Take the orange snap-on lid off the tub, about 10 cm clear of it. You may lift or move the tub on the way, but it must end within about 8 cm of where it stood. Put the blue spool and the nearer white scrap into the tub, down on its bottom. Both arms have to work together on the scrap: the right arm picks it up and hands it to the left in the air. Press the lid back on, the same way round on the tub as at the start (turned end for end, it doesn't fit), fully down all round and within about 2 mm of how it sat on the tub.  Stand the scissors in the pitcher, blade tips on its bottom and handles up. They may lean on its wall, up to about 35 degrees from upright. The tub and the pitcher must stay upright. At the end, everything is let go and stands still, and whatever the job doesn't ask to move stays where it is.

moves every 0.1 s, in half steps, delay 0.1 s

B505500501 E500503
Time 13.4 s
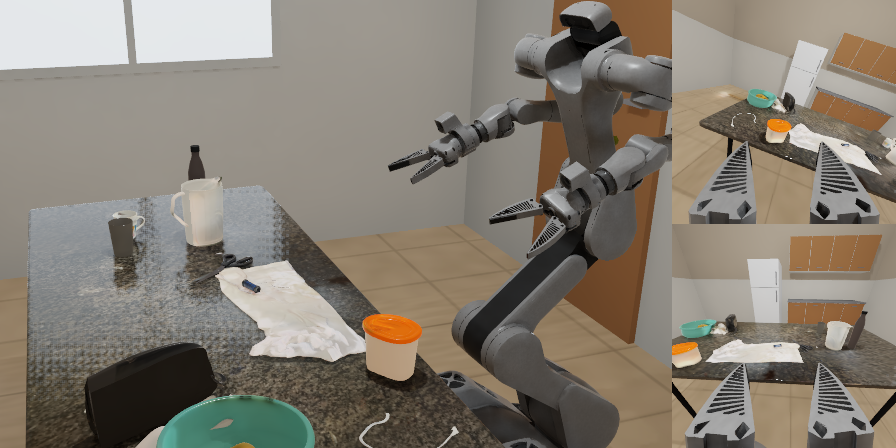C520 R541652771415536462460500591119e698610817 L592652652415536463451469582118e735609732 E500533

B510500500
B515500500
B519500500
B521500500
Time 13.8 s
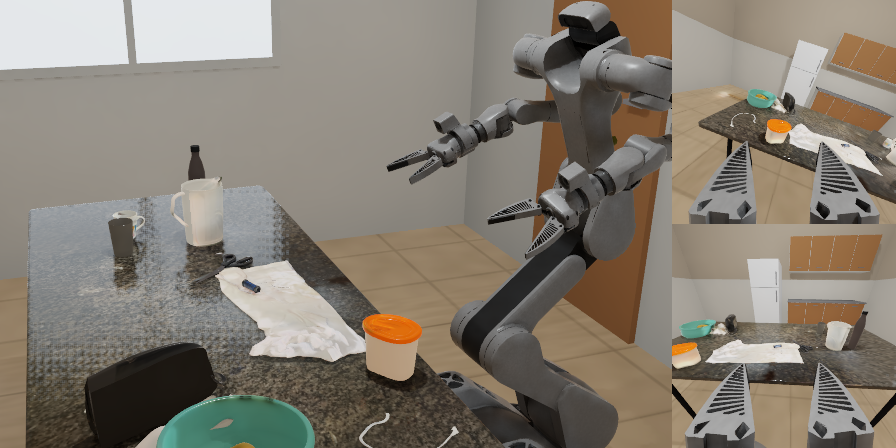C520 R540652770415536462460500591119e697610817 L591652651415536463451469582118e734609731 E500533

B521500500
B522500500
B522500500
B522500500
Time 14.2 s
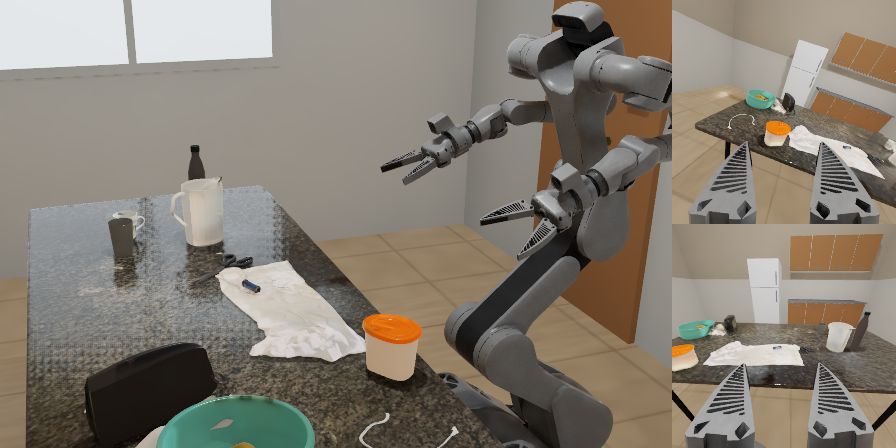C520 R535652768415536462460500591119e692610815 L586652649415536463451469582118e729609729 E500533

B522500500
B521500500
B521500500
B521500500
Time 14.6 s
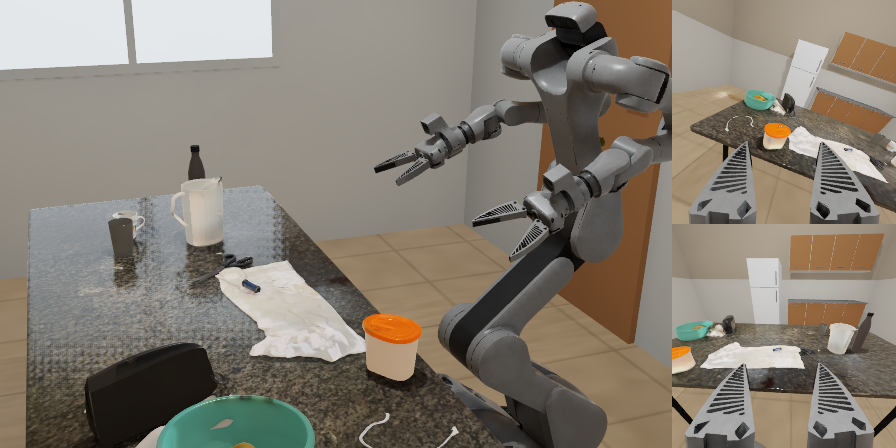C520 R531652766415536462460500591119e687610813 L582652647415536463451469582118e724609727 E500533

B522500500
B522500500
B522500500
B522500500
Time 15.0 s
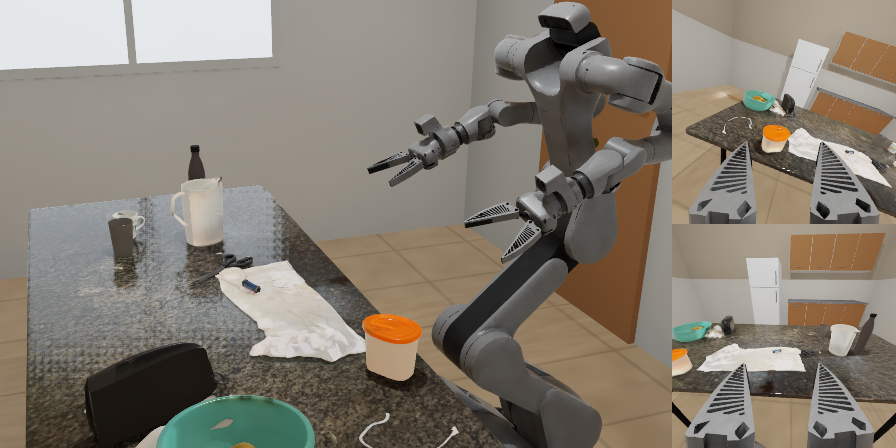C520 R526652764415536462460500591119e683610811 L577652645415536463451469582118e720609725 E500533

B522500500
B522500500
B522500500
B522500500
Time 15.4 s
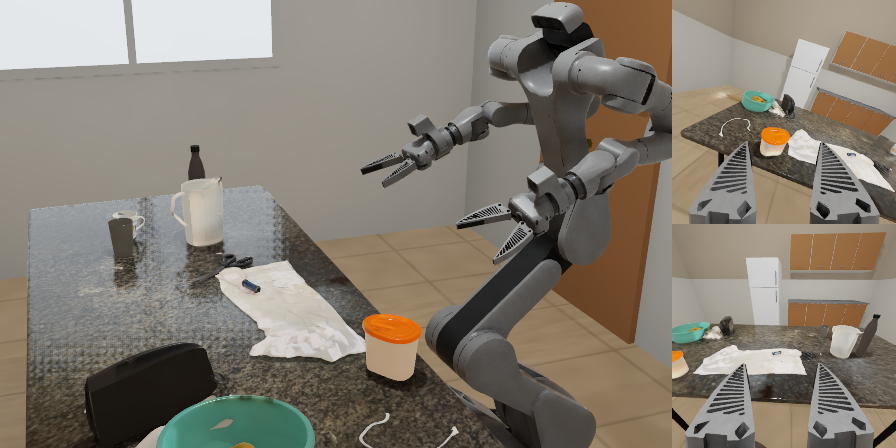C520 R522652762415536462460500591119e679610809 L573652644415536463451469582118e716609723 E500533

B521500500
B521500500
B521500500
B522500500
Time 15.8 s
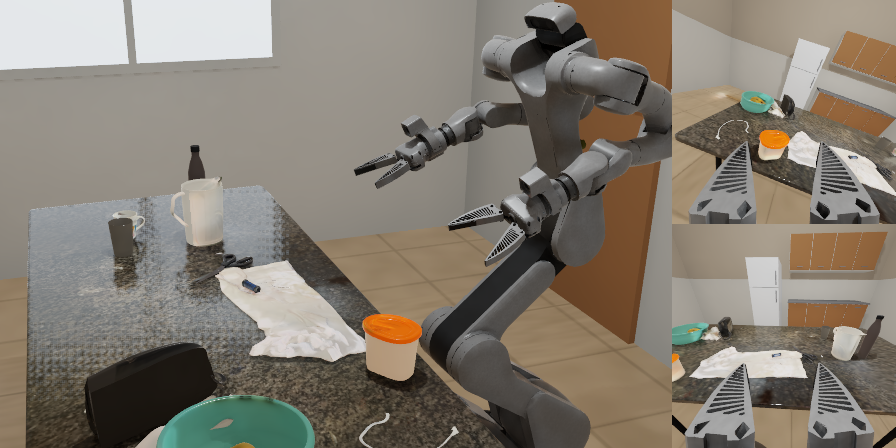C520 R517652760415536462460500591119e673610807 L567652642415536463451469582118e710609721 E500533

B522500500
B522500500
B522500500
B522500500
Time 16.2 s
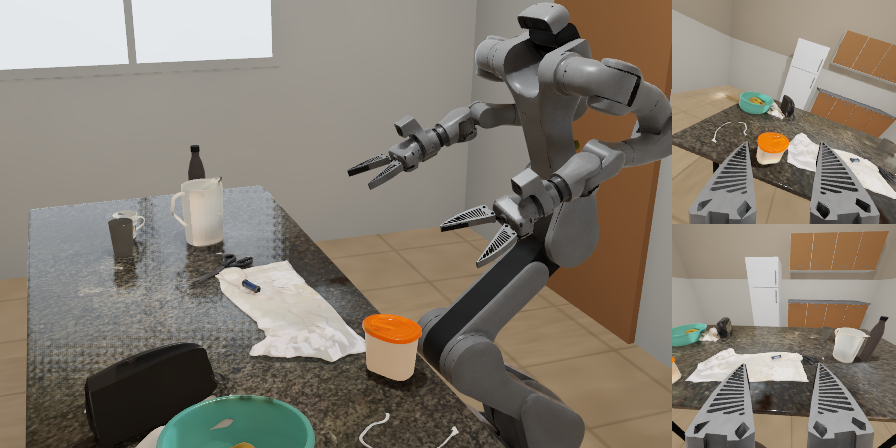C520 R512652758415536462460500591119e669610805 L563652640415536463451469582118e706609719 E500533

B522500500
B522500500
B521500500
B521500500
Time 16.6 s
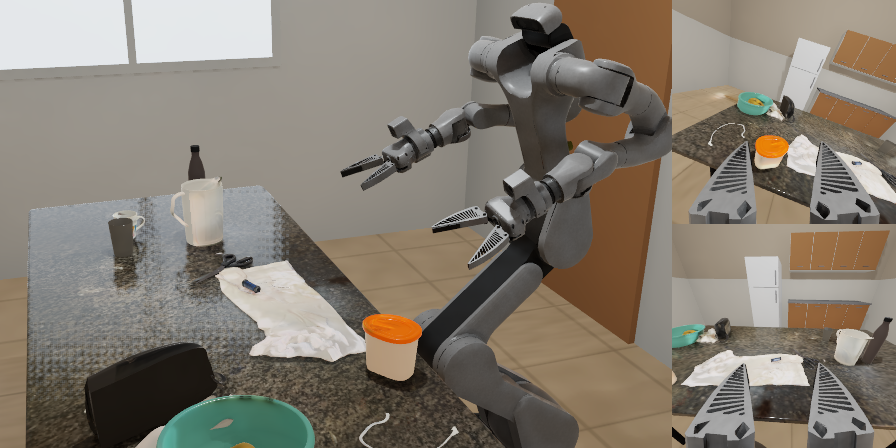C520 R508652756415536462460500591119e664610803 L559652638415536463451469582118e702609717 E500533

B521500500
B522500500
B522500500
B522500500
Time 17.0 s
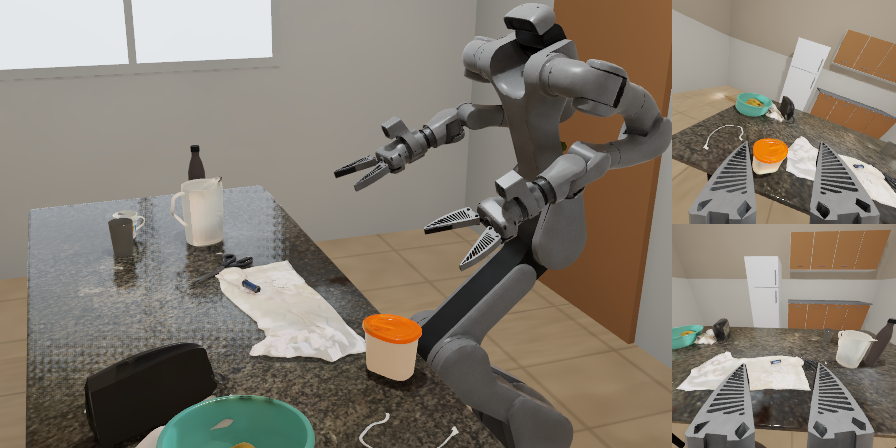C520 R503652754415536462460500591119e659610801 L553652636415536463451469582118e696609715 E500533

B522500500
B522500500
B522500500
B522500500
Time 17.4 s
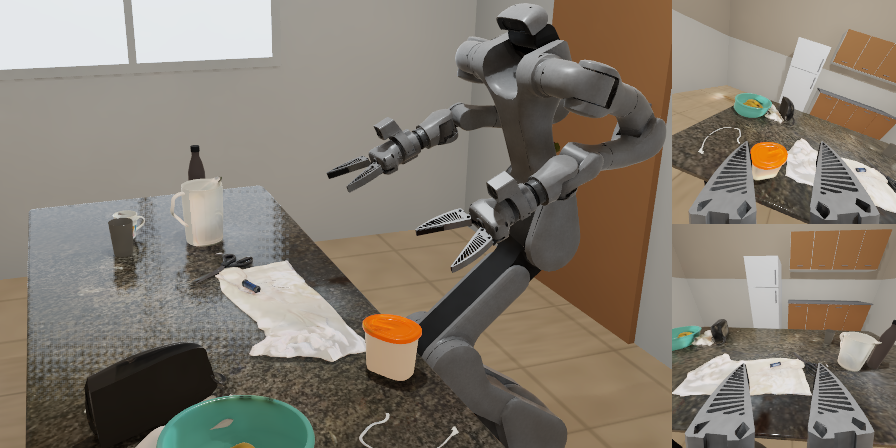C520 R498652752415536462460500591119e654610799 L549652634415536463451469582118e692609713 E500533

B521500500
B521500500
B521500500
B522500500
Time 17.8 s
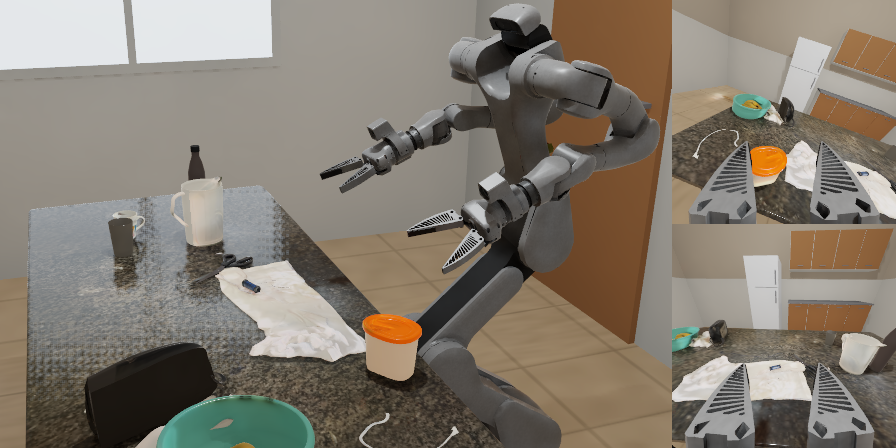C520 R493652750415536462460500591119e650610797 L544652632415536463451469582118e687609711 E500533

B522500500
B522500500
B522500500
B522500500
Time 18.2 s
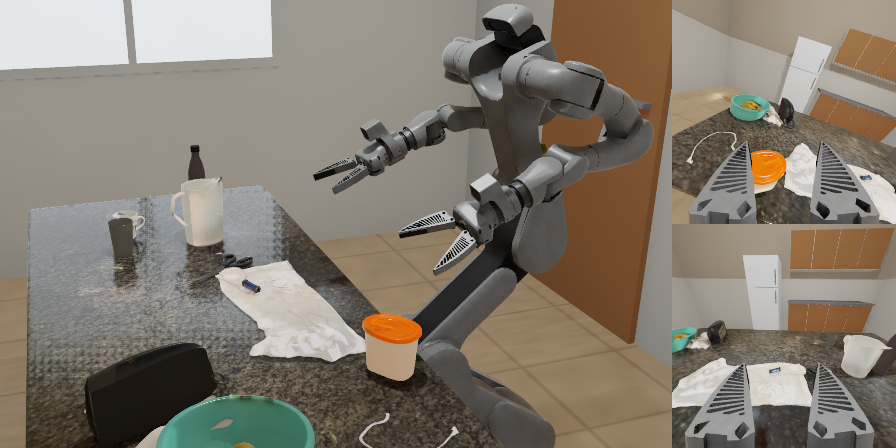C520 R489652748415536462460500591119e646610795 L540652630415536463451469582118e683609709 E500533

B522500500
B522500500
B522500500
B521500500
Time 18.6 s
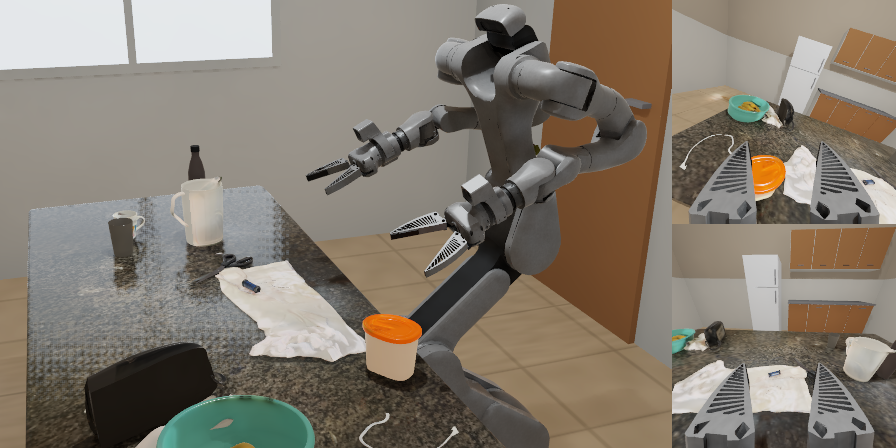C520 R484652746415536462460500591119e640610793 L534652628415536463451469582118e677609707 E500533

B521500500
B521500500
B521500500
B522500500
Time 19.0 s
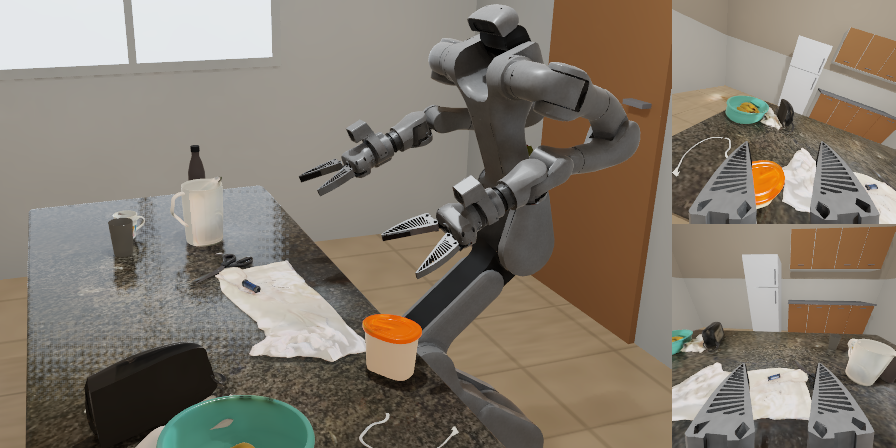C520 R479652744415536462460500591119e636610791 L530652626415536463451469582118e673609705 E500533

B522500500
B522500500
B522500500
B522500500
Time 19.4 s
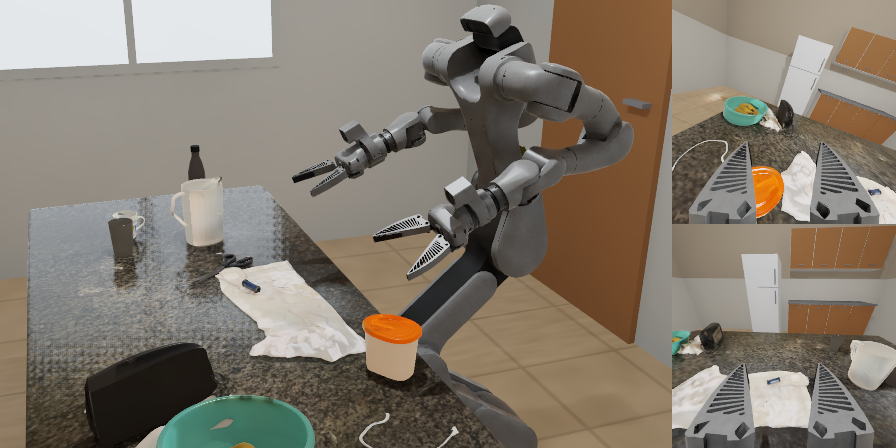C520 R474652742415536462460500591119e631610789 L525652624415536463451469582118e668609703 E500533

B522500500
B522500500
B517500500
B512500500
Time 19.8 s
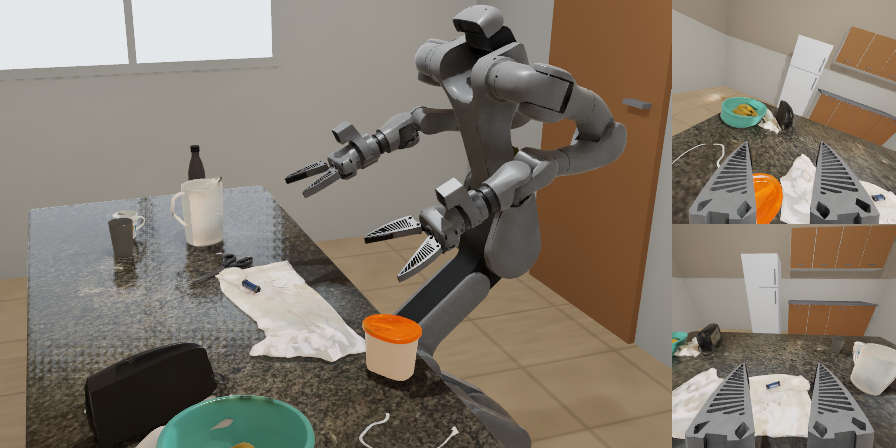C520 R469652740415536462460500591119e627610787 L520652622415536463451469582118e664609701 E500533

B507500500
hold
hold
hold
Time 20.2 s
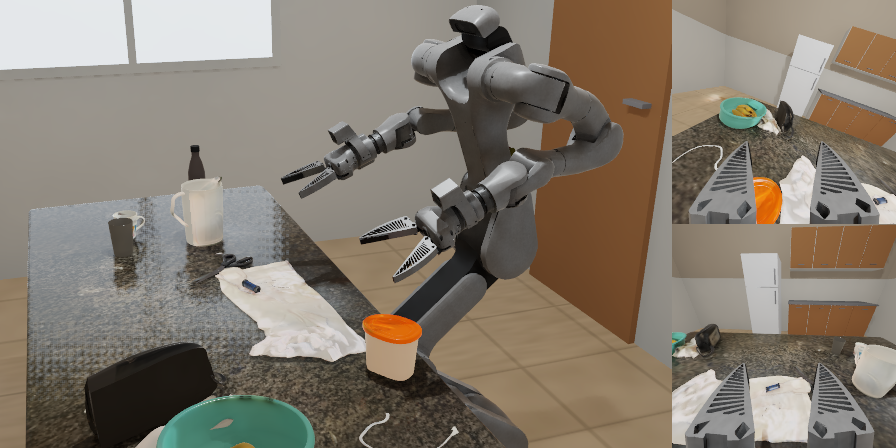C520 R468652739415536462460500591119e624610786 L519652621415536463451469582118e661609700 E500533

hold
R506508485498492499500 L493510510494506498500
R511516470496486500500 L487522521489510495500
R518526442494474500500 L473538539481520490500e530514419
R524534421491464501500 L464552550476528485500e529524395
R533540401488452502500 L459560561469540480500
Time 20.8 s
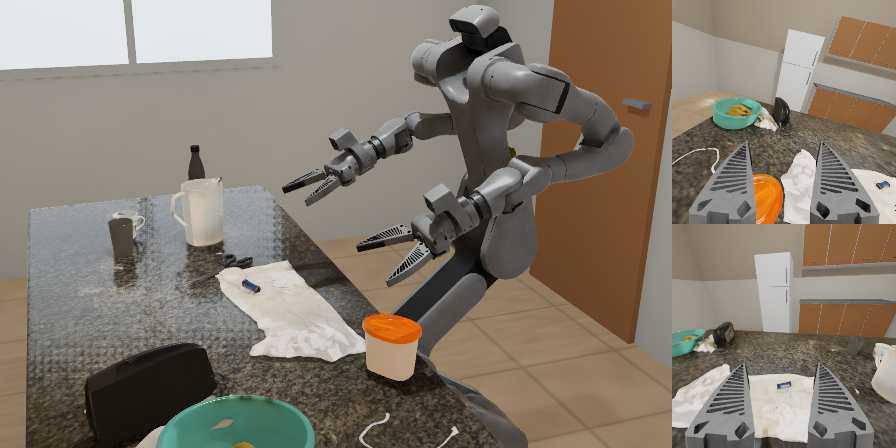C520 R471657731421536450447503585119e621613790 L515658626413538467458480588118e665611691 E500533

R538546388487446501500 L460562559465544479500
R540548384488444502500 L469558554469546476500
R540546384488442502500 L476550546470546472500
R544544384490442504500 L488538528473546471500
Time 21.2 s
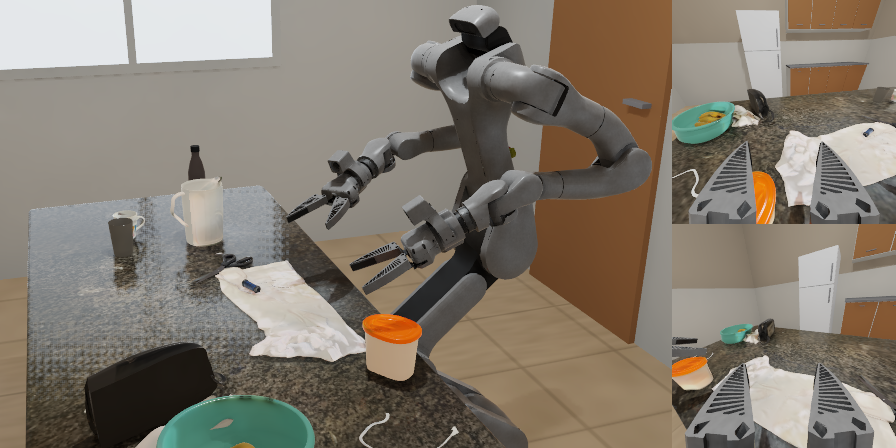C520 R481668708447531421419510558119e607626799 L509671637413547485486505599118e665618668 E500533

R546542385490442504500 L493526517477544473500
R553544390491442505500 L503518503480542470500
R555544395492442508500 L509512493481542468500
R560546404495444511500 L518502484485540470500
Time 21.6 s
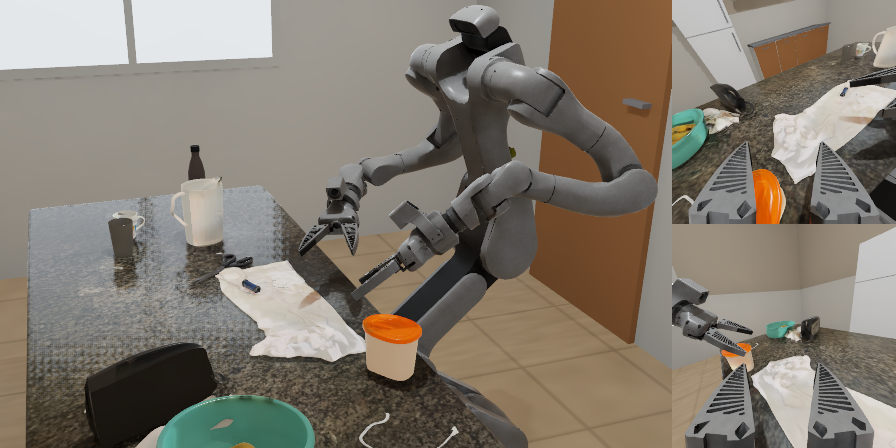C520 R494678685484524404403513519119e584640801 L510678640424565503519519596118e657620642 E500533

R560548410497446512500 L526498474487536469500
R565548417499446513500 L537496459489530465500
R568548422500448515500 L542490446491528466500
R554538434500456515500 L550488432493524465500
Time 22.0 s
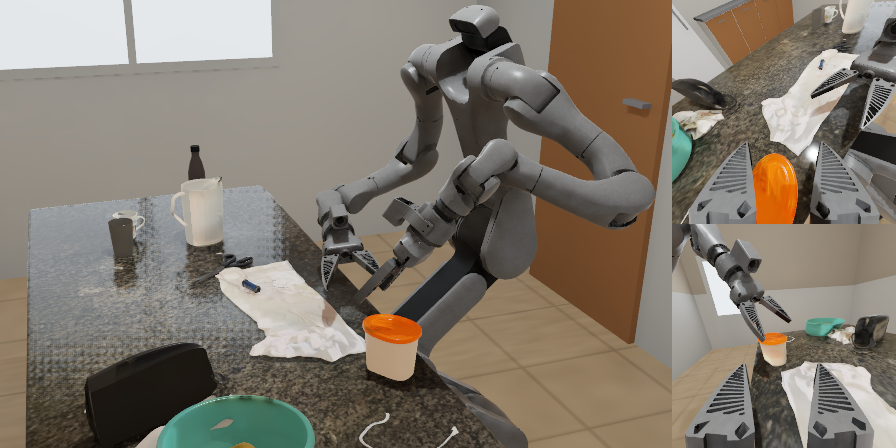C520 R512690667522523405403507479119e562649793 L517678634444581514547517587118e644611617 E500533

R539528443501464513500e412510456 L557490426497518462500
R522516457500476511500e429502477 L547494435500510465500
R500506474499486508500 L535500448500504470500e450408455
R495498485498494504500 L518504468500502480500e459428470
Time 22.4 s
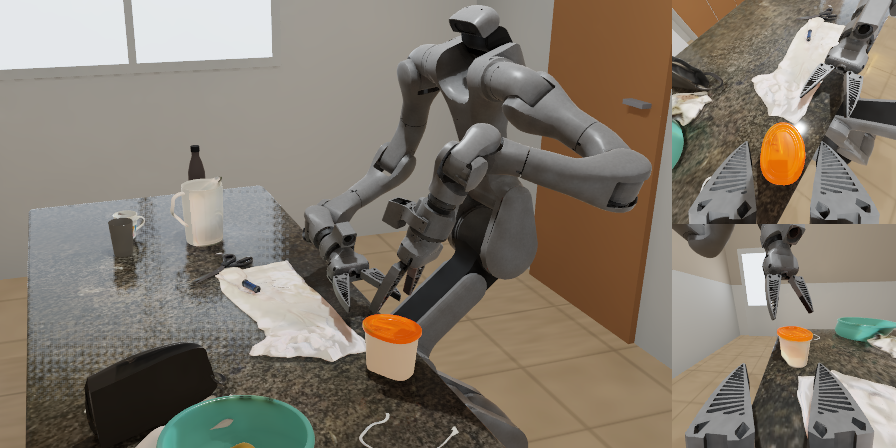C520 R521696657542526413410501457119e548651785 L527677622467593519559504581118e635594603 E500533

R499496493 L510510482499500487500
Re485494515 L506508496500500494500
R504500500e487494516 L500498496
R494500504
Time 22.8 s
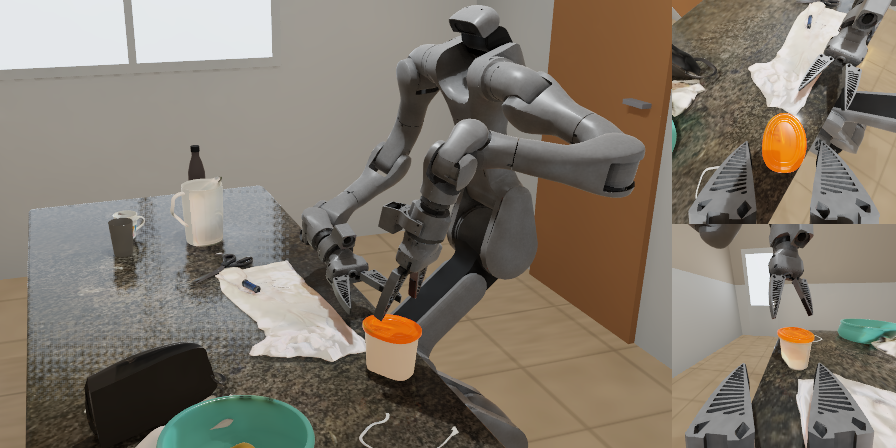C520 R521696655543525413411500455119e545651784 L529678619475595519559500581118e629586600 E500533

R498496499
hold
hold
hold
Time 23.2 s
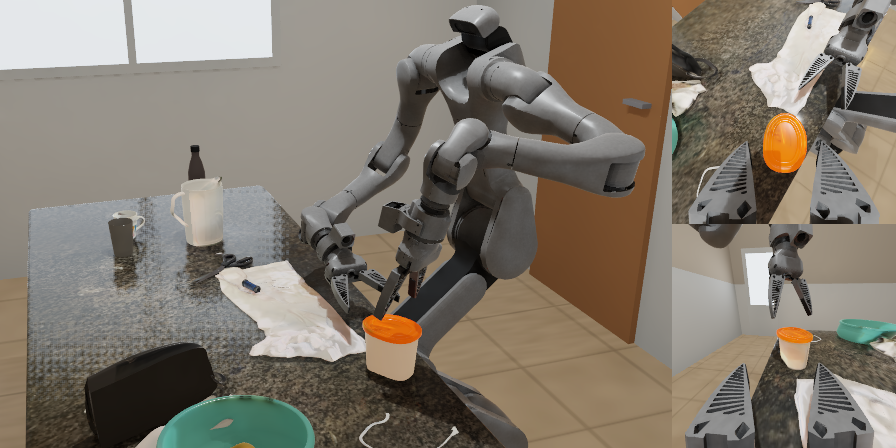C520 R520696656543526413410500455119e544651785 L529678619475595519559500581118e629586600 E500533

hold
hold
hold
hold
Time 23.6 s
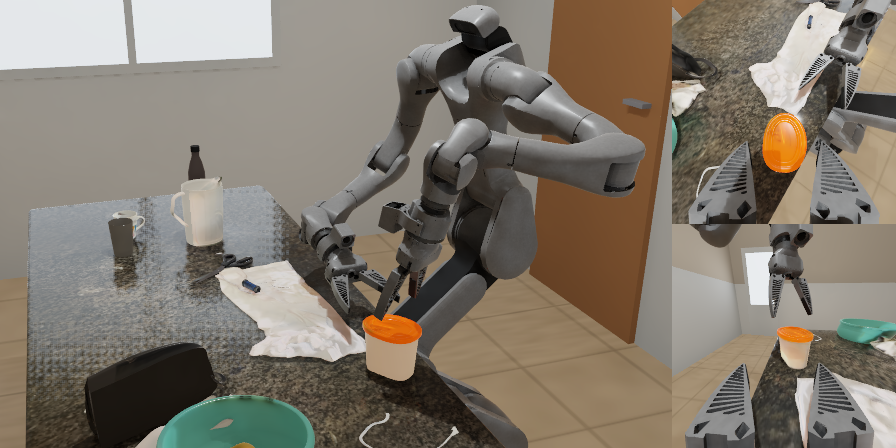C520 R521696656543526413410500455119e544650785 L529678619475595519559500581118e629586600 E500533

L497514501
L497528503
L491540505
Re486494513 L487548505
Re484494517 L487538505e484508496
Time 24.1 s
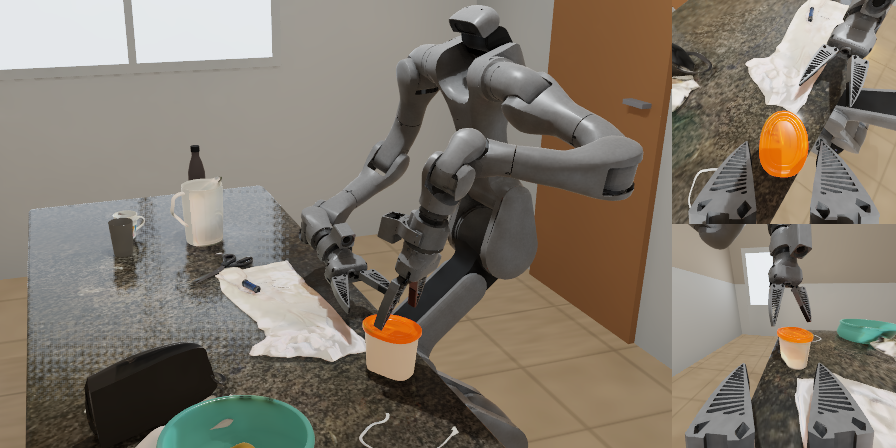C520 R521696655543525413410500455119e543650786 L529685620475595518559500581118e628588599 E500533

R492502503 L488524503
L494520504
L495516502
L495508502500500500491
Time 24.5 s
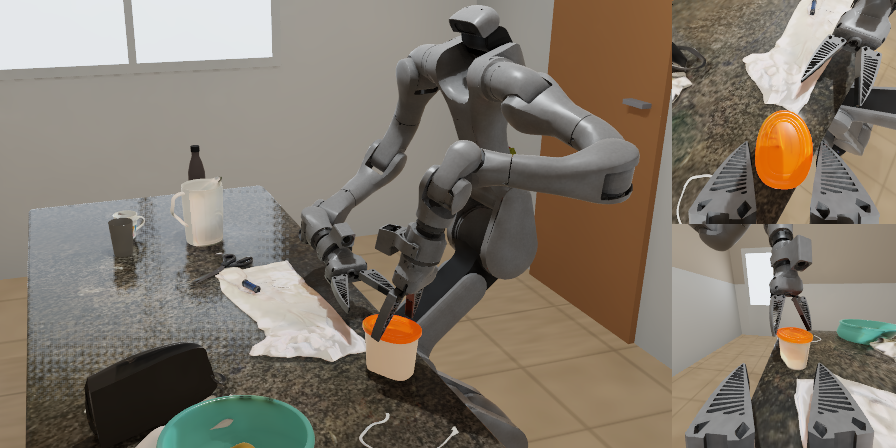C520 R520695655543526413410499455119e542650787 L528691620475595518559500581118e626589599 E500533

Re491496511 L495502502500500500491
Re492496510 L496498500500500500481
R497502503 L500500500500500500481
L500500500501500498481
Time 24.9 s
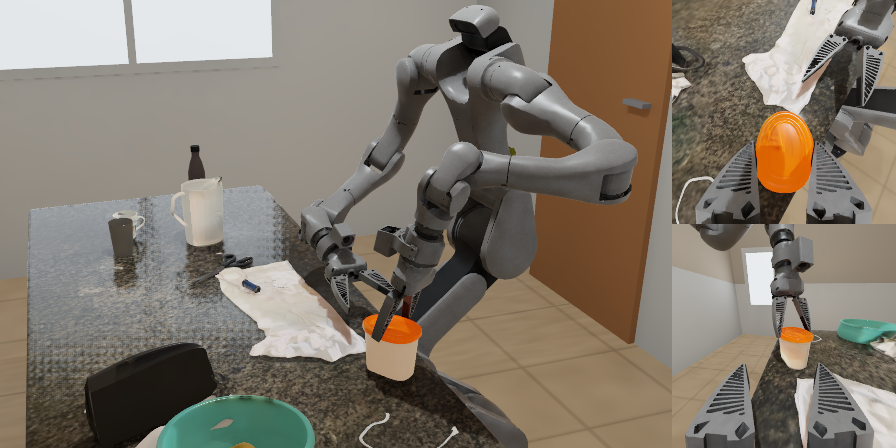C520 R521696656543526414411499455119e541649788 L527692620475595518559500581100e626589599 E500533

L500500500501500498481
L500500500500500500491e502508501
L502500501502500501491e506510502
L500492504500504500491
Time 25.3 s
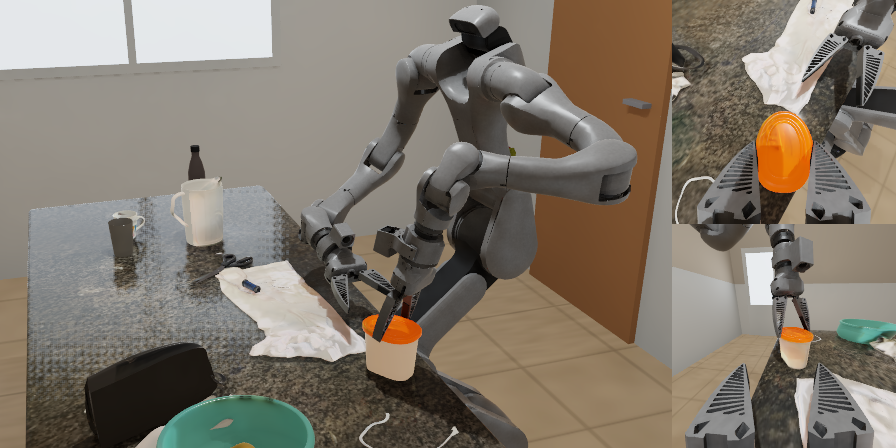C520 R520696656543526413410500455119e541649788 L527691620475595519559499581096e625589598 E500533

L502488505500506500490
L505488515500516500490
L510496524500526500490
L511500524499532502490
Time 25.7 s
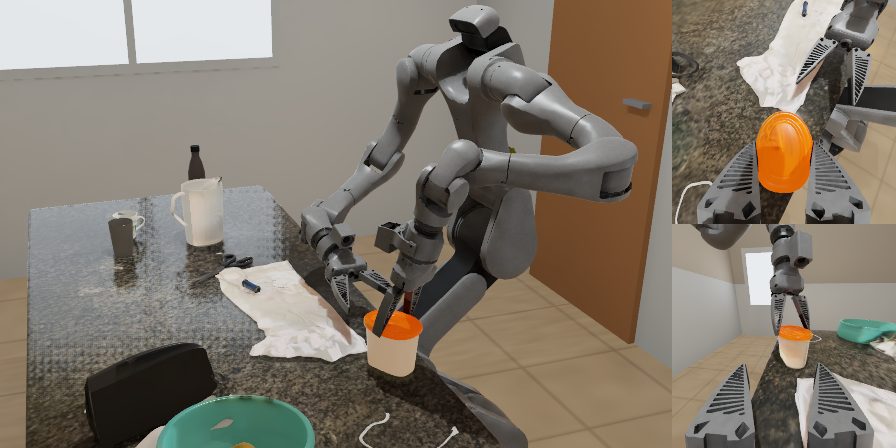C520 R521696656543526413410500455119e540649788 L528690623477595521565499576096e625587598 E500533

Re490496509 L516504524500532500490
R507504483e492498499 L517504527499532497490
R511510468 L514500523498534499490
R529516443 L515502521498532499490e494496498
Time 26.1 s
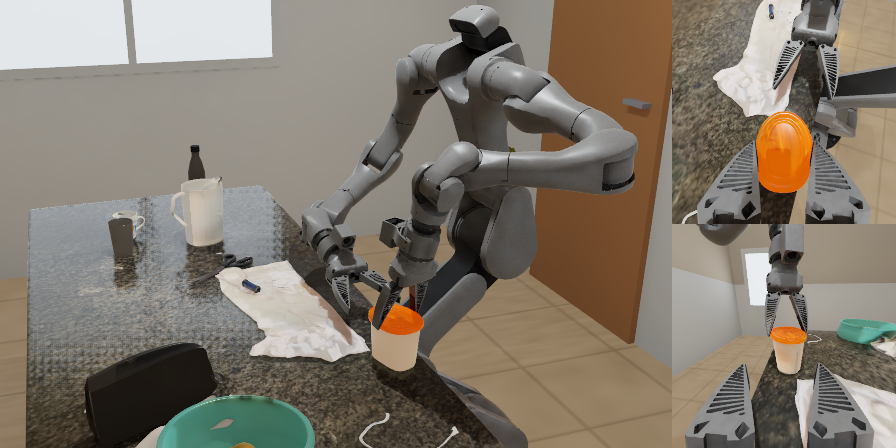C520 R521696654543525413410500456119e540649787 L530689629482595526580499559096e624584598 E500533

R537522429 L513504521500530500490e494500498
R536520426 L502504510499518502490
R533518427 L500512500497508501490
R526514444 L502510496
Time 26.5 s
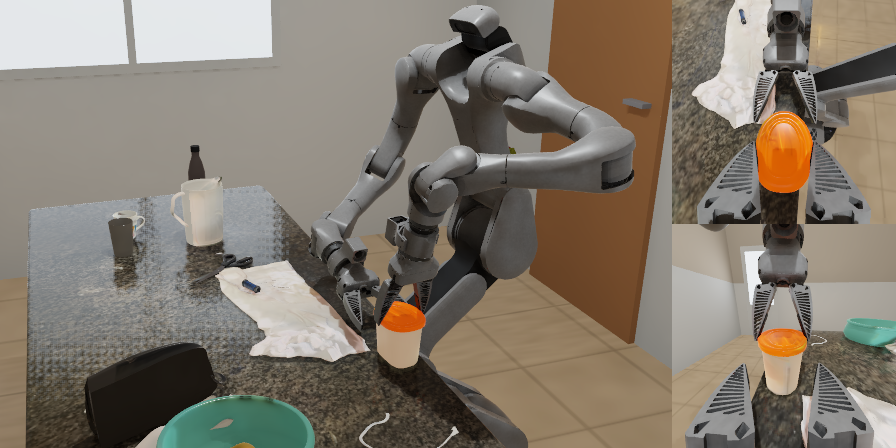C520 R528700641543525413410500455119e541651779 L532691633487595529589499546096e623583597 E500533

R520510458 L498502495
R515510469 L499502493
R513510473 L499502493
R508508486502500501491 L499502493
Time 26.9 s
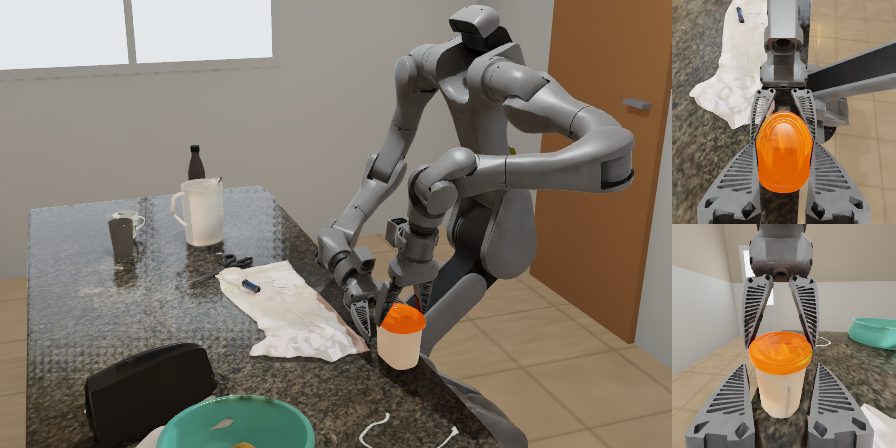C520 R532702633543525413410500456119e542652772 L532691633487595529589499545096e622583597 E500533

R504502495500500500491 L499500493
R503504499500500500481 L500500496
R503504499502500501481 L500500496
R503502499502498501481 L500500496
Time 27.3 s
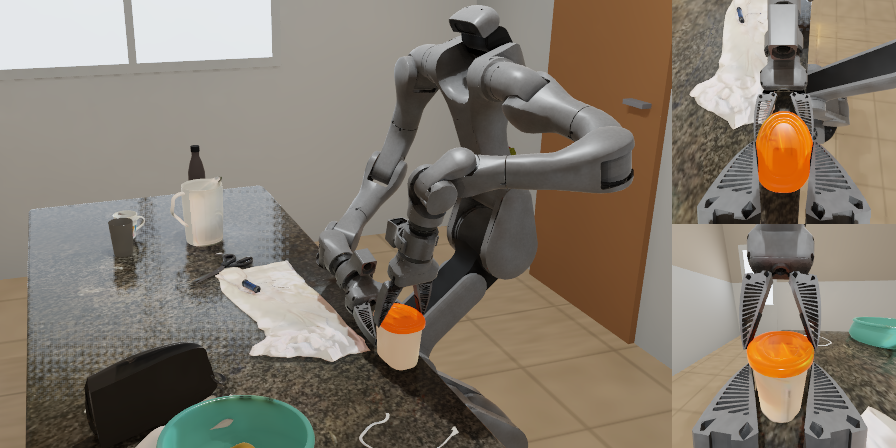C520 R532703631543525413410500456097e542652771 L532692632486595528589499545096e622583597 E500533

R502502501500498500481 Le504510502
R502500501500500500481 Le504510502
R504500502500500500491
R504502502500500500491
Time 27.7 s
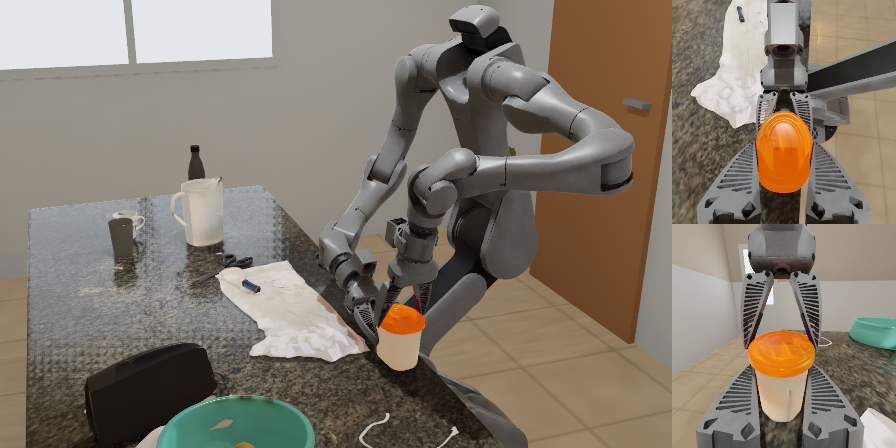C520 R532703631543526413410500456092e542652771 L532691632486595528589500545096e623584597 E500533

R502502501500500500491
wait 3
L500496500
R502502501 L500490500
L500484500
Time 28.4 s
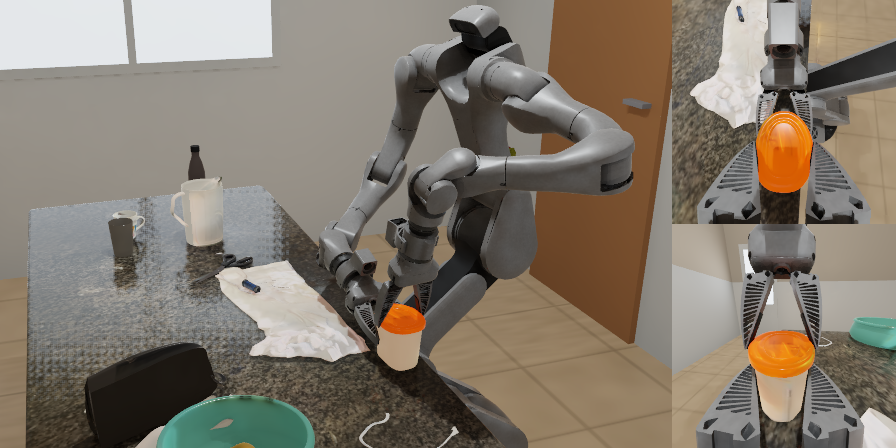C520 R533702631543525413410500455091e542652771 L532691632487595528589499545096e623584597 E500533

R499504502 L498482499
R499506502 L497476501
R499506502 L498472504
R498504499500500500529 L500462504
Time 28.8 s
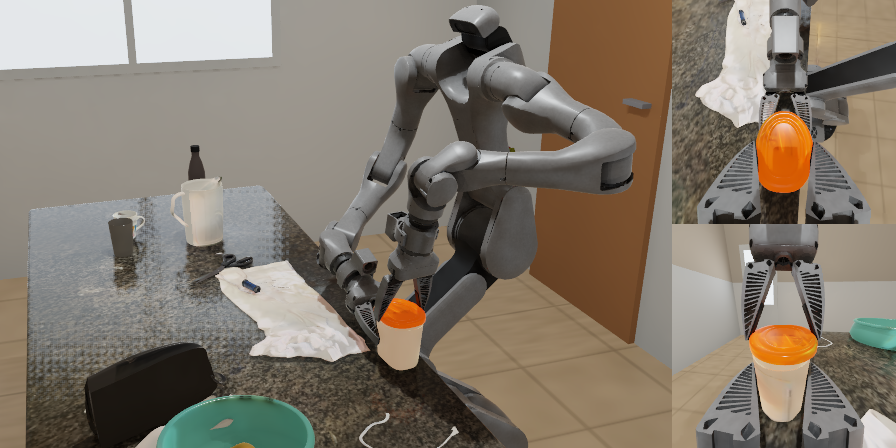C520 R533702631543525413410500455091e542652771 L532687631487595527589500545096e624583598 E500533

R498502499500500500529 L500452504
R492494514500500500518 L497456503507492503490
R485486531 L490464502512484507490
R469482558 L464470493518472510490e525504508
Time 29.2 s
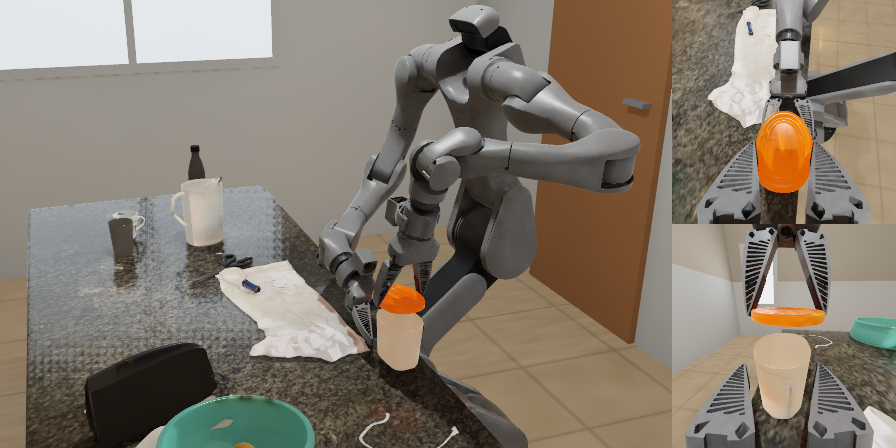C520 R532702633543526414411499455118e542652773 L531678631484594529588501548096e626584598 E500533

R459478576 L441472481522464514490e511500505
R460480581 L417492450519456512490
R463482578 L402508435518450510490
R467484562504498506500 L399512416508452508490
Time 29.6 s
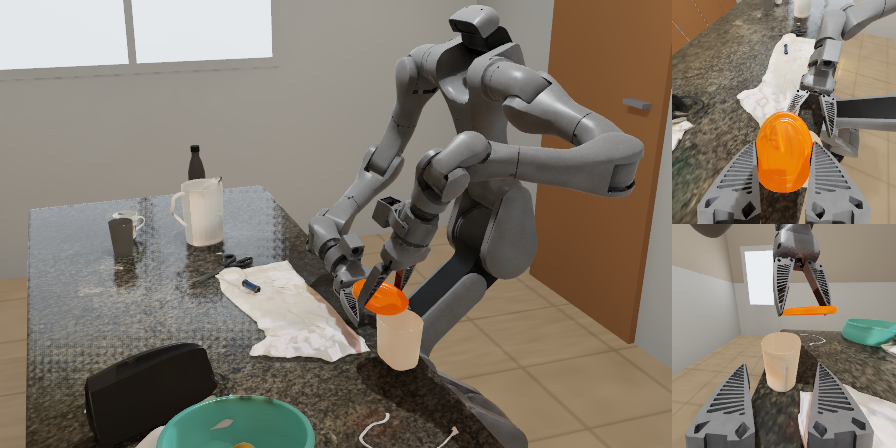C520 R525698647543526413410500455118e540650783 L518676625468588535571498570096e627586599 E500533

R470488546507494514500 L406514408502456505490
R443486552517494522500 L422516413498464504490e453536489
R409484561524494530500 L430514414497468501490e454542491
R391482567530500528500 L435518416496470498490
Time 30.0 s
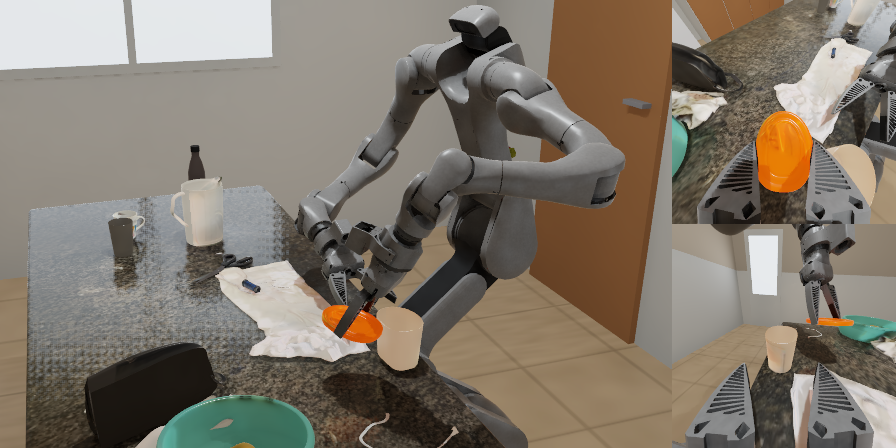C520 R517696658543538418413494452118e535647792 L505684609460588526548496588096e618591596 E500533

R385482571529508523500 L440520410494472498490
R386486580532516518500 L448530407493474497490
R389490588533522514500 L455540407494474493490
R394492596532526507500 L461548416493476491490
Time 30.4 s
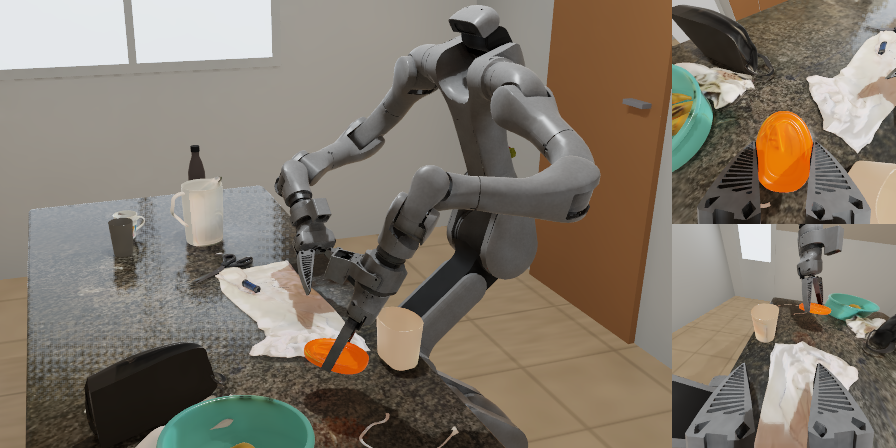C520 R494693673530560426410491457118e525639801 L497695592462591515530497595096e607597595 E500533

R398492602531530504500 L463546424493478491490
R407494608530534502500e479452550 L473544452495482491490
R416498612527536498500e487454547 L477538473497486492490
R419502620525538498500 L484536491500492496490
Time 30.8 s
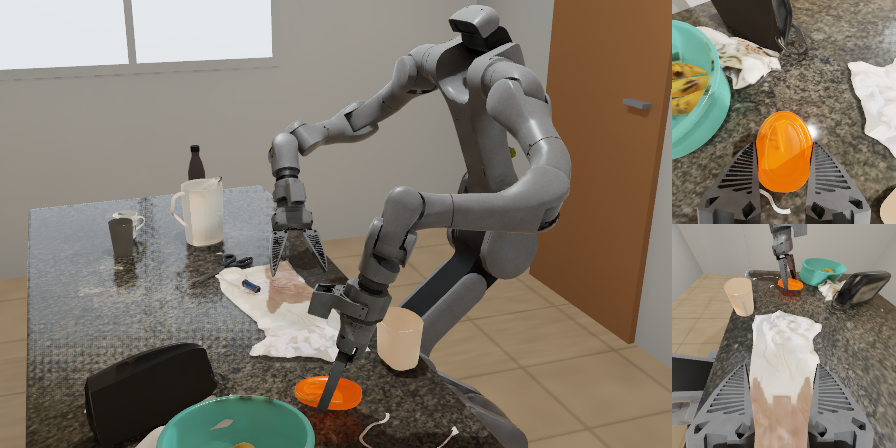C520 R474692694512576436403496477118e520630810 L494707580469595506517499599096e595602595 E500533

R425504620523538497500 L486530496
R433508622519538495500 L492524499
R435508622517538496500 L497522501
R443516626513536495500 L497512501
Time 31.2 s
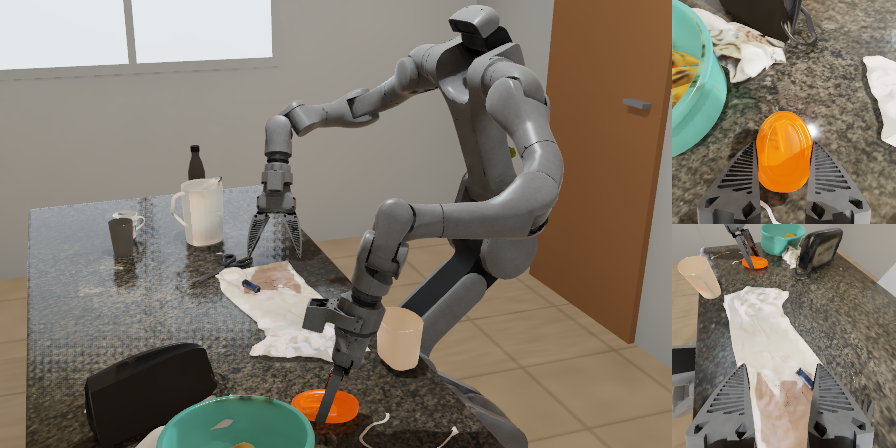C520 R457691718496584447400498503118e521624817 L492712579470595505514499599096e591605596 E500533

R444518626509534493500 L499506502
R449522626507532494500 L498502499499502502521e500488496
R449522626504532495500 L498500499499502502521e500488496
R453528626499530497500 L494494498499500502516
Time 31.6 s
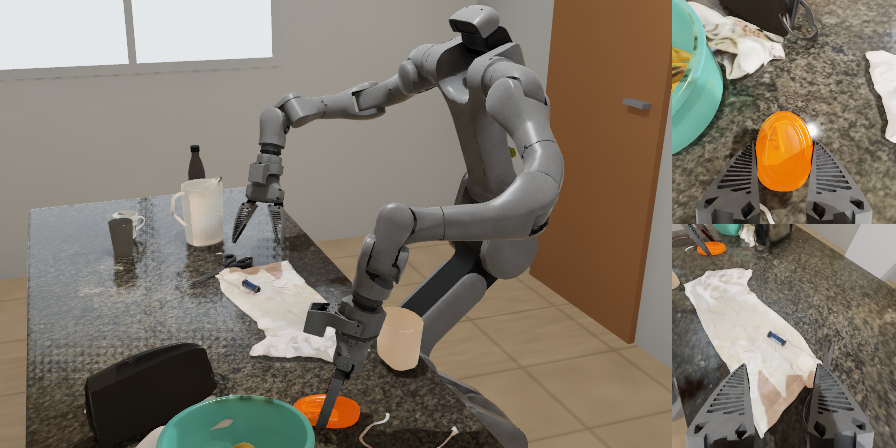C520 R443693744485588454404498527118e526620823 L493714579470595505515500599106e591605596 E500533

R453530621494530500500 L492494503
R463540604491526501500 L495480502
R466542586488522503500 L499462497
R475536548487516505500 L498454499
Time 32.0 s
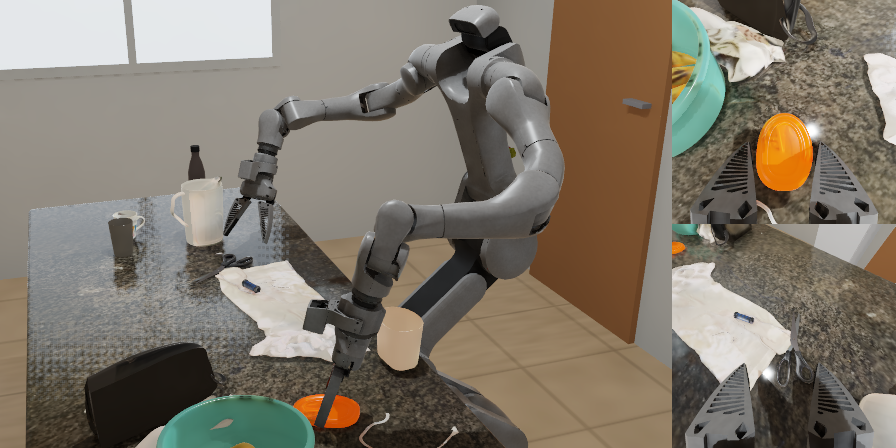C520 R433699766476586454411499546118e533622825 L492712579470595504515500599115e591604595 E500533

R487532521490512504500 L499456502
R493516506492506503500 L498472504
R494502504 L499488502e500484494
R495496502 L500498504e500488496
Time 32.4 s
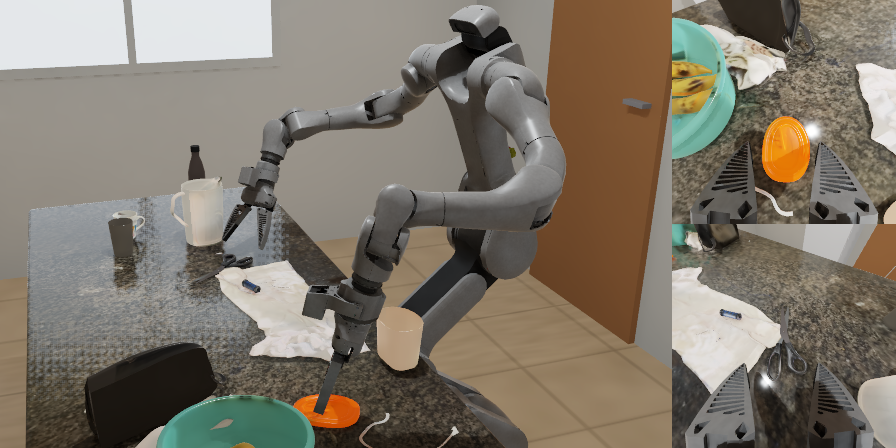C520 R431704770471582451414500551118e538626823 L492705579470595504515500599115e592601594 E500533

R495496502 L498496499
R495496502
R497498501
hold
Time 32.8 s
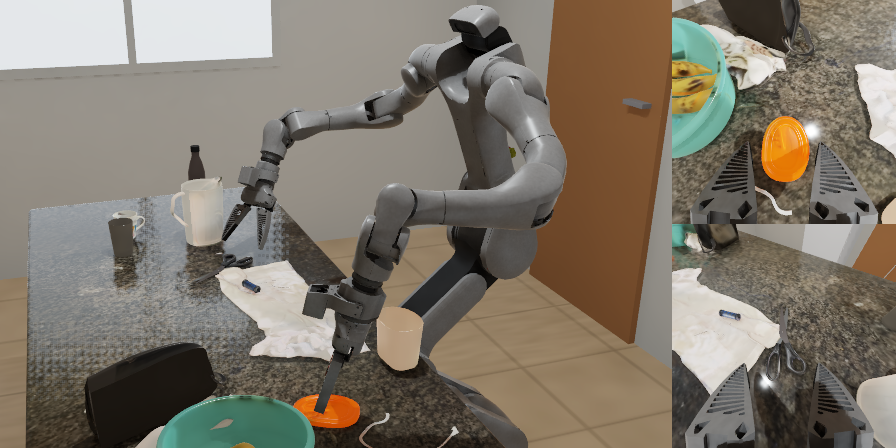C520 R430704770470582451414500552118e538626823 L492705579470595504514500599115e592600594 E500533

hold
hold
R495504502502496501493
R491510505502492501493
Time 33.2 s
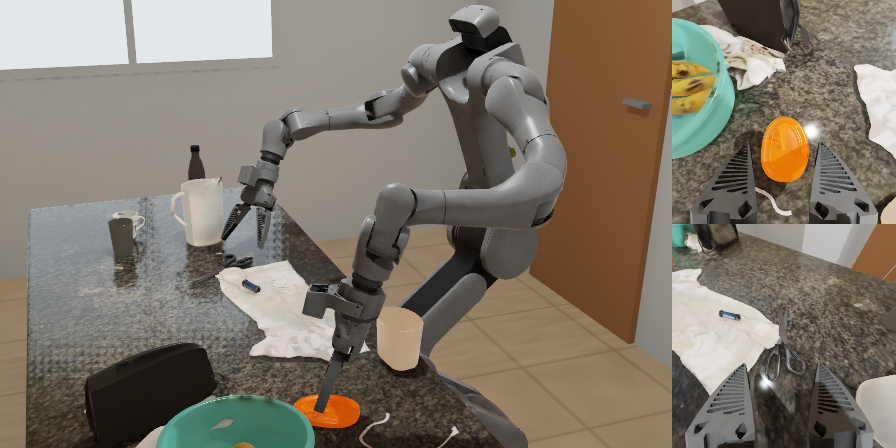C520 R430704770470582451414500552118e538626823 L492705579470595504515500599115e592600594 E500533

R487522499500492500500
R481532494500492500500
R485528489
R485518489
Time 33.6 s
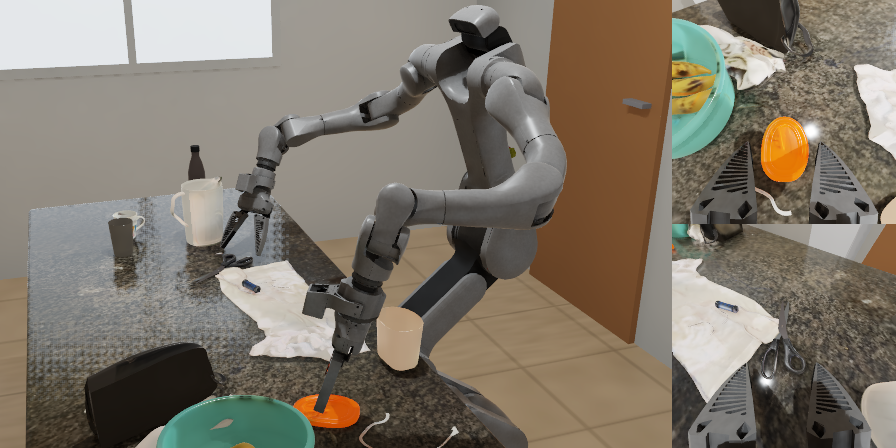C520 R428710771473582450412500547111e534627821 L492705579470595504515500599115e592600594 E500533

R493516491
R494512493
R494508493
R496506494
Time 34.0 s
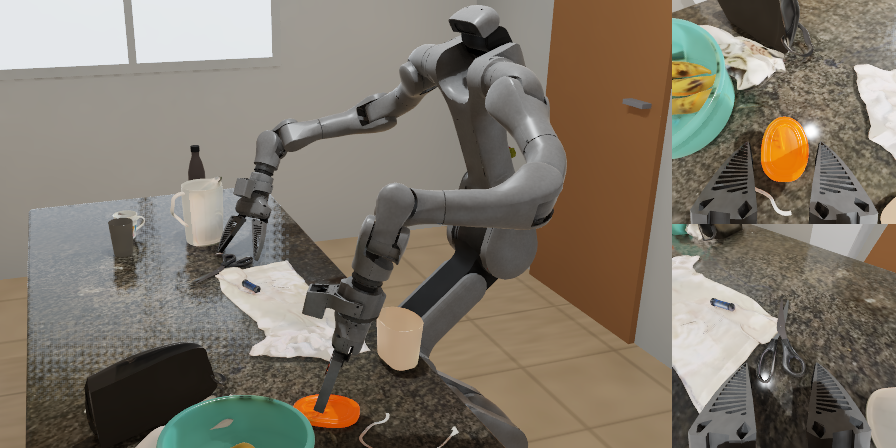C520 R427713770473582450412500547111e533628820 L492705579470595504515500599115e592600594 E500533

R498502495500500500492
R500502496500500500492
R500502496500500500484
R500502496500500500484
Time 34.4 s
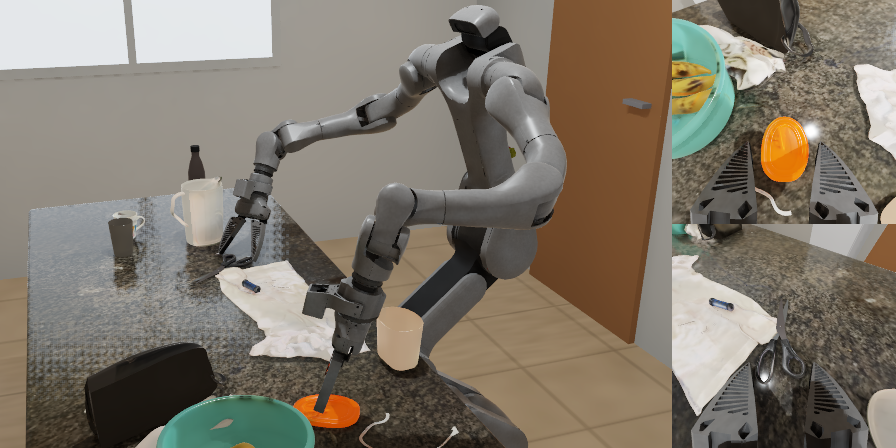C520 R427713770473582450412499547100e533628819 L492705579469595504515500599115e592600594 E500533

R500500496500500500484
R499500497500500500484
R500500500500500500484
R500500500500500500484
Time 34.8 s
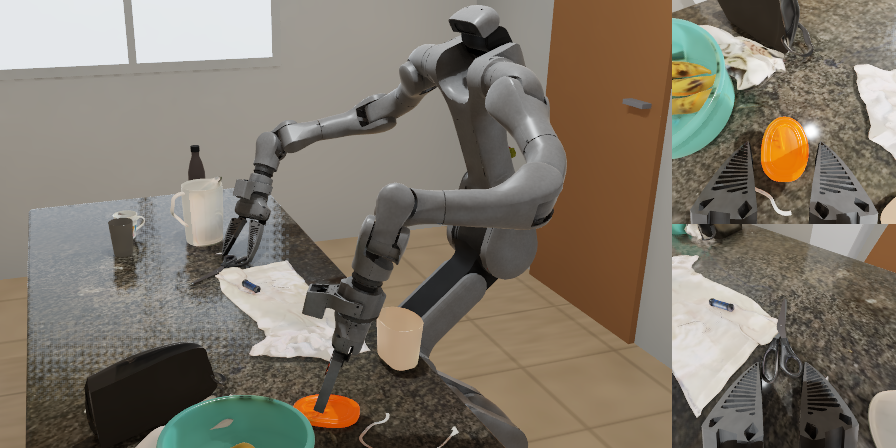C520 R427713769473582450412499547072e533628819 L492705579469595504515500599115e592600594 E500533

R500500500500500500484
R500500500500500500484
R500500500500500500492
R500500500500500500492
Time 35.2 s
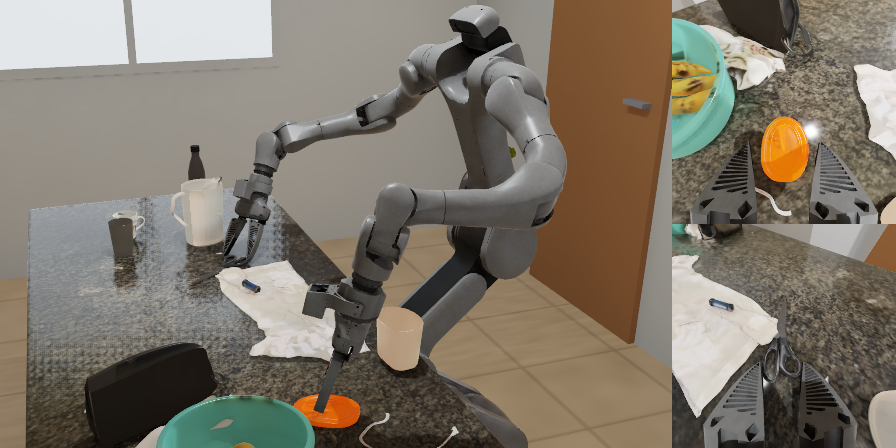C520 R427713769473582450412499547069e533628819 L492705579469595504515500599115e592600594 E500533

R500500500500500500492
hold
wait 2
R500484500
R500466500
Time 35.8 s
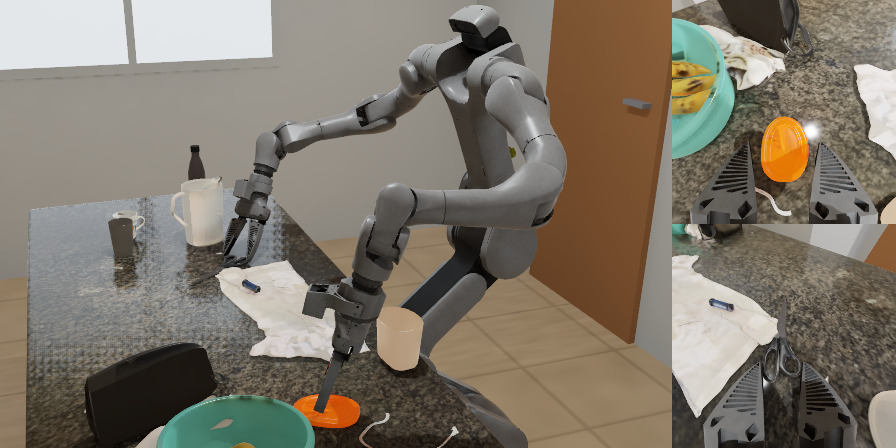C520 R427713769473582450412499547069e533628819 L492705579469595504515500599115e592600594 E500533

R500452500
R505448498
R508460497499490497490
R509476493501478498490
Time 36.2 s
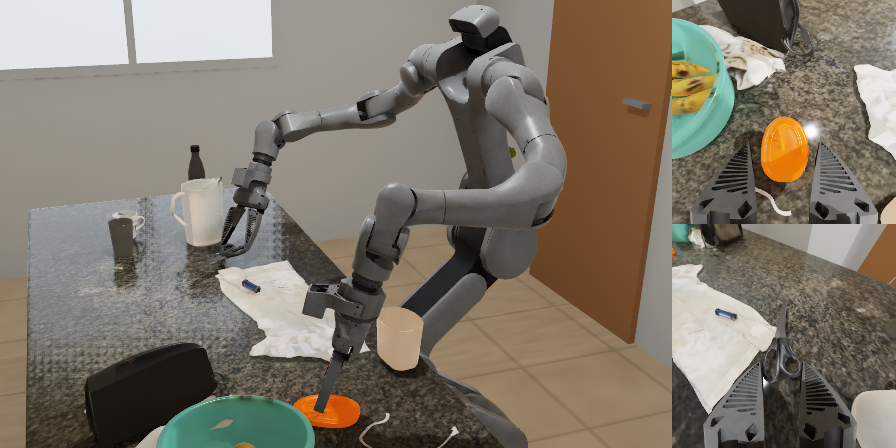C520 R426704770473582450411499546069e531625822 L492705579469595504515500599115e592600593 E500533

R507470479501464498490 Le498486495
R505458467503454499490 Le498484495
R496448457503454503490 L498494490
R493444449503458503490e436464488
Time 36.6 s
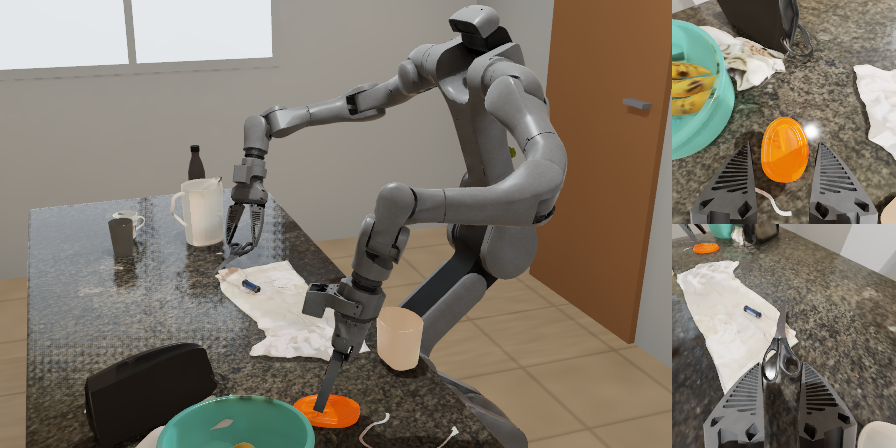C520 R431700764490584446402502521069e523620821 L492705579469595504515500599115e592598593 E500533

R497448446501464503490e441466486
R487442449500470504490 L503504499
R492452447501474503490
R494458448501476503490
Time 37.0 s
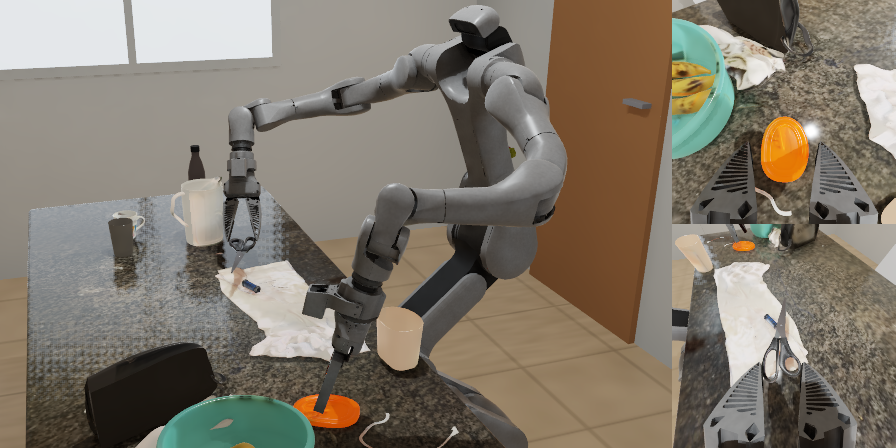C520 R433693755504585448400503496069e512616818 L492705579470595504515500599115e592598593 E500533

R496460448501480503490e462470488 Le498484495
R493456454501482503490 Le498482495
R486452455500482504490 L496492490
R490452452500482504490
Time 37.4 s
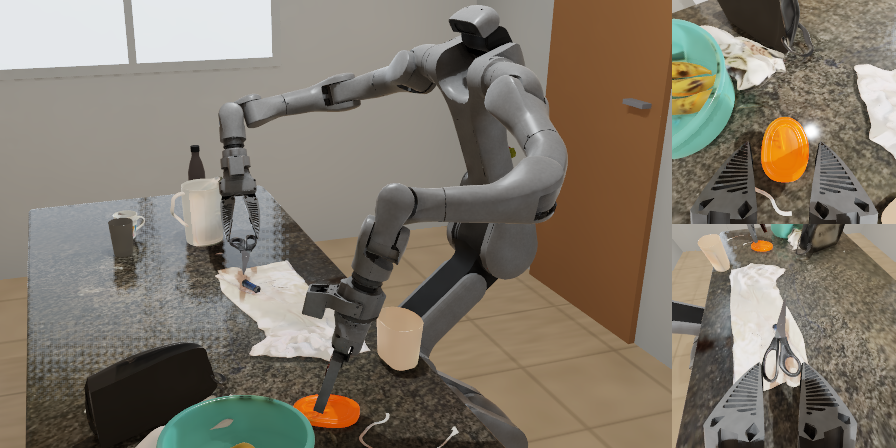C520 R435689746512586451402504482069e505612814 L492705579469595504515500599115e591596592 E500533

R487448453500484504490
R487448453500486504490
R483444454500486504490
R485446453503486503490
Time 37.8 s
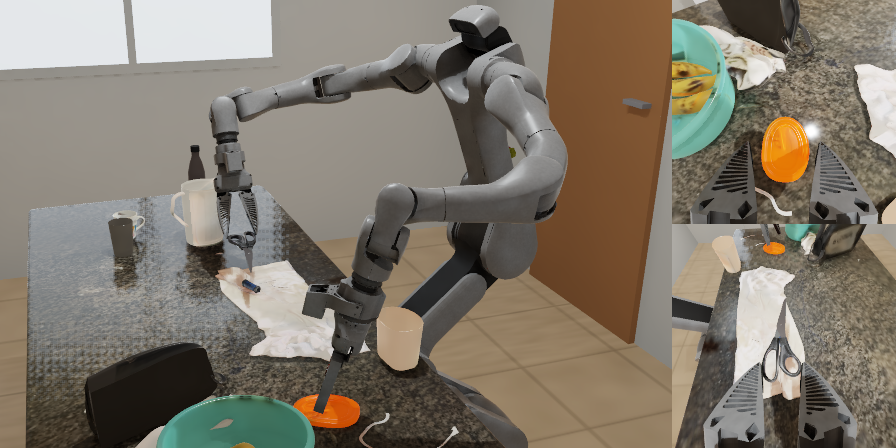C520 R435684738517588455404504471069e498605811 L492705579469595504515500599115e591596592 E500533

R475434450502488505490
R473430450502490505490 Le497486497
R470428457506490507490 L492498518502502501500e493488497
R468424463506492507490 L480488526504502502500
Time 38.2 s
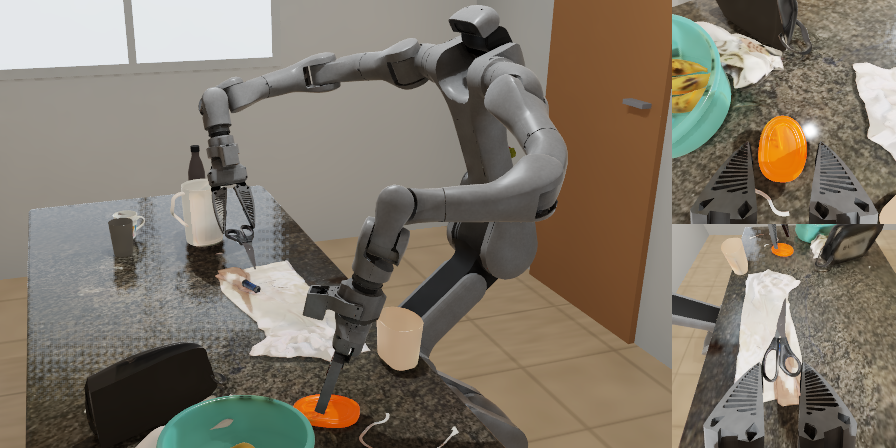C520 R434677731520590461407505464069e490596806 L492705580470595505515500599115e591595592 E500533

R460414470507494509490 L470492570508508501500
R458416480509496508490 L463492597510510502500
R454412491511498511490 L452490623510514502500
R449406502512500512490 L445488635513516501500
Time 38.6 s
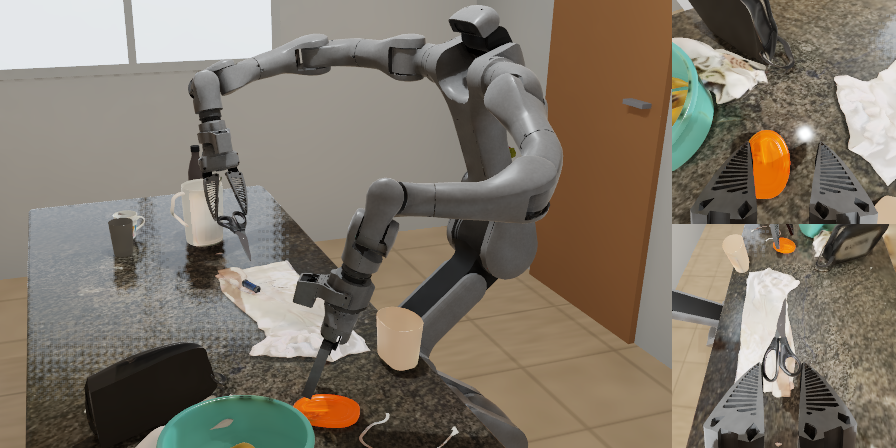C520 R429666729519593469408505460069e484582801 L486703592468594510520496598115e587597593 E500533

R452410521515502511490 L443488645513518501491
R446406531513504514490 L443486645512520503491
R446404545515504515490 L447488647509520504481e438514517
R452412558519504512490e507400483 L448488643507520503481e435510520
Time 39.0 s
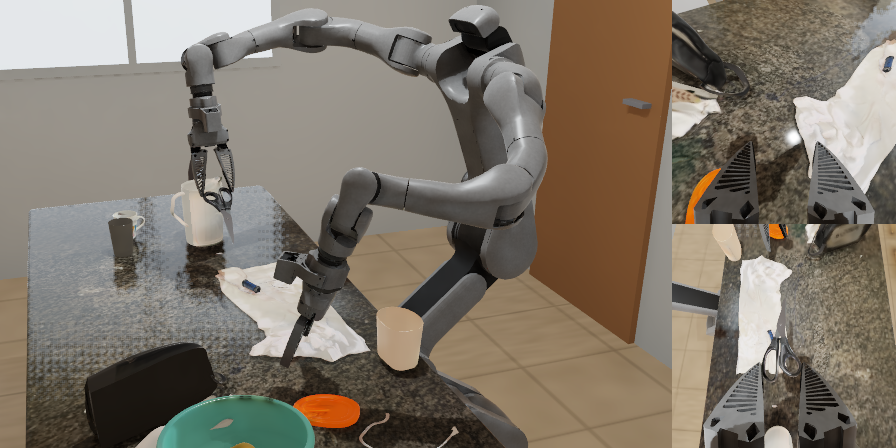C520 R421653734512597479407504463069e481567798 L476701616469593520530489595106e578602595 E500533

R447406569520504515490 L447484641506522502481
R443406578519502517490 L450486644506522502481
R450412594522502516490 L452488640502520505481
R452414603524504515490 L454488639502520505481
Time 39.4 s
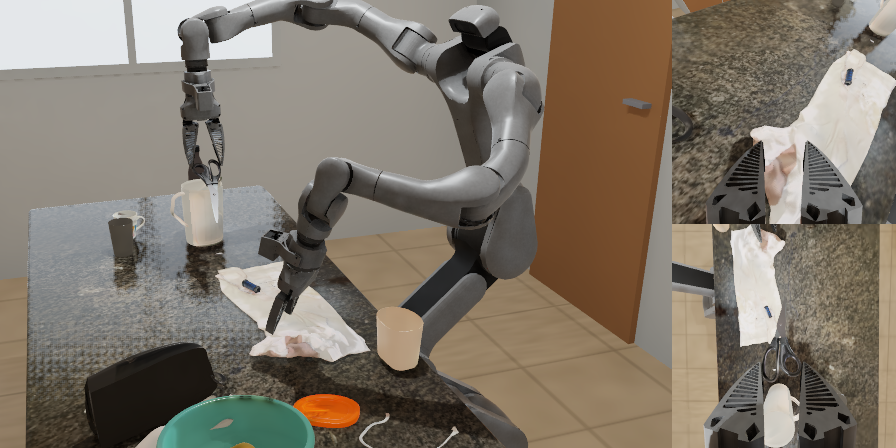C520 R410638755503600497405502468069e484548795 L465699648471591530545486588068e563605602 E500533

R457420608524502515490 L459490643500520504484e423500548
R460424611526500515490 L457488638500520506492e422492552
R465434620529500514490 L455482642500520506500
R468440623531500513490 L456484644499520508500
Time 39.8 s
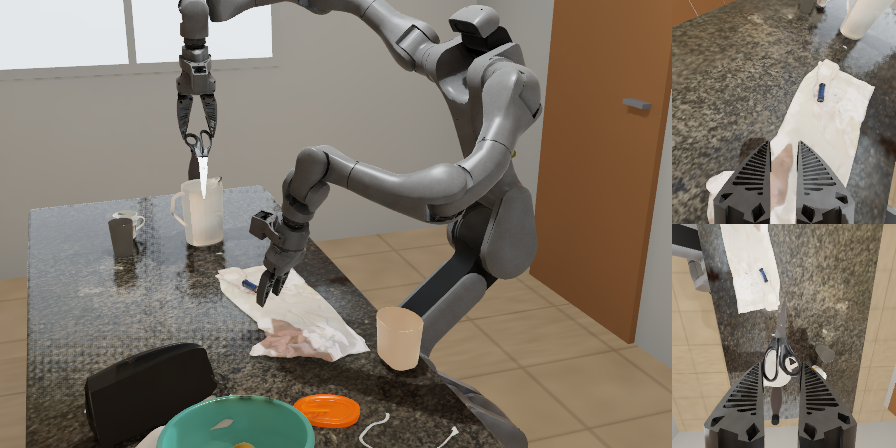C520 R402624780493598516405498470069e488536794 L456697675472590534556487582048e549606612 E500533

R471448625534498512490 L461490644496520509500
R473452625536496513490 L462492642496520509500
R481466607535494510490 L463500628495520511500e440478575
R486476590535494510490e513502525 L465508609495518513500e450476566
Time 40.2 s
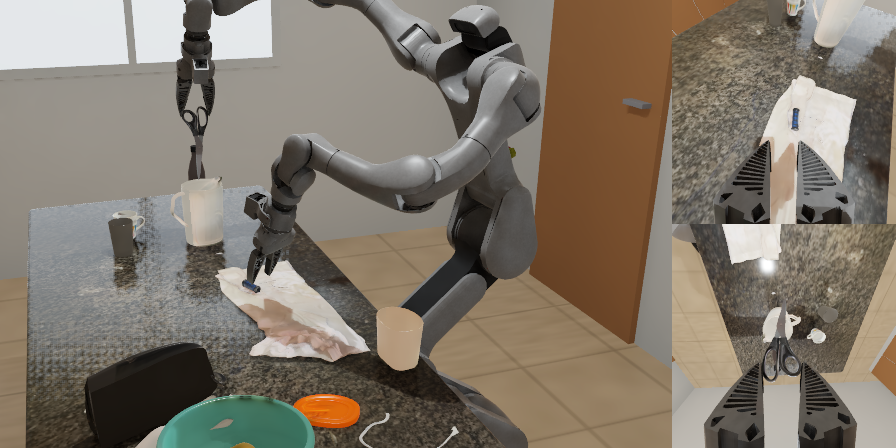C520 R396615806485590540405498468069e491532796 L449697703472589535568492573048e536606627 E500533

R491490563531494509490e508508523 L476514572495512511500
R501508539524496506490 L487518542497510507500
R500508522520496504490 L494516515496506505500
R499504508516496504490 L497504503
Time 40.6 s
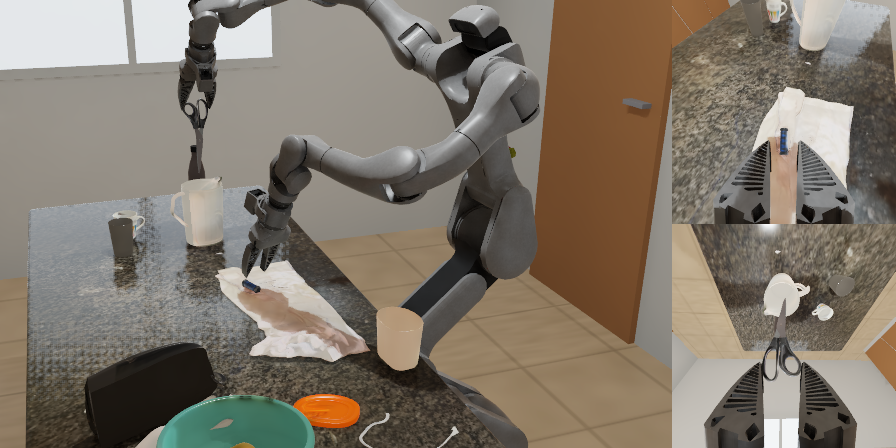C520 R395613819478579557407500464069e492532799 L445700716469588536574498568048e530604635 E500533

R498502504507498503490e498506504 Le495486496
Re499510508 Le495486496
L497500497
L502504496
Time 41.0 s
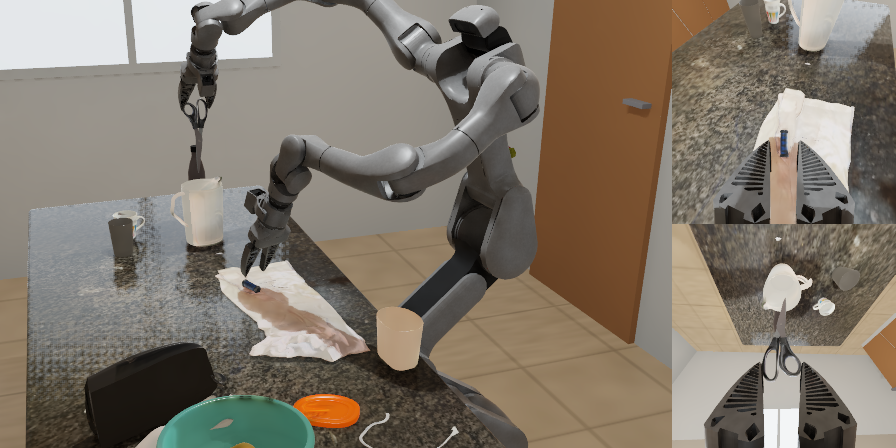C520 R394614820476576561407500463069e492532799 L444700716468588535574500567048e529602635 E500533

L502504496
L501504498
hold
hold
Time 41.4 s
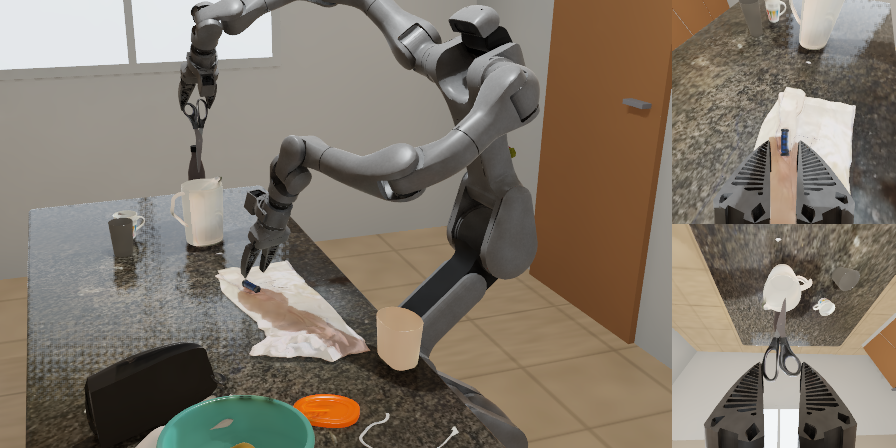C520 R394614820476576561407500463069e492532799 L444700716468588535574500567048e529602635 E500533

hold
hold
hold
R501520498
R502542496
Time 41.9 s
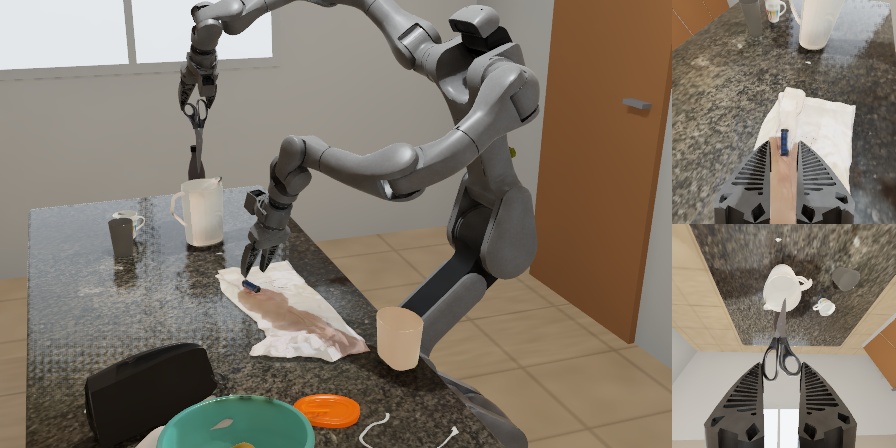C520 R394614820476576561407500463069e492533799 L444700716468588535574500567048e529602635 E500533

R502574494
R502596494
R505610493e476558505 Le495484496
R505614493e474566504 Le493482495
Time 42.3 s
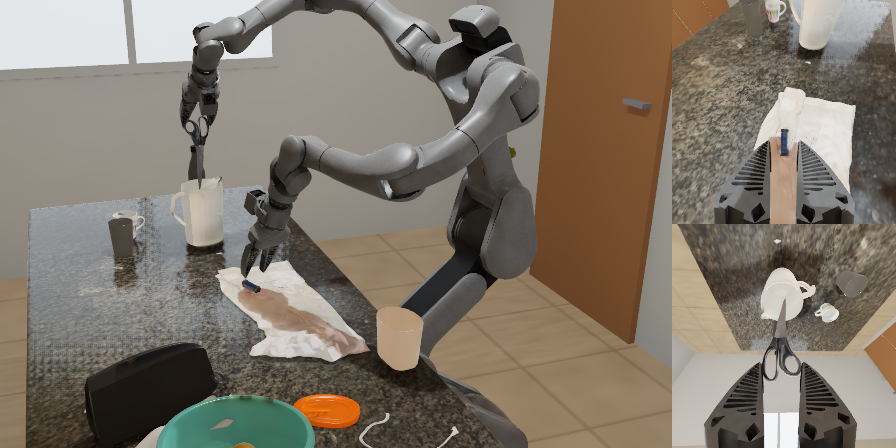C520 R394629818475575561407499463068e489538799 L445701716469588535574500567048e529602635 E500533

R509620499 L490506498
R509618499 L500526506503498499500
R508606497 L500542511
R510596496 L499550513
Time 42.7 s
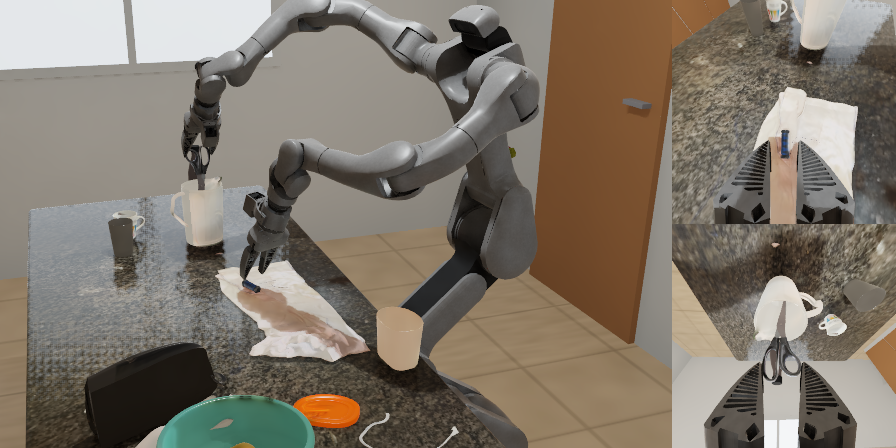C520 R395650817475575561407499463068e485550798 L443703717468588535574499568048e528601636 E500533

R507568499e487550499 L499538513
R506548500e493540501 L501526509
R508534508 L500520506
R503526503 L500518504
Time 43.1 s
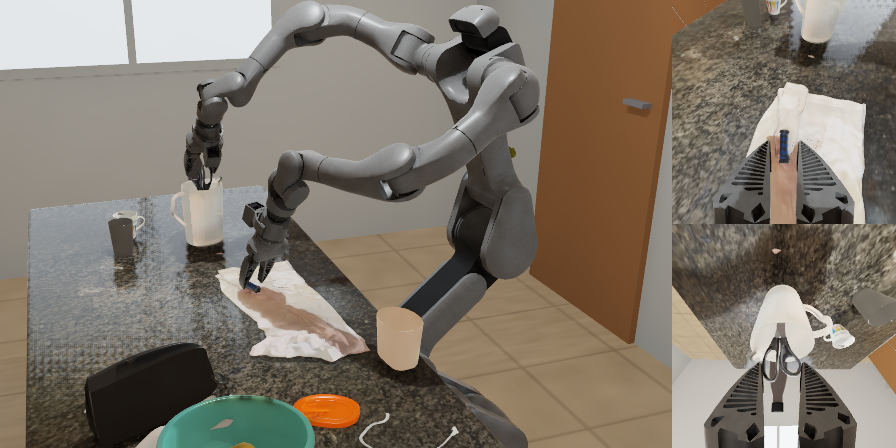C520 R396663816476576561407500463068e482558798 L443709718468588536573499568048e528603639 E500533

R498514499500500500530 L503510503500500500492
R498506499500500500530 L504506502500500500492
R496500498500500500519 L502504501499500502484
R498500499 L502504501499500502484
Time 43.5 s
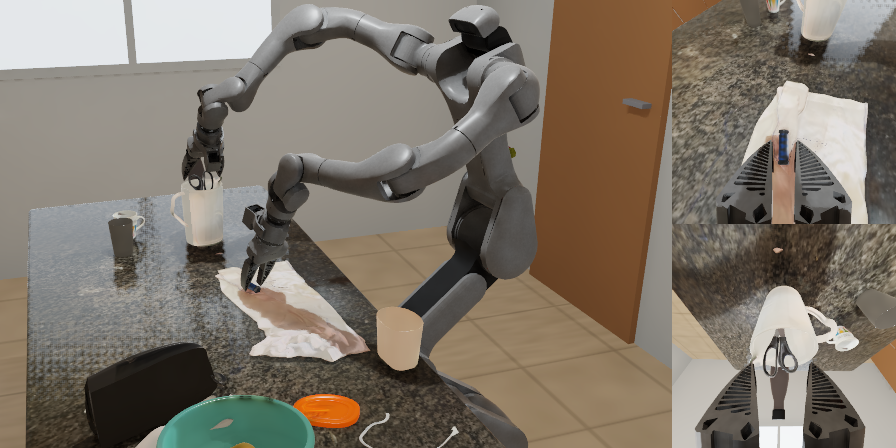C520 R396665817476575561407500463095e482560797 L443711718468588536573499568036e528603640 E500533

L502504501500500500484e496490500
L500502500500500500485e495488502
L494496498500500500488
L502500501500500500489
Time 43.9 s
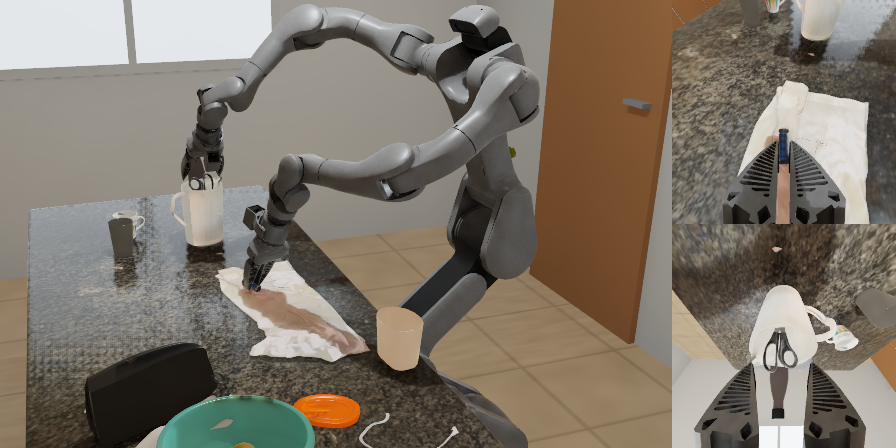C520 R396665817476575561407500463096e482560797 L442711718468588536574499568018e528603640 E500533

L504500502500500500493
L503500503500500500493
L502484501500500500493
L501466503
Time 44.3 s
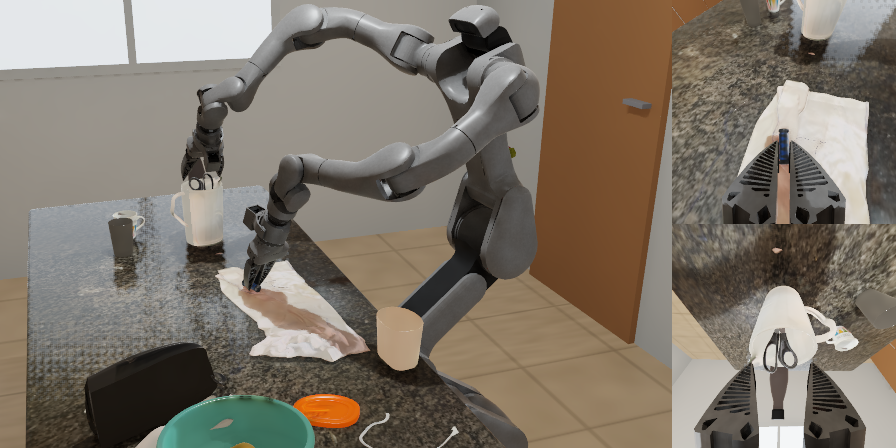C520 R396665817476575561407500463096e482560797 L443711718468588535573500568018e528603640 E500533

R505486489 L499452497498502499490
R509472478 L500448496497504501490
R511444470 L507442488492514503490
R512424466 L517444479487524505490
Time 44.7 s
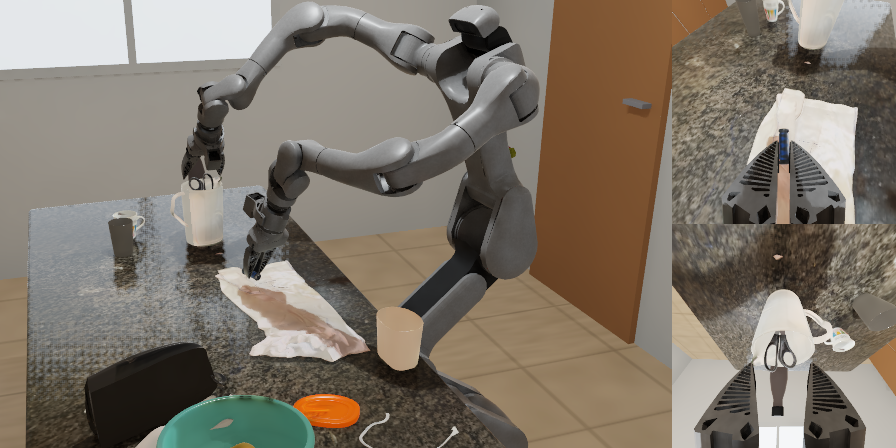C520 R397662813476576561407501463096e482557797 L444702719469588536576500565018e527598637 E500533

R511418470 L534444449480536507490
R508420475 L548446423477546508490
R504440480491508505500 L553452401475550507490
R503458482484516506500 L555458395476552505490
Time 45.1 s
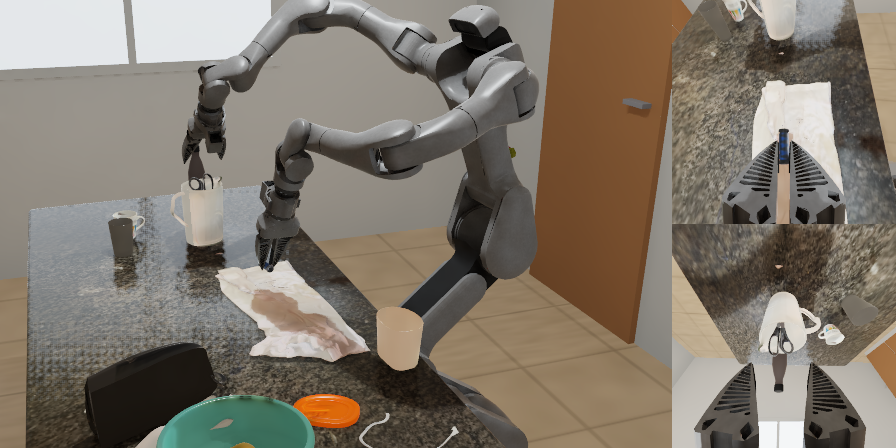C520 R400649807476576560407500464096e483549796 L455694709477592532591508541018e527584628 E500533

R500476465474526511500 L558464394477552503490
R495488450466534514500 L560468395477554503490
R496524442463540515500e491514492 L566472395478554501490
R498556438461542514500e485530485 L571472400480554500490
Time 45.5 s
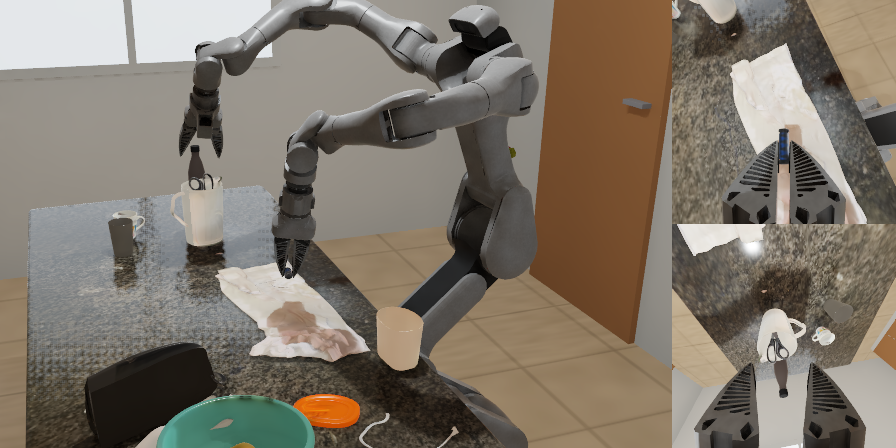C520 R400646797481586547402487483096e484550797 L471690688489597523599511501018e532566618 E500533

R503590442467546512492 L576474402481554499490e548448453
R513618453469552511492 L580474403482556497490e552456455
R532638481476556505484 L592478406481556494490
R543640501480556500484 L591474408482556497490
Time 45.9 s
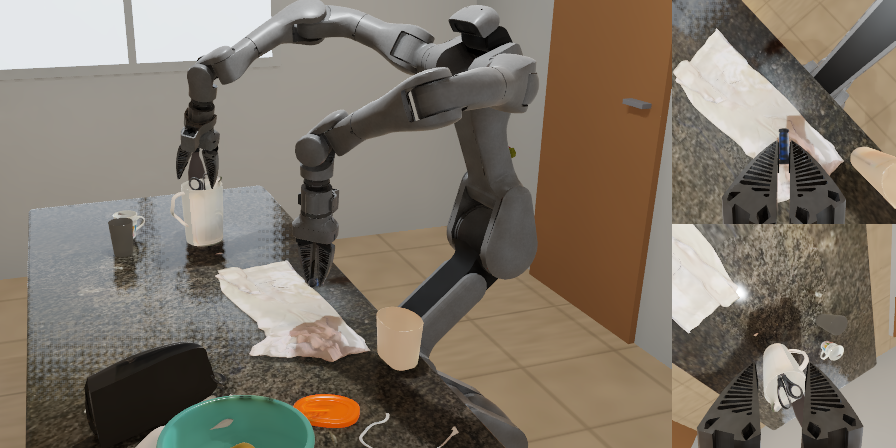C520 R399663783484594529405478521085e480561794 L489687668499599511592505460018e542556609 E500533

R547626513483556499484 L593470413484556497490
R549612523486556498484 L596470417484554496490
R547598527486554496484 L598470422484556496490
R545588528486552496484 L599470425484558496490
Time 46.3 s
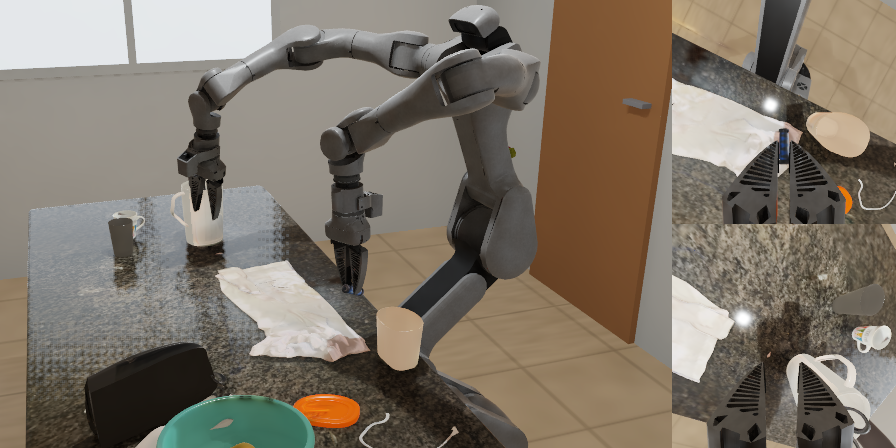C520 R405683781491598520418481554060e479577793 L508684652505600499572495431018e552548603 E500533

R541578526484552496484 L587474437486554496490e557452489
R539574525484552496485 L576480448488550497490e544450499
R531564524486550496492 L544486462489544500490
R527556522489546495500 L530498476492538499490
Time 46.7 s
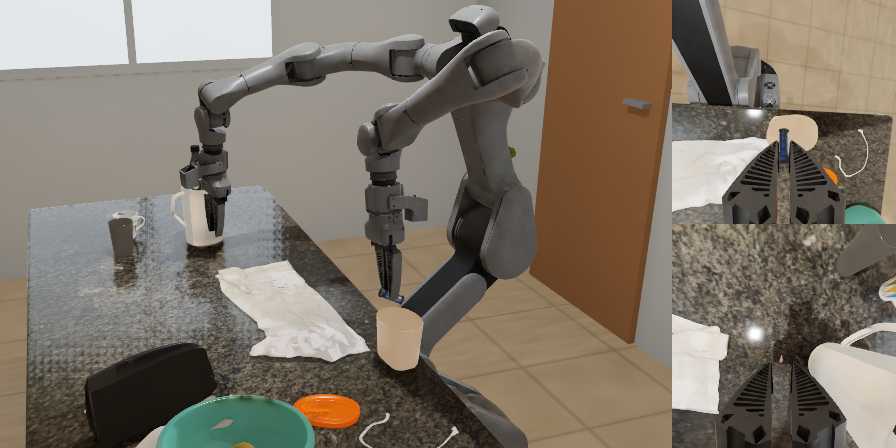C520 R411700782497600507447493585033e481589793 L529680636506599484537483409018e563540600 E500533

R519542517491534496500 L519510486494528498490
R512530512494524498500 L509512495496522498490e474472526
R505522504496512498500 L504508502498512499490e472466531
R503518503e499498497 L492496499
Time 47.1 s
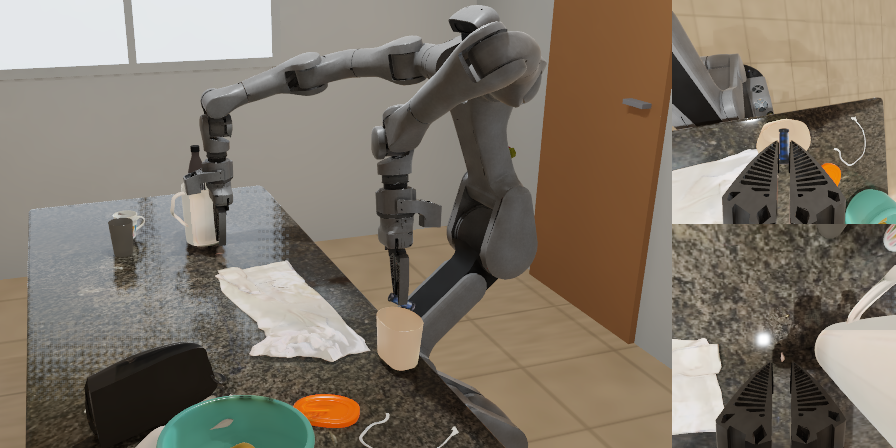C520 R414707784500600500468500595032e482595793 L533682634505598480519479404018e562537602 E500533

R501510503e499492502 L496498500
R486492492
R492494494
hold
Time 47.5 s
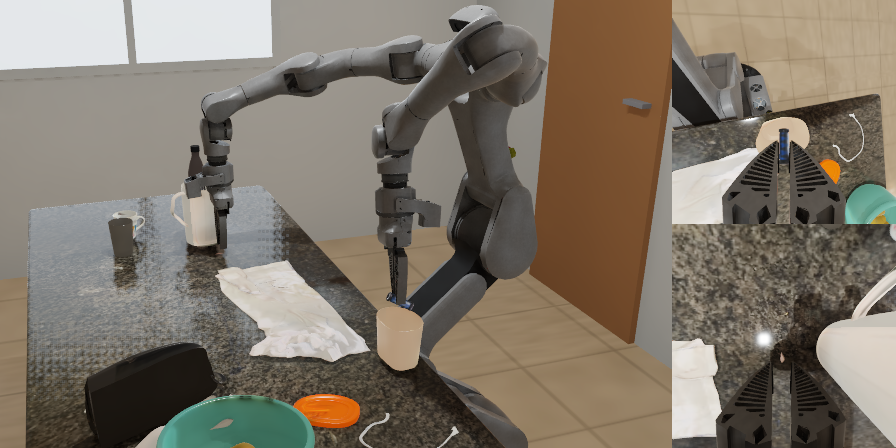C520 R415709784501600500468500595032e482595792 L533682633504598479518479404018e560535604 E500533

hold
hold
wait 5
R502510501501500503495
R501518503501500503495
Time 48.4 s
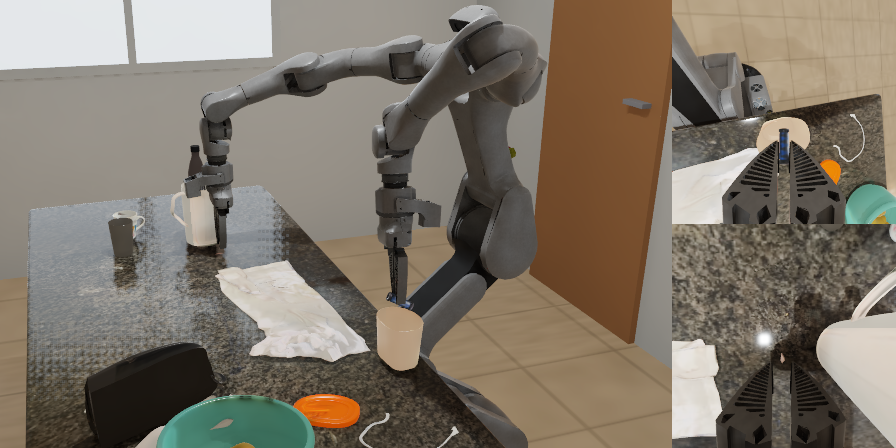C520 R414709785500600501468499595031e482595792 L533682634504598479518479404018e560535604 E500533

R505518498498502499492
R505516498498502499492
R504516502500500500494
R504516502
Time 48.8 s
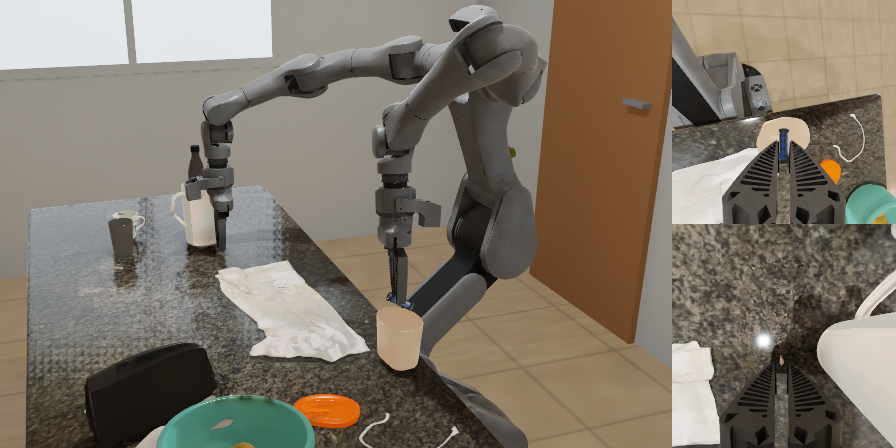C520 R414712785499600500469499595019e482596792 L533682634504598479518479404018e560535604 E500533

R504514500
R504514500
R506512502
R506510502e499492502
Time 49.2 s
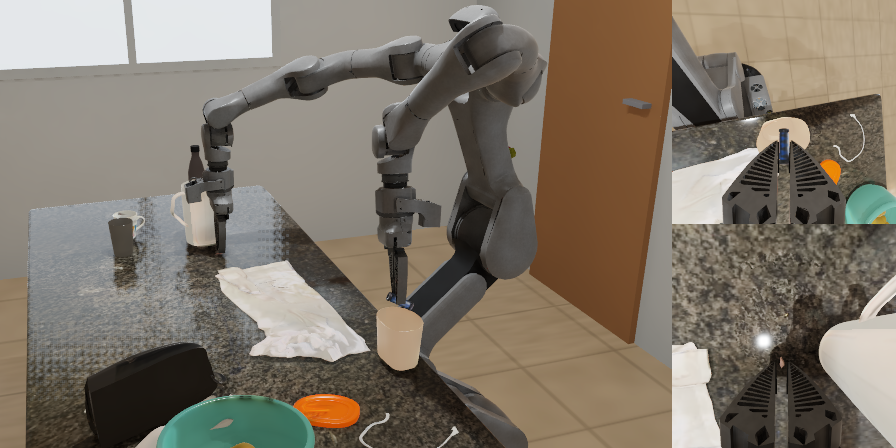C520 R414714784499600500469500595019e483597792 L533682634504598479518479404018e560535604 E500533

R506508502500500500495e498490504
R493496491499500502495
R498500495
R499500493
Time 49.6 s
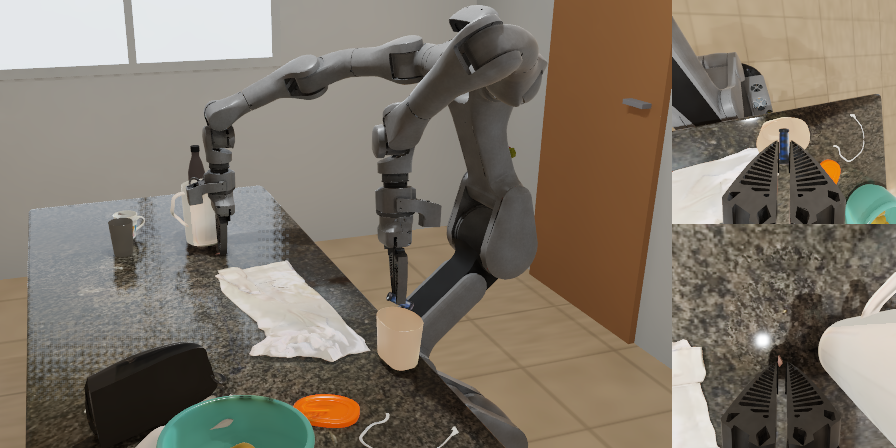C520 R415715786499600501468499595014e483596792 L533682634504598479518479404018e561535604 E500533

R502502494
R502502496
R502502496
R501504498
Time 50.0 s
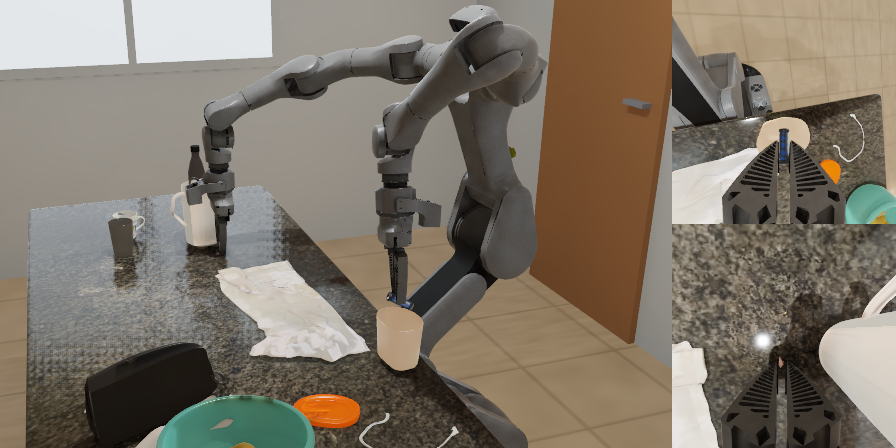C520 R414715785499600501469499595014e482596792 L533682634504598479518479404018e561535604 E500533

R503504499
hold
R502502501500500500495
R501502503500500500495
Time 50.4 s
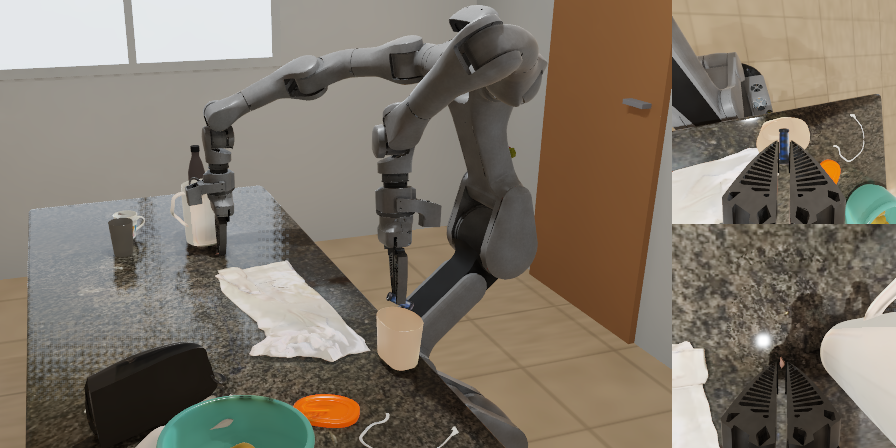C520 R414715785499600501468499595012e482596791 L533682634504598479518479404018e561535604 E500533

R500502500500500500495
R500500500500500500495
R500500500500500500495e497490501
R500500500500500500495
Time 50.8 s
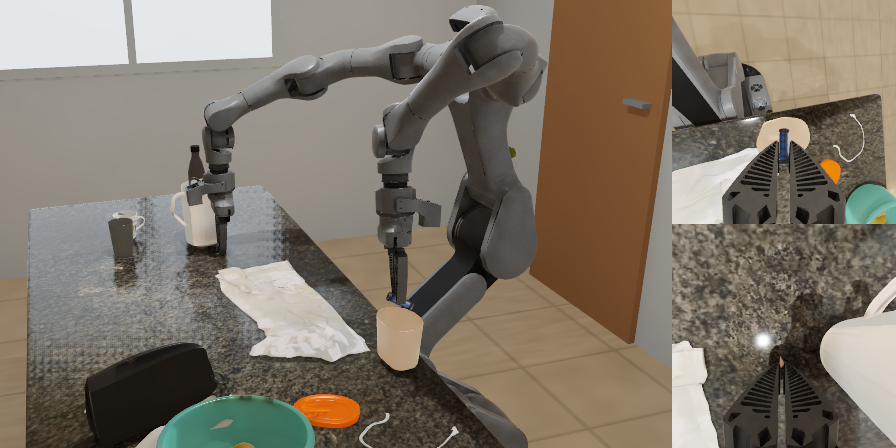C520 R414715785499600501469499595007e482596792 L533682634504598479518479404018e561535604 E500533

R498500499500500500495
hold
hold
hold
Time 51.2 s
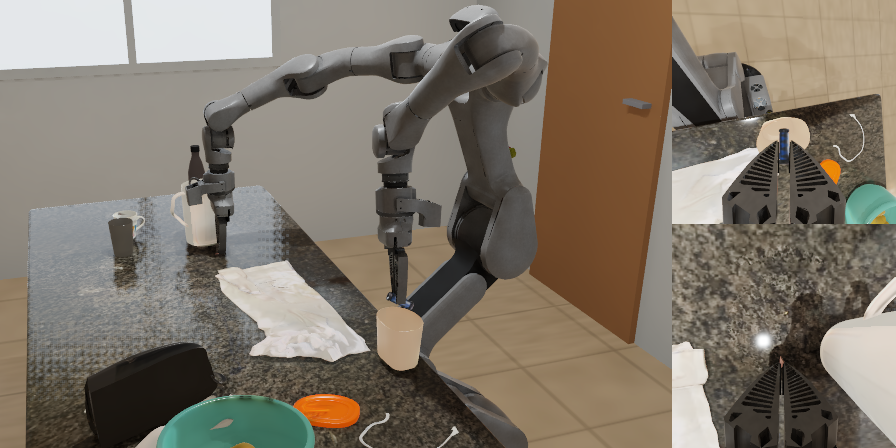C520 R414715785499600500469499595003e482595792 L533681634504598479518479404018e561535604 E500533

R500500500500500500506
R500498500500500500514
R502496501500500500506
R501492503500500500513
R498486504500500500509
R497484503500500500508
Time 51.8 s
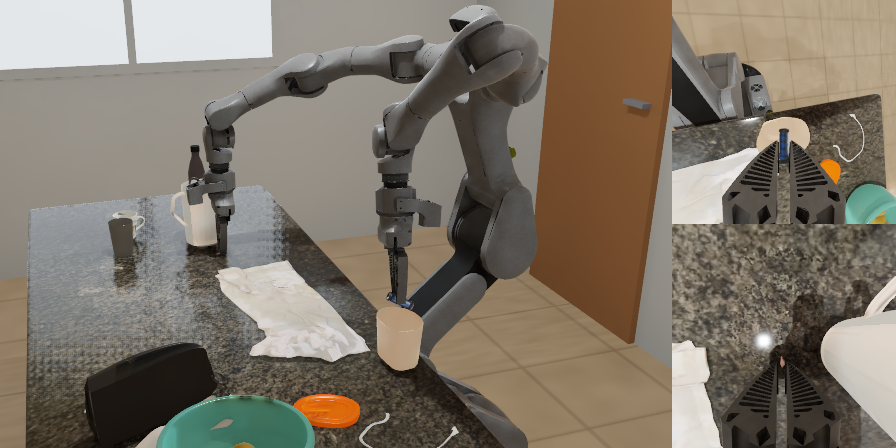C520 R415715784499600500469500595013e483595793 L533681634504598479518479404018e561535604 E500533

R497486503
R498492504
R500496504
R500498504
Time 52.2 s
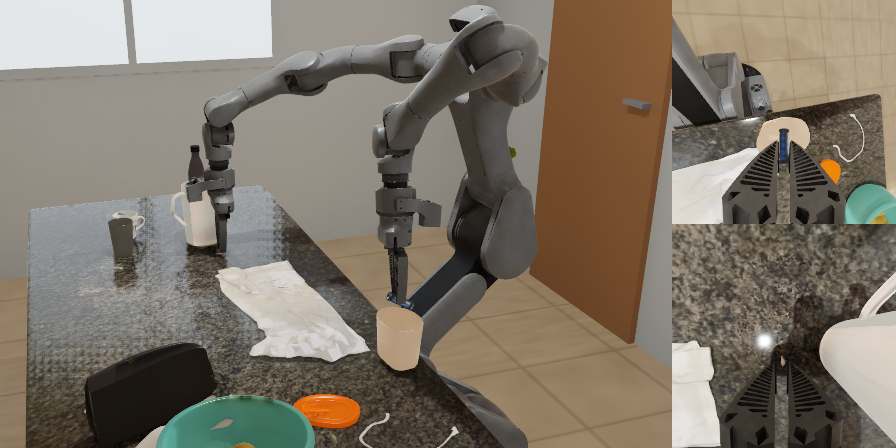C520 R414713784499600500469500595020e482593793 L533681634504598479518479404018e561535604 E500533

R498498504
R499496502
R499496502
hold
hold
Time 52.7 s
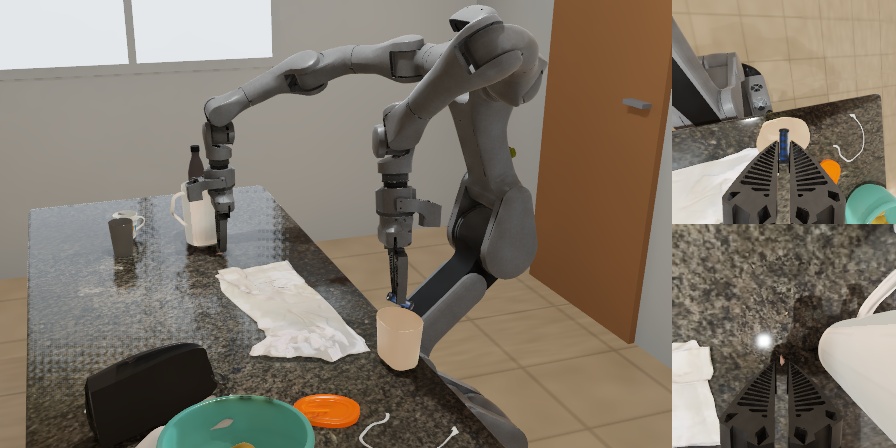C520 R414712784499600500469500595020e482593793 L533681634504598479518479404018e561535604 E500533

hold
R499506502
R499512502503502499500
R502512501e493510480
R504514500502500496496
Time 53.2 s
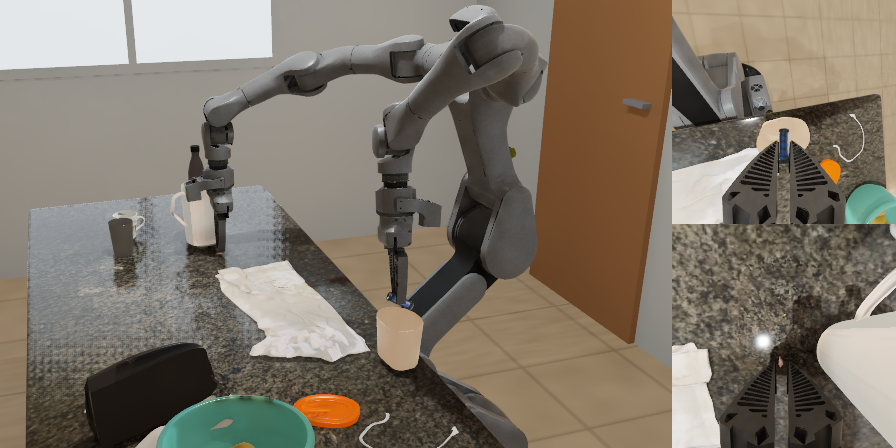C520 R414713785499600501469499595020e482594792 L533681634504598479518479404018e561535604 E500533

R504512500
R506512502e499502497
R505512504
R492502494
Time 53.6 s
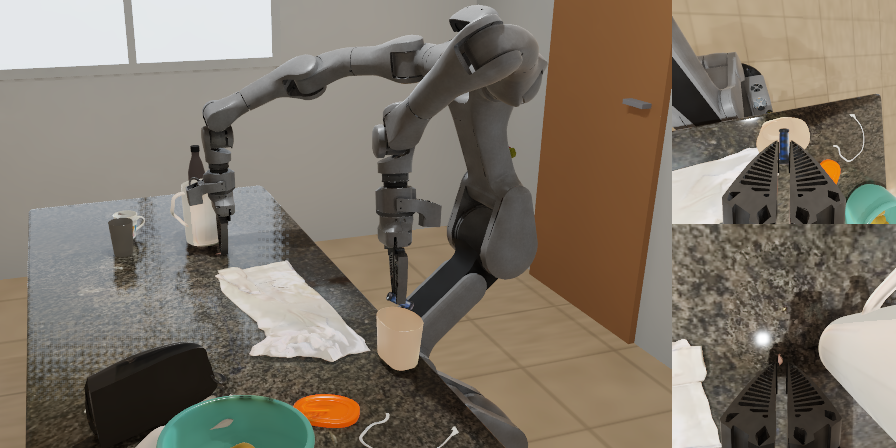C520 R415715786501600502470499595017e482595790 L533681634504598479518479404018e561535604 E500533

R493502495
R498504499499498502495
R498506499499498502495
R498502499
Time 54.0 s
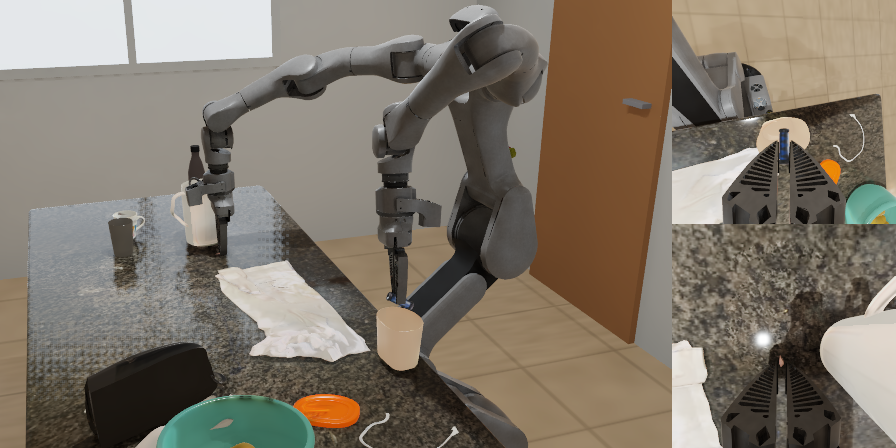C520 R415715785500600501469499595014e482595790 L533681634504598479518479404018e561535604 E500533

R496502500
R496504500
R497504501
R500504500
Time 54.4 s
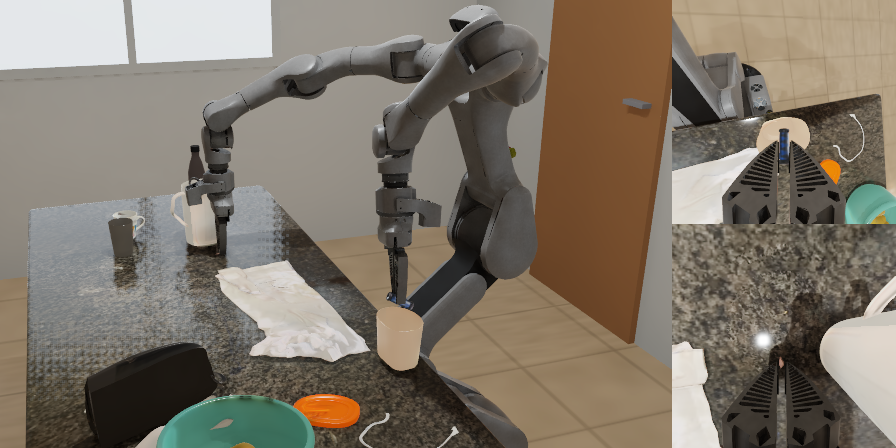C520 R414715785500600501469499595012e482595790 L533681634504598479518479404018e561535604 E500533

R500504500
R500504500500500500495
R500504500500500500495
R499502502500500500495
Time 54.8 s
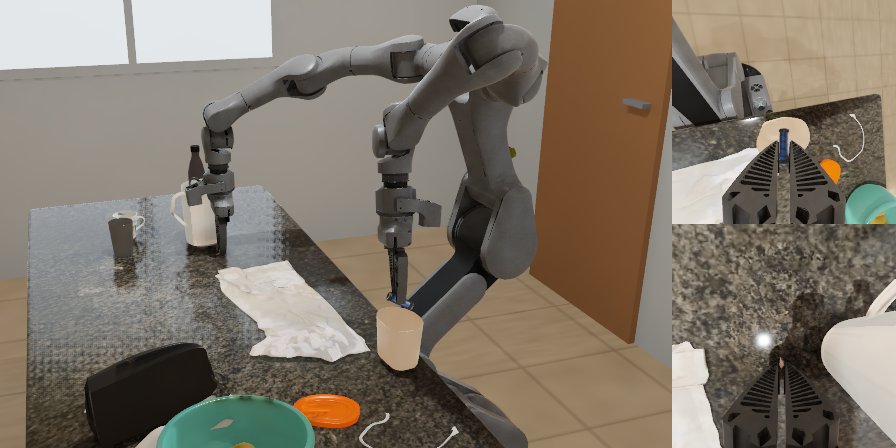C520 R414715784500600500469500595008e482595790 L533681634504598479518479404018e561535604 E500533

R500502504500500500495
R500502504502500501495
R498502504503500499495
R498502504501500498506e496496494
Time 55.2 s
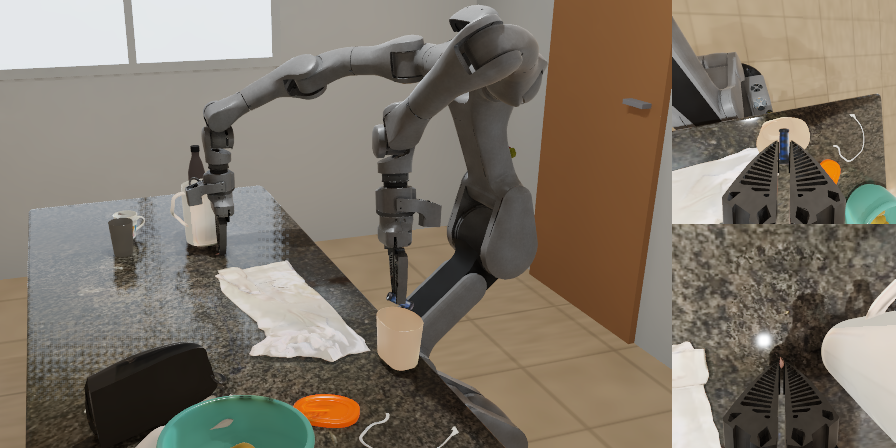C520 R414715784499600500469500595007e482595791 L533681634504598479518479404018e561535604 E500533

R504504502e498494499
R500500500500500500500 B500500500
R500500500
R509506508
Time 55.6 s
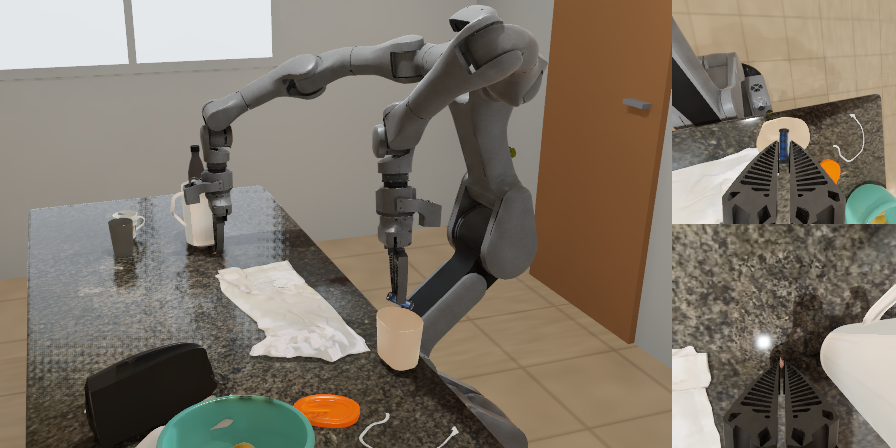C520 R413715784498600500469499595007e482595790 L533681634504598479518479404018e561535604 E500533

hold
R500500496
R500500496
R500484496 L500518496
R500468496 L501538492
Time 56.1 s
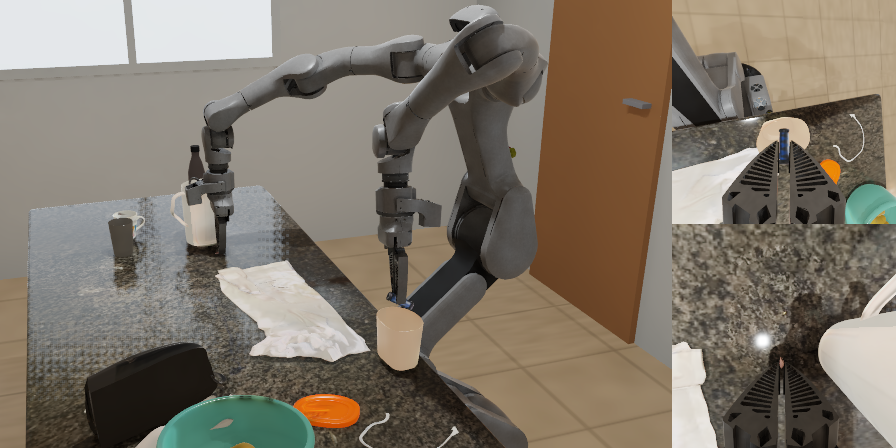C520 R414715785499600501469499595007e482594791 L532682634504598479518479404018e560536604 E500533

R498458495503496499500 L505564487501498498490
R496458494504492500500 L506580485
R497462481513476501500 L509584484502496496490
R502464470520464500500 L511584485
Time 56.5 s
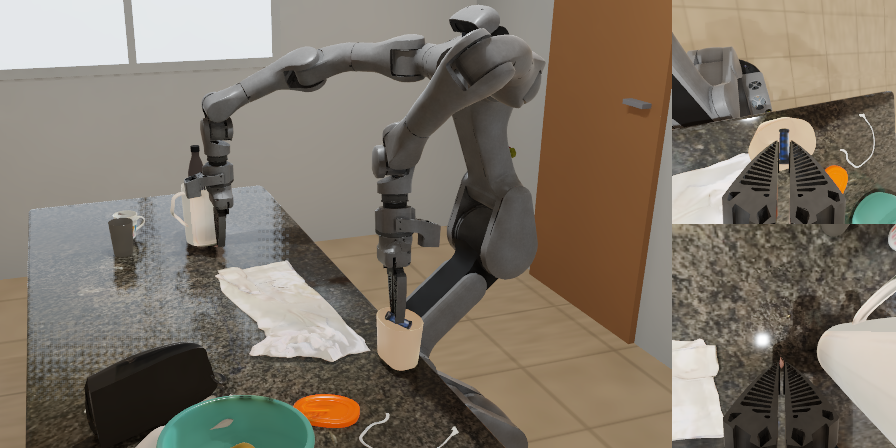C520 R414708783499600503464496593007e481590793 L532694631504598480519479404018e556543603 E500533

R509470428519452501500 L510568487
R512474401519444501500 L510550491
R522480381508440501500 L507536494
R528484373500438500500 L505530493
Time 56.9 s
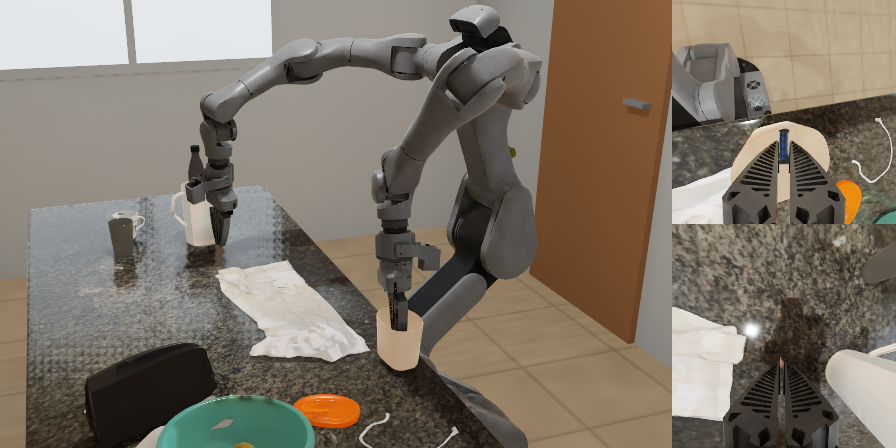C520 R416703771495599514439486578007e479585789 L533705629505598480520480404018e551551603 E500533

R535486376487440499500 L504518495500498500514e504520491
R538486379479442498500 L503508497500498500514e507514490
R542482396473446497500 L502504501500500500511
R545478404468450498500
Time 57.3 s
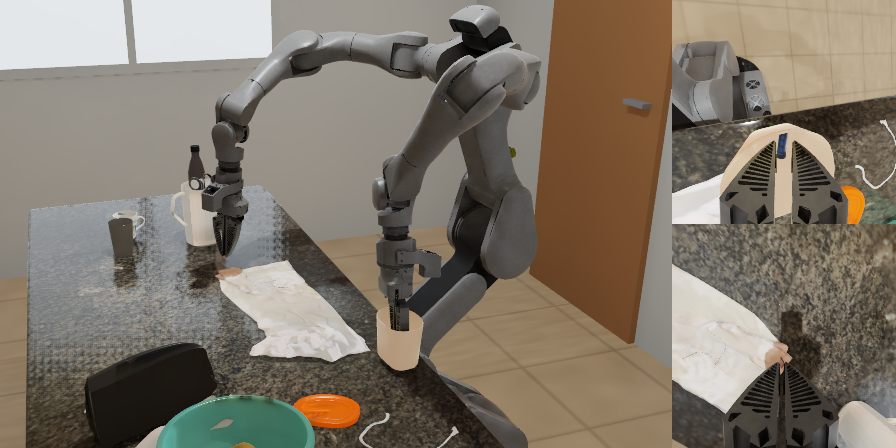C520 R424701744492600502409492541007e479579791 L533708628505598480521479404028e551554602 E500533

R548472416466452499500 L502482505
R551470422464450498500 L501462509
R553466425466452499500 L496430516
R554464429467454501500 L494410519
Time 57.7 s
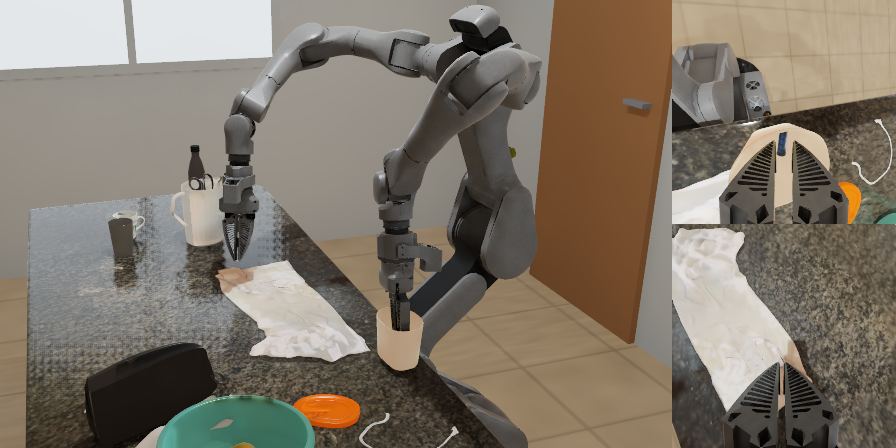C520 R434696726498597476400499507007e484576802 L534703629505598480520479404029e553551602 E500533

R561460428470452505500e530516543 L490406518
R566458426473450508500e526520535 L491412516
R566468430478454510500 L483434519509500504500
R561472437482460512500 L477454523518500508500e557464489
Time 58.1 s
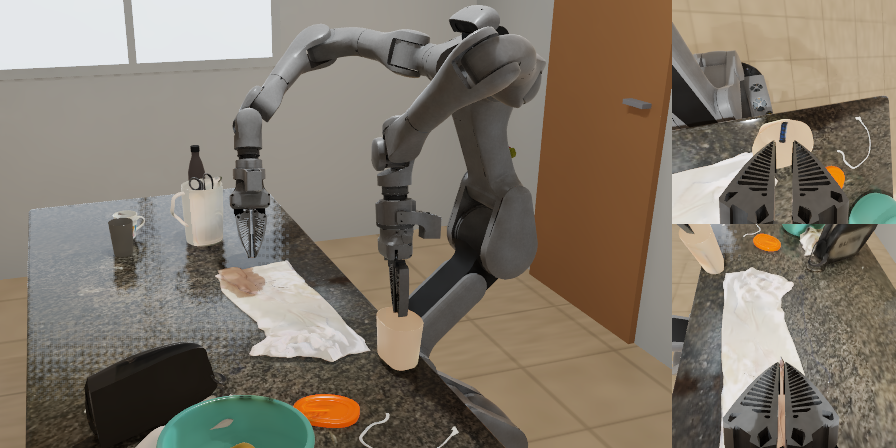C520 R446688711505590457404492473007e489578809 L533686633504598481520480404029e560540602 E500533

R544476451488472508500 L452472543529500512493e550484484
R528484469493482506500 L419480559535500515493
R513492486498490506500 L399490570541498517500
R504496495 L396498577546496515500e499540482
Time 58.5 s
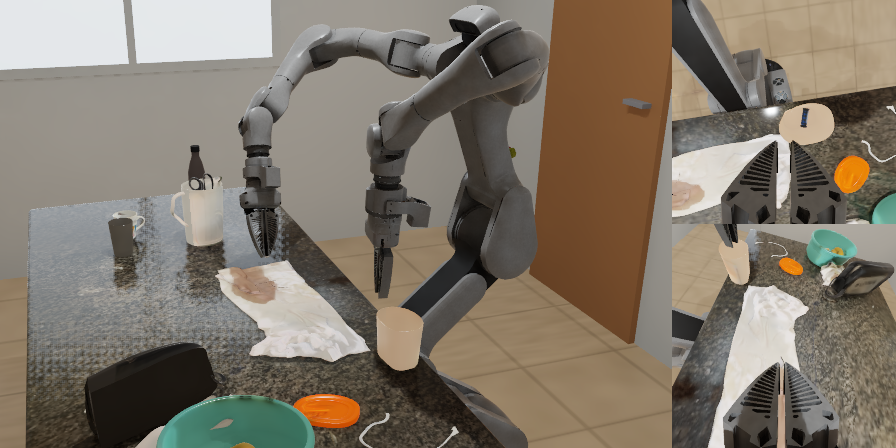C520 R454684702508587451411484457007e490578810 L520681644495600503520504402022e568537600 E500533

L403500576545496512500
R497502503 L411502573545494512500
R497502503 L411498571545494512500
L412496569543494512500
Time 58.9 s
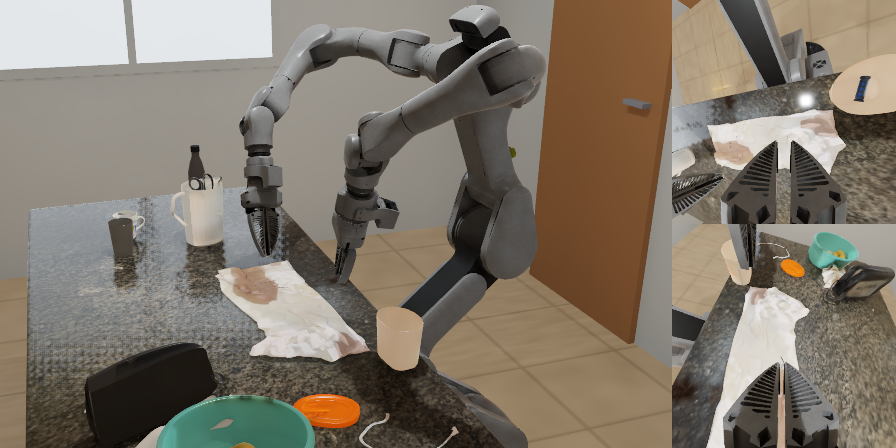C520 R455684701508587451412483456007e490578810 L498678661483592535520538410022e566545598 E500533

L415496568542494513500
L416496571544492514500e472572495
L413502572543490516500e469584496
L419516574542488518500
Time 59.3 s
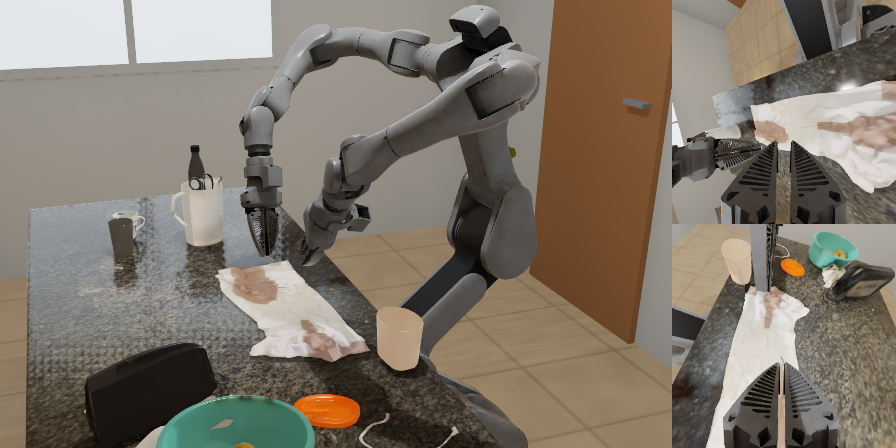C520 R454684702508587451412483456007e490578811 L478674676470573561517567428022e560555597 E500533

L429526570538490518500
L439530563532490518500
L463530545521492511500
L482526532514496508500
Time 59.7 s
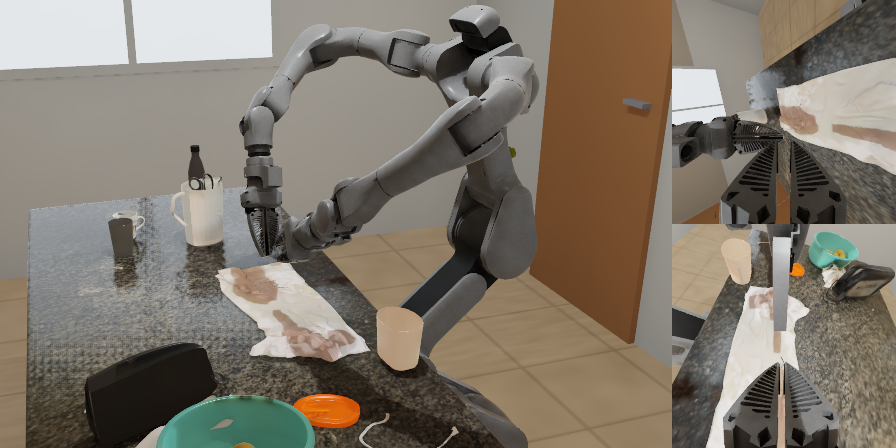C520 R454684702508587451412483456007e490578811 L463676689456551574510585448022e553571599 E500533

L492516514507498505500
L498510504
hold
hold
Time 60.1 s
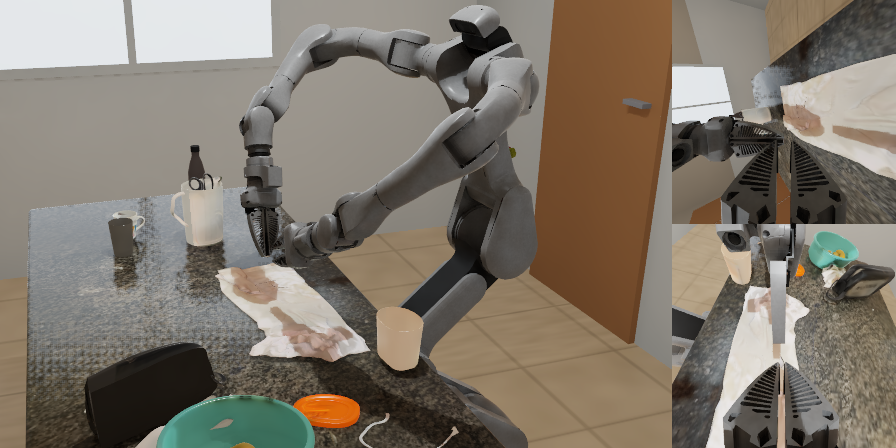C520 R454684702508587451412483456007e490578811 L462678692454546576509587452022e551576600 E500533

hold
L490506509
L480510516
L481512520
L482512523501500498500
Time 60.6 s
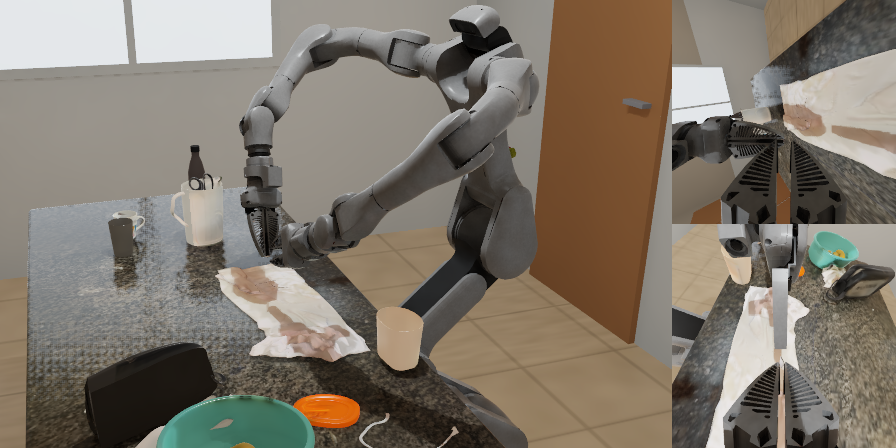C520 R454684702508587451412483456007e490578811 L459679694454546576508587452022e549577602 E500533

L486512518
L489510515
L492508509
L492506508
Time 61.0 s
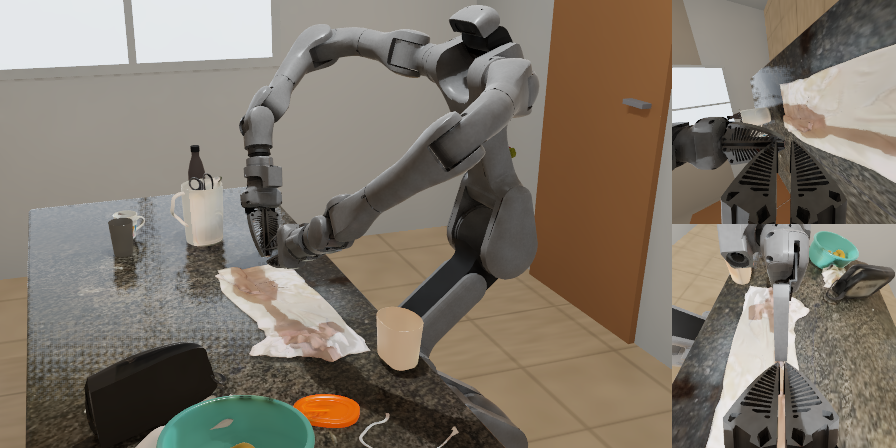C520 R454684702508587451412483456007e490578811 L457681698454546576508587452022e546578604 E500533

L494504504501500498495
L496502500501500498495
L498500499501498498492
L500500500501498498493
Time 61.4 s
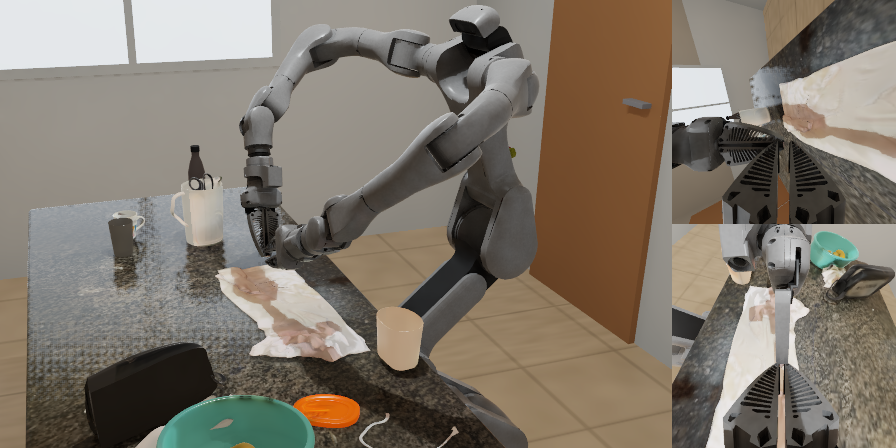C520 R454684702508587451412483456007e490578811 L456682699455547576508587451016e544579605 E500533

L500500500503500499494
L498500499500500500495
L500502500500500500495
hold
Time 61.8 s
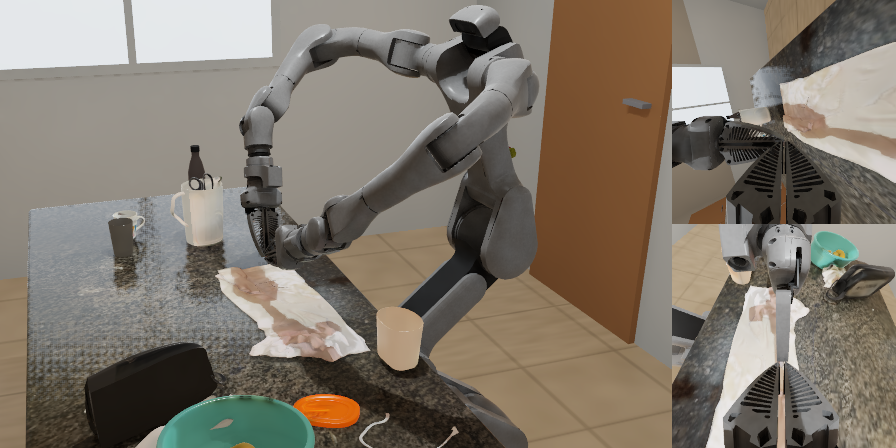C520 R454684702508587451412483456007e490578811 L456682699455546576508587452002e544579605 E500533

hold
hold
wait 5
R500500500501500498521
R500500500501500498521
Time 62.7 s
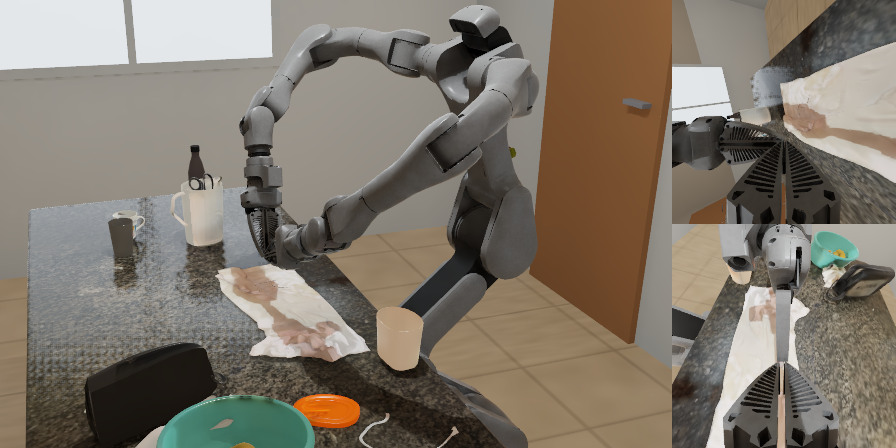C520 R454684702508587451412483456011e490578811 L456682699454546576508587452001e544579605 E500533

R503500499500500500513
hold
hold
hold
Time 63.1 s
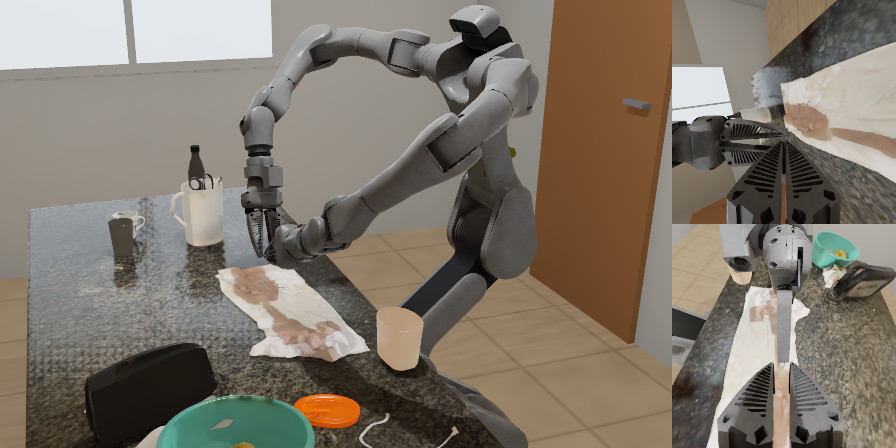C520 R455684702508587451412483456027e490578810 L456682699454546576508587452001e544579605 E500533

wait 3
R492496514 L508492486
R486492527 L516484472
R479486550 L531476452497502497500
R476482568 L543472440493504495500
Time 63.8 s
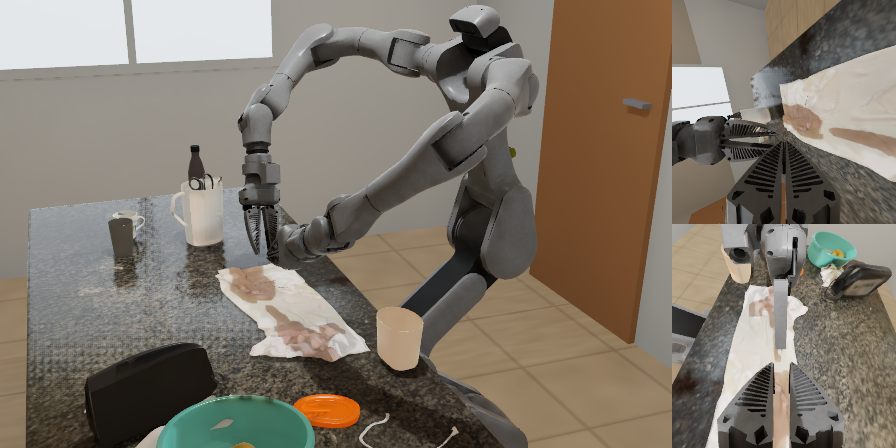C520 R452682705508587451412483456027e492578813 L459681695455547576509587452001e548577603 E500533

R470478576 L566476417484512491500
R469478578 L585484401478516486500
R477484560 L596492397468522482500e555442473
R485488541 L601498399462528482500e544446484
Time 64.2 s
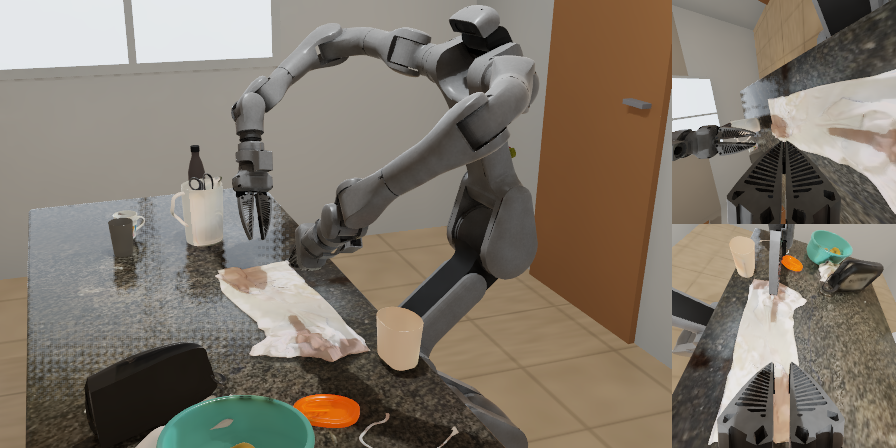C520 R447678719508587451412483456027e498578819 L475679678467560573511579439001e556566597 E500533

R495496522 L610504403459530478500
R500502511 L611504406456532477500
R505504504 L608498404457532479500
R505506504 L607494406458532480500
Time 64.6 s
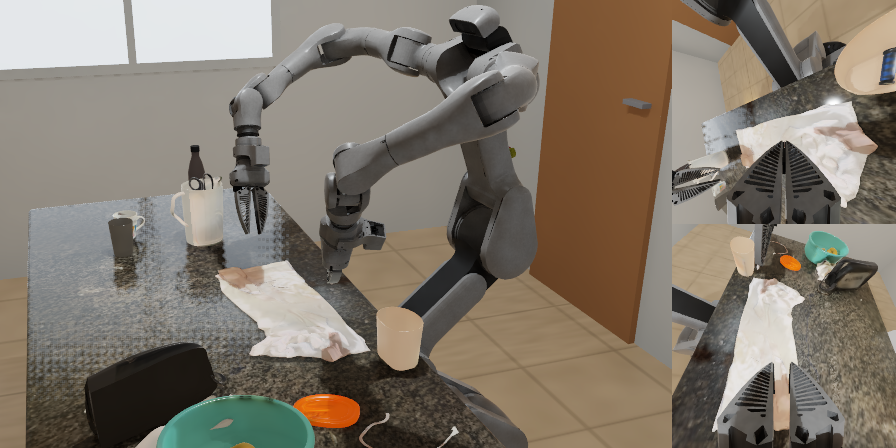C520 R445676723507587451412483457027e500578820 L499681657493583555507555417001e561556596 E500533

R505506504 L606490404463528480500
R507506505 L603486405468524482500e523472497
R505504504e494484498 L590494416476518485500e529484493
Re493482495 L582502430481512488500
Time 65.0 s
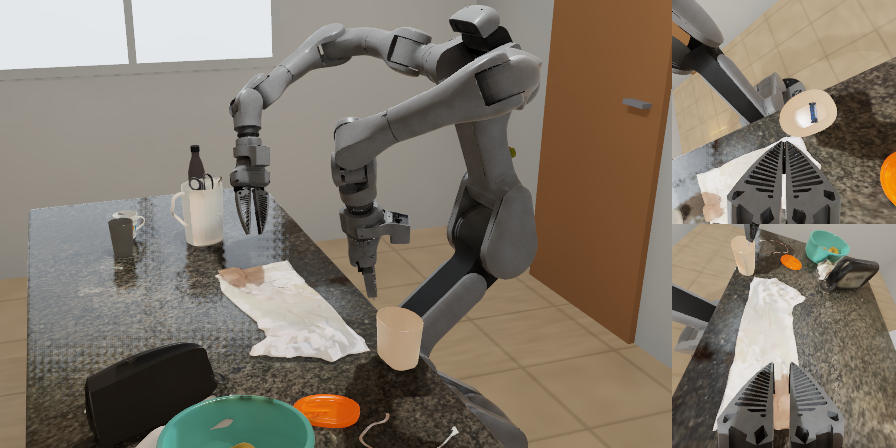C520 R446678724508587452412484456027e500578820 L521681638514594531497532405001e563548597 E500533

R486482487 L555514458489508491500
R499498497 L529520482492504494500
R506506502 L515516495e485490509
R504506502 L503504508e488488508
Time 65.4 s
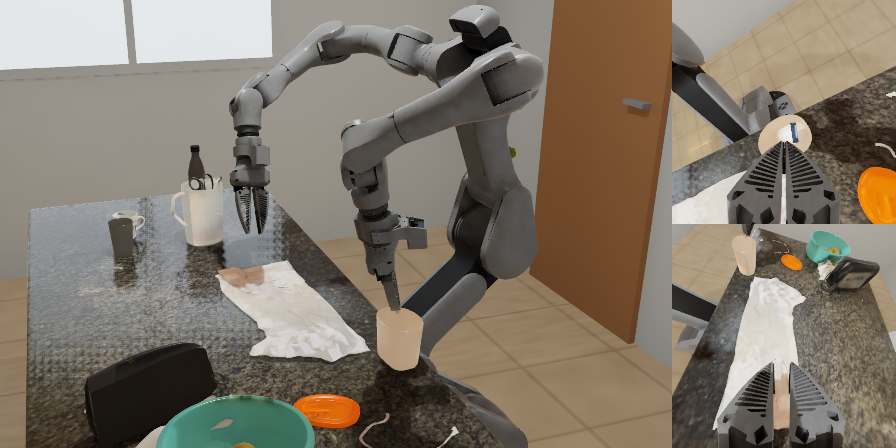C520 R445677723508587451412483456027e499577820 L531684629521595522494524403001e565548597 E500533

L490494504
L495498502
L497500503
hold
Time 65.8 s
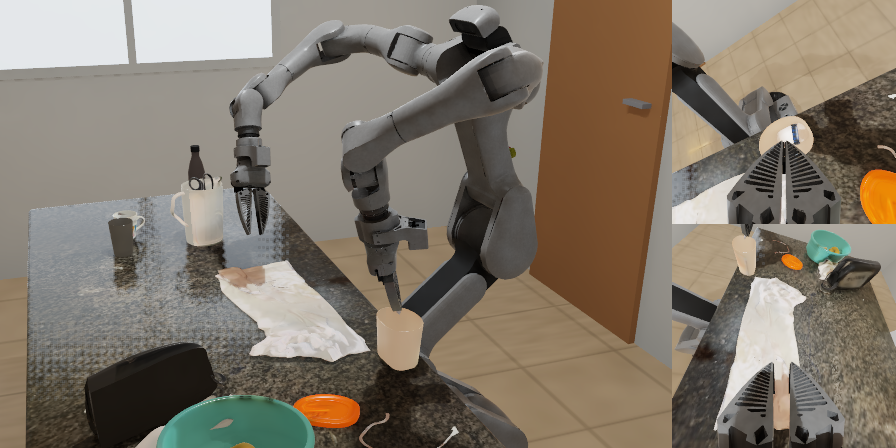C520 R446677724508587451412483456027e499576820 L531684630521595522494524403001e564547597 E500533

hold
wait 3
L505518504
L509538510
L519564517501502498500
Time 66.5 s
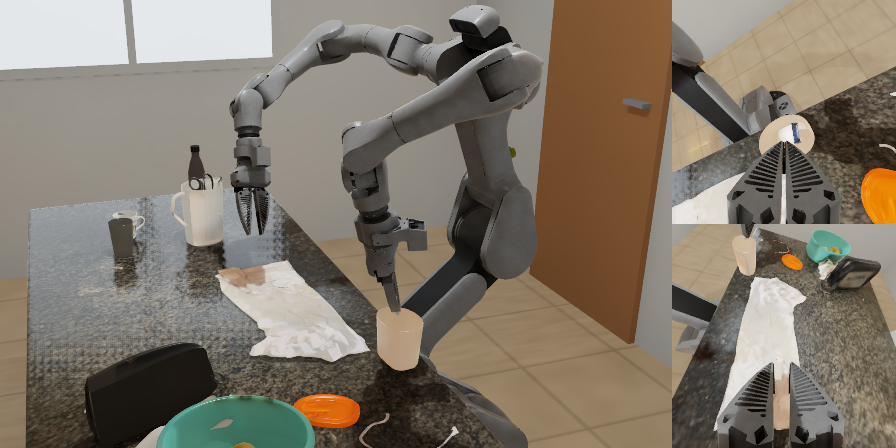C520 R446677724508587451412483456027e499576820 L531686630521595522493524403001e564548597 E500533

L525580519
L527580524
L525576524
L520558515
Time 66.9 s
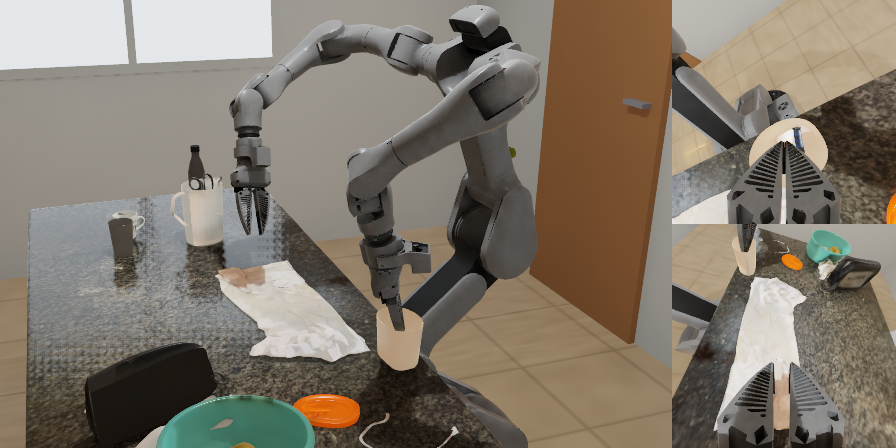C520 R446677724508587451412483456027e499576820 L534700634521595522493524403001e561555597 E500533

L517542511
L512530507
L509526504
L506516500500502500509
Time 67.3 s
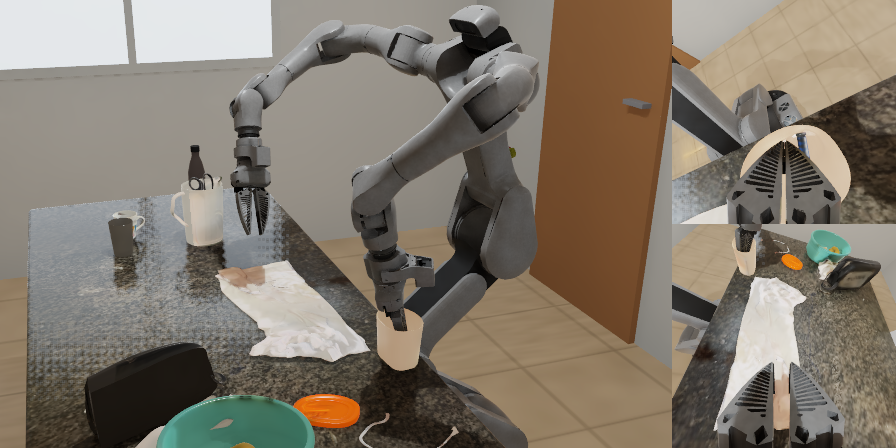C520 R446677724508587451412483456027e499576820 L536708636521595522492524403001e558560597 E500533

L503508497500502500509
L502504501501500498507
L504502502
hold
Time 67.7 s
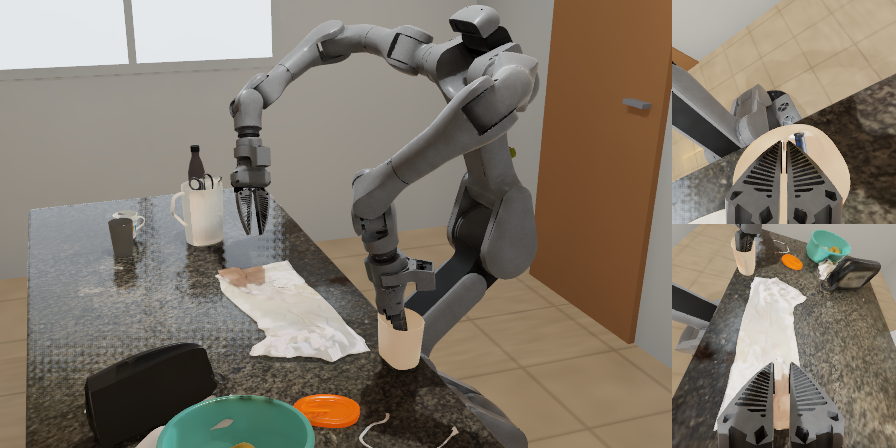C520 R446677724508587451412483456027e499576820 L537709636521595522491524403007e558561597 E500533

hold
L507500494
L508500486
L503490482
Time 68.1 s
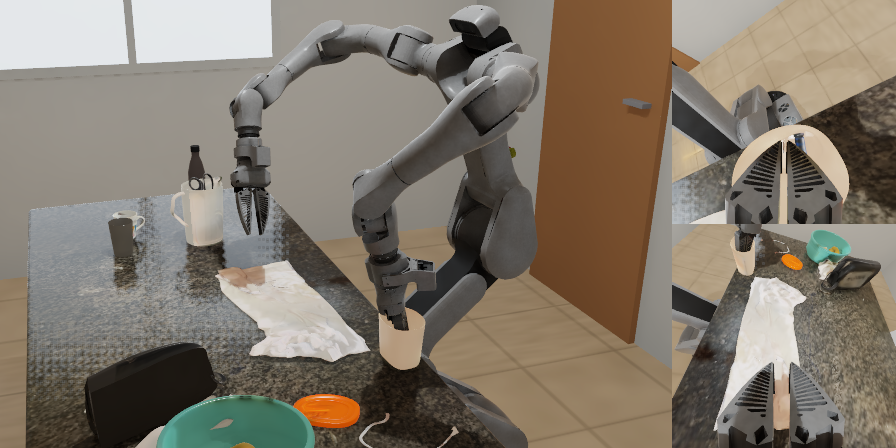C520 R446677724508587451412483456027e499576820 L537709636522595522492525403008e558561597 E500533

L498480484
L486450487
L476426490
L471410488
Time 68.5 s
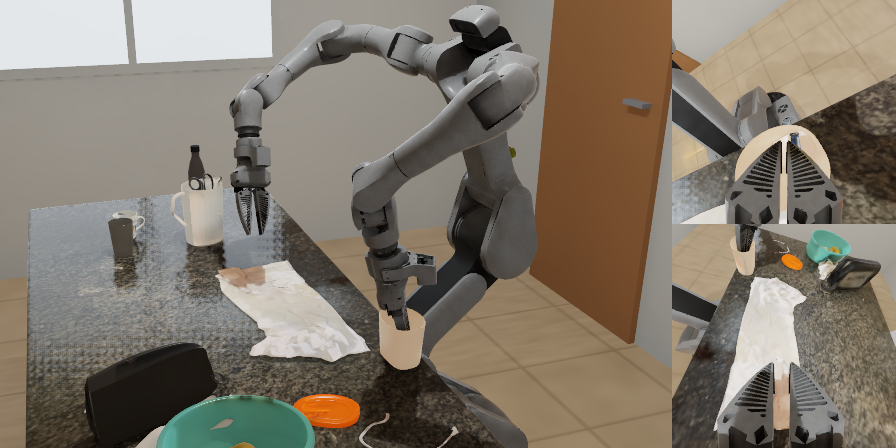C520 R446677724508587451412483456027e499576820 L537703633523595522492525403008e560557596 E500533

L469406485
L471420481497500503500
L471436477492502503500
L459456454488506503500e475450528
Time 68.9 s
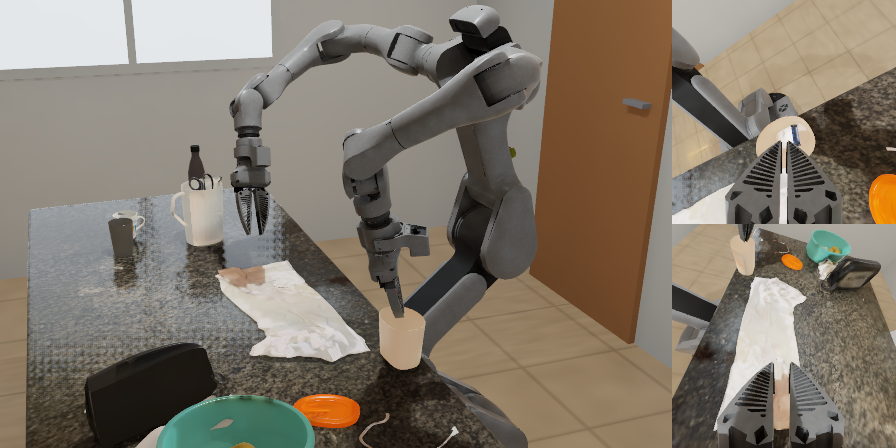C520 R446677724508587451412483456027e499576820 L532687630522595521491523403008e562548598 E500533

L444470433483508504500e458454537
L419494403479506509540
L418516387479502509540
L426538386485498509540
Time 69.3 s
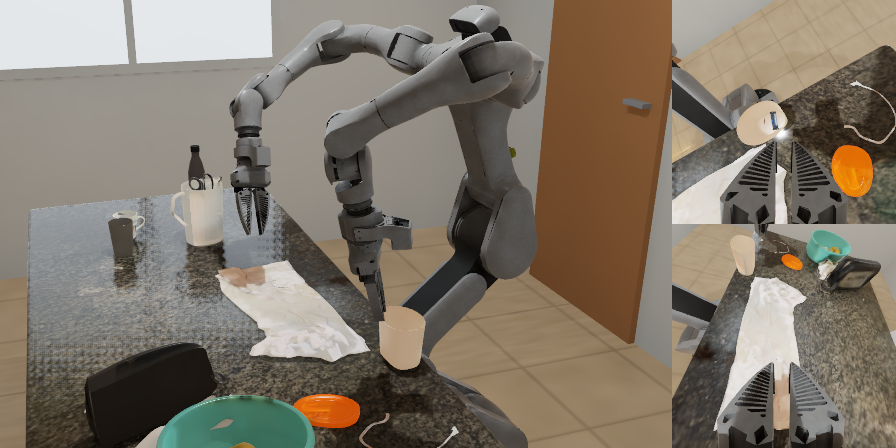C520 R446677724508587451412483456027e499576820 L520683615519598509487511402034e556543603 E500533

L429548390491494511540
L428554393494492515540e462536512
L423554396496494516540e459540515
L422550408496500516534
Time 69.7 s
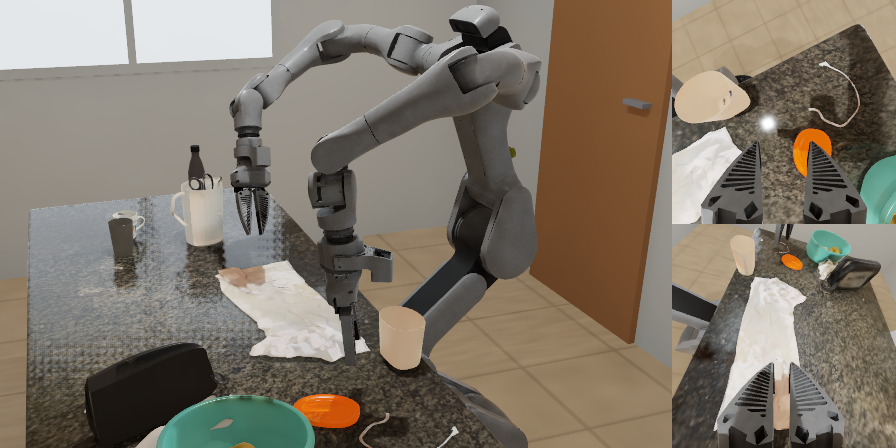C520 R446677724508587451412483456027e499576820 L505692592510599503490504401093e550549604 E500533

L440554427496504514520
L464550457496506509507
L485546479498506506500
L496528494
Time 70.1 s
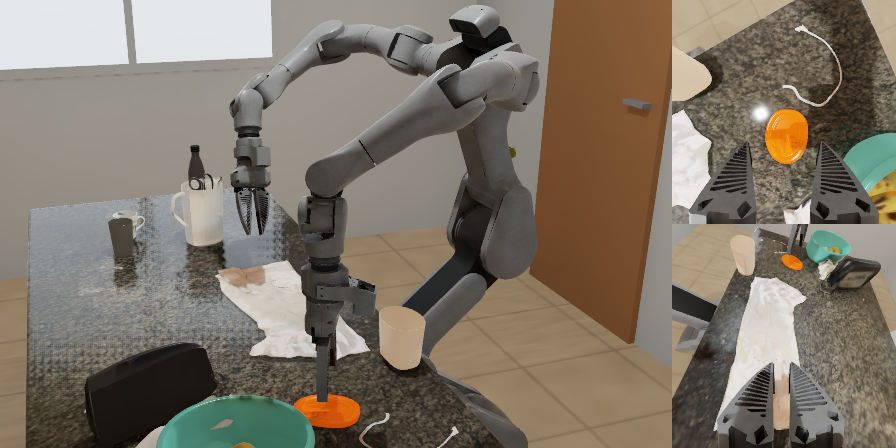C520 R446677724508587451412483456027e499576820 L494701580501600501488501401118e545557606 E500533

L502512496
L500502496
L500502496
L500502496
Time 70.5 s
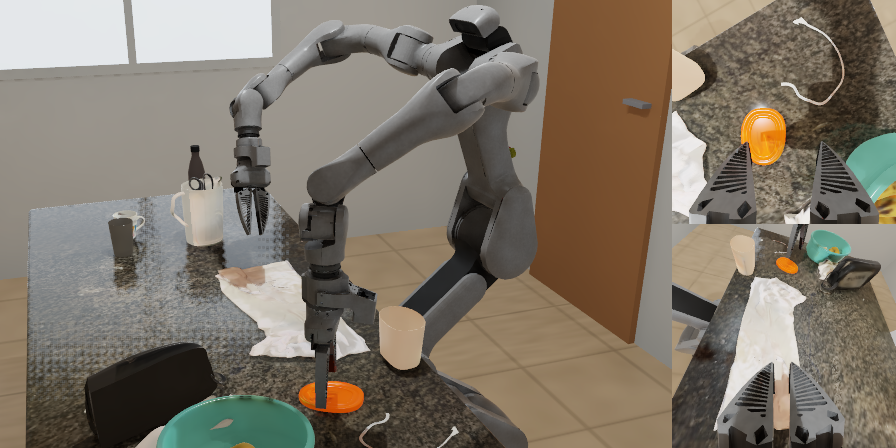C520 R446677724508587451412483456027e499576820 L494703580500600501487501401118e544559606 E500533

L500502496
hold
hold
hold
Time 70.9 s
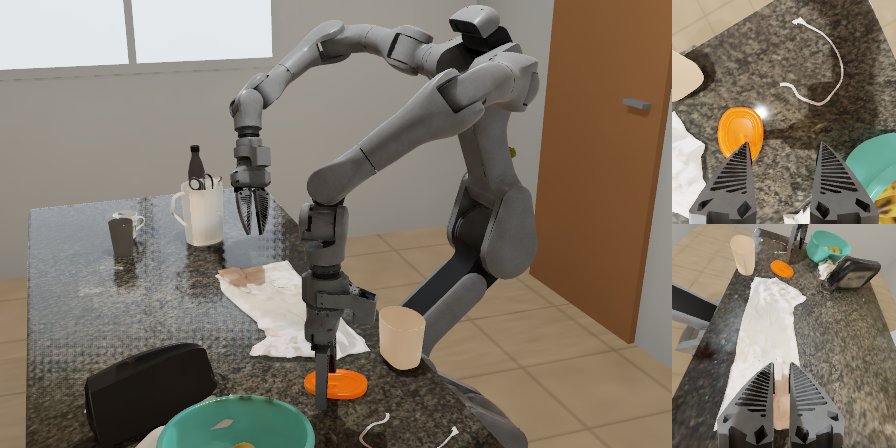C520 R446677724508587451412483456027e499576820 L494703579500600500486500401118e544559606 E500533

hold
L502496510
L507494520
L513486542
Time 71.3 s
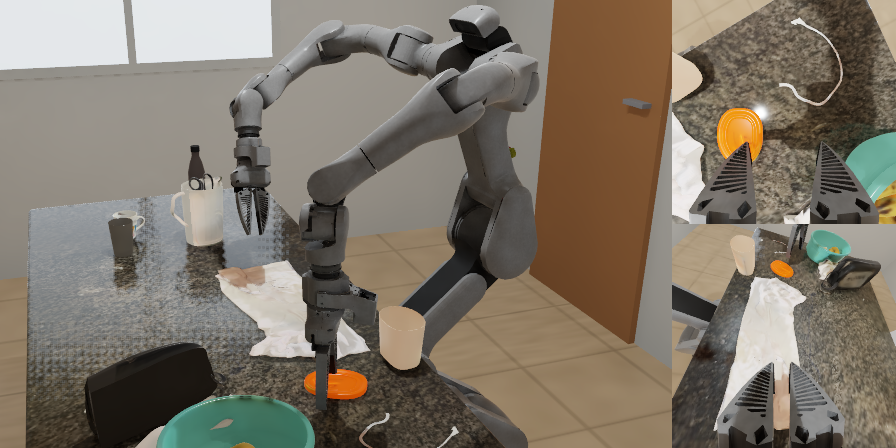C520 R446677724508587451412483456027e499576820 L495704580500600500486500401118e545559606 E500533

L515478556500496500500
L521472569
L524470577
L522472572
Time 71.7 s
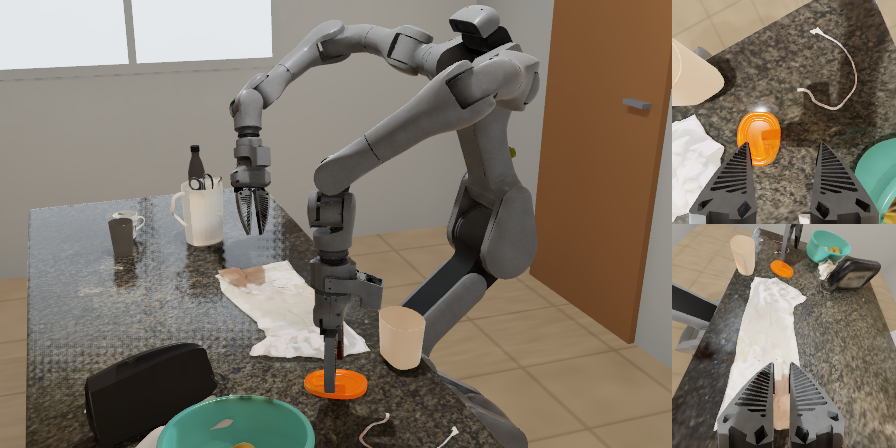C520 R446677724508587451412483456027e499576820 L498700591501600499487499401118e550554603 E500533

L519474562
L513480547
L508484534
L503490519
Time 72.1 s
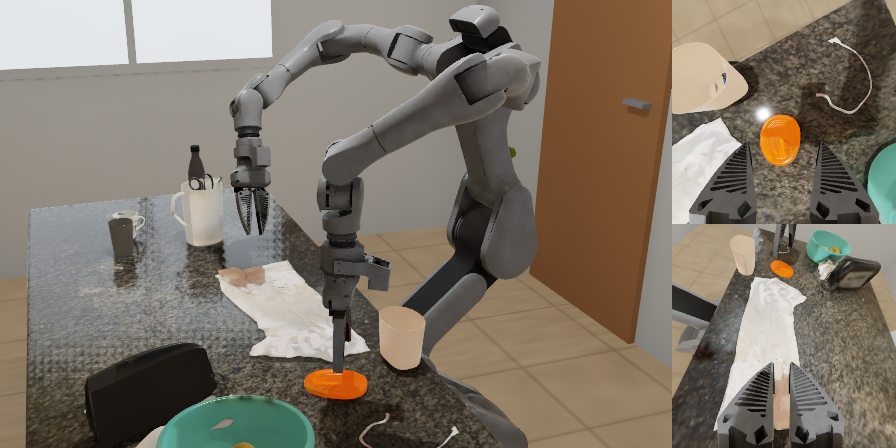C520 R446677724508587451412483456027e499576820 L502697601501600499487499401118e554551601 E500533

L501494509
L500496506
L500496506
L500496506
L500496506
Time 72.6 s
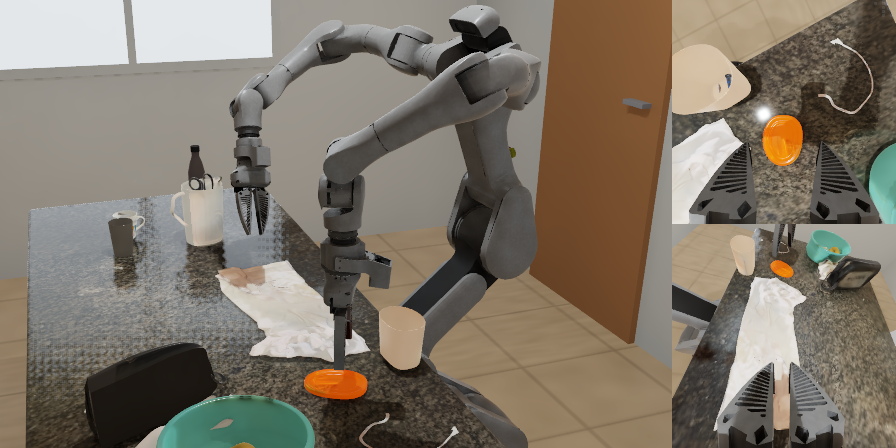C520 R446677724508587451412483456027e499576820 L502696602500600499487499401118e555550601 E500533

L500496504
hold
hold
hold
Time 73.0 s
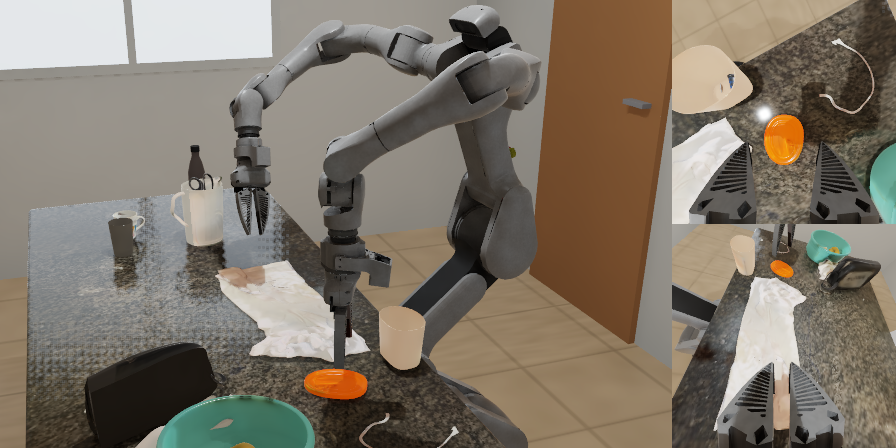C520 R446677724508587451412483456027e499576820 L502696603500600499487499401118e555550601 E500533

hold
L488508503
L476514505
L481538505
L490556504
L497568501
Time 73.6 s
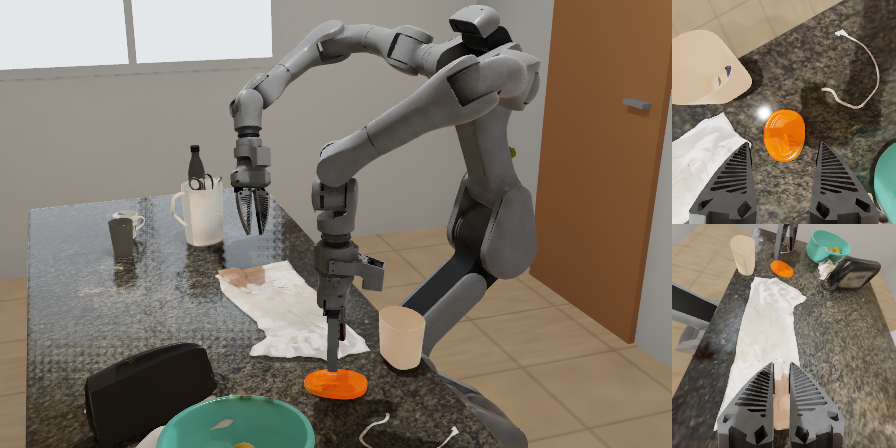C520 R446677724508587451412483456027e499576820 L499698604500600499488499401118e551552603 E500533

L499570497
L501556498
L501542498
L499528497
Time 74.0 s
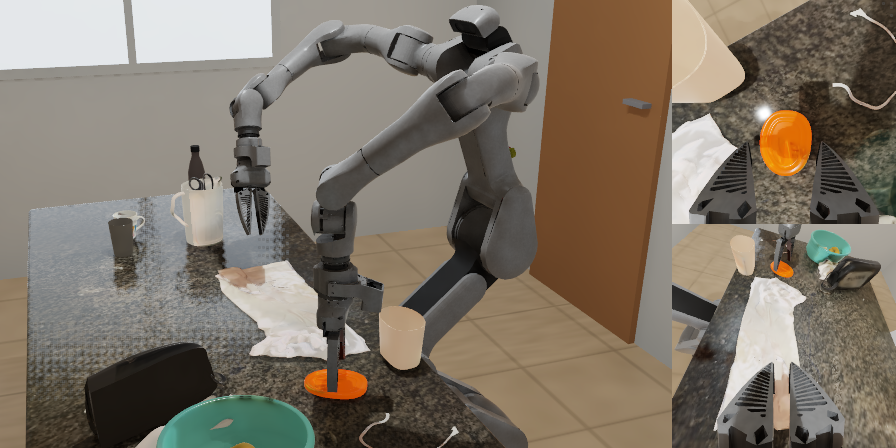C520 R446677724508587451412483456027e499576820 L499711604501600500488500401118e547559604 E500533

L499522497
L497514497500502500491
L497508497500502500491
L498504495500500500483
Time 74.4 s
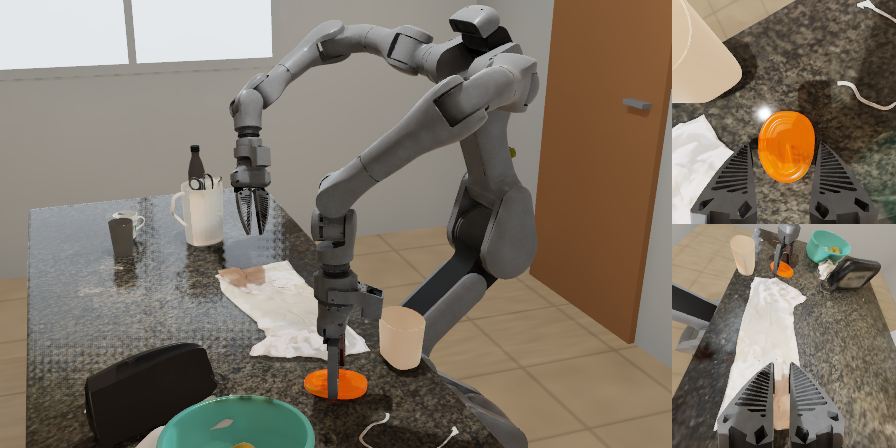C520 R446677724508587451412483456027e499576820 L499714604501600500488500401112e546562605 E500533

L498504495500500500483
L498504495498502499483
L499504497500502500483
L501504498500500500491e504506495
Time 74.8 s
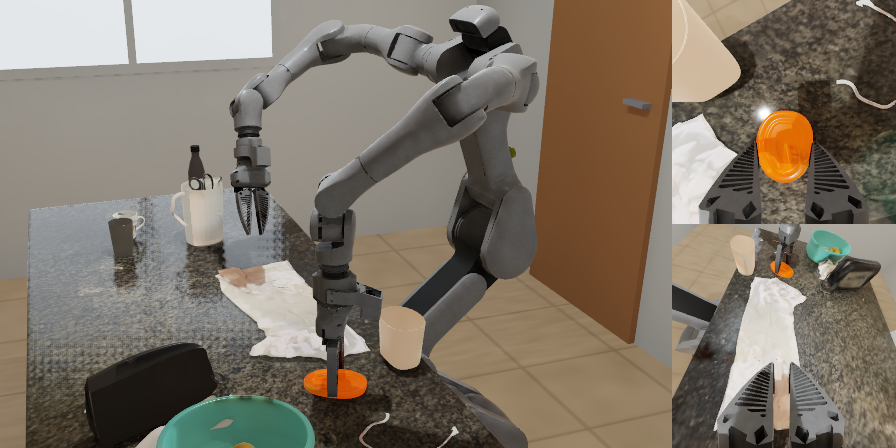C520 R446677724508587451412483456027e499576820 L498714604501600500488500401093e545562605 E500533

L501502498500500500491
L506486496498500499491
L506470496
L499454502500502500490
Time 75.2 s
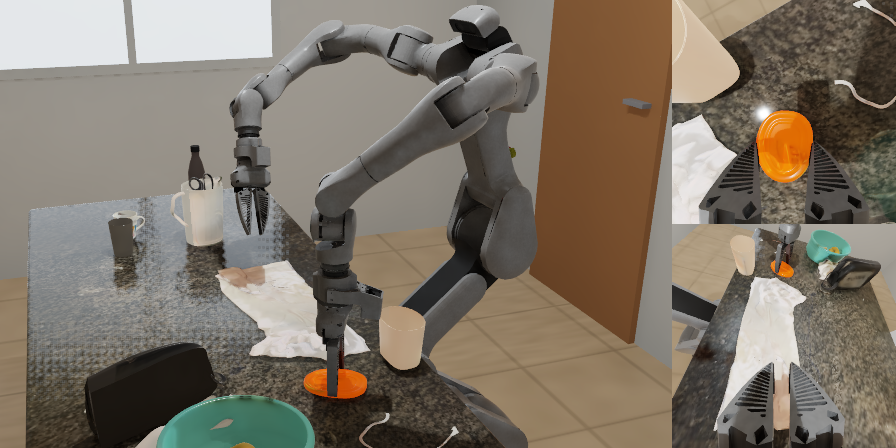C520 R446677724508587451412483456027e499576820 L499713604501600499487499401092e547561604 E500533

L497448503502504501490
L501436509501516503490
L506428511499526502490
L515414530501536503490
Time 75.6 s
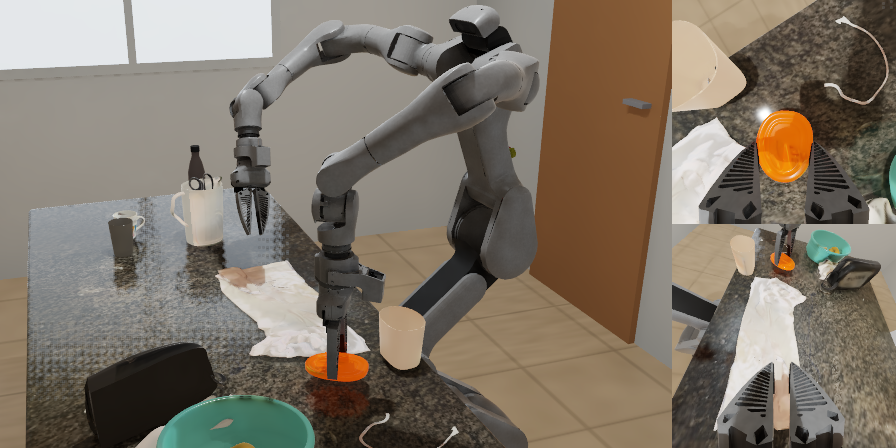C520 R446677724508587451412483456027e499576820 L499702605500600500479500402092e551554603 E500533

L523404544501544503490
L535404565504550502490
L546410576505554498490
L561428582503554497490
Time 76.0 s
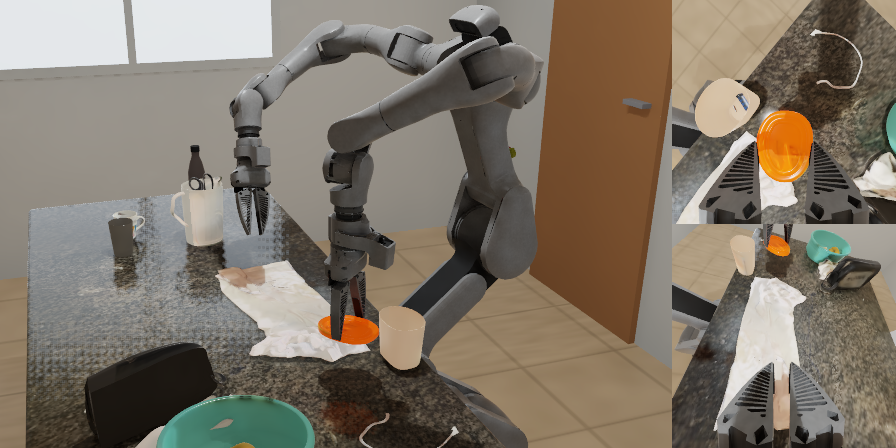C520 R446677724508587451412483456027e499576820 L506685616501600502449502414092e560542601 E500533

L570440582503552497490
L577458576503546499490
L574472566499542502490
L562494548497536503490
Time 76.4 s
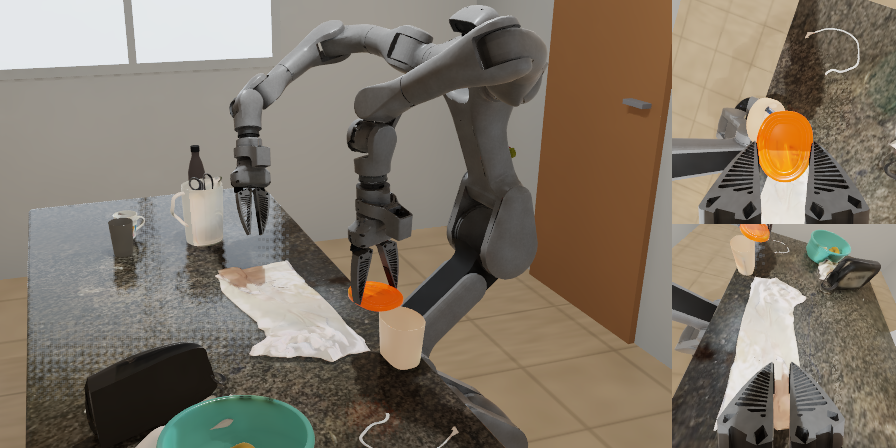C520 R446677724508587451412483456027e499576820 L522676632504600503422505438092e568534601 E500533

L550510532496530505490
L529522519498522506490
L512526512498516506490
L504516506498508504490e490498504
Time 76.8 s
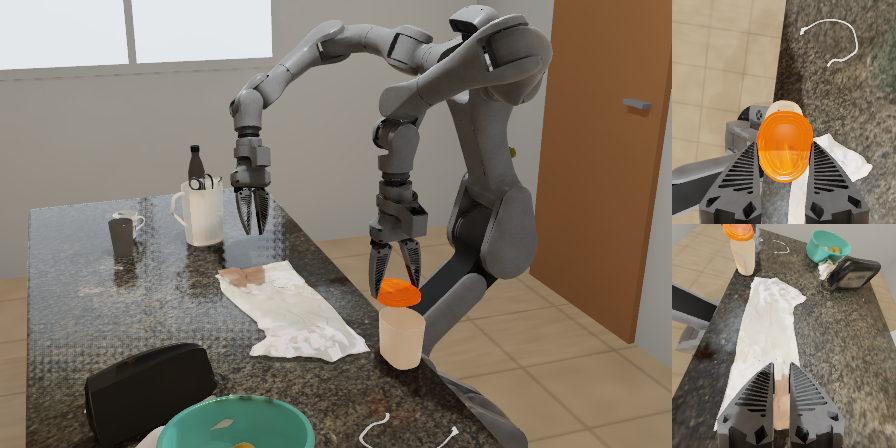C520 R446677724508587451412483456027e499576820 L530678637501600500412501453092e571533601 E500533

L505506504e493494506
L497498503
hold
hold
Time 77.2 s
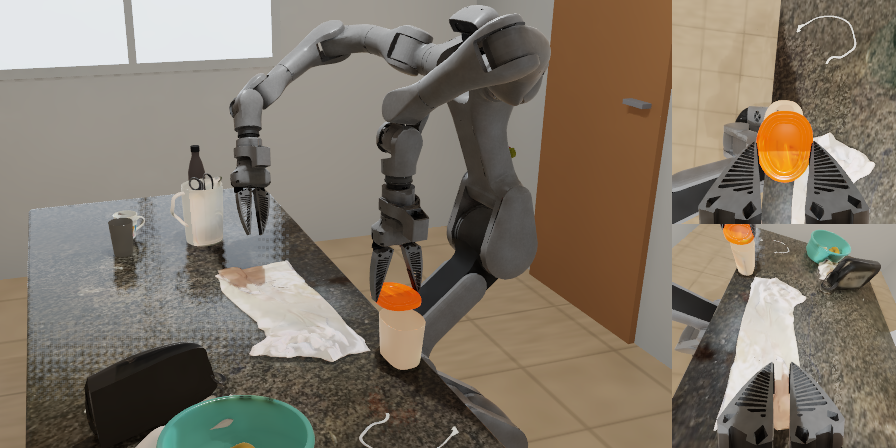C520 R446677724508587451412483456027e499576820 L531680638500600499410500456092e569533601 E500533

L500498504
hold
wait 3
L503504493
L507510483
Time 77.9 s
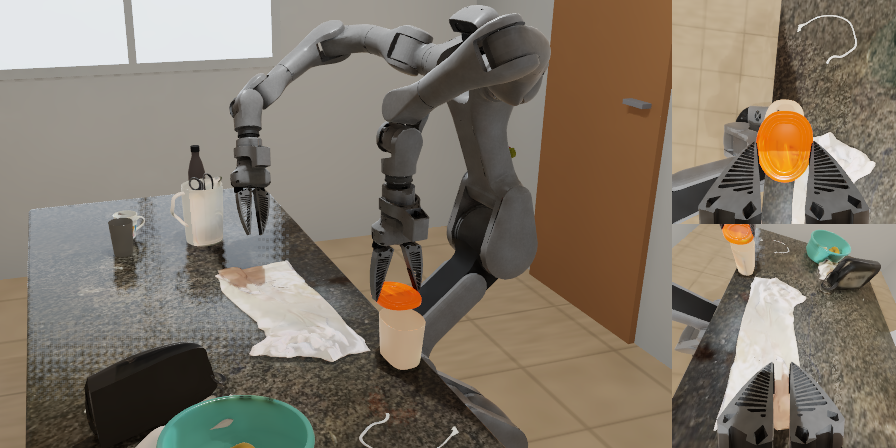C520 R446677724508587451412483456027e499576820 L531680638500600500410500456092e570533601 E500533

L509520473
L511524470500498500490
L509528478
L501530483
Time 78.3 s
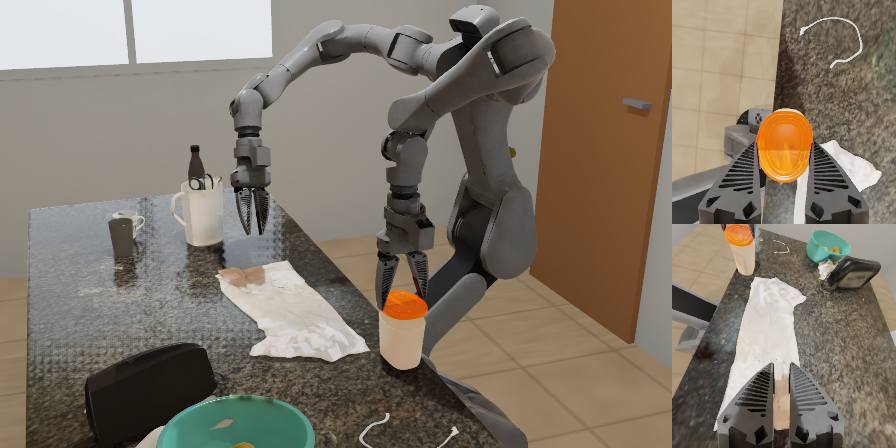C520 R446677724508587451412483456027e499576820 L534684634501600500411501455092e572535599 E500533

L502522490
L502516494
L498516495
L498516495e499520491
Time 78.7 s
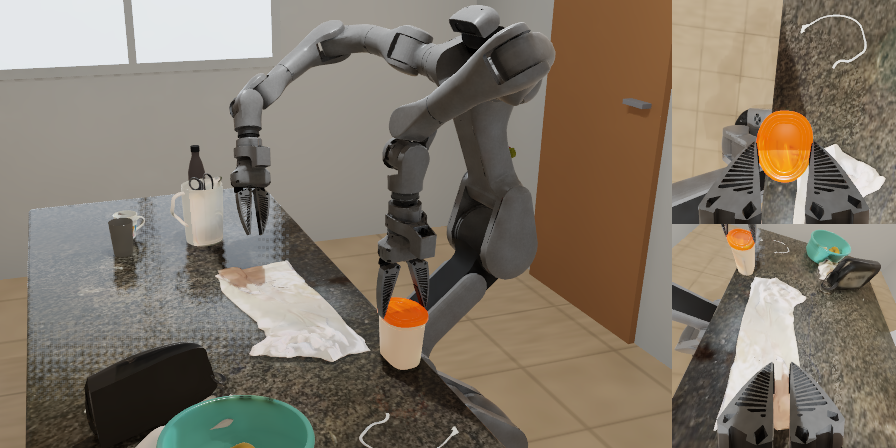C520 R446677724508587451412483456027e499576820 L534688632501600500411500455092e572538598 E500533

L498514495e502520490
L504514495
L504512495
L503510493
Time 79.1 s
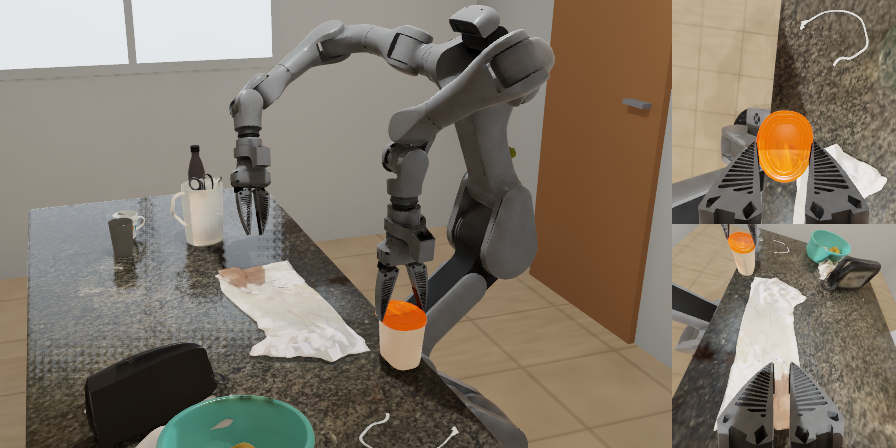C520 R446677724508587451412483456027e499576820 L534689633500600500411500455092e571540597 E500533

L503508493
L503500493
L503494493
L503490493
L503488493
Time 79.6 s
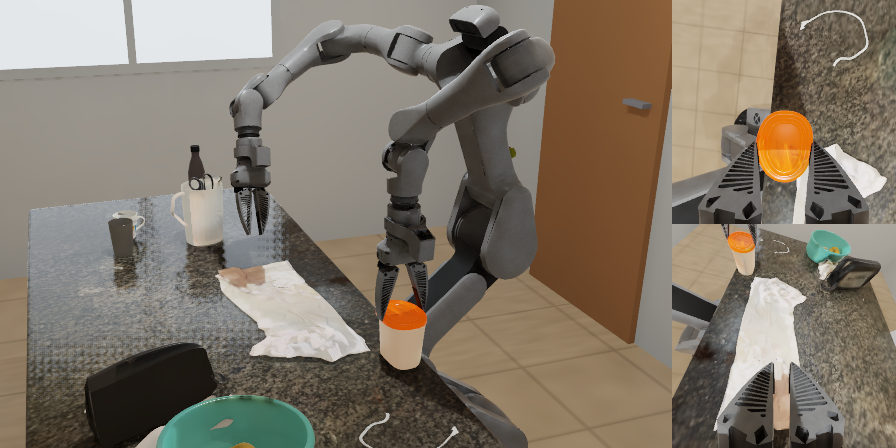C520 R446677724508587451412483456027e499576820 L534689633500600500411500455092e572540597 E500533

L500492494
L500498494
L502500494
L502500494
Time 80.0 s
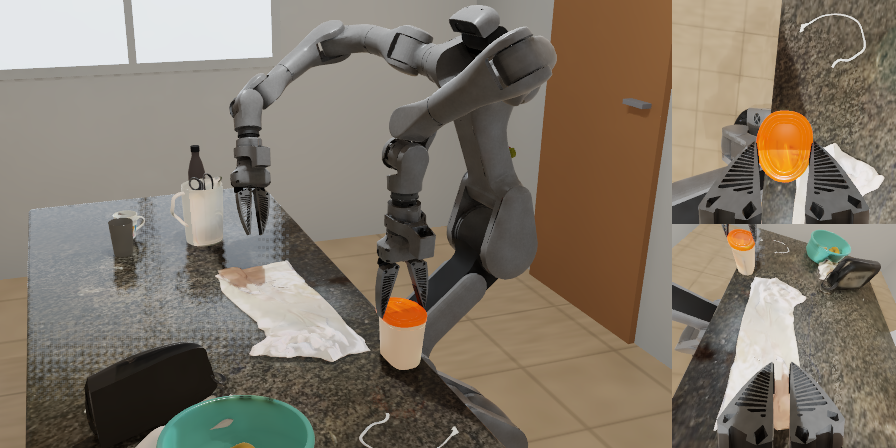C520 R446677724508587451412483456027e499576820 L534687632500600500411500455092e573539597 E500533

L502500494
L504502495
L502502496
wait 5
L500506500
L500512500
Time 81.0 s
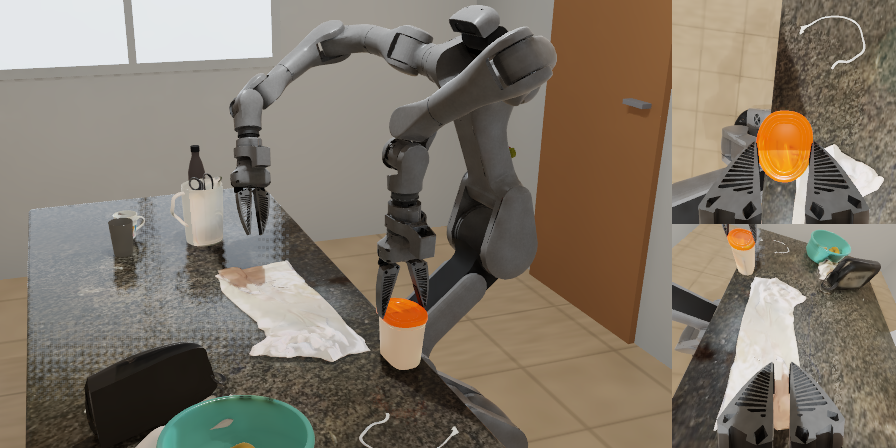C520 R446677724508587451412483456027e499576820 L534687632500600500411500455092e573539597 E500533

L498512499
L496510498
L496508500
L497508501
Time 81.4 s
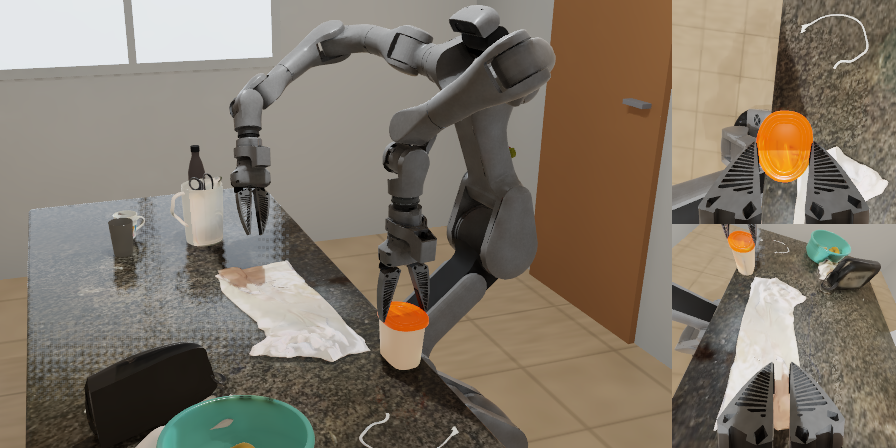C520 R446677724508587451412483456027e499576820 L535689632501600499411500455092e572540597 E500533

L497508501
L495508502
L495504502
L496502500
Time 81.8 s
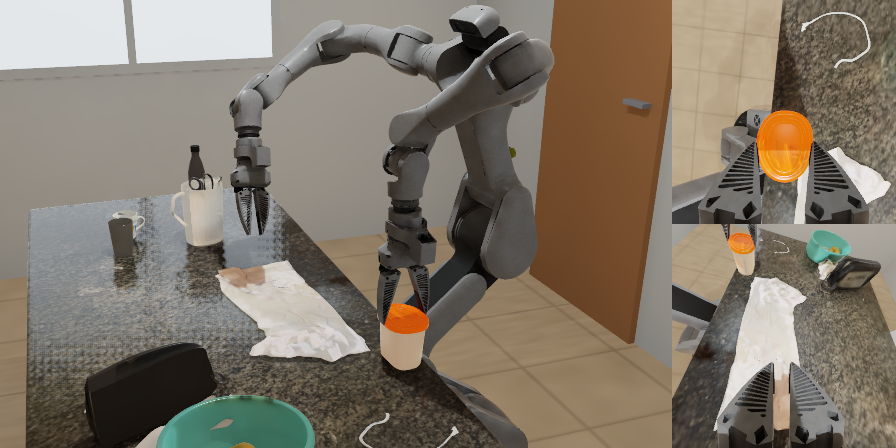C520 R446677724508587451412483456027e499576820 L535691632501600499411500455092e571541597 E500533

L497496501
L496488500
L496484500
L497482501
L499488502
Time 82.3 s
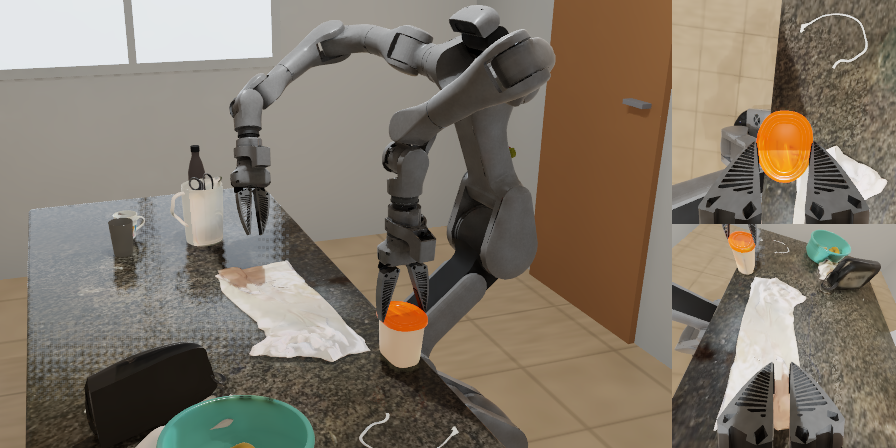C520 R446677724508587451412483456027e499576820 L534689632500600500411500455092e572540597 E500533

L497494501
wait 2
L499504502
L499510502
L499516502
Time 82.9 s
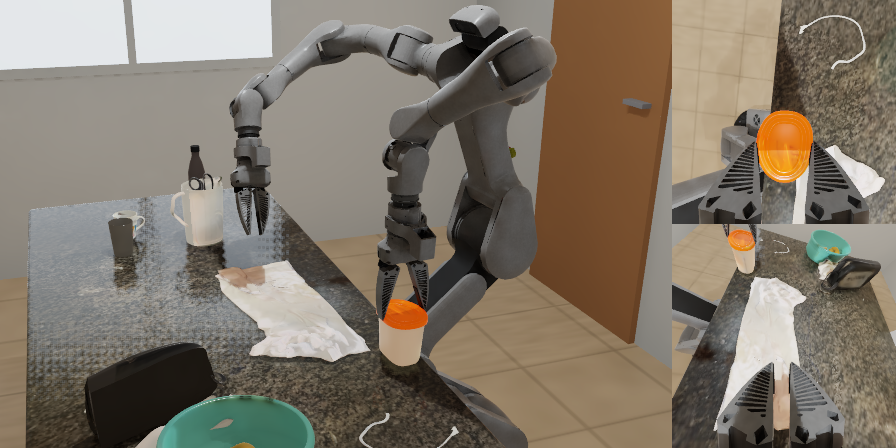C520 R446677724508587451412483456027e499576820 L534688632500600499411500455092e572540597 E500533

L499516502
L501510503502500501529
L498504504502500501529
L497500503500500500519
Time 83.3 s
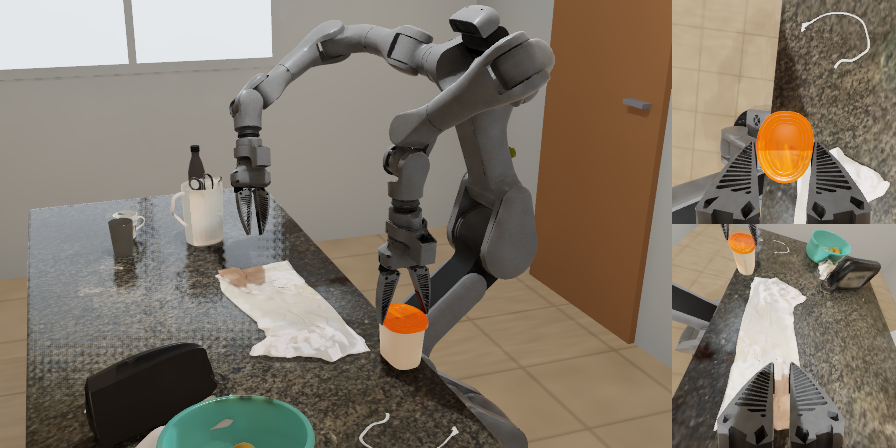C520 R446677724508587451412483456027e499576820 L535691632501600500411500455108e571541597 E500533

L495500502
hold
hold
hold
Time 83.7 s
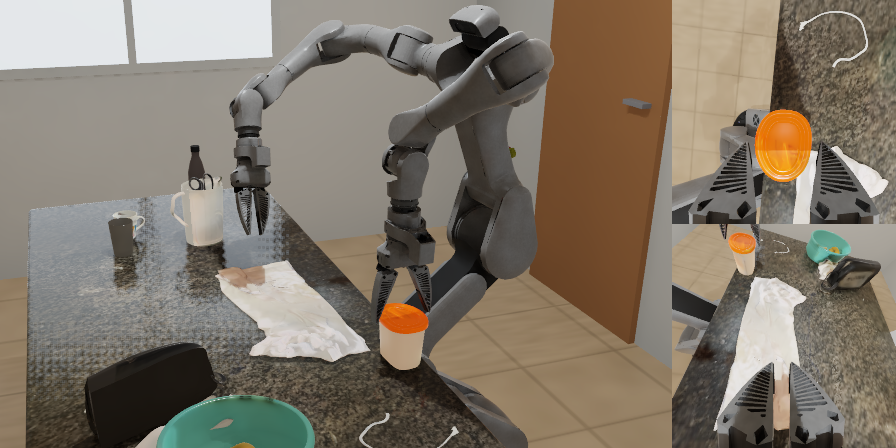C520 R446677724508587451412483456027e499576820 L534690632500600499411500455118e571541597 E500533

L502482501
L500464500
L498438499
L496420498
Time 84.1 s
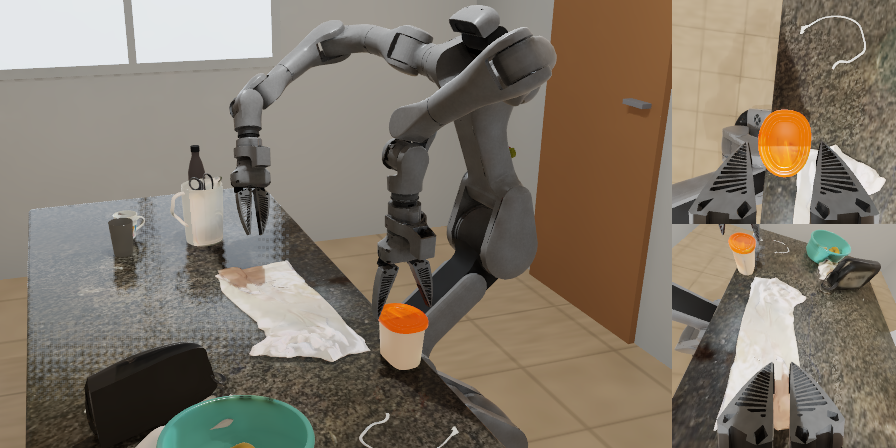C520 R446677724508587451412483456027e499576820 L535686632501600500411501455118e573538598 E500533

L492428499
L492446499
L498472499
L498490499
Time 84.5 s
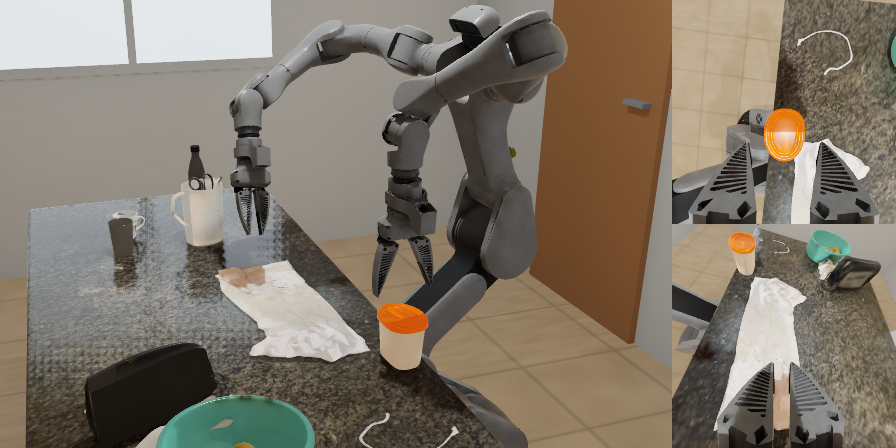C520 R446677724508587451412483456027e499576820 L534674632500600500411500455118e580531599 E500533

hold
hold
hold
hold
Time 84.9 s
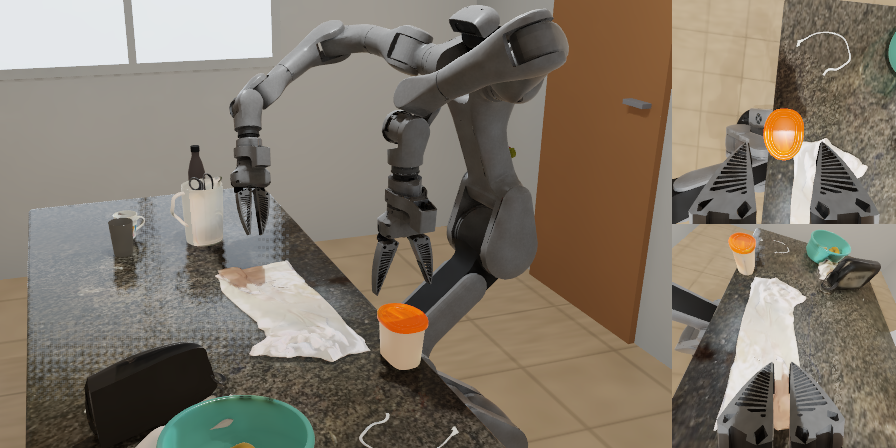C520 R446677724508587451412483456027e499576820 L534673632500600499411500455118e581531599 E500533

hold
hold
hold
hold
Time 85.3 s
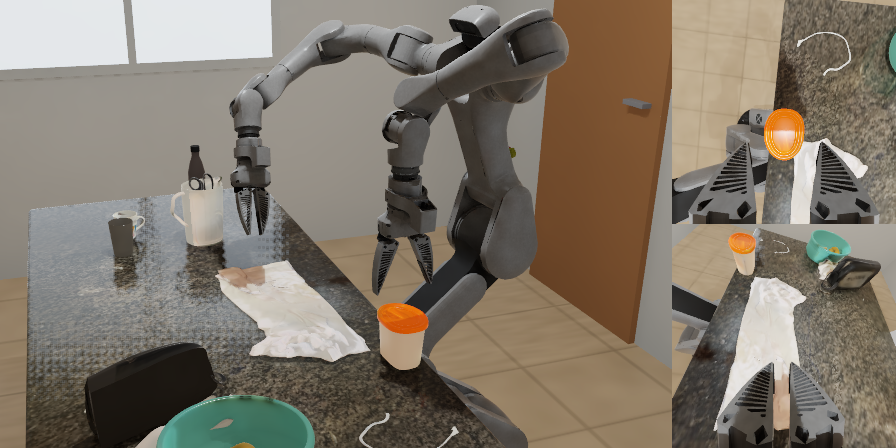C520 R446677724508587451412483456027e499576820 L534673632500600499411500455118e581531599 E500533

hold
hold
hold
hold
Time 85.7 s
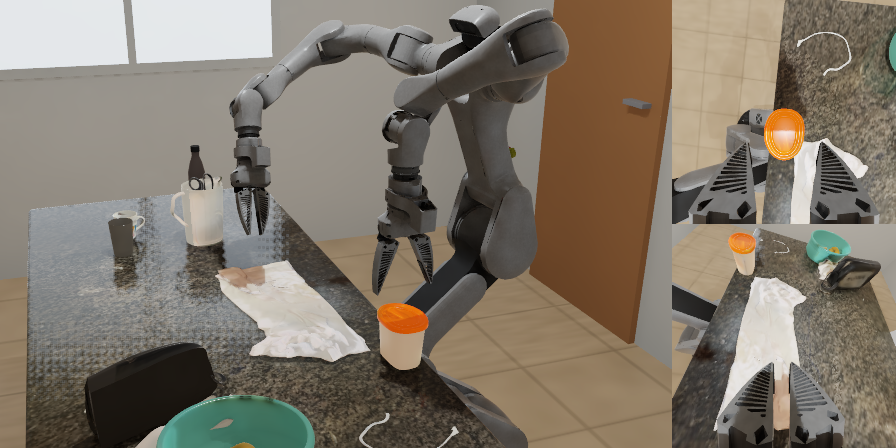C520 R446677724508587451412483456027e499576820 L534673632500600499411500455118e581531599 E500533

done
